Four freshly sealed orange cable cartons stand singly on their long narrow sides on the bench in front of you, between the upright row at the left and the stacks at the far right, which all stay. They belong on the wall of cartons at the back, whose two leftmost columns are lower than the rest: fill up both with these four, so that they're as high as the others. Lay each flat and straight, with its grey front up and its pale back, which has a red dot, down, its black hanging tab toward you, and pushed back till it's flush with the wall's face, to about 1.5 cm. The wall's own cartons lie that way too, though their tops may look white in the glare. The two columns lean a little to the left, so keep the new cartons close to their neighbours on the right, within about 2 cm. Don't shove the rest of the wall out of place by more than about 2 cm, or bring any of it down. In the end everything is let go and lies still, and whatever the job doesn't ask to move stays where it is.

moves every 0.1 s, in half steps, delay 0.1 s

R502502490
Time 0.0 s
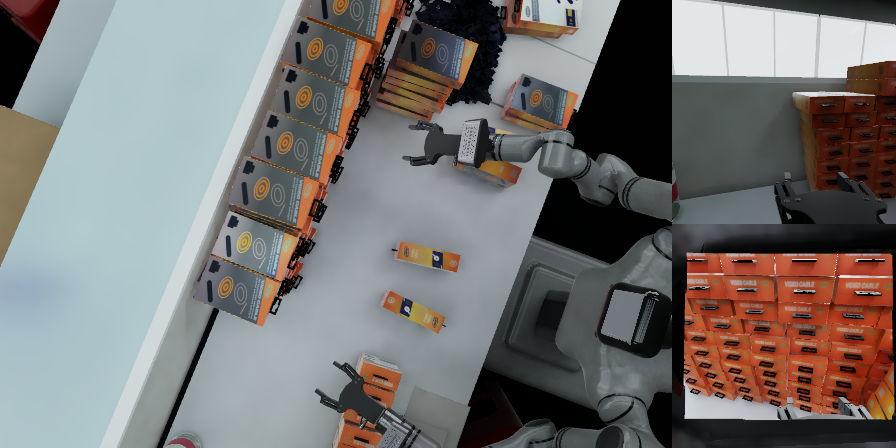C587 R542836321420558516519499598066e647821295 L496835188419527552554500584066e614824156

R504504482498500496500
R510512459496498493500e503496514
R511514444495496491500e504496516
R519520429493496488500
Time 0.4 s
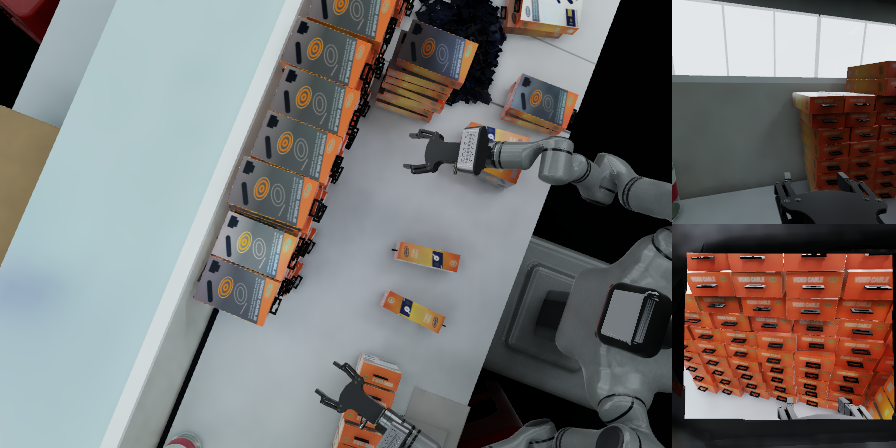C587 R543838313422562513518501598066e646821295 L496835188419527552554500584066e614824156

R521522416491498484500
R521524387489494483500e479496486
R523526379489494483500e478494489
R526528384492494481500
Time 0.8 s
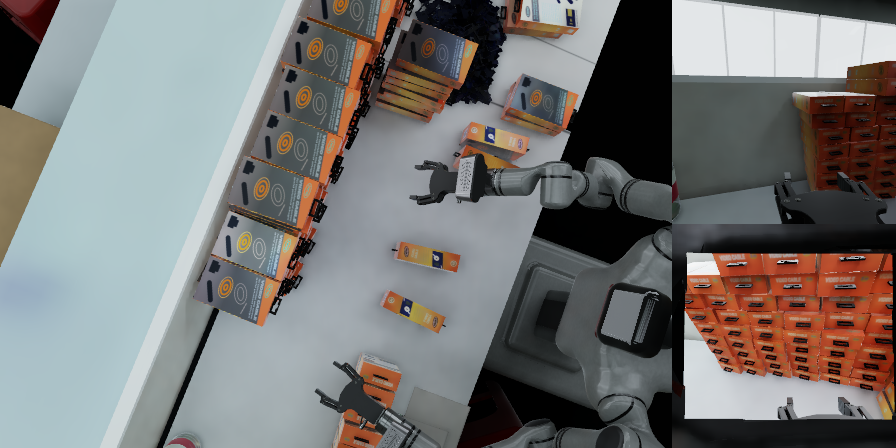C587 R547842296429570508517507598066e644821292 L496835188419527552554500584066e614824156

R525526382491496482500
R525526373491496482500
R525528373491498480500e458482473
R524528376494498480500e448472487
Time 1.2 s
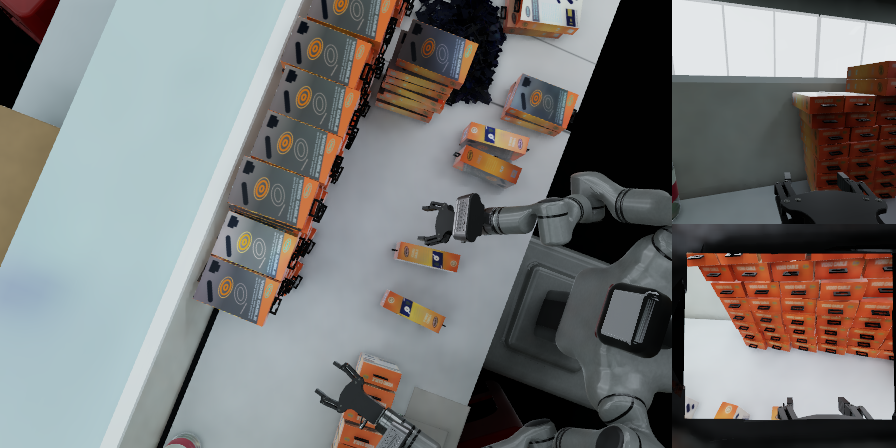C587 R553848272439579501517512598066e637819285 L496835188419527552554500584066e614824156

R524526383499498482500
R524526385501500481500
R526524375501500481500
R525524378501498481500
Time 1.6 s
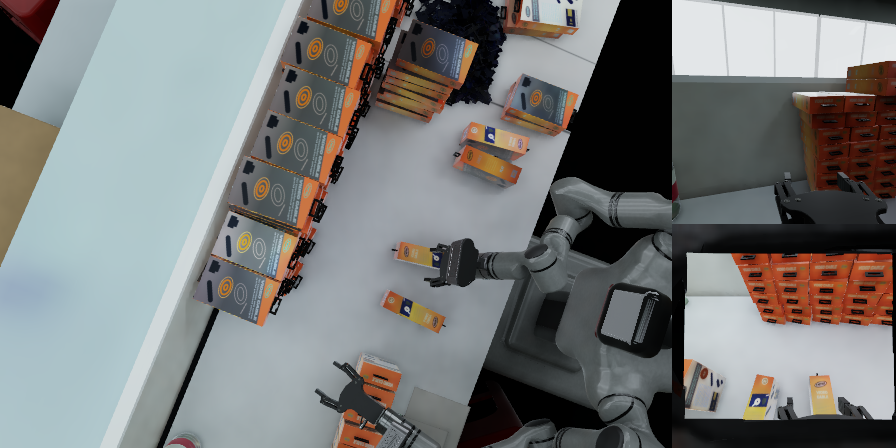C587 R559856244453588500522512597066e625810279 L496835188419527552554500584066e614824156

R524526383502498483500
R518528397501498486500
R515528410501498488500
R512524434500500491500
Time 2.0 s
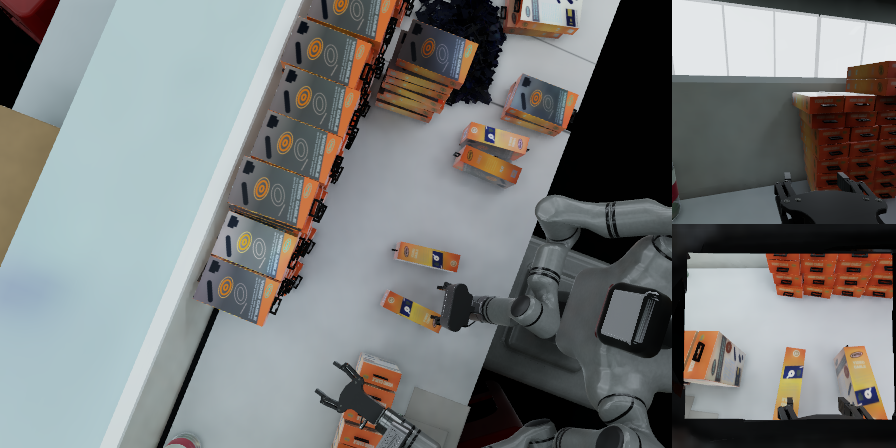C587 R563862226463593501524509597066e615800271 L496835188419527552554500584066e614824156

R508522448499498494500
R505518470
R503514485
R502508495e492482498
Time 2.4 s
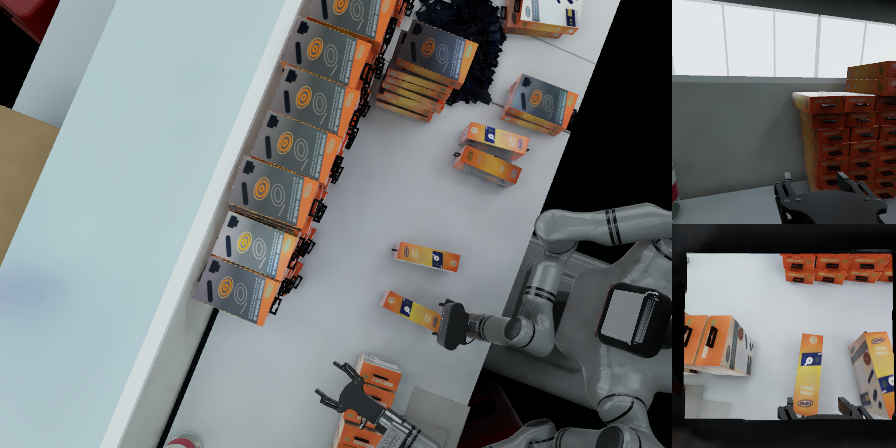C587 R565866217466594500524508597066e612794265 L496835188419527552554500584066e614824156

Re491484500
R494496501
R496498502
hold
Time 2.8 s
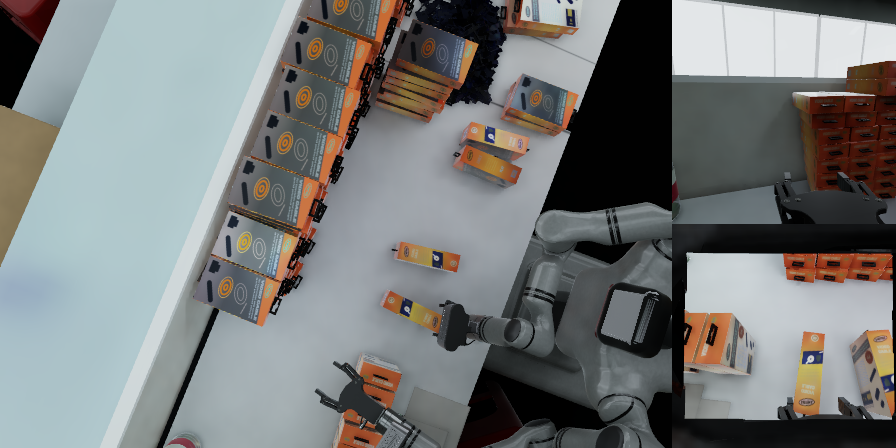C587 R565867217466594500524508597066e611792266 L496835188419527552554500584066e614824156

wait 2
R496508500
R492518502
R486534503
R481548503e496490493
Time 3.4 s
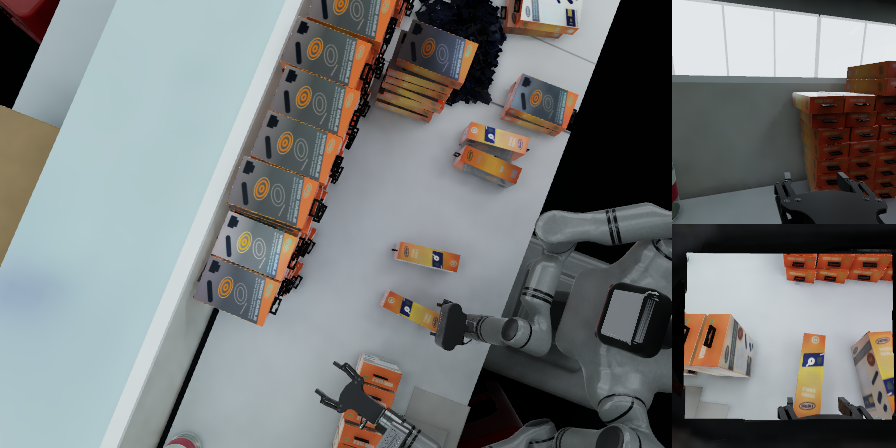C587 R563870217466594500524508597066e611792265 L496835188419527552554500584066e614824156

R480556501e496488488
R475554500
R479550500
R490544494e495478473
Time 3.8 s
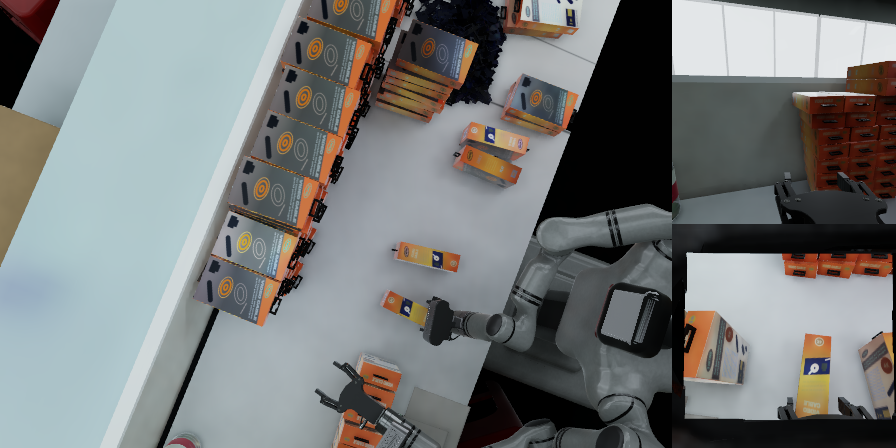C587 R558881218466594501525508597066e611791263 L496835188419527552554500584066e614824156

R493528495e495476478
R491512496
R493504499500502500469
R501504497502500499469
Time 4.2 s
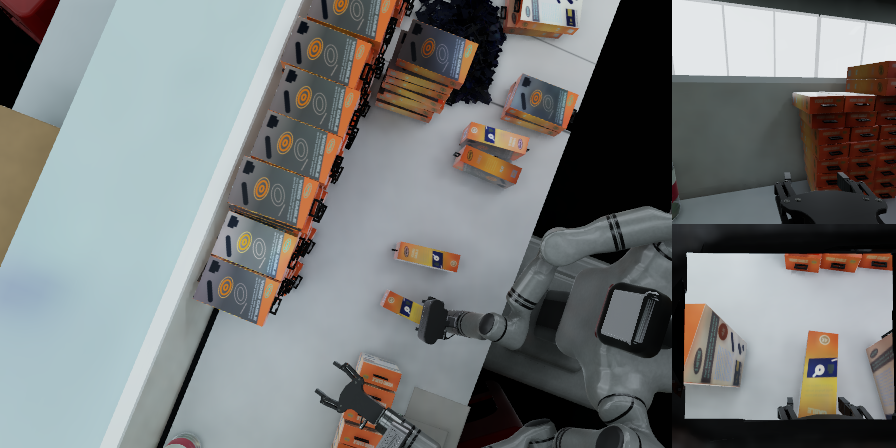C587 R557885218466594501525508596056e611788260 L496835188419527552554500584066e614824156

R503502496500498500479
R504502498500500500484
R504502498499500498484
R504502498499500498484
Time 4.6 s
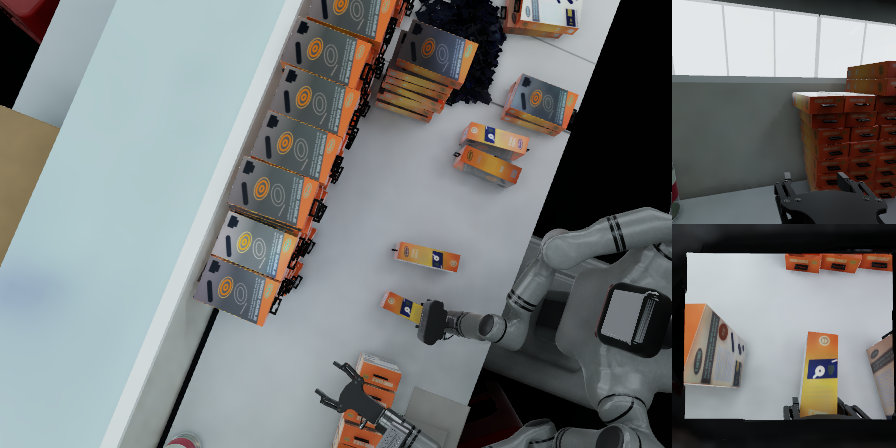C587 R557885218466594501525508597051e610787260 L496835188419527552554500584066e614824156

R502492499
R502480499
R499454503
R496434502
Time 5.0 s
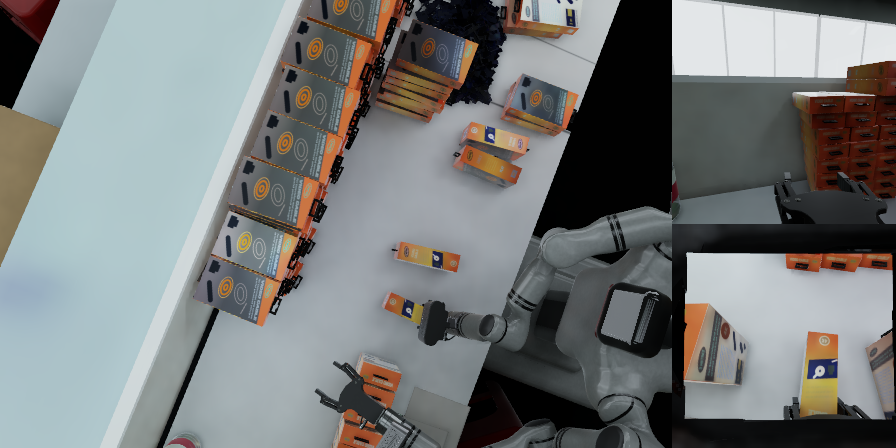C587 R558881217467595500524508597051e609785261 L496835188419527552554500584066e614824156

R493424504
R493424504
R494442506e487452509
R495460503e491462505
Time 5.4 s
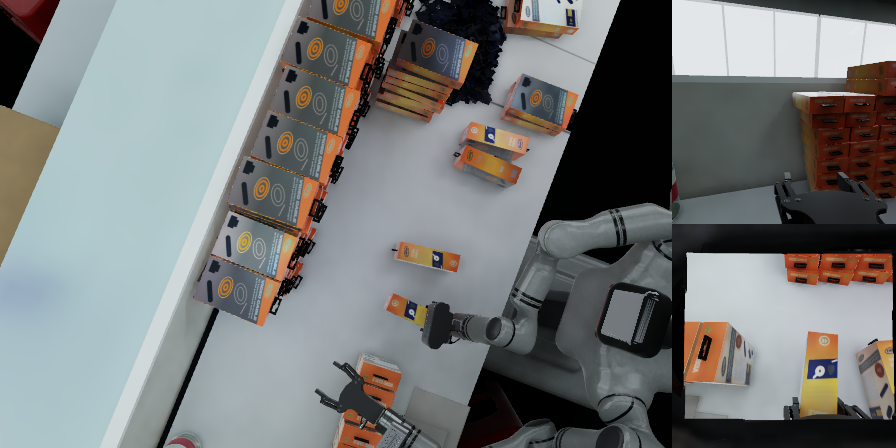C587 R558868217467594500525508597051e606778264 L496835188419527552554500584066e614824156

R496480502
R498492501
hold
hold
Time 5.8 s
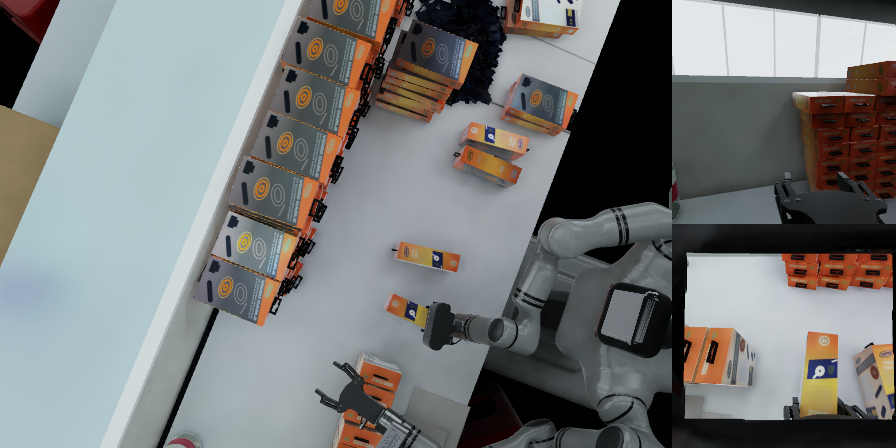C587 R557866217467594500524508597051e606775264 L496835188419527552554500584066e614824156

hold
R499492503
R498484501
R494470510497504504490 L506500508499502503500
R493462517496506505490 L513502516497504504500e517500484
R485456540491512509490 L530504534495508507500e529504487
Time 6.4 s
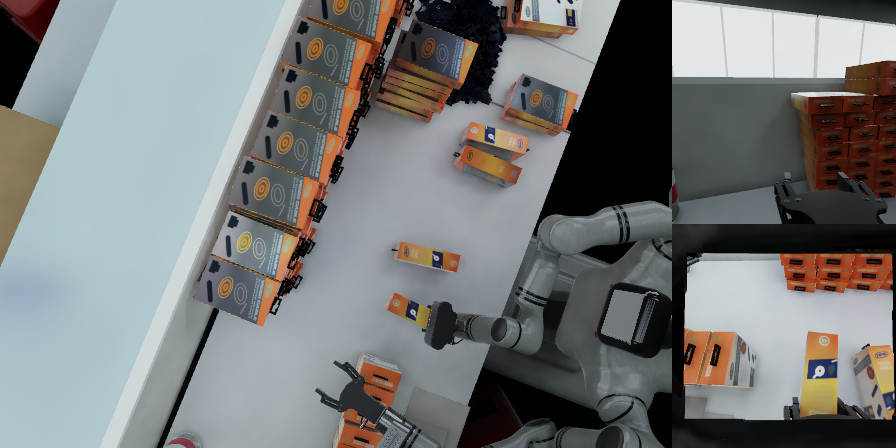C587 R557862218466594500526509596051e605772267 L497835189419526553555501583066e615825156

R479452554489516513490 L539504538492510511500
R471452581484522517490 L554508559491516514500
R467450595481528519490 L567510578491520516500
R463456608477530521490 L580510593490524519500e558506507
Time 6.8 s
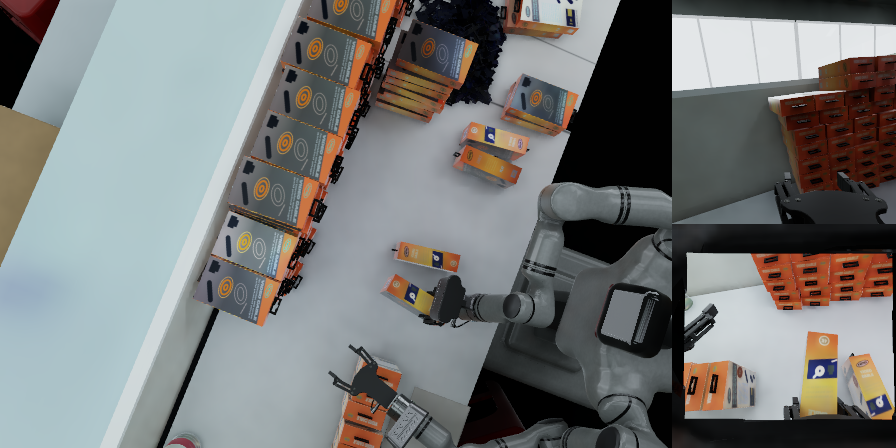C587 R554852229457590495537522590051e605769283 L506835199423522559563513577066e622826156

R462460611474532523490 L585510600489524522500e560504502
R464464615471532522490 L587512594487522523500
R464462615470532521490 L584512593488522524500
R466466607471530518490e577534602 L587508599491524525500
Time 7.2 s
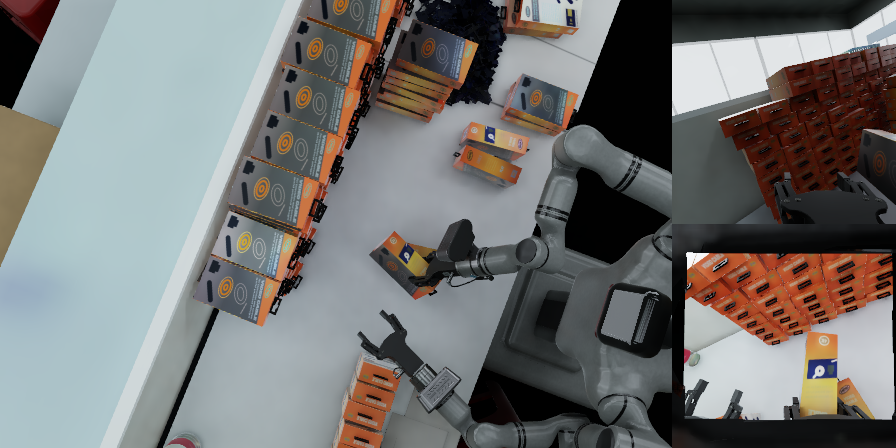C587 R546843253441580489551548571050e615771310 L526838224433515573572535559066e634827159

R471470599473528517490e578538583 L584510593491522525500
R479478579478522514490 L576512586492518523500
R483482566482518509490 L569512579493516520500
R488484541486510508490 L555508561493514517500
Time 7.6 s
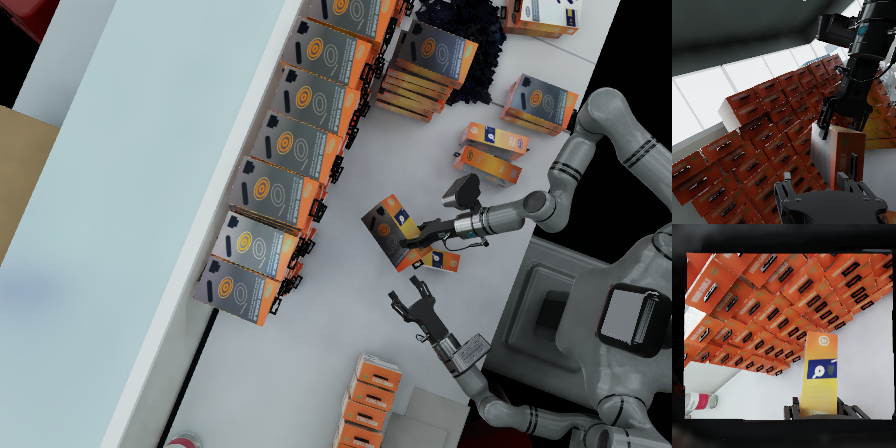C587 R542838269431572487556563554050e627776323 L542839243443509581572553545066e640826159

R492490527491508505490 L545506551496512514500
R497494511496504505490 L530506534498506508500
R496496502 L519504524498504505500
L506504508e491498484
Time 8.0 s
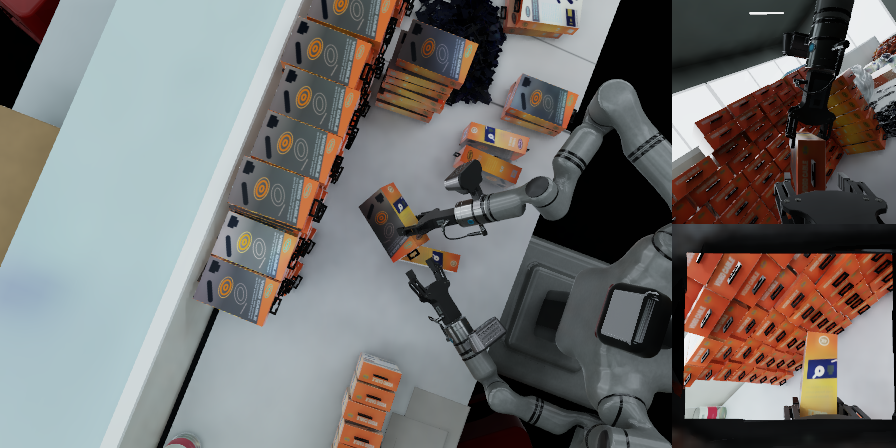C587 R541837273429570488556566549050e631777326 L549840251447507585570560539066e641826158

Le491498484
hold
hold
hold
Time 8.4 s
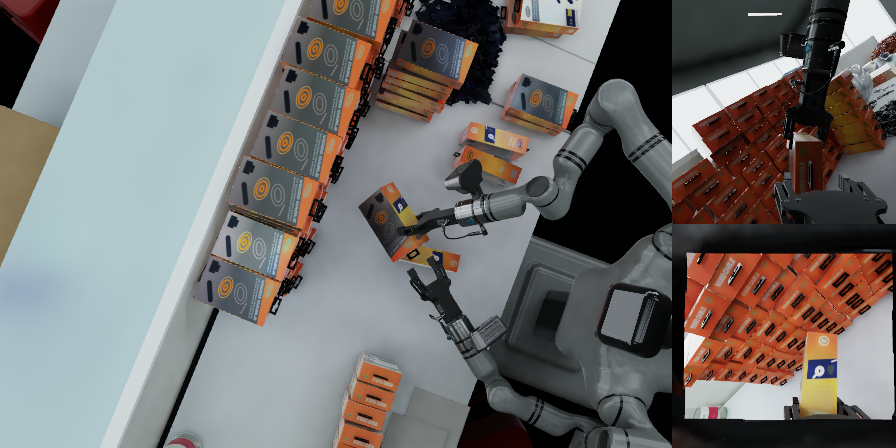C587 R541837273429569487556567549050e631777327 L550840251447507585570560539066e640826157

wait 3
L495500507
L490502515
L480502531e462504497
L473504542e448504501
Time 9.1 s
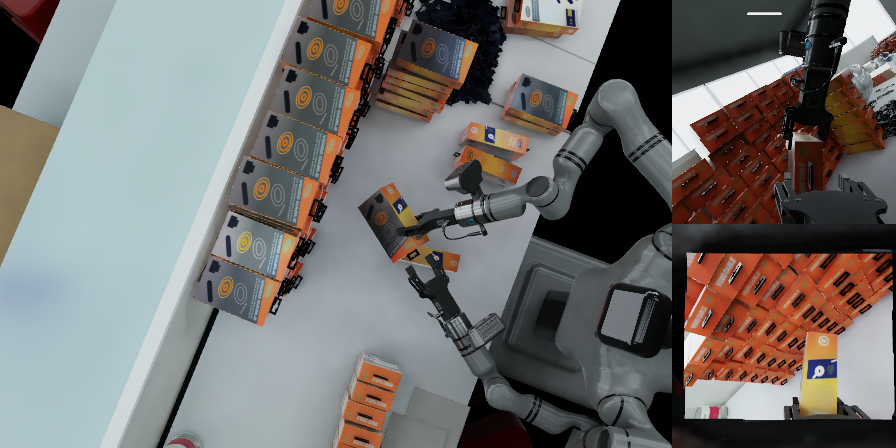C587 R541837273429569487556567549050e631777327 L548841253447507585570560539066e638826158

L472504549
L469504548
L478498539
L486496528e466498505
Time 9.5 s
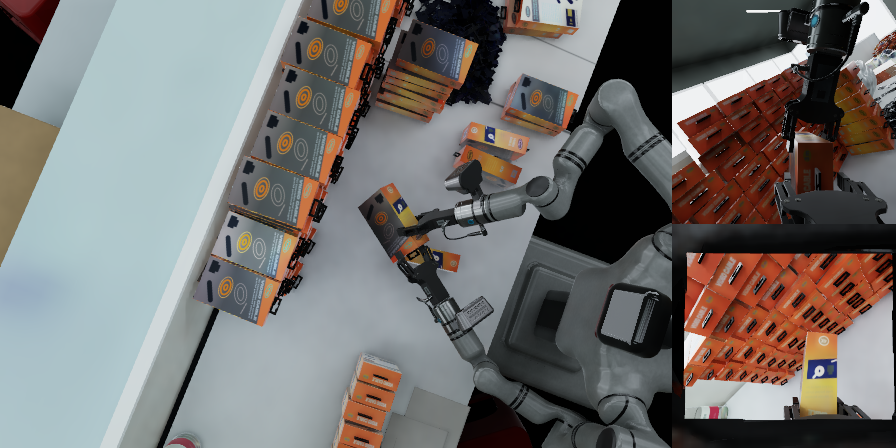C587 R541837273429569487556567549050e631777327 L542842263447507585570560538066e628827160

L493498513500500500470e476498493
L496500502499500498470
L499500498500500500480
L501498502501502502490
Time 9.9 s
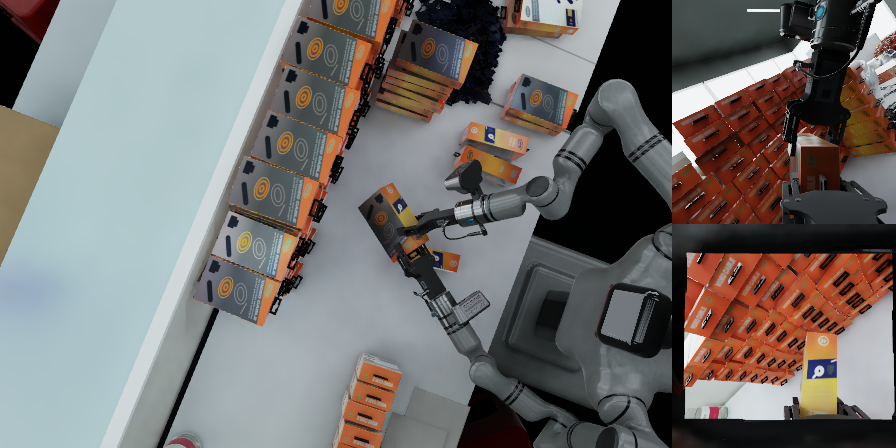C587 R541837273429569487556567549050e631777327 L541842264447507585570560539046e625827160

L501498502500502500490
L501498502500500500490
R500498500502498499516
R500498500502498499516
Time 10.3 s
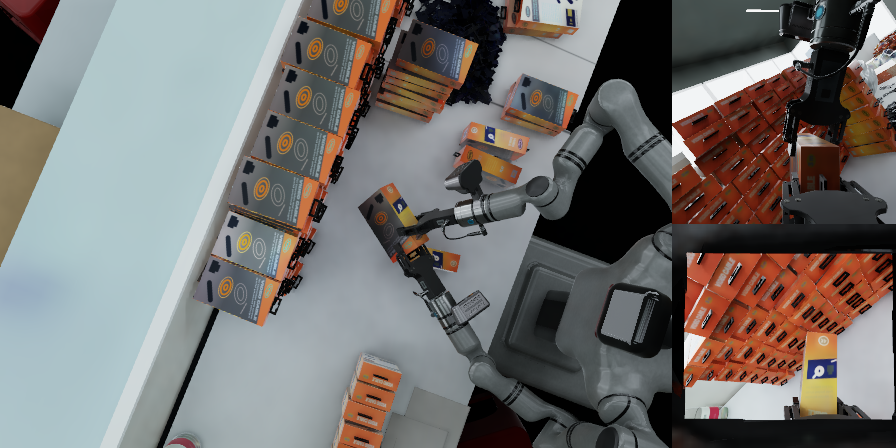C587 R540837273429569487556567550052e631777327 L541842264447507585570560538046e625827160

R506490503499500498513
R512486510 Le488496486
R525478521501498497500 L500500496e488496482
R537478530503498494500 L501502488
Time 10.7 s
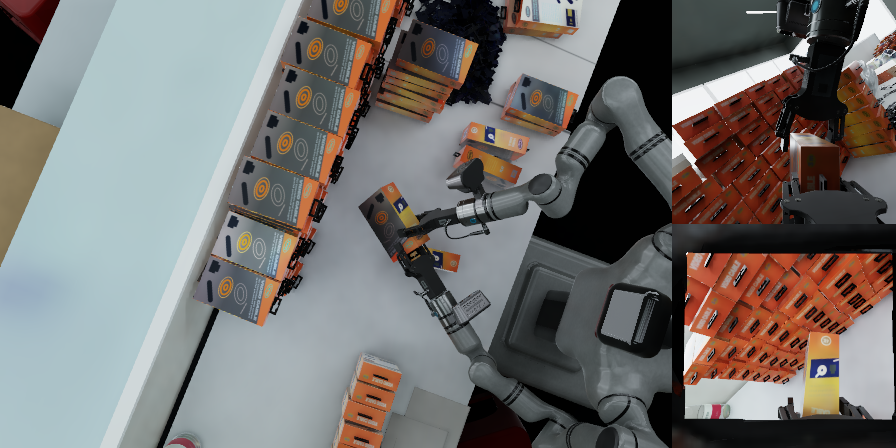C587 R542834273429569486555567550064e633774328 L541842264447507585570560538046e625827159

R554484546507492487500 L495494478498496508490
R570494555508486482500 L491486471497494515490
R585514570511484474500 L480470459495486525490
R593532573513480468500e561454524 L472458452493482533490e534502504
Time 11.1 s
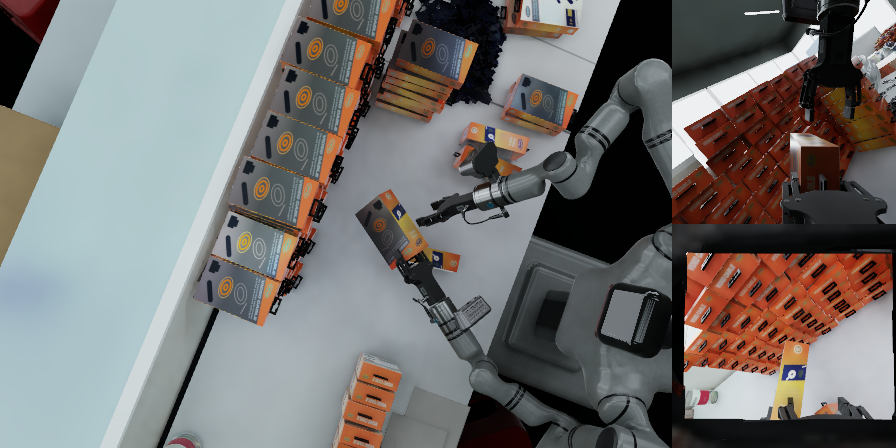C587 R554832281438577483556558559064e641764334 L539840259444505583563567539046e627827158

R601546578512480464500e552472517 L461440444489476540490e531500506
R607552577514478463500 L450428436485472544490
R609554576519478463500 L439416433478468548490
R608554574521476464500 L436412435472466549490
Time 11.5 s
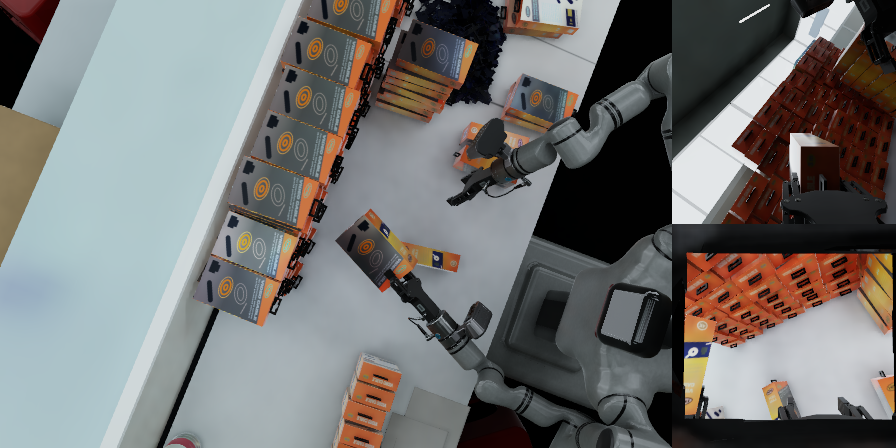C587 R576842297464592485554534577064e651758337 L528826246429492570526589537046e633827160

R607554572523476467500 L440416439471468543490
R603554570525476471500 L447424447471470536490
R588558559523478474500 L457436457472474529490
R574562549518482479500e502530504 L466446466479478520490
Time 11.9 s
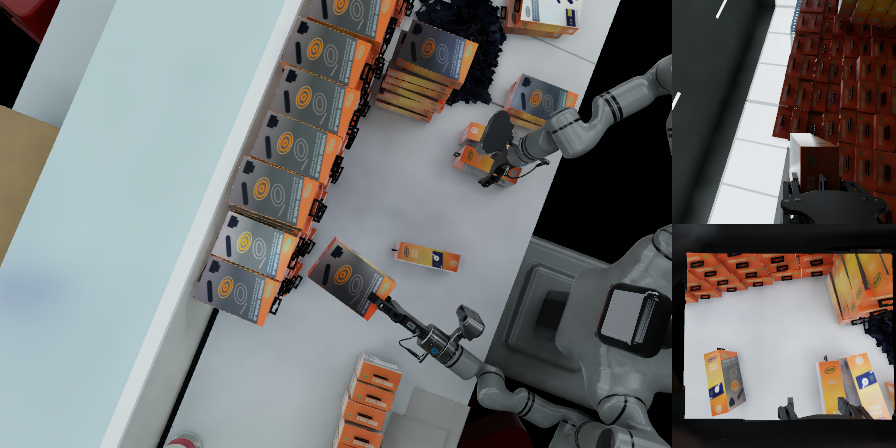C587 R596853311486599497544509590064e653758338 L517810234418485555494598518046e632827161

R553560531512488484500e502538504 L477464478483486516490
R541556517507492487500 L484476488490490510490
R519540506502496495500 L494488497496496505490
R507528501 L501492502
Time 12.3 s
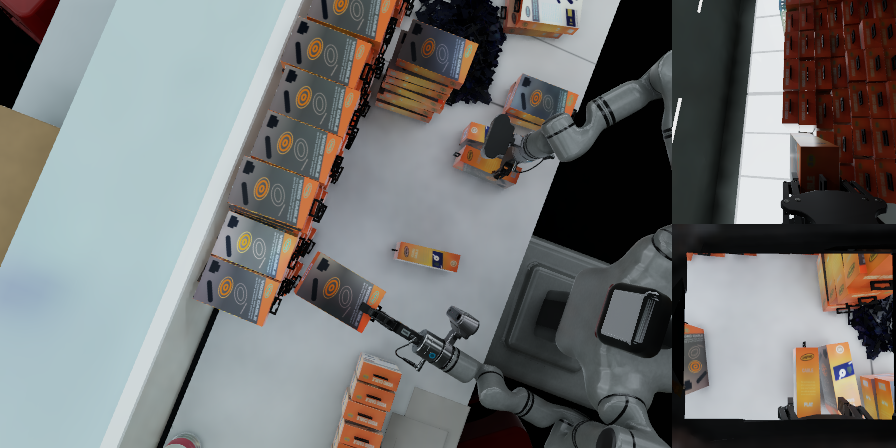C587 R603863316493600503538500592064e653762338 L513805230415483550485598509046e630827161

R502514499 L502498504
R504506498 L502498504
R504502500 L502498504
R504502500 L502498504
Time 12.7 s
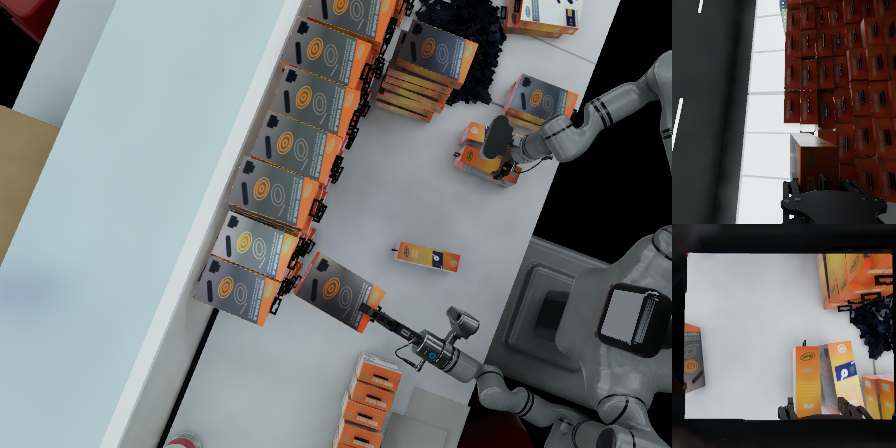C587 R603865316493600502538500592064e653764338 L513805230415482550485598509046e630827161

R504502500 L502498504
hold
hold
hold
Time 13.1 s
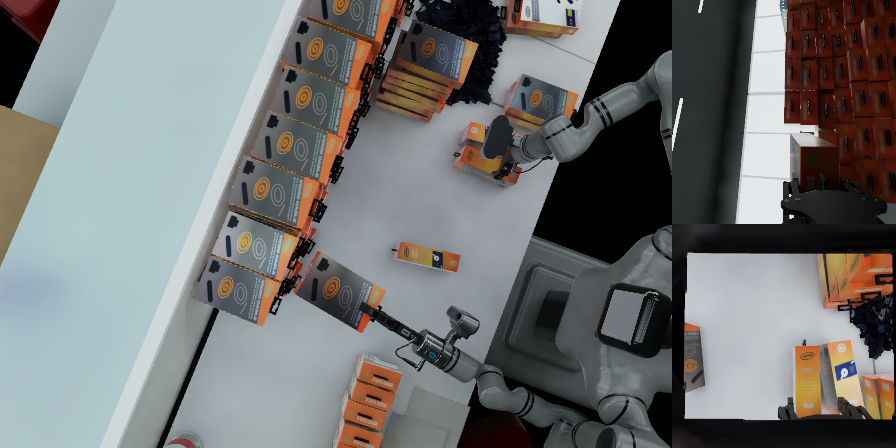C587 R604866316493600502538501592064e653765338 L513805230415482550485598509046e628827161

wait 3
R498510501 L492500506499498498490
R496518502501500502500 L482498512498496496490
R495536498502502504500 L462494527497494495490
R493550499 L445494536495492491490
R494560497502500504500 L431490548495490491490e386476507
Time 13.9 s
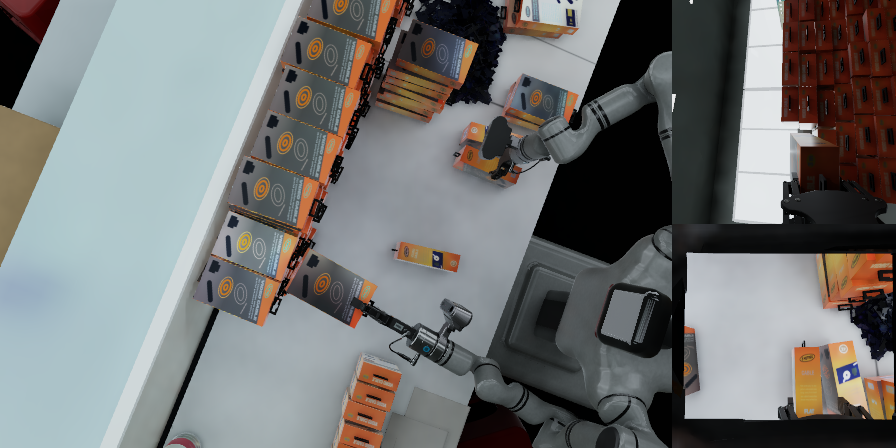C587 R603872317492600504539500592064e653769337 L506804234412487546489599507046e618825163

R492564498 L423486555493490490490
R494556497 L417478553490488494490
R495546498 L419478557495488491490
R495532496 L433488552495490491490e417446556
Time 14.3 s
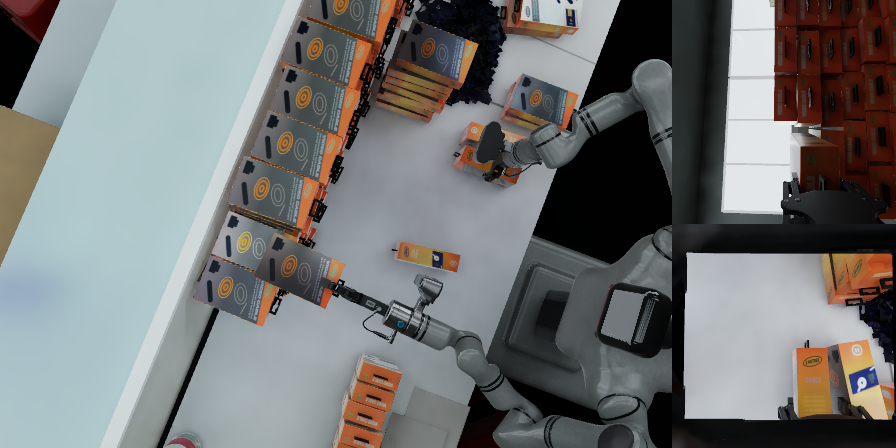C587 R602882317491599505539500592064e651775336 L491803243408495540496600502046e600820168

R498522496 L448492551497494495490e429446545
R496508497 L459496529497494499490
L472500520
Re506508499 L488504516
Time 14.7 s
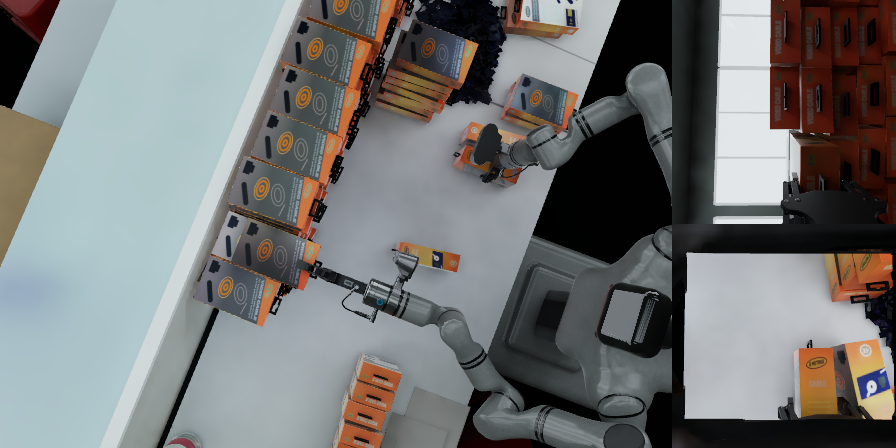C587 R602886317491599504539500592064e651778336 L481803251406500535500600501046e588811176

Re506510499 L494504510e481484499
R502502499500500500470 L496504502497500499521e483486493
R500500500500500500470 L493498495496498500520
R499500498500500500480 L495500496500498500515
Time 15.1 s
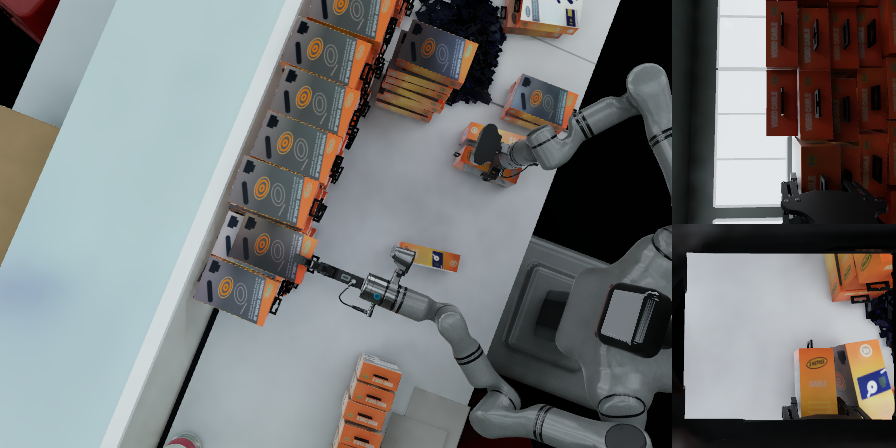C587 R602886317490599504539500592051e652779336 L480803253407500536500600500056e586809178

R499500498500500500489 L498502496
R499500498500500500489 L497506495
R499500498498500501489 L497506495
L498504496
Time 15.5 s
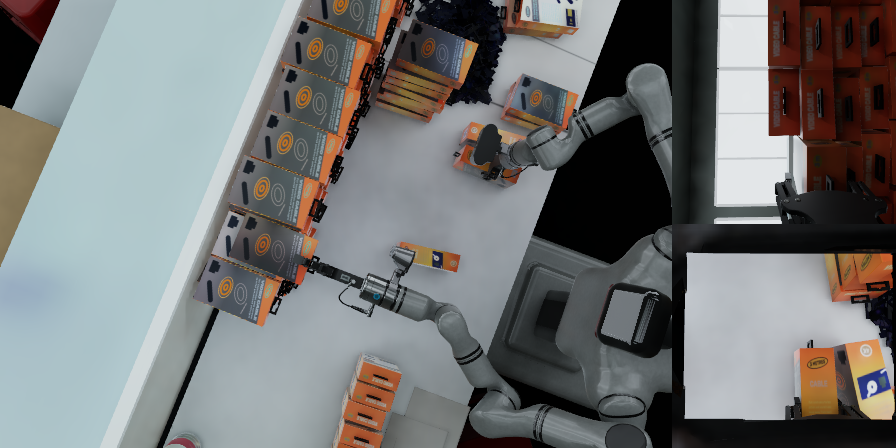C587 R602886317491599504539500592046e652779336 L480803253406500535499600500065e586809178

R500490500 L514508492
R500478500 L529510487
R497452504 L543508484
R498434505 L548506479e510512463
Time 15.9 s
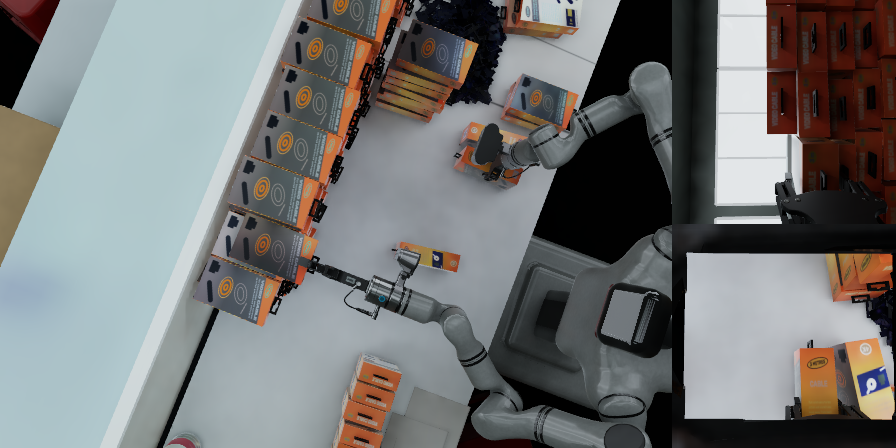C587 R602882316491600503539501592046e652776336 L485804251406499535499600499065e588811175

R495424507 L534504484e498502467
R498424510 L517500484
R498442510 L506490490
R498462508 L502484499
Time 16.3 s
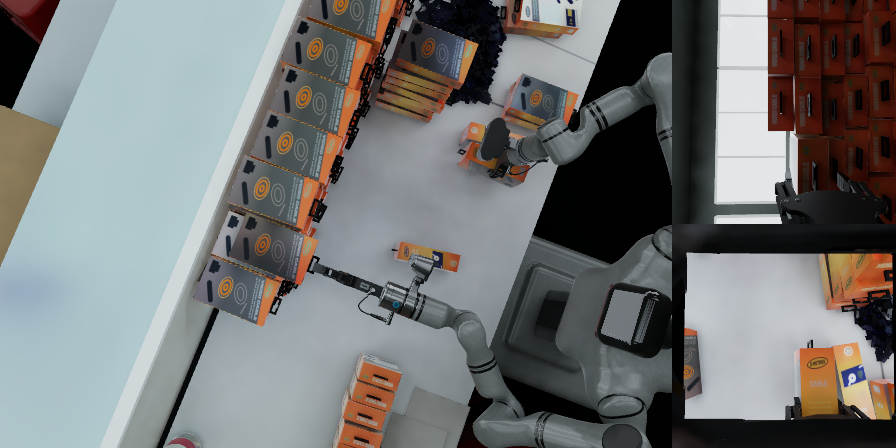C587 R601868316490599503539501592046e653769338 L490804249406500535500600500065e588812171

R500482504 L499486498e485486492
R497492504 L500490500e487488493
R499496503 L500494500
R498496505 L501496502
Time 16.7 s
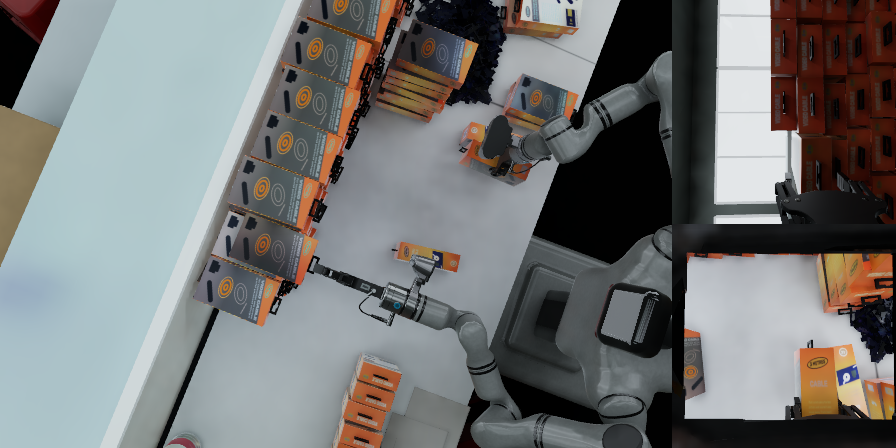C587 R602866316490599503539501592046e654766338 L490803248406500535500600500065e587811170

R498496505 L502496504
R497498504 L501496502
hold
hold
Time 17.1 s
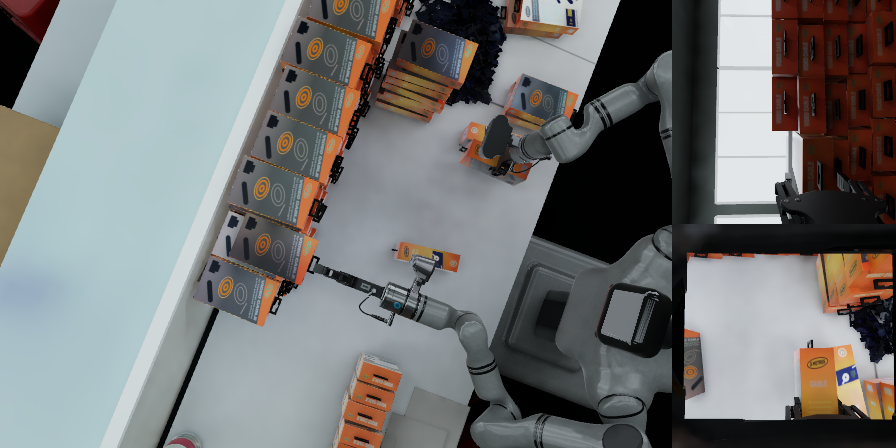C587 R602866317490599503539501592046e654766338 L490802249406500535500600500065e586811170

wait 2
R500492500 L497490506
R500484500 L493482513
R494472497501494502490 L480482513
R489468492502488504490 L469492510
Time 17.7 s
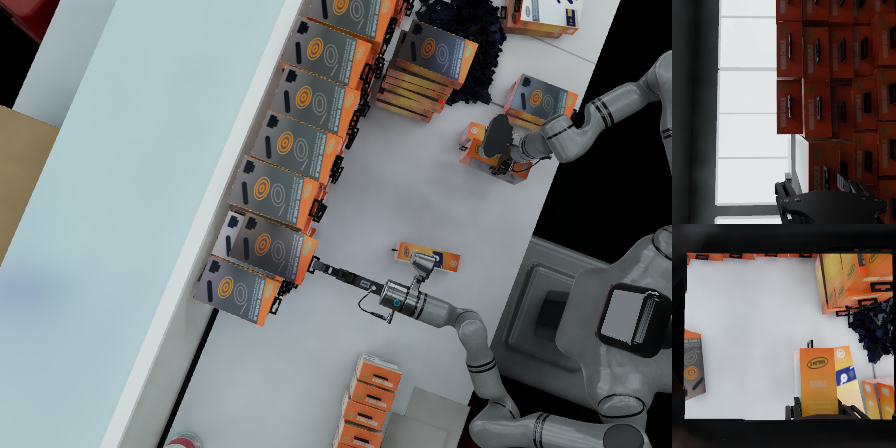C587 R601863317490599504538500593046e654764338 L489800251406500535500600500065e585809172

R477462487499476507490 L463496511
R472460481500468509490 L463498515e476472515
R457462475500458513490 L466498513e477472512
R449466468499446514490 L467494511
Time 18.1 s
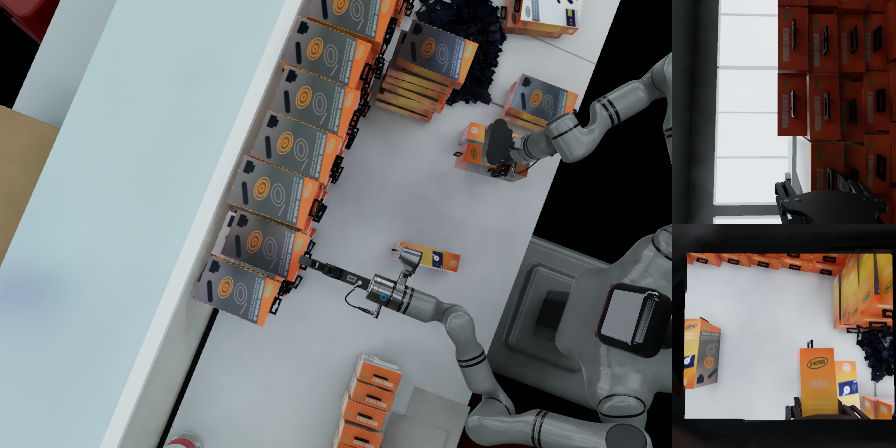C587 R595856313483599501514501599046e654761338 L482800253406500535500600500065e581805175

R443474465498440517490 L477496508
R439480462497438520490 L484498504
R439482458497438520490 L492498502
R441484457496438518490e485534497 L496500500
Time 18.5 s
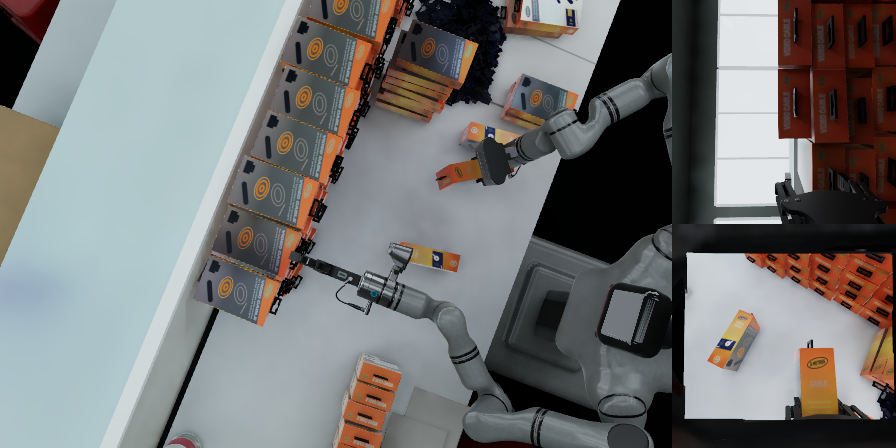C587 R585851307473596492473501596046e653761338 L478799255406500535500600500065e580802177

R438484456499436519490e479538495 L504500495
R441486454499438519490 L514500492
R443484453503440519490 L531506486504500498500
R437480454505440522490 L541512480505502497500
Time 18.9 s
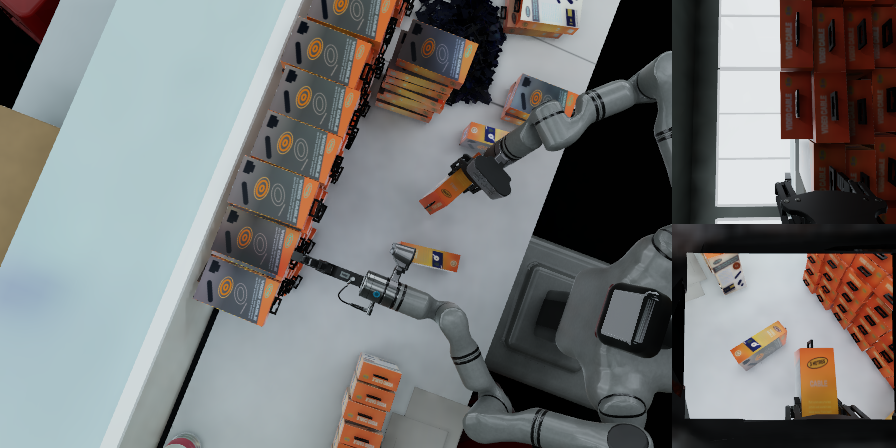C587 R571847299467592478428491569046e648767336 L482798254407499536499600501065e581805174

R437482454507438526490 L561524474510504497500
R440482455510442527490 L574532469515504494500
R439482453511442528490 L589546466523506492500e556550440
R434480454513442532490 L598552463528508492500e572550434
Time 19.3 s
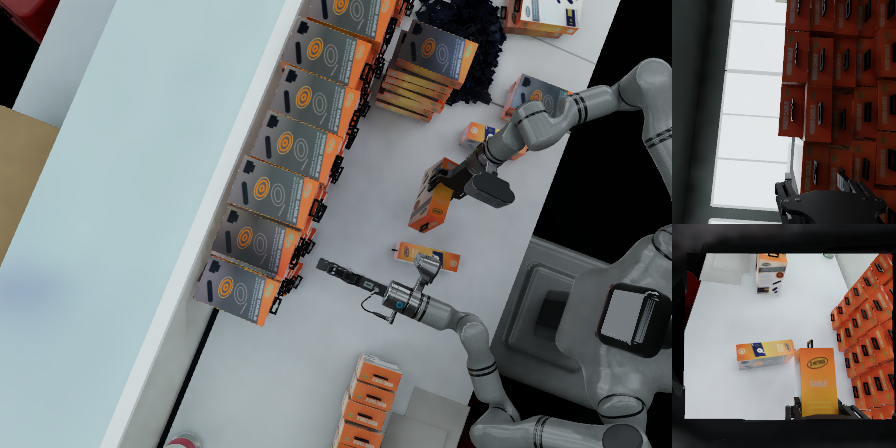C587 R558843291462587469409470529046e641771333 L497803250408497540503599513065e590813165

R434480454513442532490 L602562461530512488500
R436480453514442531490 L602566466535514486500
R442480456511448528490e458526468 L600574476533520482500
R448482458509452525490e457524466 L599576486531524477500
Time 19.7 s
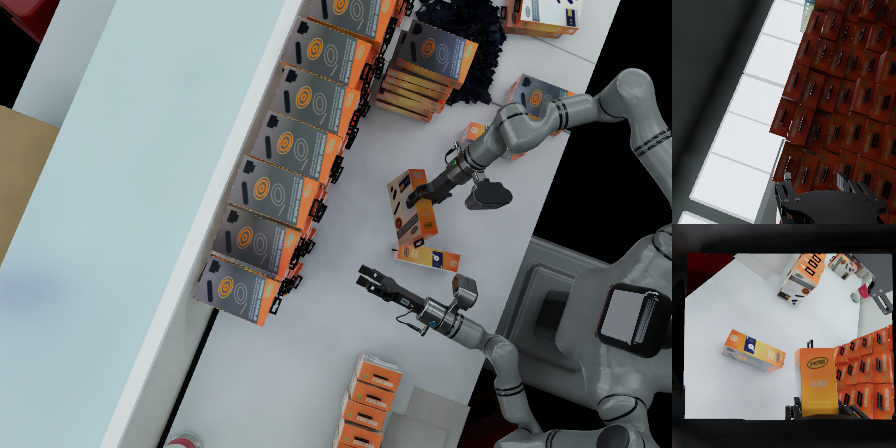C587 R545839284457582461415448486046e633774328 L519815245414494550516592537065e606820152

R461490464508462519490 L593576496525530471500e552490427
R469492467506468515490 L591578505523536467500e529478428
R476492477504478512490 L581572511519538467500
R484494483501486506490 L572572516513540468500
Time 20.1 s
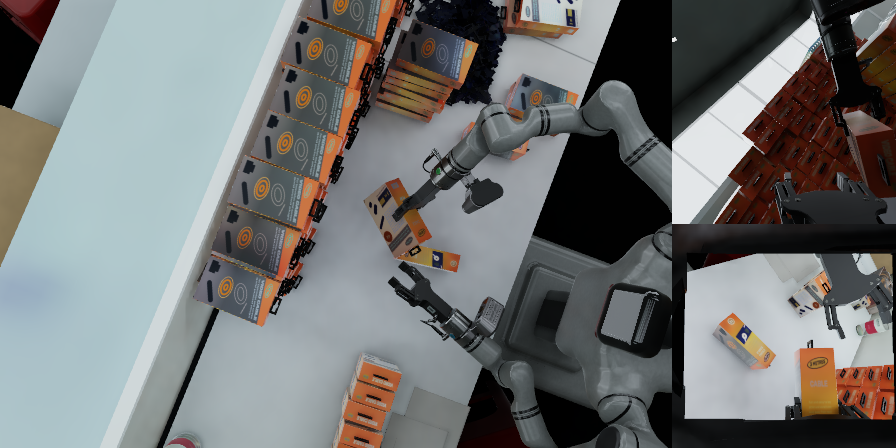C587 R539838279457579456428441464046e627777323 L539829247429501570548574547065e612818140

R493496488499492503490 L557558517509534475500
R498496492 L544546515505528484500
R500498496 L529526512503520489500
R498498496 L514516506502512495500
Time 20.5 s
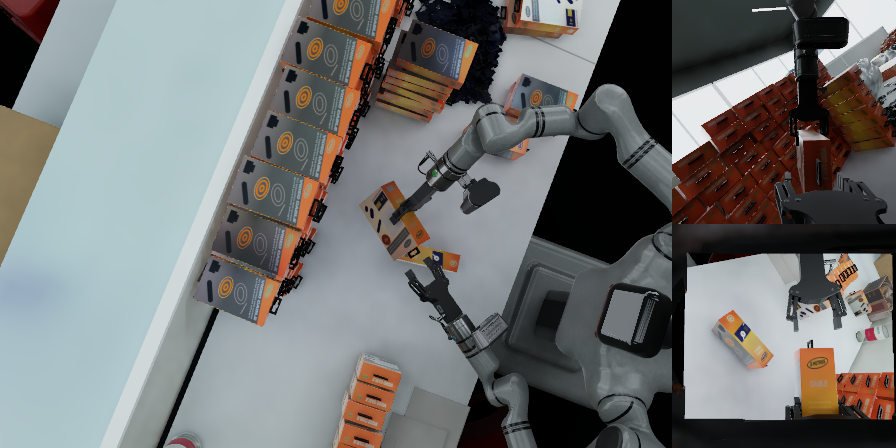C587 R538838278458579455430440461046e625777322 L549839251446507584569561540065e605811134

R498498496 L505506502501506497500
R500498496 L500504500
hold
hold
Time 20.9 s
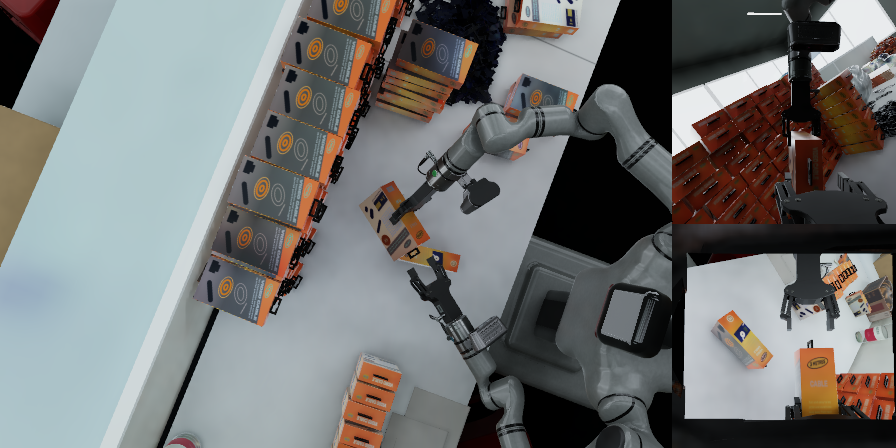C587 R538837278458579455430440461046e625777322 L550840251448507585570560538065e602809134

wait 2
L495502507
L491502516
L481502533
L474504545
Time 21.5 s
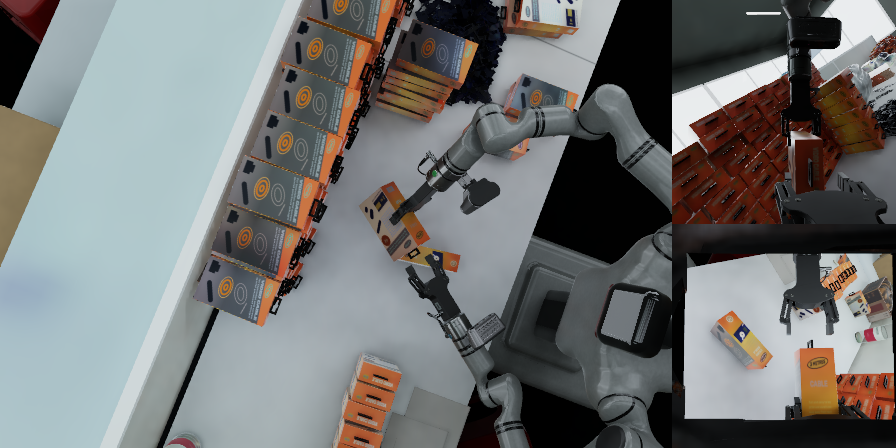C587 R538837278458578455430440462046e625777322 L547841254448508585570560538065e600811137

L472502554
L473500555
L481500542
L489498531
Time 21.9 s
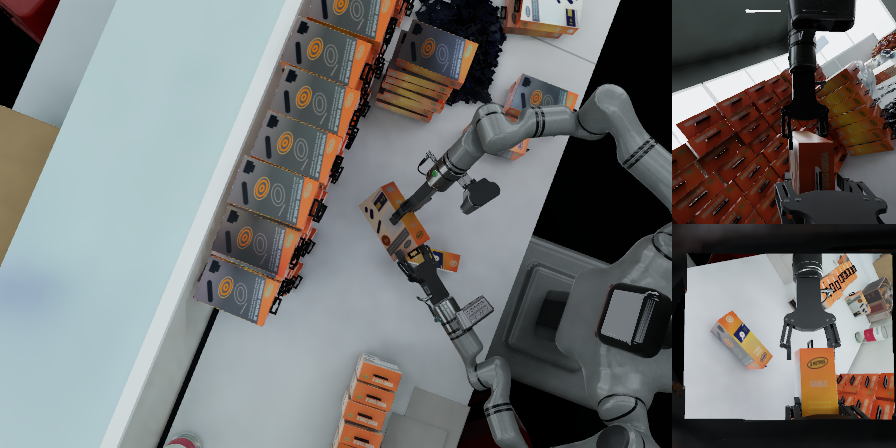C587 R538837278458578455430440462046e625777322 L542842263448507585570560538065e597813144

L494500514502500499470
L498498505502500499470
L501500502500500500480
L501500502500500500490
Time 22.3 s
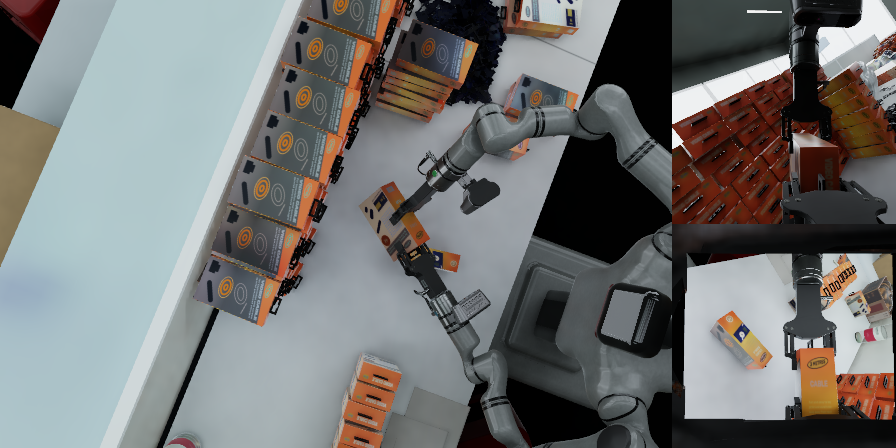C587 R538837278458578455430440462046e625777322 L541842265448507585570560538046e596813147

L503500501500500500490
L503500501500500500490
R500500500500500500520
R500498500500502500520
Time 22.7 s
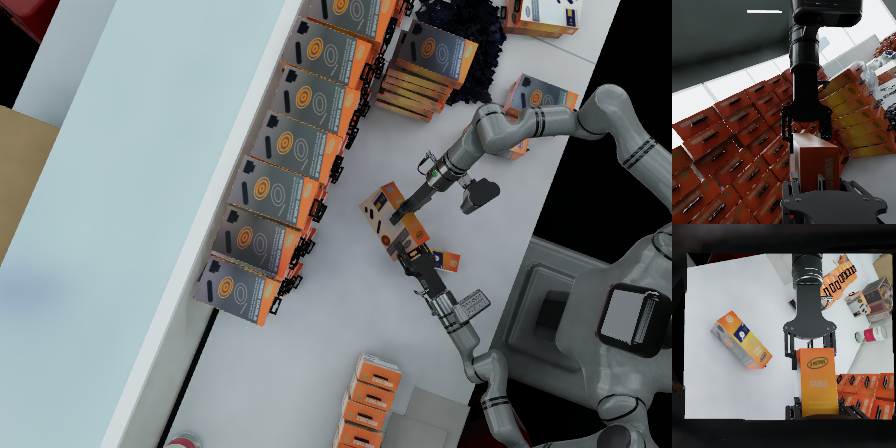C587 R538837278458578455430440461049e626777322 L541842265448507585570560538046e596813147

R506490503500500500515
R511486512
R523478522501506497500 L500498496
R532474526500512496500 L502500490
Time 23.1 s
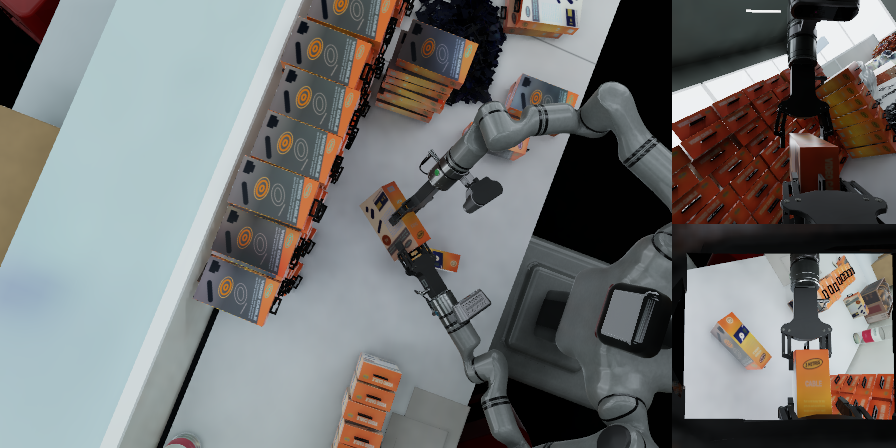C587 R539835278457578454430440462064e627775324 L541842265448508585571560538046e596813146

R546478543502524492500 L499496480506498494490
R558486553503536489500 L494490476512494489490
R566504564504552486500 L486478469519492481490
R573520572504564482500 L487472466526490472490
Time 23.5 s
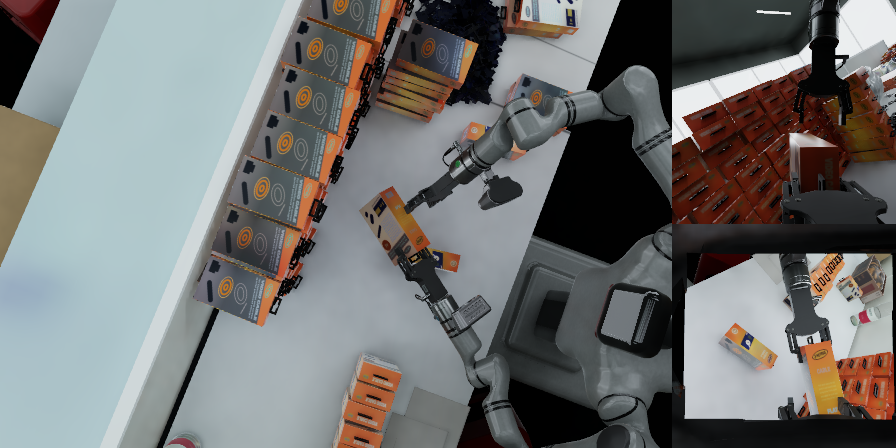C587 R550831286453581466417446485064e638771332 L541840261446505584575549545046e597813144

R578530574505568479500 L475460461534486466490e520502478
R577532572505570479500e541484517 L471454463541484458490
R579534571504572478500e528494510 L467444463545482453490
R578536569502572478500 L468442465550480448490
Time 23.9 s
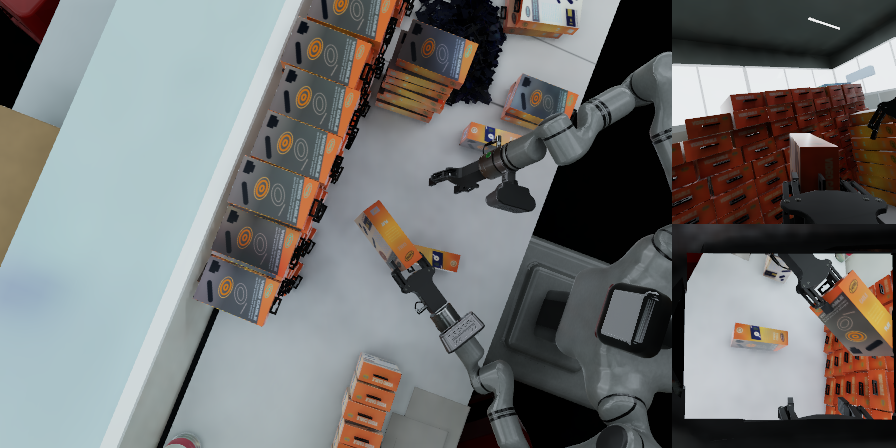C587 R566837299456589490414460532064e647767336 L536830254438499578578510562046e601813140

R579536567499570480500 L466440466551482448490
R581536566495572482500 L470444469554484448490
R582534567490574485500 L467442468556484452490
R582534565484572488500 L468442470557486454490
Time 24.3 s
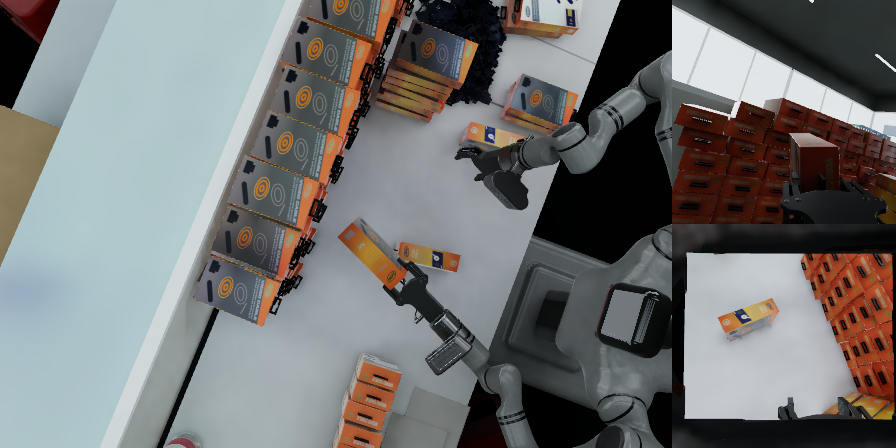C587 R582844311466594506438473574064e653766338 L529817247427495568564458565046e607816140

R583536567481574490500 L468440470559486457490e531522520
R584536564481574490500 L468438470561488458490e530524527
R581538563481574490500e568520504 L471440472564488459490
R580538559482572492500e568524500 L471440472564488463490
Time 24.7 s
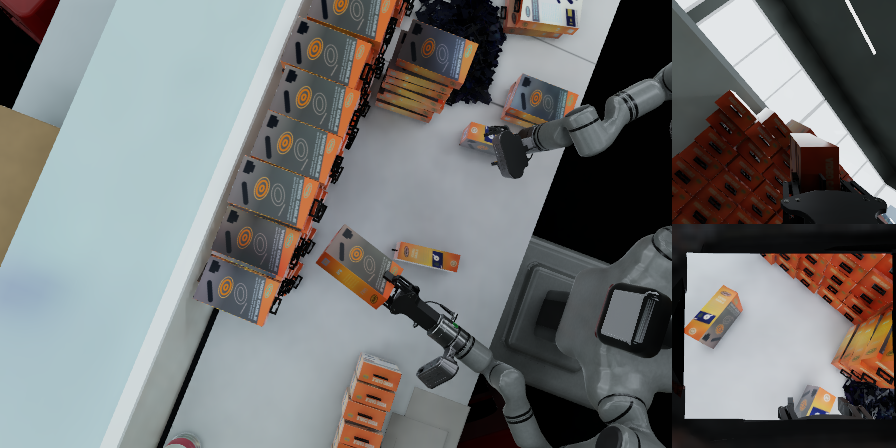C587 R595850322475596507478487597064e663768339 L523806241420491559542422546046e611820144

R574550549482562492500 L473446476561490465490
R562556539485552492500 L474448477555490468490
R541552526489536497500 L481454485546494475490
R527548517495524498500 L485462490537496480490e474496519
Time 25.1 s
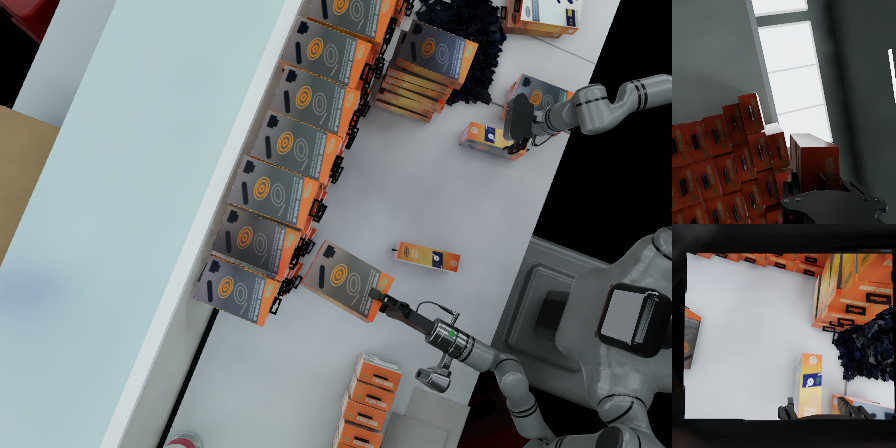C587 R609860332482598505521499598064e674773339 L516795235412489547516402508046e611822151

R515540508496512497500 L490476494525496487490e470492507
R505530502 L494478497512498493490
R500516500 L498488501
R500506500 L498492501
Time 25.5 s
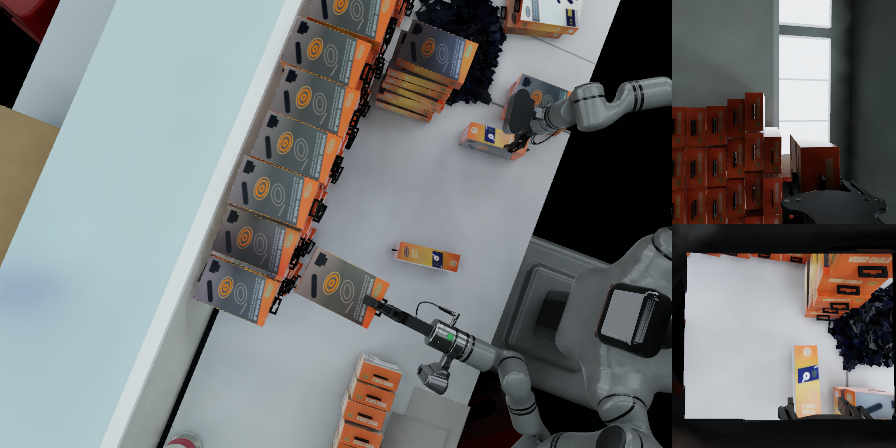C587 R610866333483599504526500597064e676776338 L515791234411490544509400496046e608822153

hold
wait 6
R497508499 L492498506
R496518500 L482498512502498499490
R488534499 L460496523500496496490
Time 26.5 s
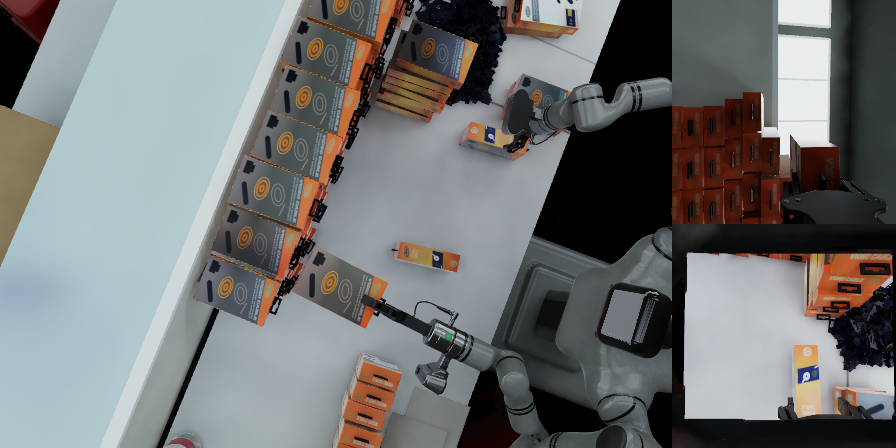C587 R610868334484599504527500596064e675778337 L512791235410490543509400496046e604820155

R485546501 L445496534497496495490e436474537
R483556498 L431492546497494495490e424464548
R483560498 L420488550497494495490
R485554497 L419486552497494495490
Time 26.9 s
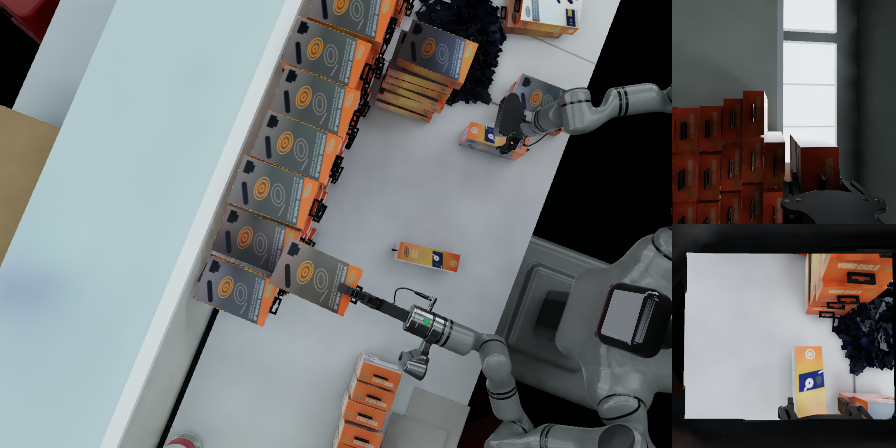C587 R608879335484599505527500596064e673784336 L498791242408496539504400498046e593815164

R487544498 L422486553497494495490
R490528498 L434492551498496496490
R494518497 L447496549499498498490
R495508498 L465502537
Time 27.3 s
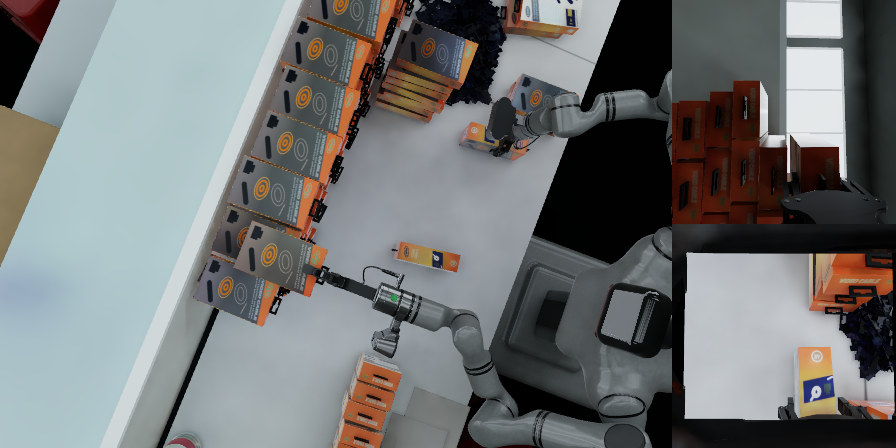C587 R607885334484599504527500596064e671789334 L484790249406499535500400500046e584808174

L480504527e482474521
L491506516e486480508
L492502506
R497498499501500502470 L496498502498498501521
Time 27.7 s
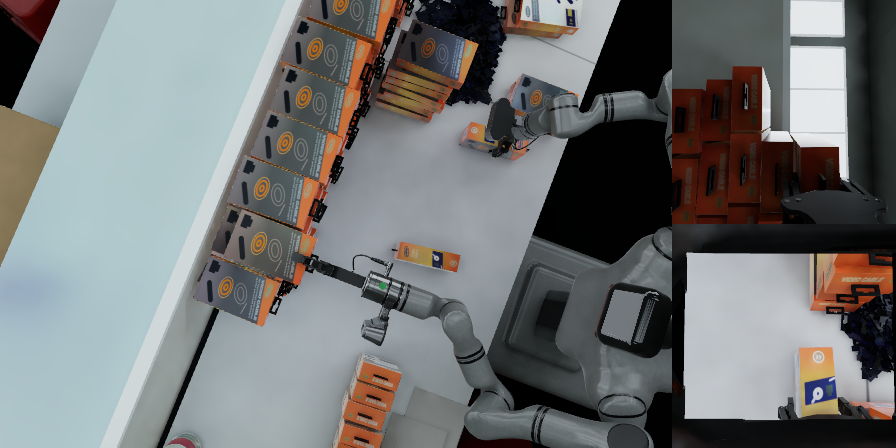C587 R606886334484599504527500596064e671789334 L480792254406500535500400500046e581804178

R498498501501500502470 L501500502499500498521
R502500499500500500480 L501500502499500498516
R503500501500500500489
R503500501500500500489
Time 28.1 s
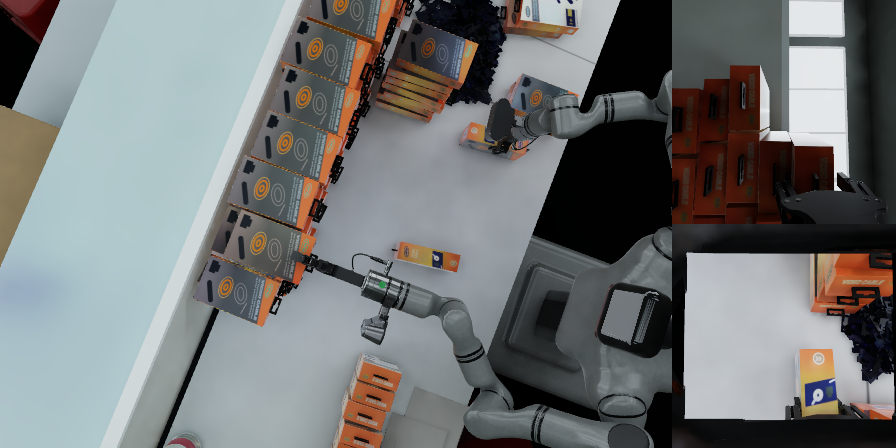C587 R606886334483598505526500597046e671789334 L480791254406500535500400500065e581803178

R503500501500500500489 L499504498
hold
R503490501 L515506494
R500480500 L530508488
R496452502 L542510485
R495432503 L547508482
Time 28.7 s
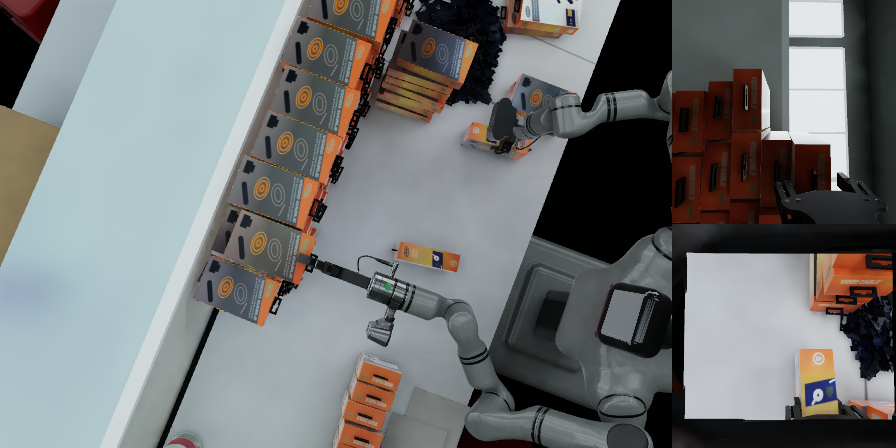C587 R607882334484599504527501596046e672787335 L485792252406500535500400500065e582805176

R494424506 L535506486
R497424504e501468511 L522504490e499500482
R496442505e501480506 L511494494e489490488
R496464502 L503480496
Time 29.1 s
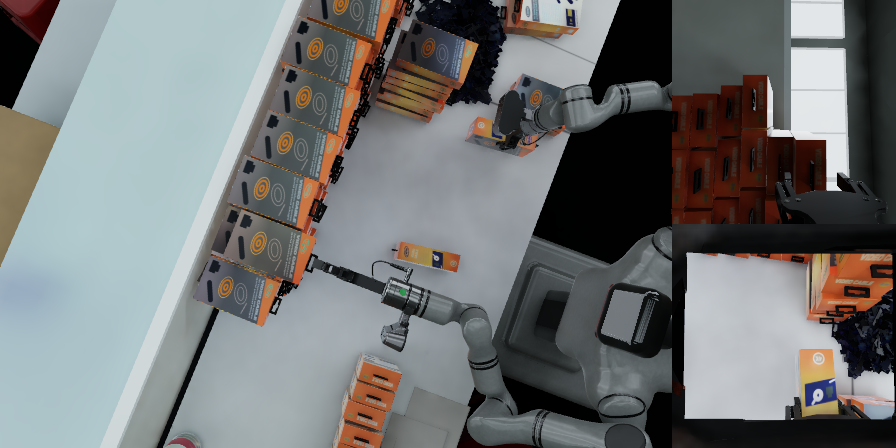C587 R606869334483598504526500596046e672781337 L490793251406501535499400500065e584807174

R500484500 L500482500
R494492501 L500492500
R496496500
R496496500
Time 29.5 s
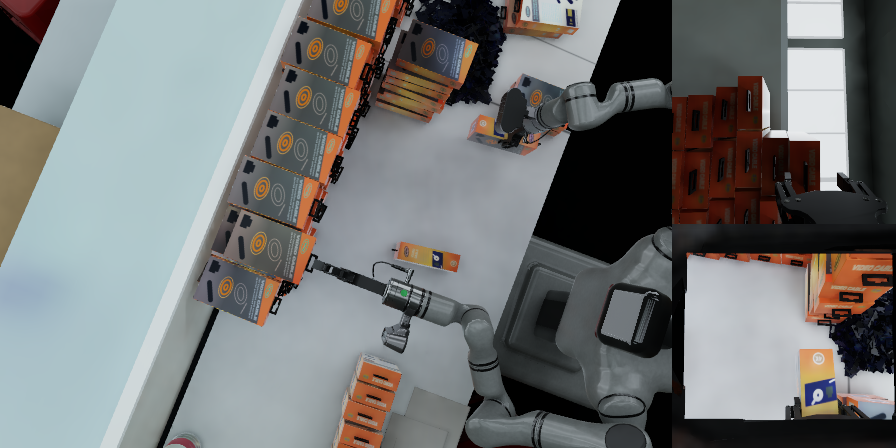C587 R607866334483598504526500596046e673779337 L490790250406500535500400500065e582806173

R496496500
R496496500
R496498500
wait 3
R498492501 L495490503
R500486500 L490480503
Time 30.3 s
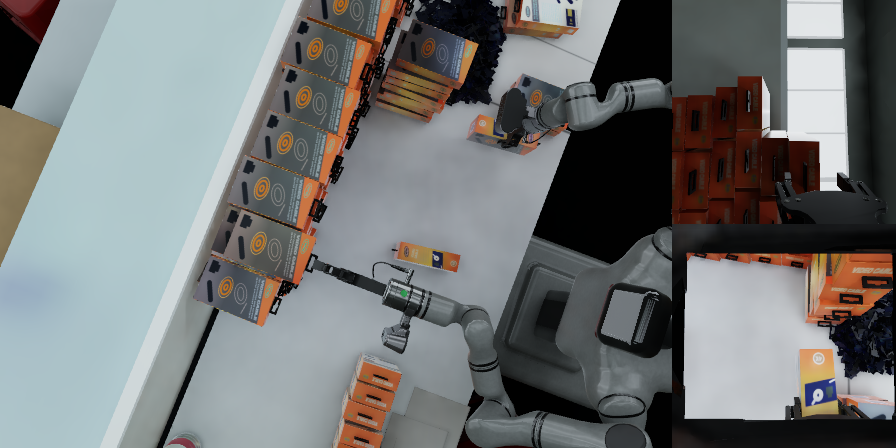C587 R606866334483598504526500597046e672779338 L490790250406501535499400500065e582806173

R496476497500502500490 L479482507
R492470493498504501490 L469490510
R478464485496506505490 L465496514
R472462477494508506490 L465494519
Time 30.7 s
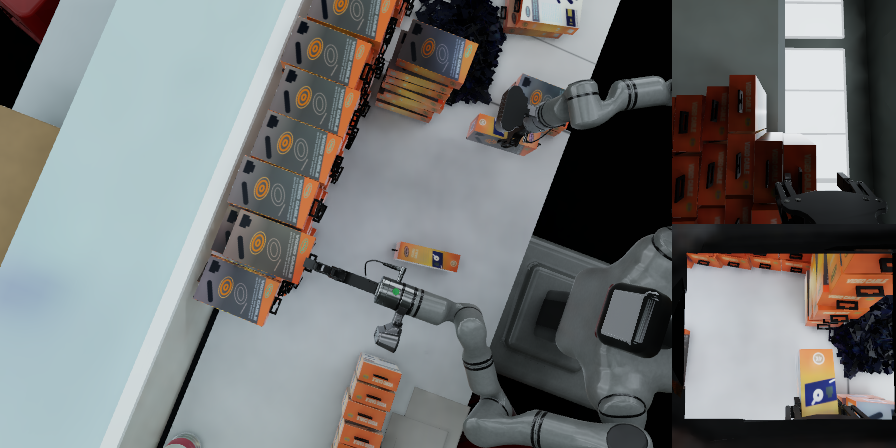C587 R604860333482598503530502595046e671777338 L484788252406501534499400500065e580802175

R459462465492510506490 L467496515
R451464460490514507490 L471496513
R440472451488516511490 L478498510
R434480445486518512490 L486498508
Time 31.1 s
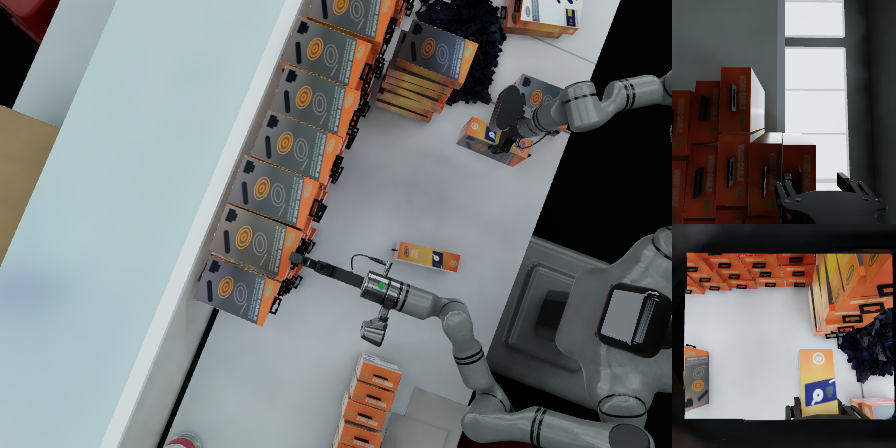C587 R595853325476597499540511591046e665776338 L478788254406501535499400500065e578800178

R429484440486518512490 L494498506
R429482440487518514490 L497498504
R429482440487518514490 L506498499
R431482439486518512490e452530483 L513498495
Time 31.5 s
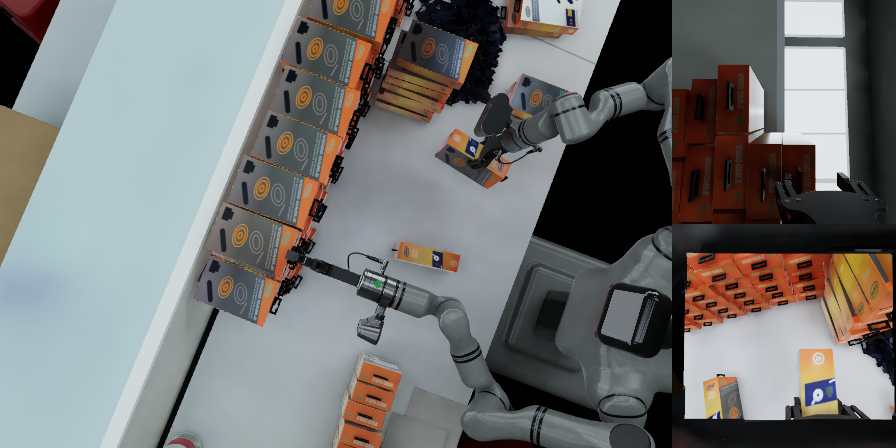C587 R581849314467594494552523582046e656780336 L478787255406500535500400500065e578799178

R429482440485518510490e448530480 L527504490496500502500
R431484439485518510490 L538508486495500503500
R431482439483516511490 L548514483485502506500
R431482439482516509490 L553520481475502509500
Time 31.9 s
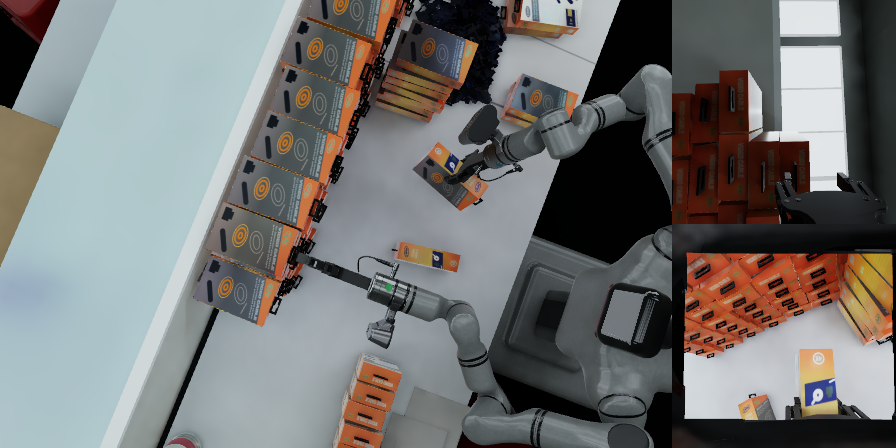C587 R567845303459591489561536571046e647784332 L486788253407499536503400506065e579802174

R429482440482518509490 L557526474465502512500
R428482438481516510490 L558528473457502516500
R430482438480516509490 L553534476448504521500
R430480438480518509490 L549538478440506523500
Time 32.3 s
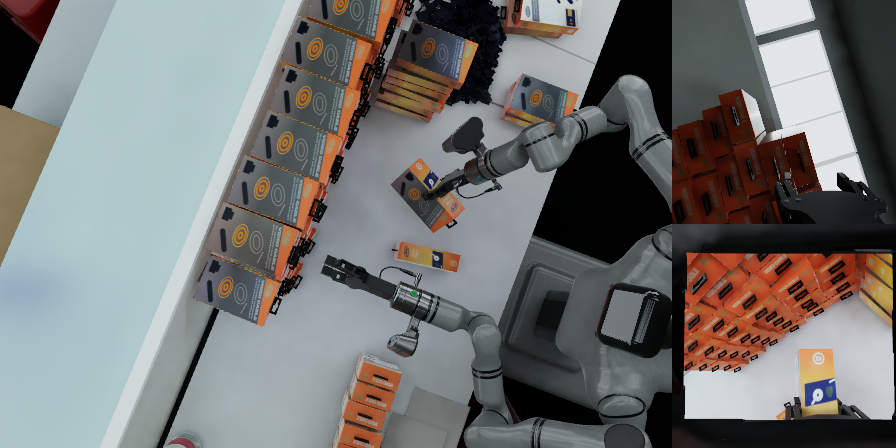C587 R555842293453587484567546558046e639787328 L497792250408500538513406531065e581805167

R434480440482516509490 L548538479438504524500
R439484446484514509490 L548536479438504524500
R452486458488510507490 L549536481438506524500
R460488463489508506490 L546536480437506527500e505498468
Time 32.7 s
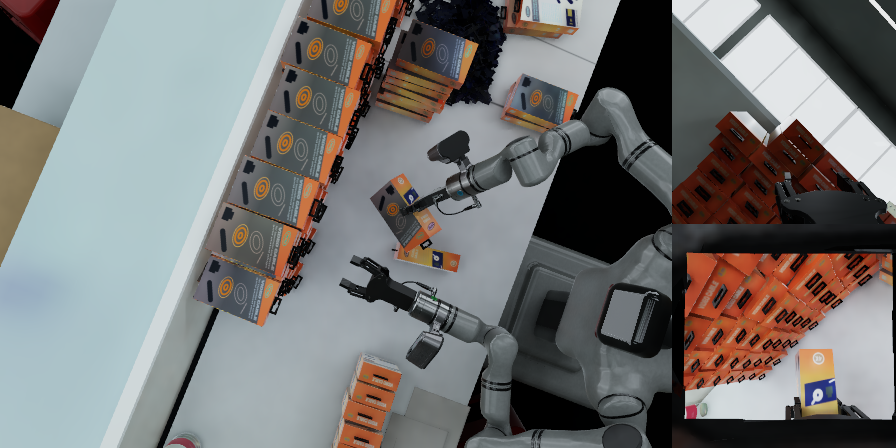C587 R542838282446582480570557543046e631789322 L509801246410503543532438572065e581804158

R473492476493506504490e483514477 L547536482437506527500e508502473
R481494481496504505490e488514482 L550540482440506523500
R493500490 L552540486442510527500
R497500495 L553544490444514528500
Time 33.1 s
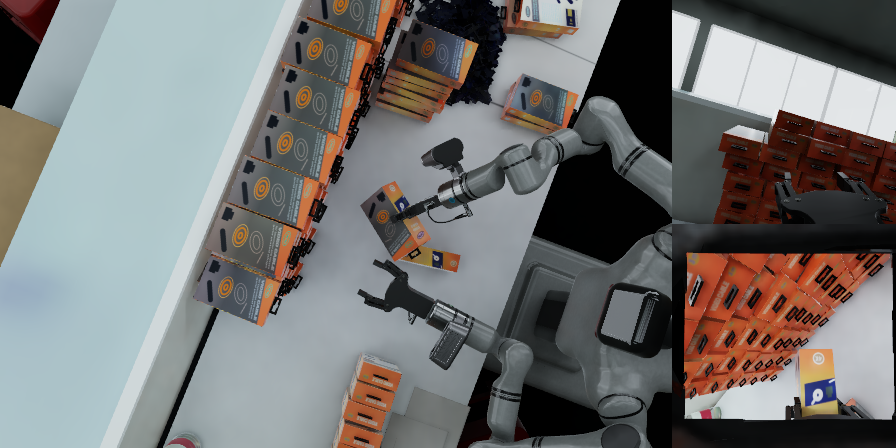C587 R538837279443580479571560538046e628791318 L520809244412505547545483588065e582803153

R498500496 L558552498448520530500
R498500496 L559556505453524532500
R498500496 L564568513457534534500e526506452
L567572519462540534500e532508446
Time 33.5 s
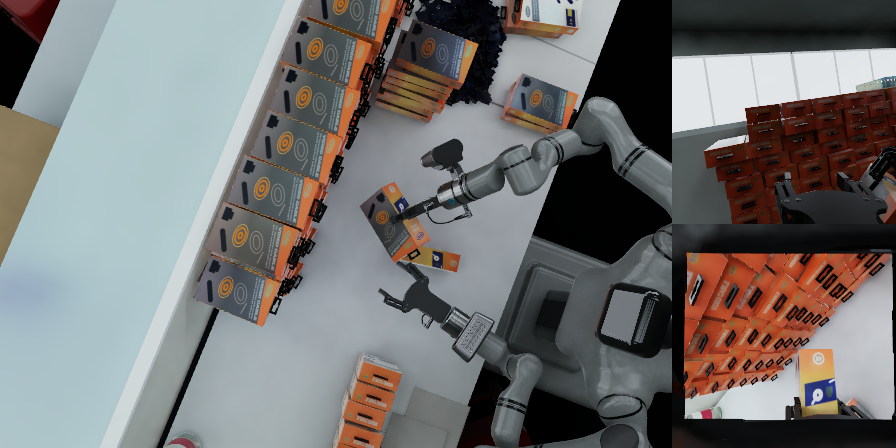C587 R537837278443580479570560538046e628791318 L533821246421504561560525576065e583801147

L566580517464540531500
L561572522470540529500
L549556519475534525500e515500478
L542544519479528520500e520508478
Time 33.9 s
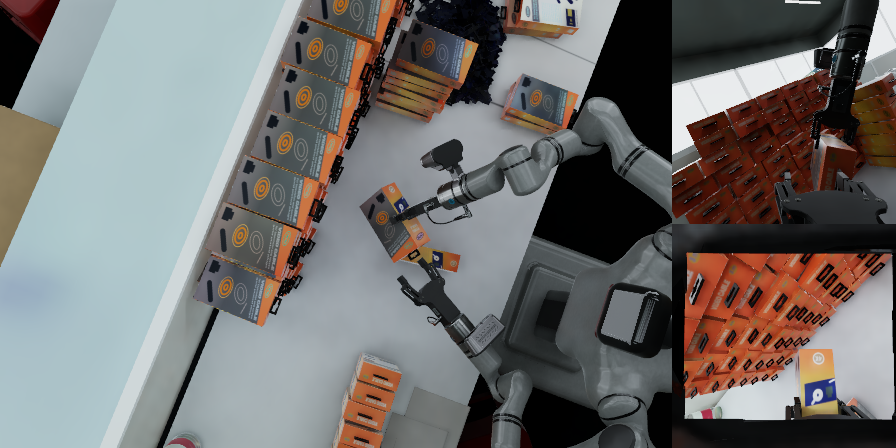C587 R537837278443579479570560538046e628791318 L545835250440505580570552549065e586801141

L529534507487518514500
L519524506491512509500
L509510504496506505500
L504502503e511506492
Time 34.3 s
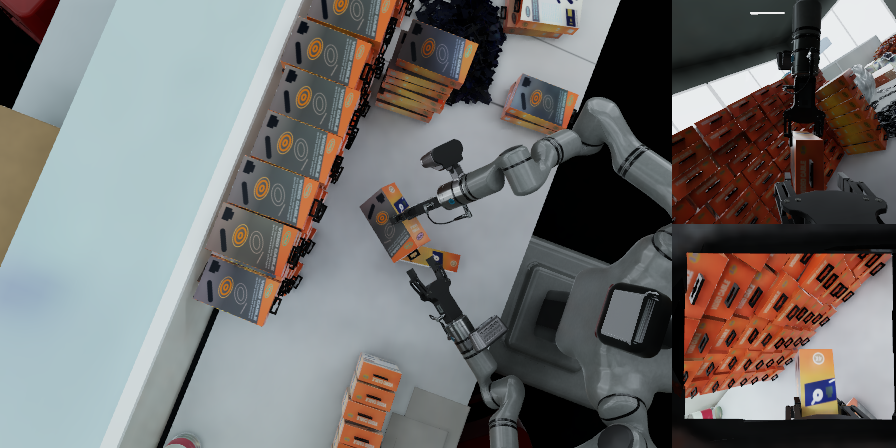C587 R537837278443579479570560538046e628791318 L550840251447507584570560539065e588802138

Le513506491
hold
hold
hold
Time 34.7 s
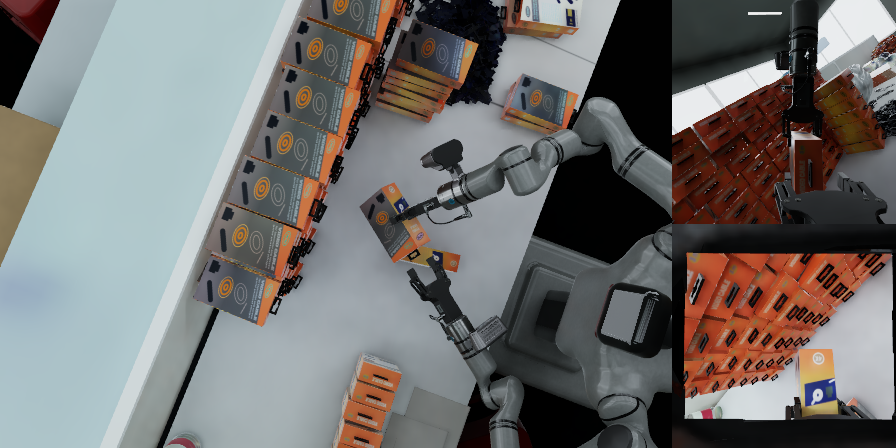C587 R537837278443579479570560538046e628791318 L550840251447507585570560539065e589802138

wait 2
L495500507
L490502515
L478502530
L471504543e511526524
L470502550e513530529
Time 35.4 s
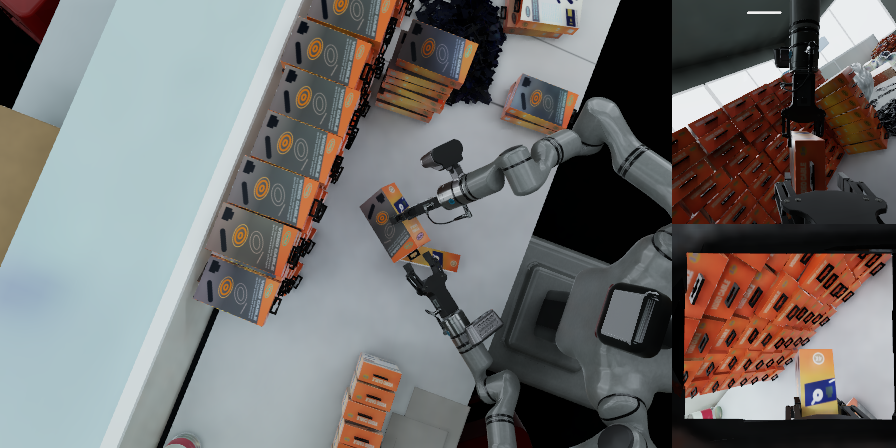C587 R537837278443579479570560538046e628791318 L546840255447507585570561539065e588803141

L475510547
L481506537
L486500525
L492502511500500500470
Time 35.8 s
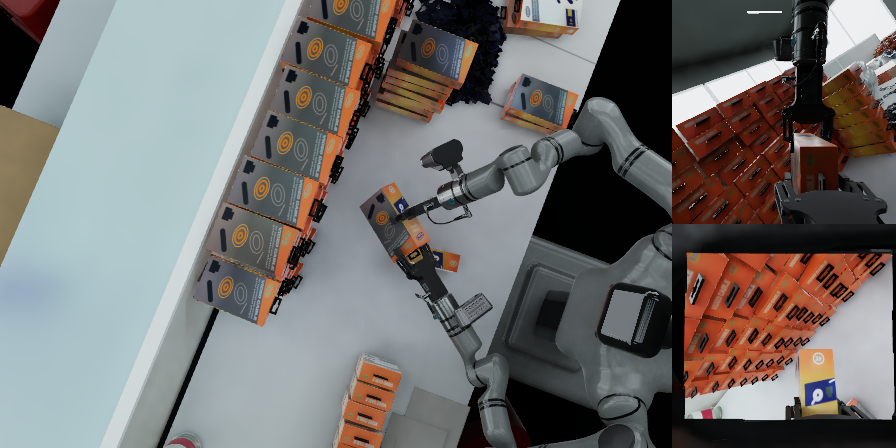C587 R537837278443579479570560538046e628791318 L541842264447507585570560538065e588807147

L497500504500500500470
L498500501500500500480
L497500499500500500490
L497500499500500500490
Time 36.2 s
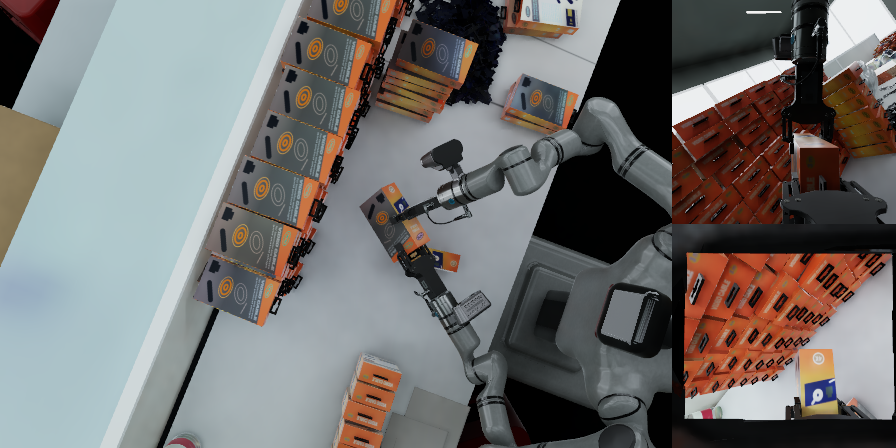C587 R537837278443579479570560538046e628791318 L541842265447507585570560538046e588807148

L499500498500500500490
R502498499500500500520
R502498499500500500520
R506492506499500498515 Le509508495
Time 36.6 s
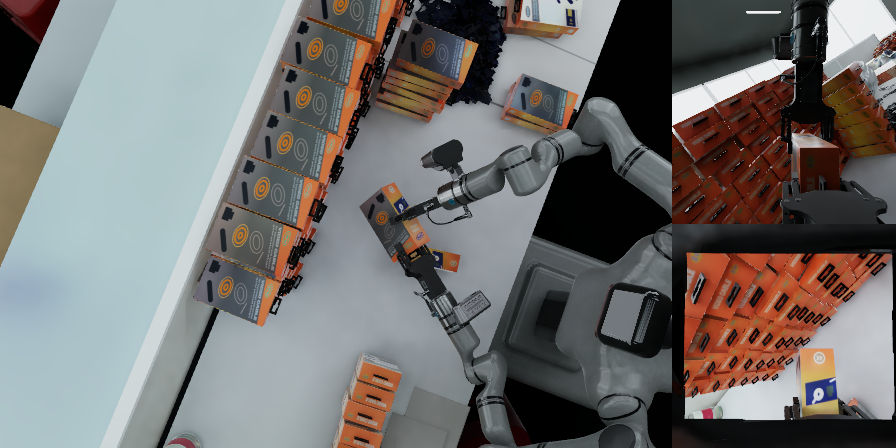C587 R537837278443579479570561538056e628791318 L541842265448507585570560538046e588807148

R509486509 Le512508496
R518472517 L500500496
R526462518 L502502492
R533458528 L498496479498498501490
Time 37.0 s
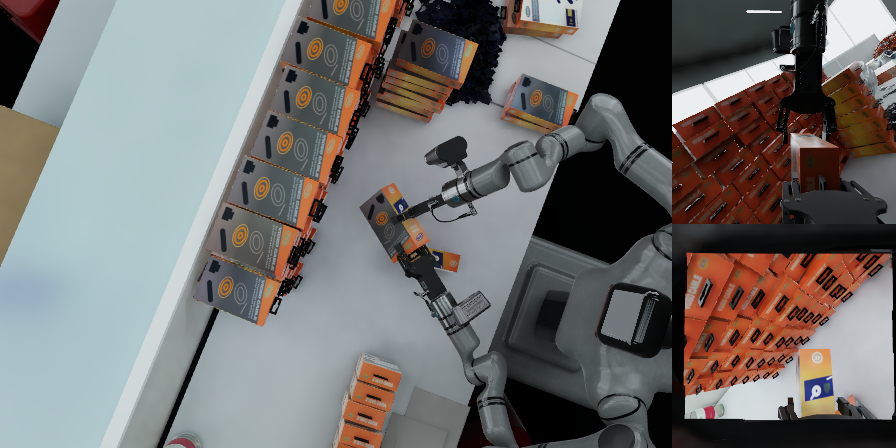C587 R540833279443579478570561538064e629789320 L541842264448507585570560538046e589808147

R540458528 L492490468497496504490
R545474517507494496500 L479478452494492506490
R546492505511488494500 L470470439490488510490
R544518481517476489500 L457456428488484511490
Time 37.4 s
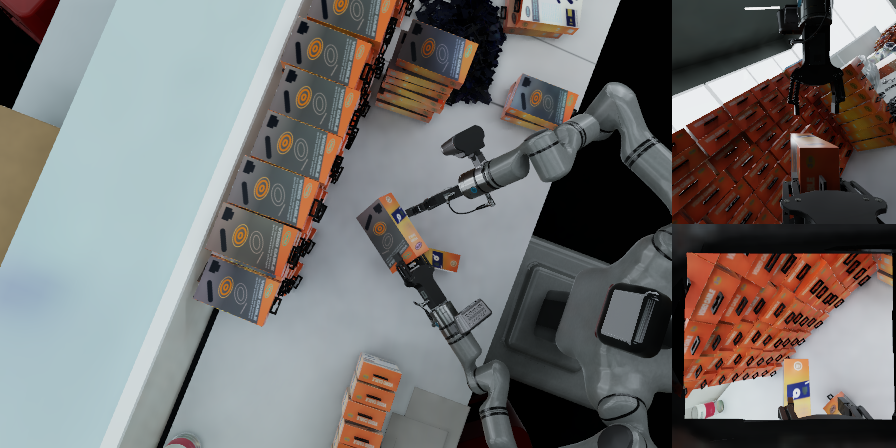C587 R549826282446581478569558543064e631785324 L538838256443508582565565539046e590805140

R545540465523468483500 L450452420486482512490
R544562438533456480500 L441440416482480517490e517468443
R541574424541446478500 L438436413479480520490e511460449
R539582416543442479500 L439432415478480523490
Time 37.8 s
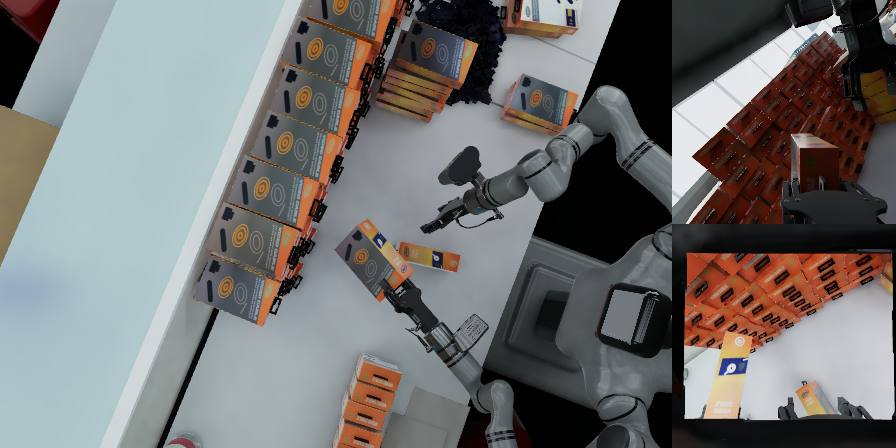C587 R558839272464592484558535574064e624783318 L527826240432511572551577537046e592798130

R536582415543444484500e430508404 L438430413473478530490
R532586424539450488500e447524406 L437424416470480537490
R529586435534458491500 L438422418466480539490
R519574456522472495500 L442426426466482539490
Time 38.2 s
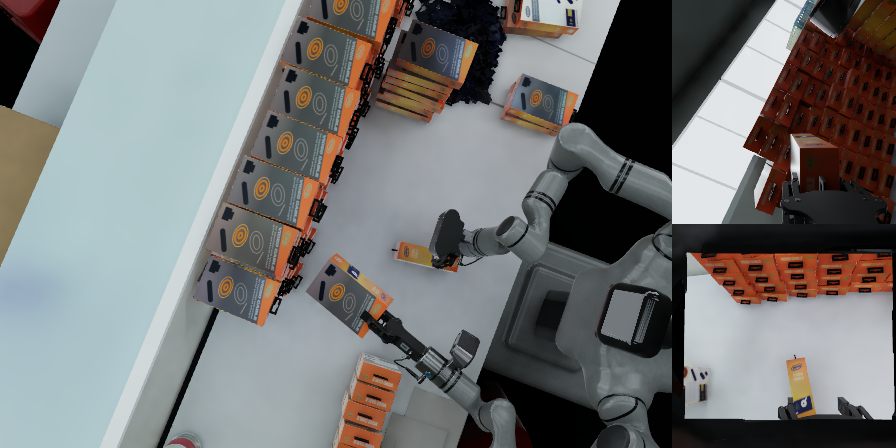C587 R565857259476597501530506595064e614785303 L514814222419508558526594523046e590787124

R512560467514480497500 L449430434468484538490
R506542486506490499500 L460444447474488532490
R502528492 L468452458480492527490e507484487
R500514500 L479466473487494518490
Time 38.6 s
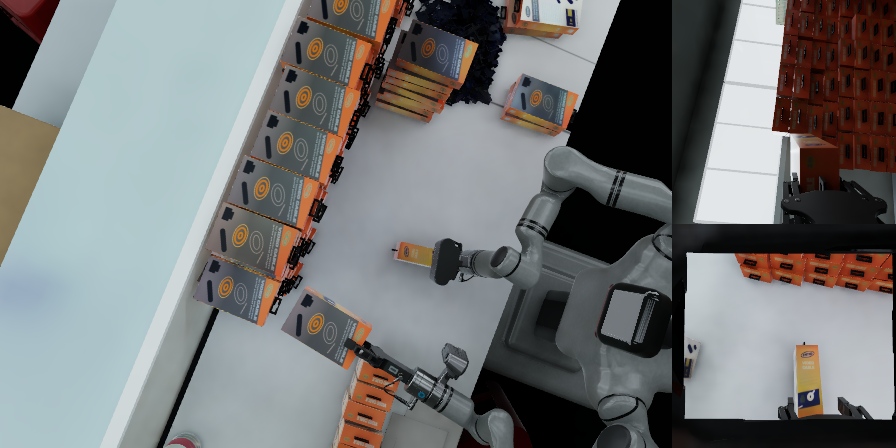C587 R566865254476597504521501598064e612788296 L506804211413501550505600507046e589780122

R500506500 L485478481490496512490
L494488492495500507490
L496490497
L501494502
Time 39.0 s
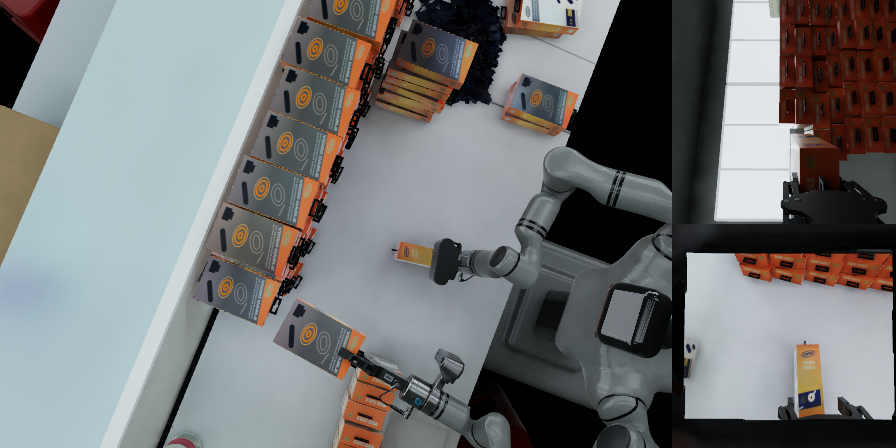C587 R566866254476597504521501598064e612789296 L504801208412498548498600501046e590779121

L501494502
L501494502
L501496502
hold
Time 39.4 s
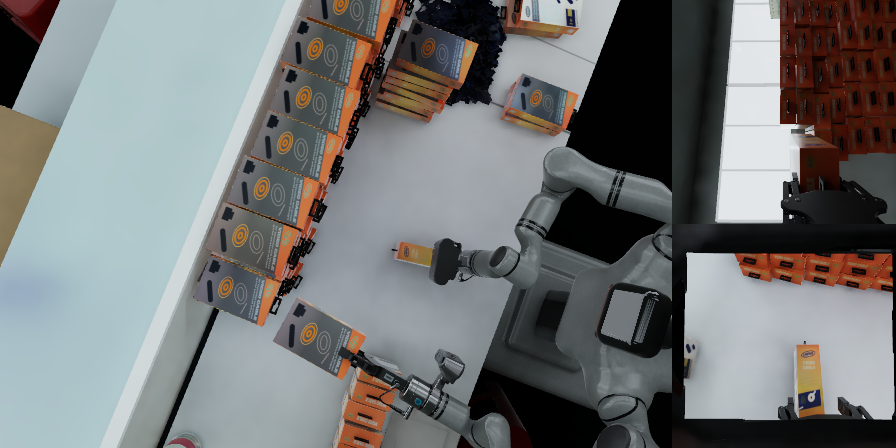C587 R566866254476597504521501598064e612789296 L504800208412497548497600501046e590779121

hold
hold
R498508501 L491500505502498499490
R495516503 L481500510
R489536506 L460498526499494498490
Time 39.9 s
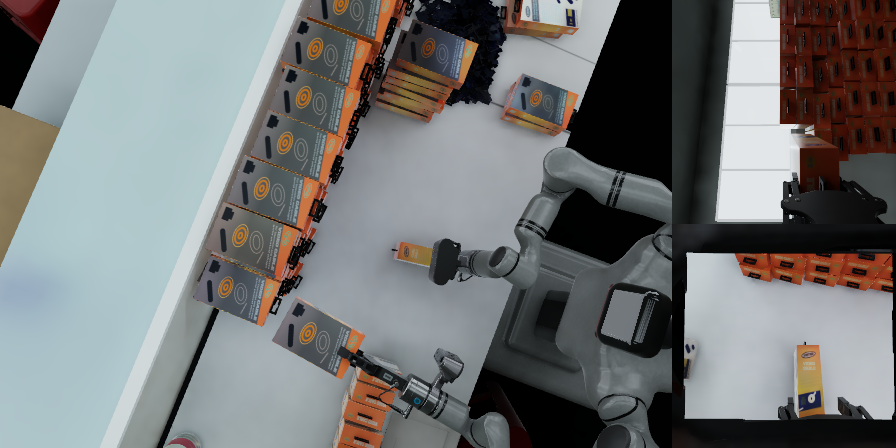C587 R565868254476597505521500598064e613790295 L502800208412497547498600502046e588780123

R486548508 L445498536499494498490
R487558505 L430496551502492499490
R486562503 L421498556500490500490
R489554501 L420496563504492498490
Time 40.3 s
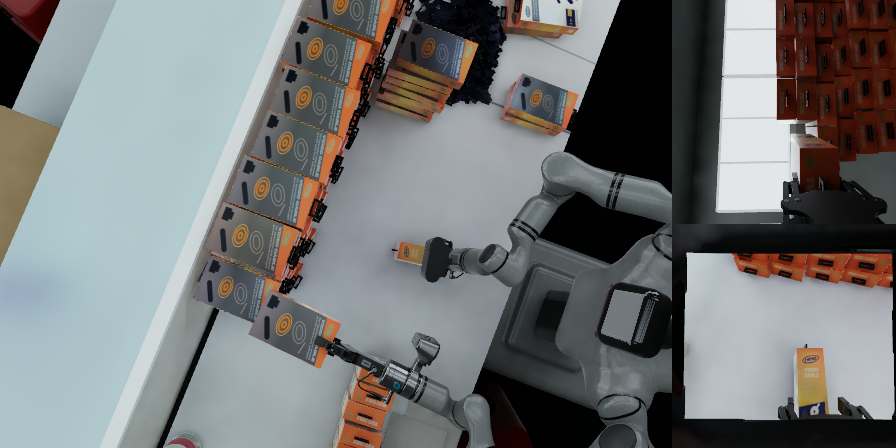C587 R562877256476597505521500598064e614793294 L489801214409499542498600499046e581781132

R492546502 L422496562503494496490
R496532500 L435502557501494497490
R500520500 L447504553500496500490
R499510498 L464510542
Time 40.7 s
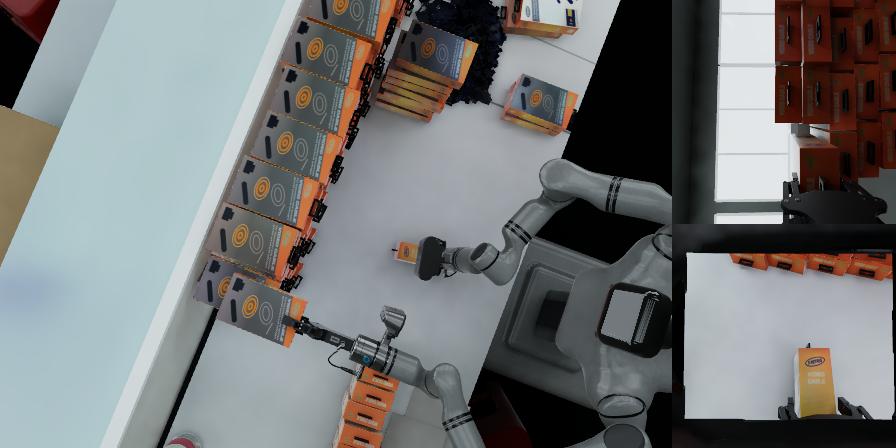C587 R560885256476597505521500598064e615796291 L473802225407500536500600500046e573783148

R500504500 L479510532
L489508522
L496504514
R502500499500502500470e494490501 L499500507500500500521
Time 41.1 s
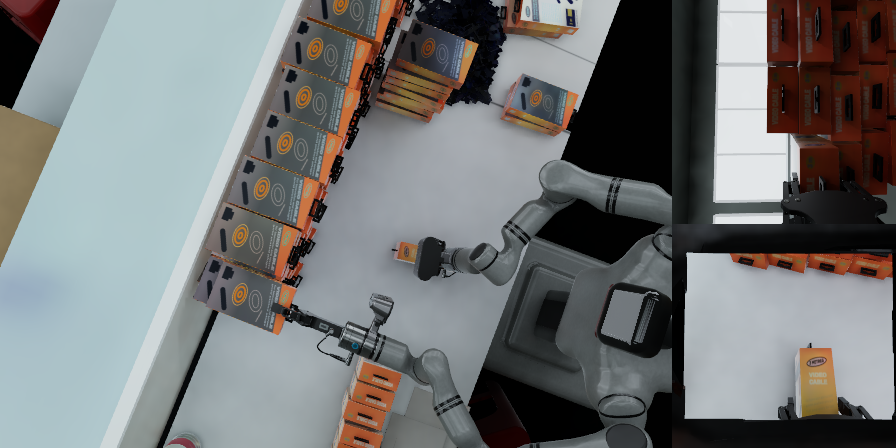C587 R560886256476597505521500598064e615796291 L470804229407500536500600500046e571785154

R502500499500502500470e494490501 L499498503500498500521
R498498501500500500480 L499498503502498499516
R498498501500500500489
R499500503500500500489
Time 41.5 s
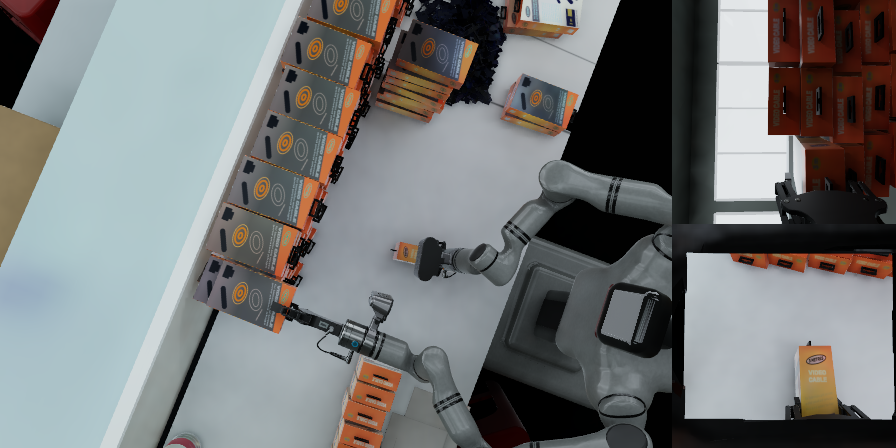C587 R560886256476597505521500598046e614795291 L469803229406500535500600500065e571785155

R501500502500500500489
hold
R499490498 L515506494
R499478498 L530508488
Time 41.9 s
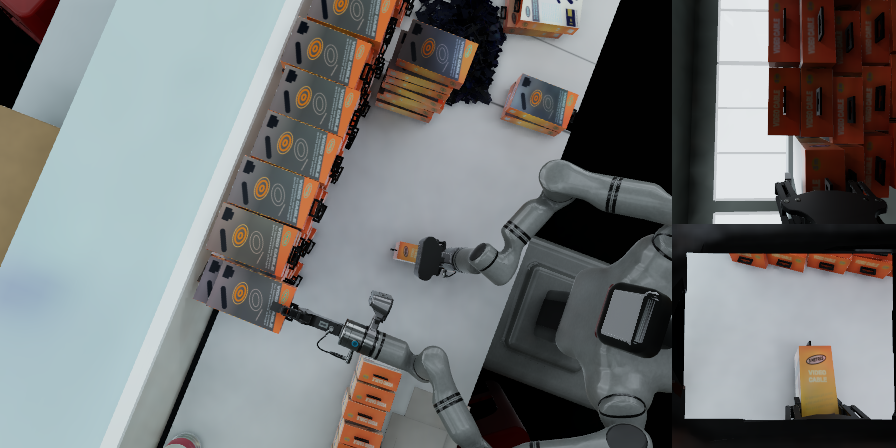C587 R561886256476597505521500598046e614795292 L470803230406500535500600501065e571785155

R498454501 L541508480
R499436503 L546504475
R497426504 L533502480e515512469
R499426503 L518502483e512512480
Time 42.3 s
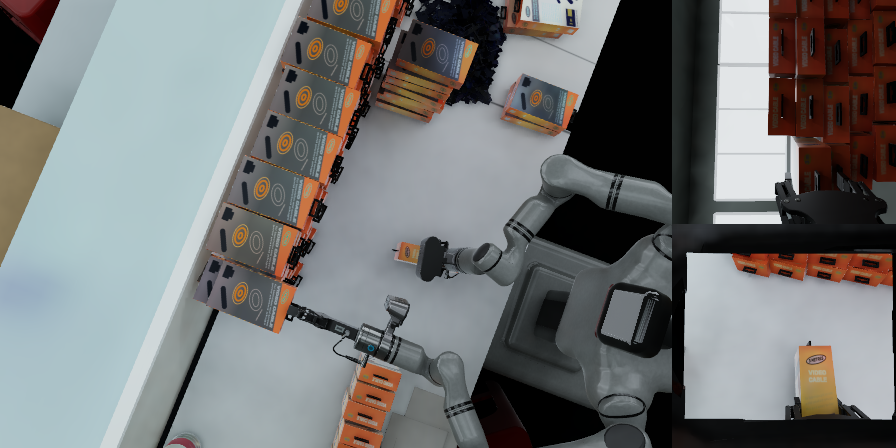C587 R561874256477597504521501598046e612790294 L479804227406500535500600500065e573786150

R497444504 L509492491
R497464504 L504484498
R502484504 L498484496
R501494502 L499492498
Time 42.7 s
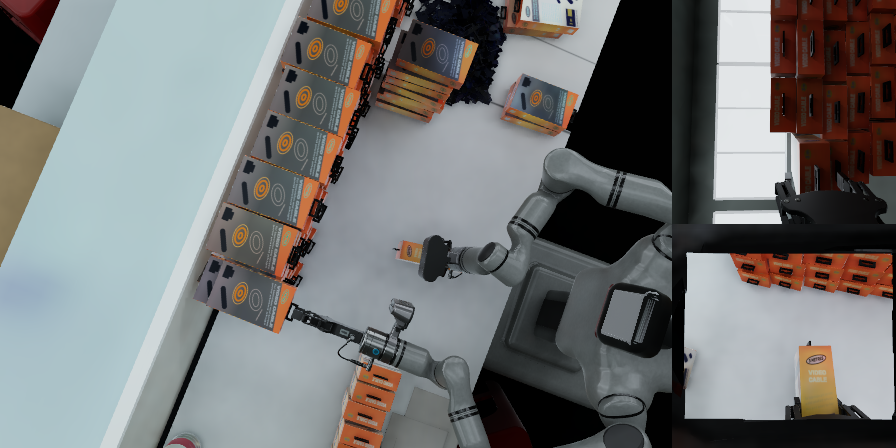C587 R560866256476597505521501598046e611786295 L480803226406500535500600500065e574787148

hold
hold
R501492502 L495490498
R501486502 L490480498
R498476501501496502490 L478478505
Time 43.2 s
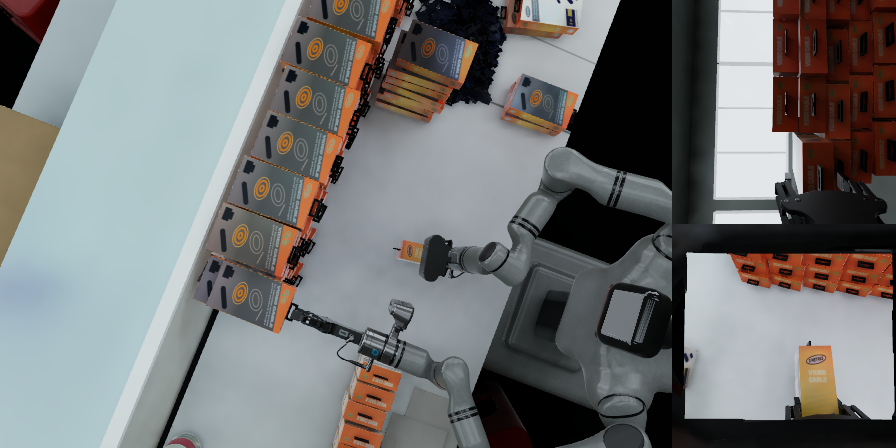C587 R560865256476597505521500598046e611785296 L479801225406500535500600500065e573786148

R496468502501492502490 L472486511
R494464506500484504490 L466494513
R491462509499478507490 L465498519
R491466514498470510490 L467498518
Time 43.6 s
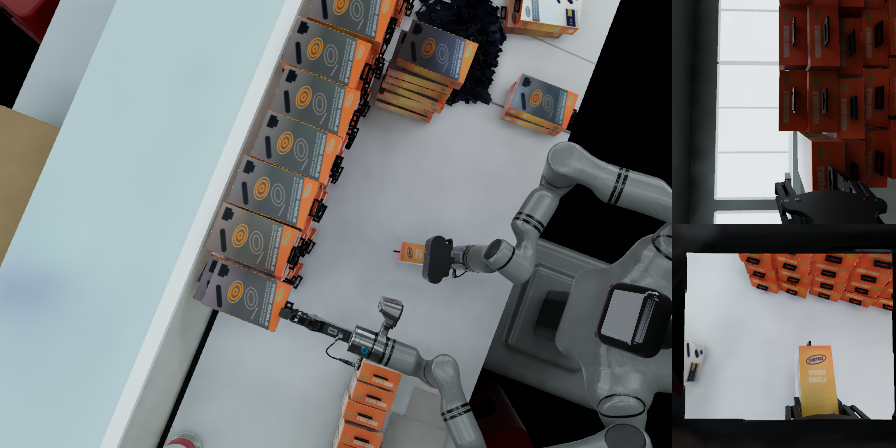C587 R560858256473596502509501600046e611782299 L472799227406500535500600500065e572784151

R488468516498464513490 L471498518
R487476518499456514490 L480498513
R484482520500452516490 L487498509
R484486520497452515490 L494498506
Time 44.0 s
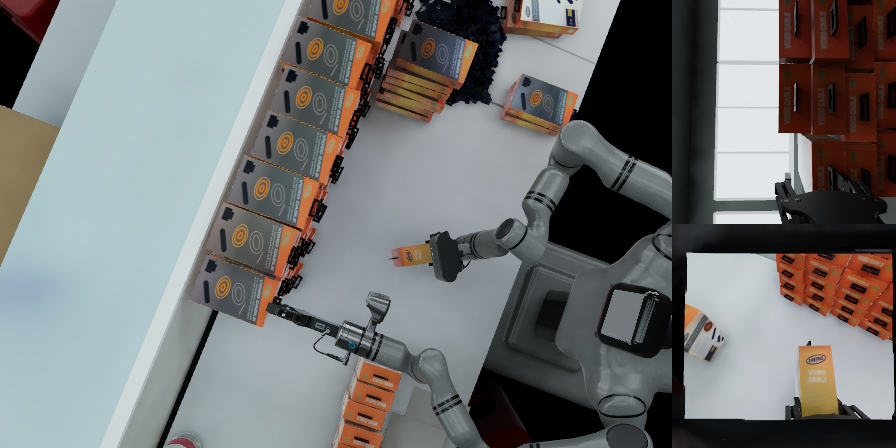C587 R557853259465593491476500597046e616780309 L467799229406500535500600500065e571784155

R485484519497452515490 L499498503
R486484521497454515490 L509500500
R485484519497452515490e541512539 L514500497
R484484520497454515490e538512532 L530504488500502500500
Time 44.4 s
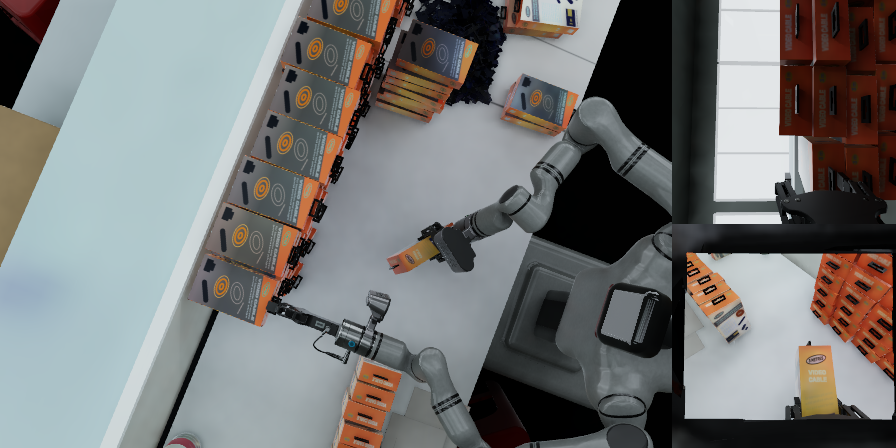C587 R554849262461589476441496580046e623780319 L469799230407500535500600501065e571784154

R487488518499456514490 L543506484502502499500
R487486518502454517490 L565516481508502498500
R484484517503454519490 L578522481514504497500
R485484519504456520490 L595536483520506494500
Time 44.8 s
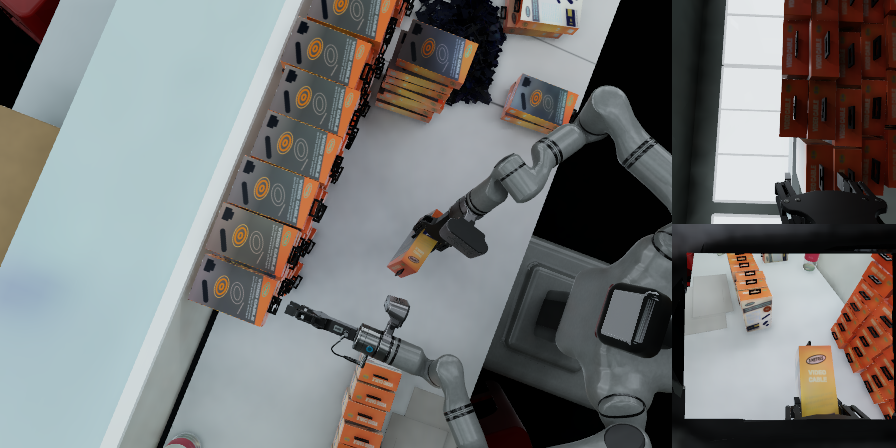C587 R551846265461584463417485553046e628781323 L481801228408498538501600507065e576788147

R486484516504458520490 L606544486524508494500
R486484516507458521490 L615554495529510491500e576582459
R486484516508458523490 L616558497531512490500e589588463
R488486516511456524490 L616562506534516487500
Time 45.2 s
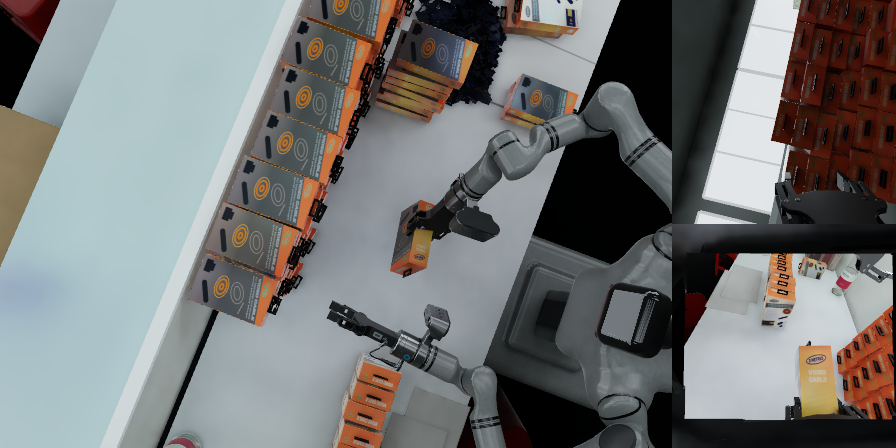C587 R549843268461581456408469526046e630781324 L501808227410495544506597524065e585799139

R489486517511458524490 L616564513530518484500
R487484514510458522490 L611562525527522479500
R486484512510456522490 L608560533525526475500
R489484508507458521490 L604562542521532471500
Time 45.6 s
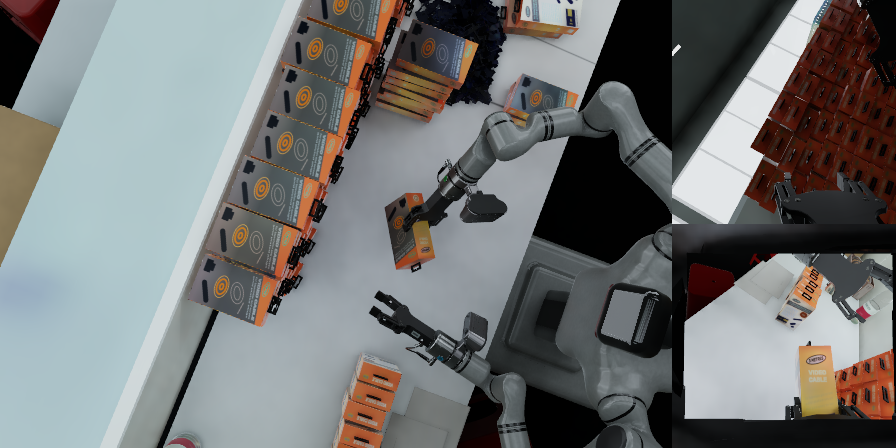C587 R546840273462578450414450487046e629781324 L527822232418496558528585544065e600808133

R489486506506462520490 L602562550519536467500
R490488503506470515490 L588556550515536469500e510494485
R493488499505476513490 L580556548513534473500e502496495
R495492498503484510490 L564548538510528476500
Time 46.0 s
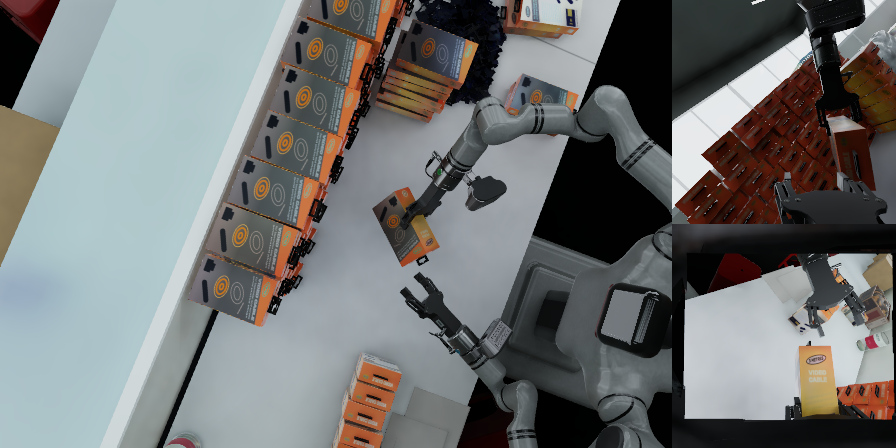C587 R544838275465576445427441465046e626780321 L547835243436505577558568544065e602807131

R497496499500490504490 L555536534507524483500
R498496496 L534518525504516491500
R499496494 L525514516503512494500
R502498495 L510506506503506496500e509504500
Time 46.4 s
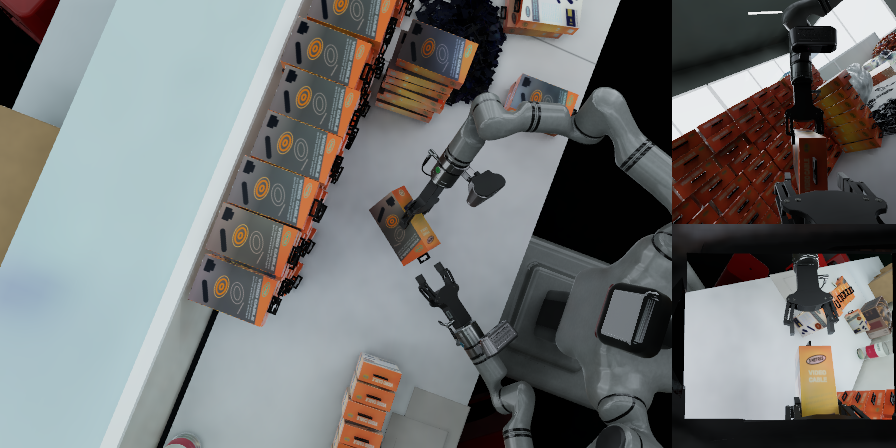C587 R543837275466576445430440462046e625779321 L555840248447507585570559539065e600807131

R500498496 Le514506497
hold
hold
hold
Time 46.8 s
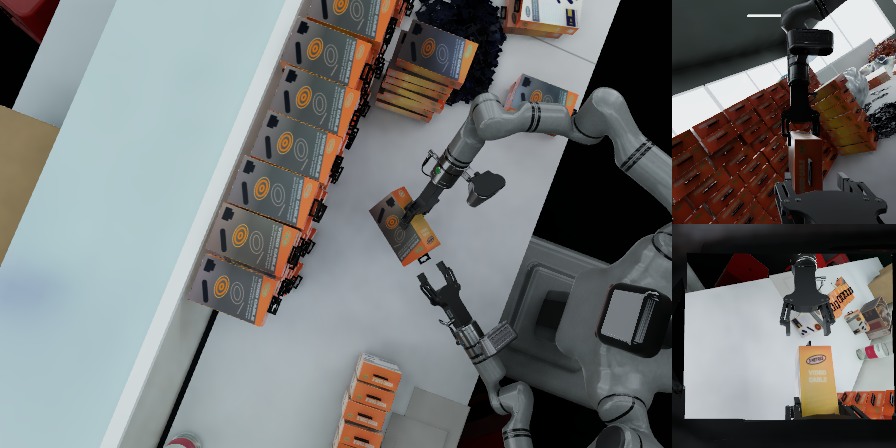C587 R543837275466576444430440462046e625779320 L555840248448507585571560538065e601807131

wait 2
L495500507
L490500515
L481500533
L473502544
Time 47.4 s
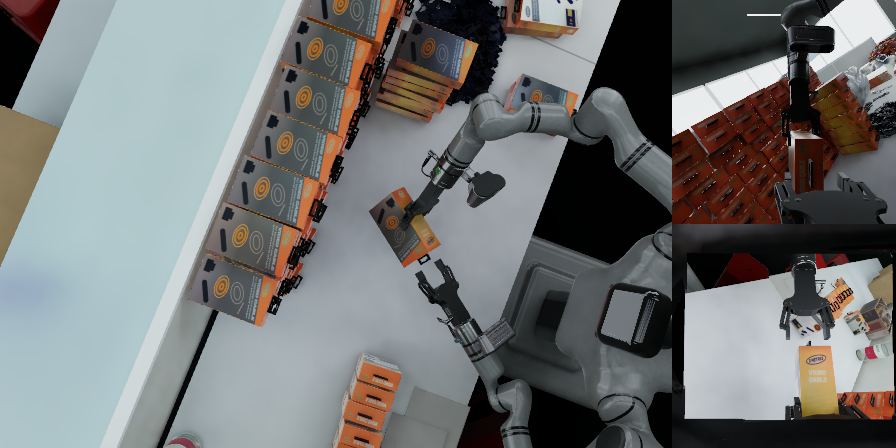C587 R543837275466576444430440462046e625779320 L553841251448507585570560538065e600809134

L473500551e492522540
L474500553e493522542
L483500541
L490498528
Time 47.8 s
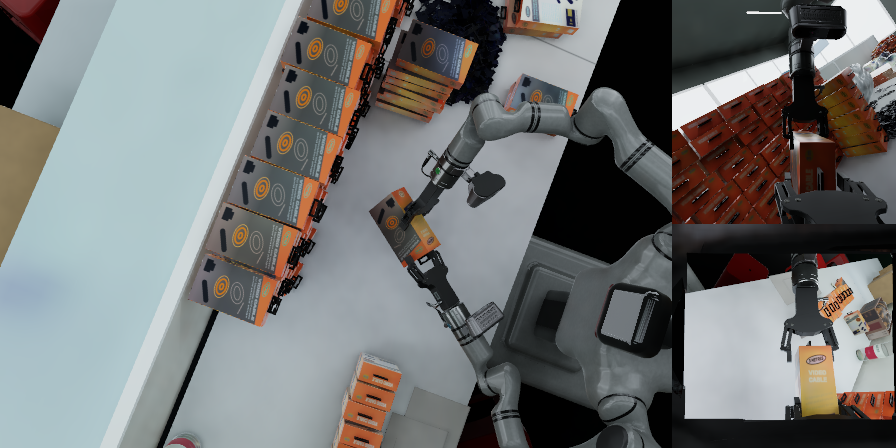C587 R543837275466576444430440462046e625779320 L548841260448507585570560538065e598812140

L495498512500500500470
L498498505500500500470
L501498502500500500480
L501498502500500500490
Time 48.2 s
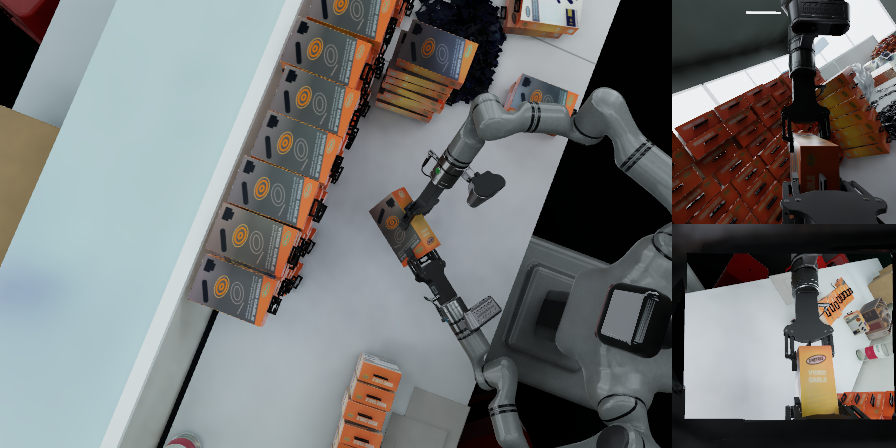C587 R543837275466576444430440462046e625779320 L547841262448507585570560538046e597812143

L501498502500500500490
L501498502500500500490
R502500499500500500520
R503500501500500500520
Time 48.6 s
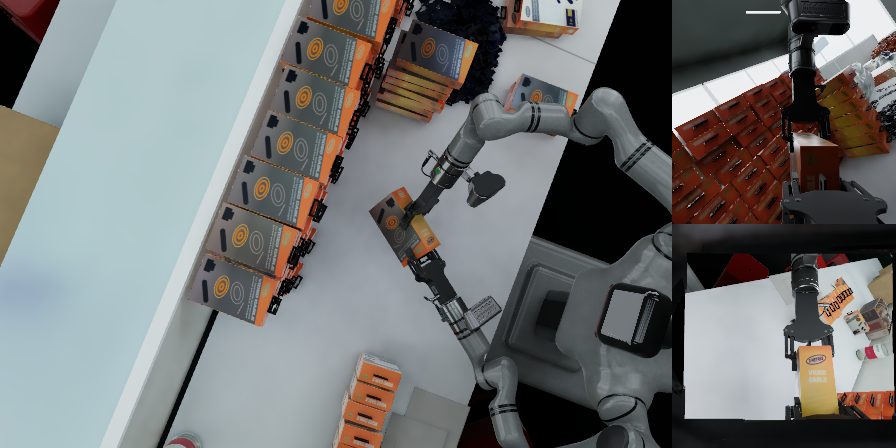C587 R543837274466575444430440462050e625779321 L547842262448508585570560538046e597812143

R506492506500500500515
R512486514
R522466520 L499498494
R533452528 L501500488
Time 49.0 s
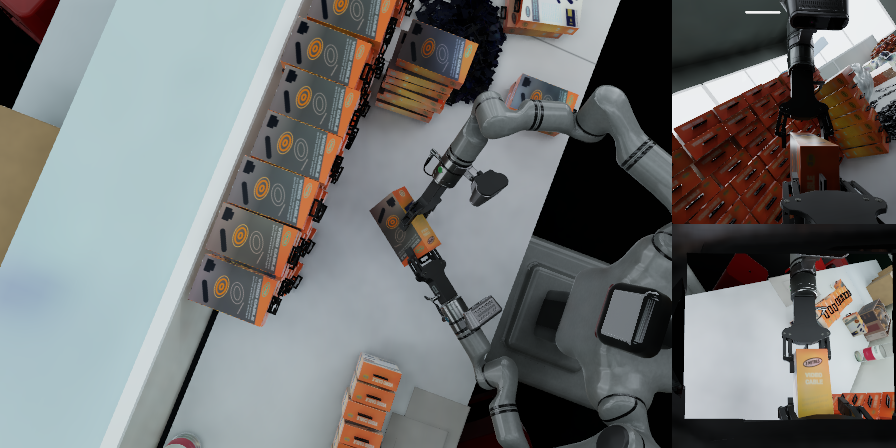C587 R545834275466575443430440462064e626778322 L547841262448508585570560538046e598812142

R536444533 L494496476497498504490
R537446535 L489488467496496505490
R527460529 L474474452492490506490
R518476520 L464464442490488507490
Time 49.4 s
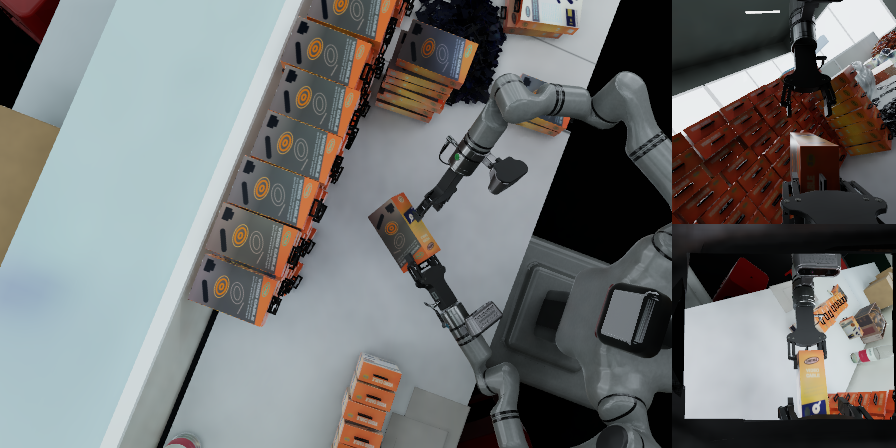C587 R552822281466575443430439462064e631773327 L545838256445508583567564538046e599810137

R510492510 L452450431489484508490
R506498506 L443440424484482513490
R502502504 L438428422482480514490
R502502504 L431424421478478519490
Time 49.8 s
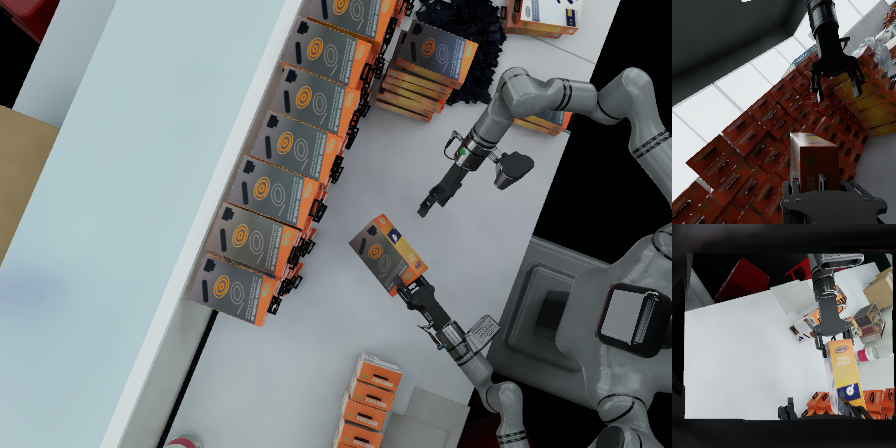C587 R553821281466575444430439462064e632772328 L536827244436510576557573538046e600805130

R502502504 L426416422475478525490e458422468
L427416423473480530490e463420474
L428414425469480535490
L428412425464480539490
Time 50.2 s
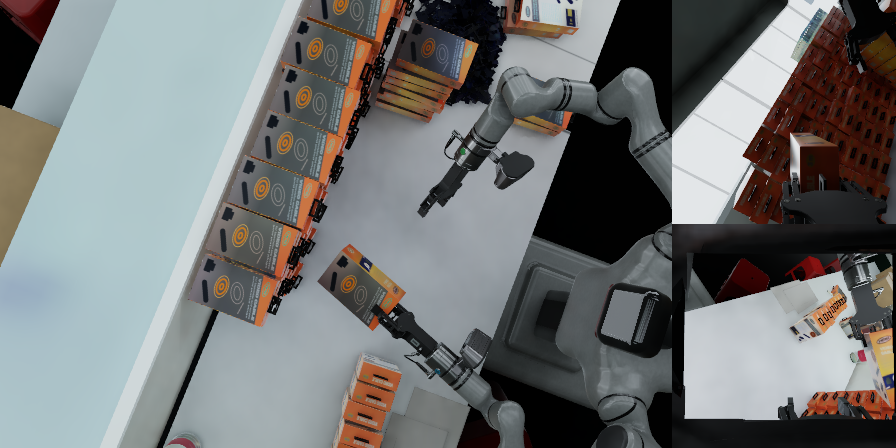C587 R553821282466575444430440462064e632772328 L520809226422509562533590529046e592788123

L434416431465482537490
L438422436467484536490
L453434450473488530490e495458491
L459448456477488526490
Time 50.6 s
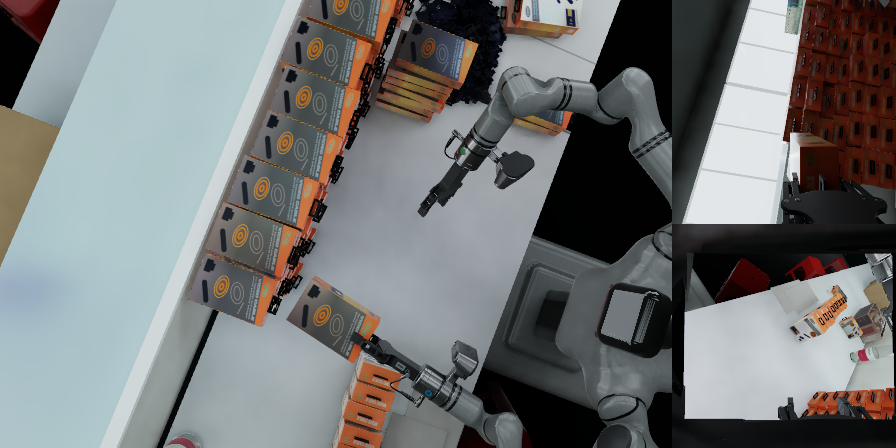C587 R553821282466575444430440462064e632772328 L508793214414501552507599509046e589776121

L472468469486492516490
L480476479490494512490
L491484491495498507490
L493492495
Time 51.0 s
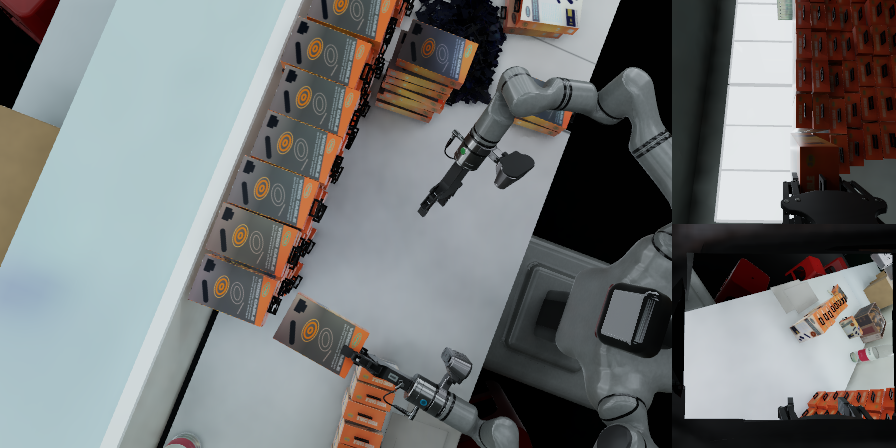C587 R553821282466575444430440462064e632772328 L505789210412498548499600502046e589773120

L496496497
L496498497
L499496498
L498498496
L499498498
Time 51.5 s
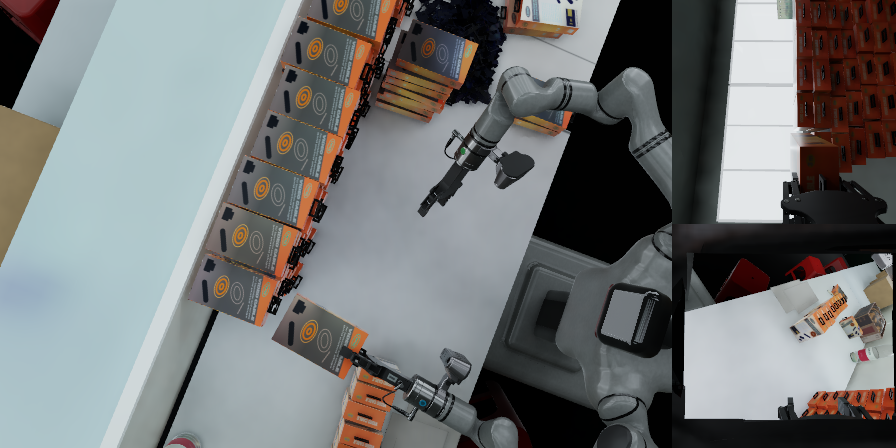C587 R553821282466575444430440462064e632772328 L504788210412497548498600502046e589772120

hold
hold
L489500506
L481500510500498500490
L461500525499494498490
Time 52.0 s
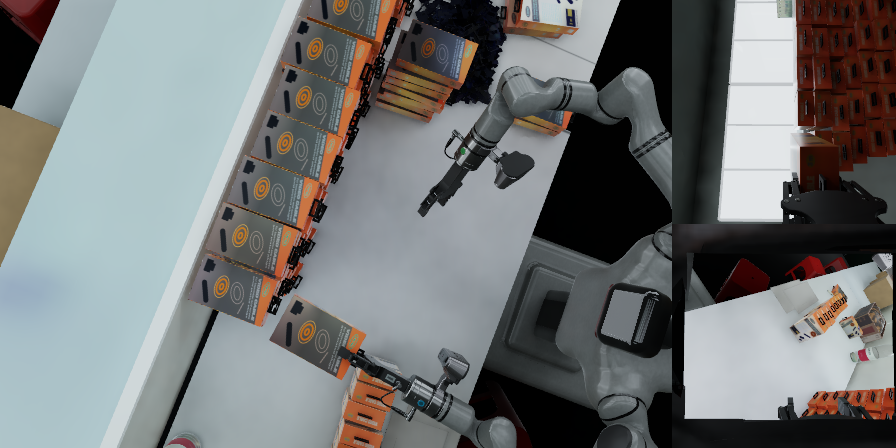C587 R553821282466575444430440462064e632772328 L502788210412497547497600501046e586773123

L446502538499492498490
L432498550501492497490
L425500558501492497490
L422500562502494499490
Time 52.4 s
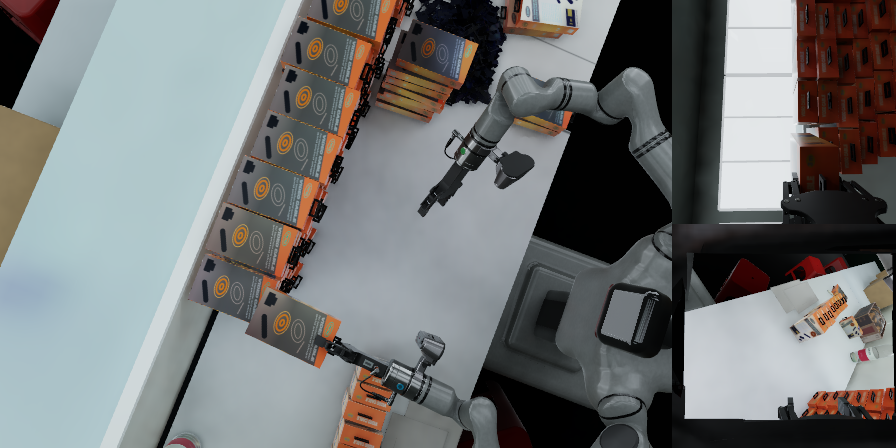C587 R553821282466575444430440462064e632772328 L487788217408499540499600500046e578774134

L424504566501494497490
L436508559501494497490
L448506555501496497490
L466514543
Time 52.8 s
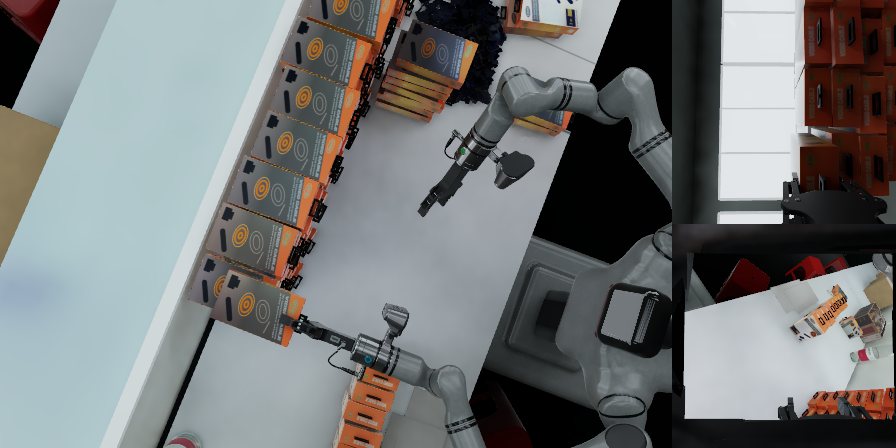C587 R553821282466575444430440462064e632772328 L472790226406500535500600500046e571776148

L481514533
L492514523
L496510514
L500504509500500500521
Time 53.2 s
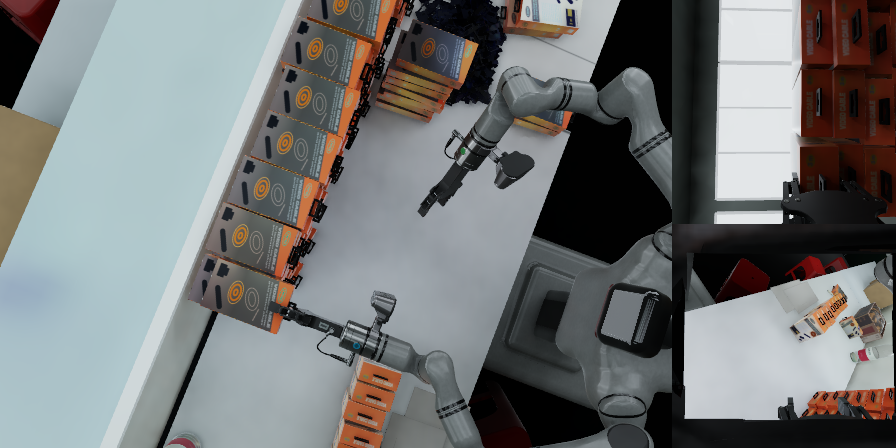C587 R553821282466575444430440462064e632772328 L469791230406500535500600500046e569778154

L503502505500500500521
L503502505500502500516
L502504504
L501506502
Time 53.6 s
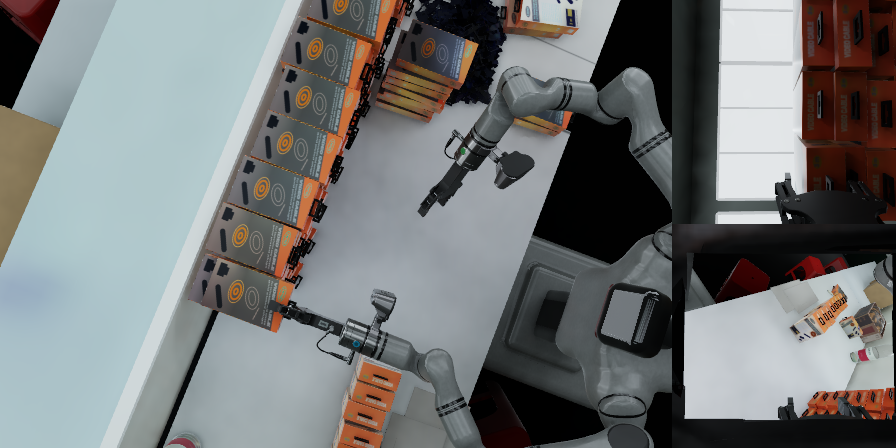C587 R553821282466575444430440462064e632772328 L470791231406500535500600500065e569778154

L499504498
hold
L515506494
L530508488
L542506485
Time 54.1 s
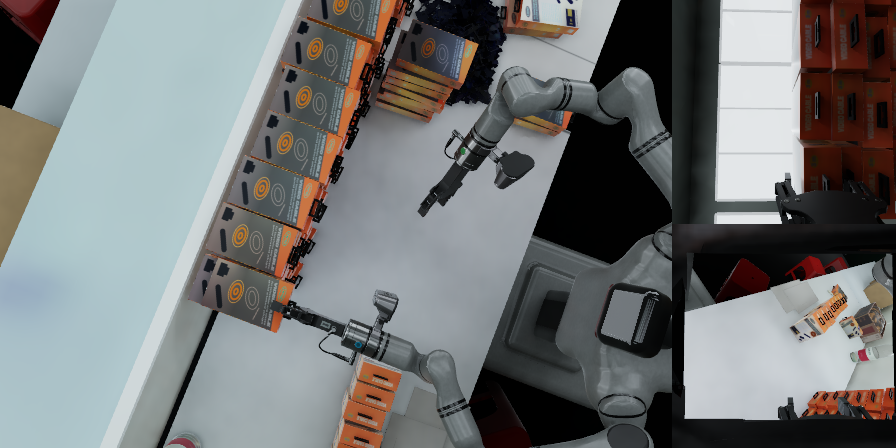C587 R553821282466575444430440462064e632772328 L473792230407500535500600501065e570778152

L546502480
L534500484
L520500487
L508490494
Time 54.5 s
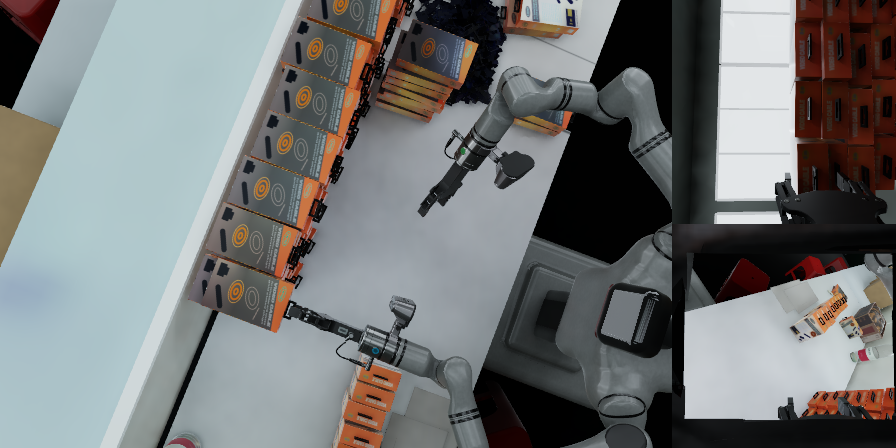C587 R553821282466575444430440462064e632772328 L480792227406500535500600500065e571779148

L504484498e501498497
L500486500e502502499
L501496502
hold
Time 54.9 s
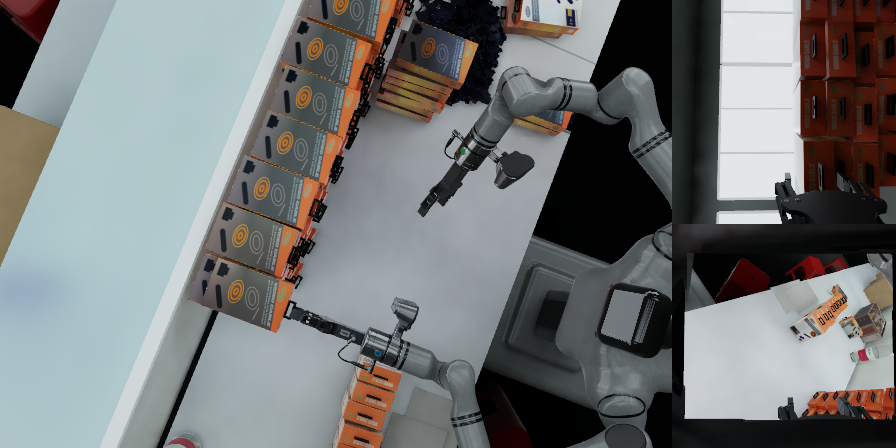C587 R553821282466575444430440462064e632772328 L480790227406500535500600500065e572779147

hold
hold
L497490504
L491482505
L480478509
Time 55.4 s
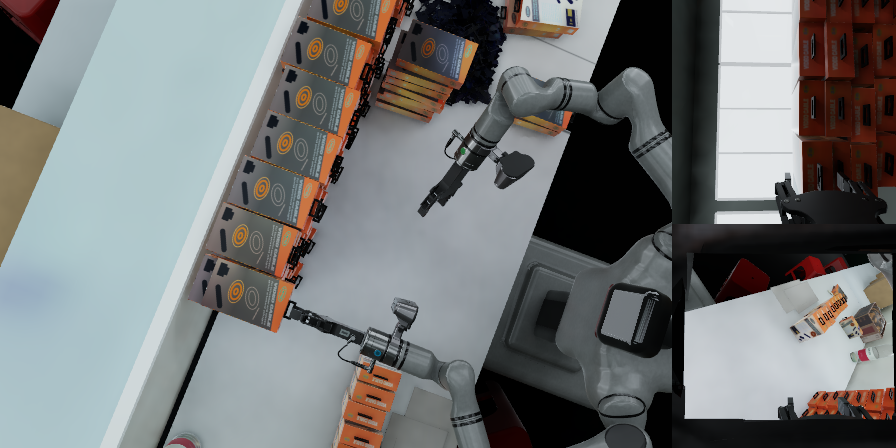C587 R553821282466575444430440462064e632772328 L479789227406501535501600500065e571778148

L470484512
L465492514
L465496519
L467498518
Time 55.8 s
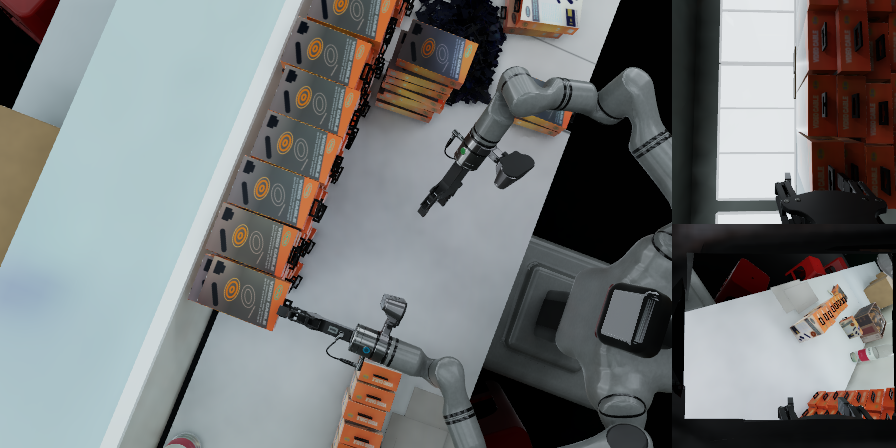C587 R553821282466575444430440462064e632772328 L472788229406500535500600500065e570777151

L471496518
L480496513
L488496511
L495498507
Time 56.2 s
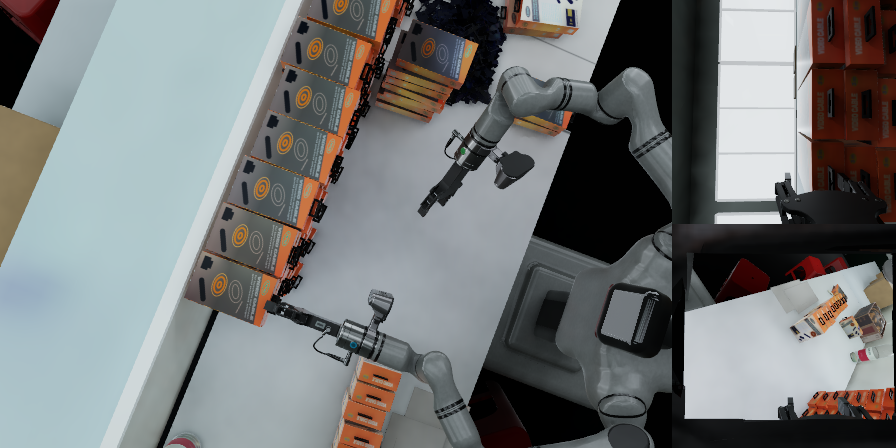C587 R553821282466575444430440462064e632772328 L468788231406500535500600500065e569777154

L498498505
L499496503
L500496500
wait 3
L512498496
L523498492
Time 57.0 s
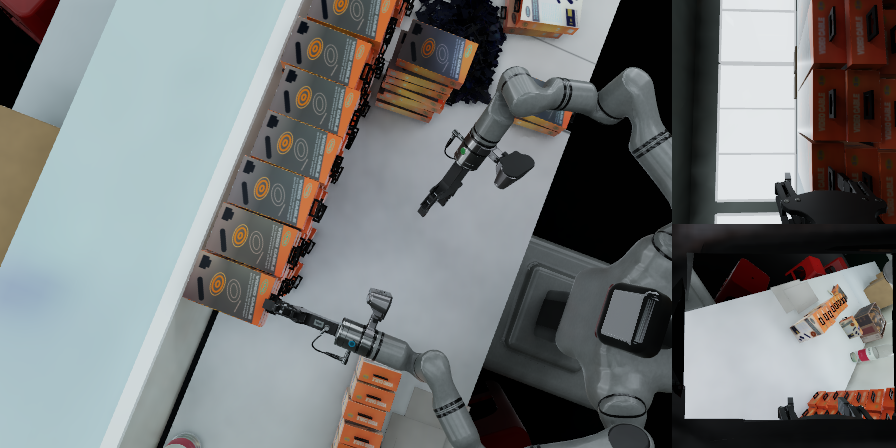C587 R553821282466575444430440462064e632772328 L468787232407500536500600500065e569777153

L546502480
L563504469
L571506464
L570506460
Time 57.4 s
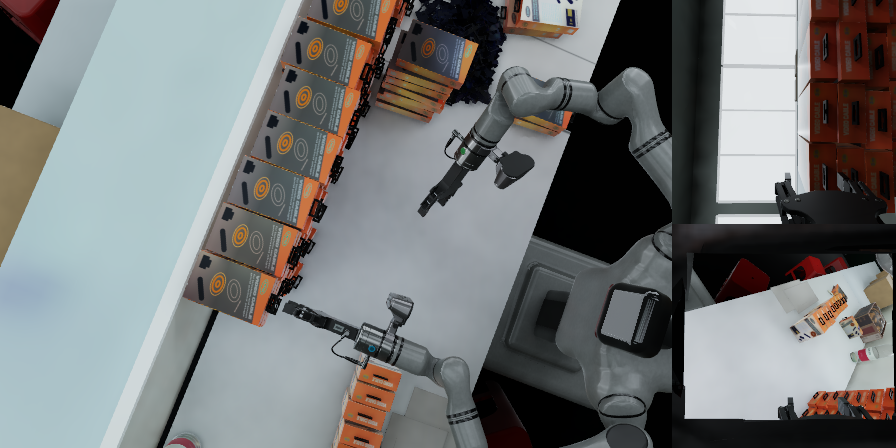C587 R553821282466575444430440462064e632772328 L481787228407500536500600501065e571777148

L550504471
L531504477
L513502486
L503504494
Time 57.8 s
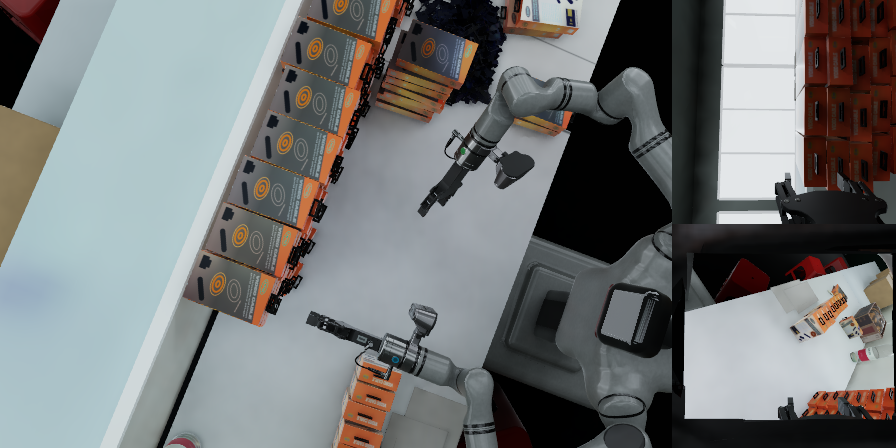C587 R553821282466575444430440462064e632772328 L488787224407500536500600501065e573777142

L501504497
L501504497
L500504500
L500504500
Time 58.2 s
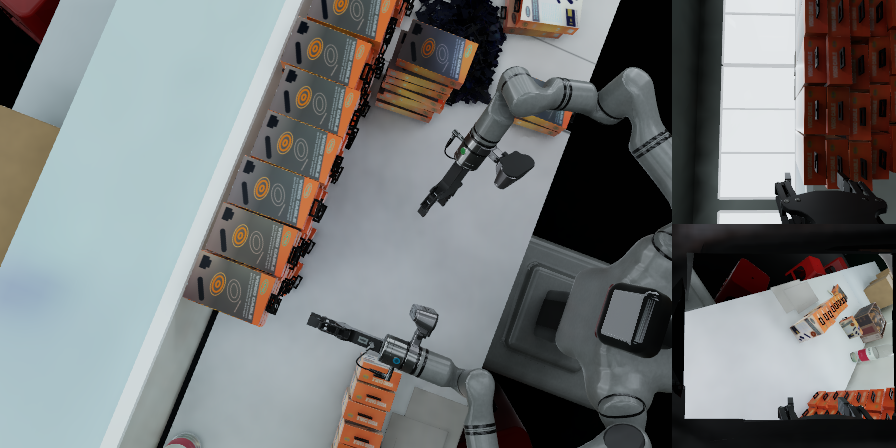C587 R553821282466575444430440462064e632772328 L488787224406500535500600501065e573777142

hold
hold
hold
hold
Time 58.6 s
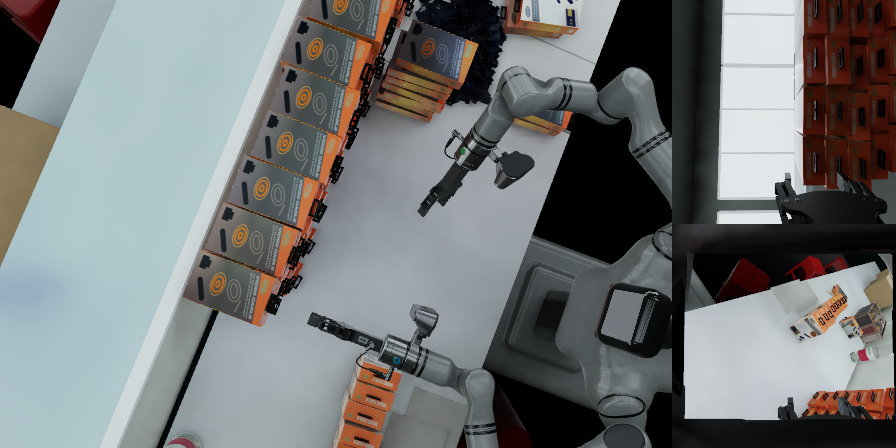C587 R553821282466575444430440462064e632772328 L489787224406500535500600500065e573777142

hold
hold
hold
hold
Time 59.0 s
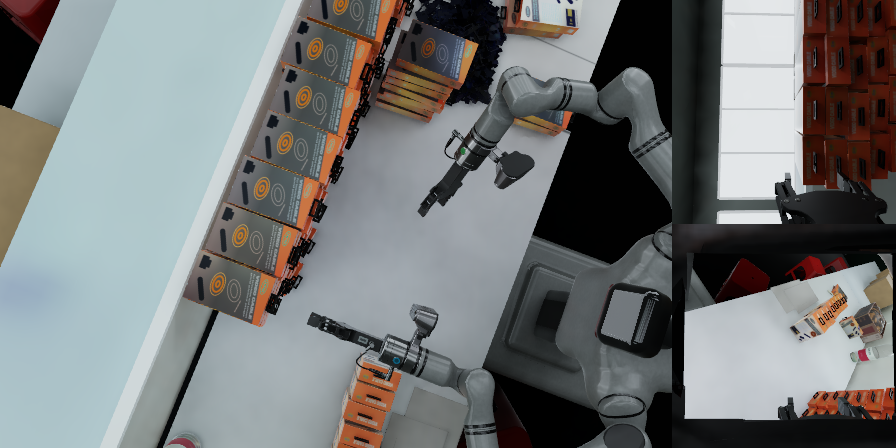C587 R553821282466575444430440462064e632772328 L488787224406500535500600500065e573777142

hold
hold
hold
hold
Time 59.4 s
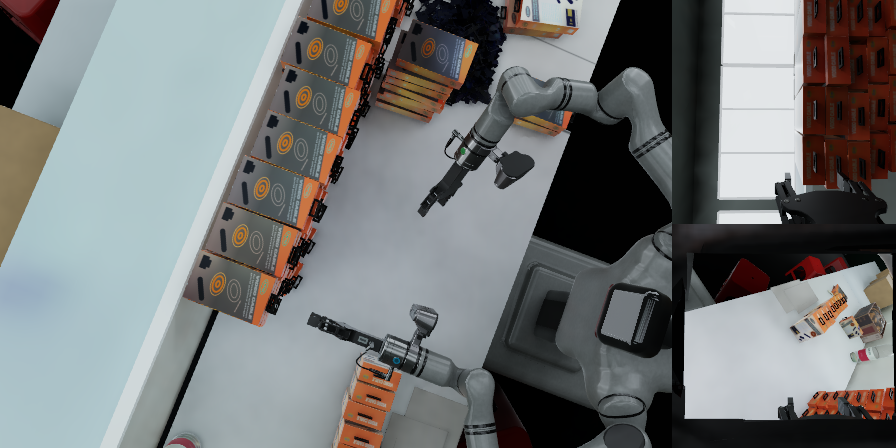C587 R553821282466575444430440462064e632772328 L488787224406500535500600500065e573777142

done
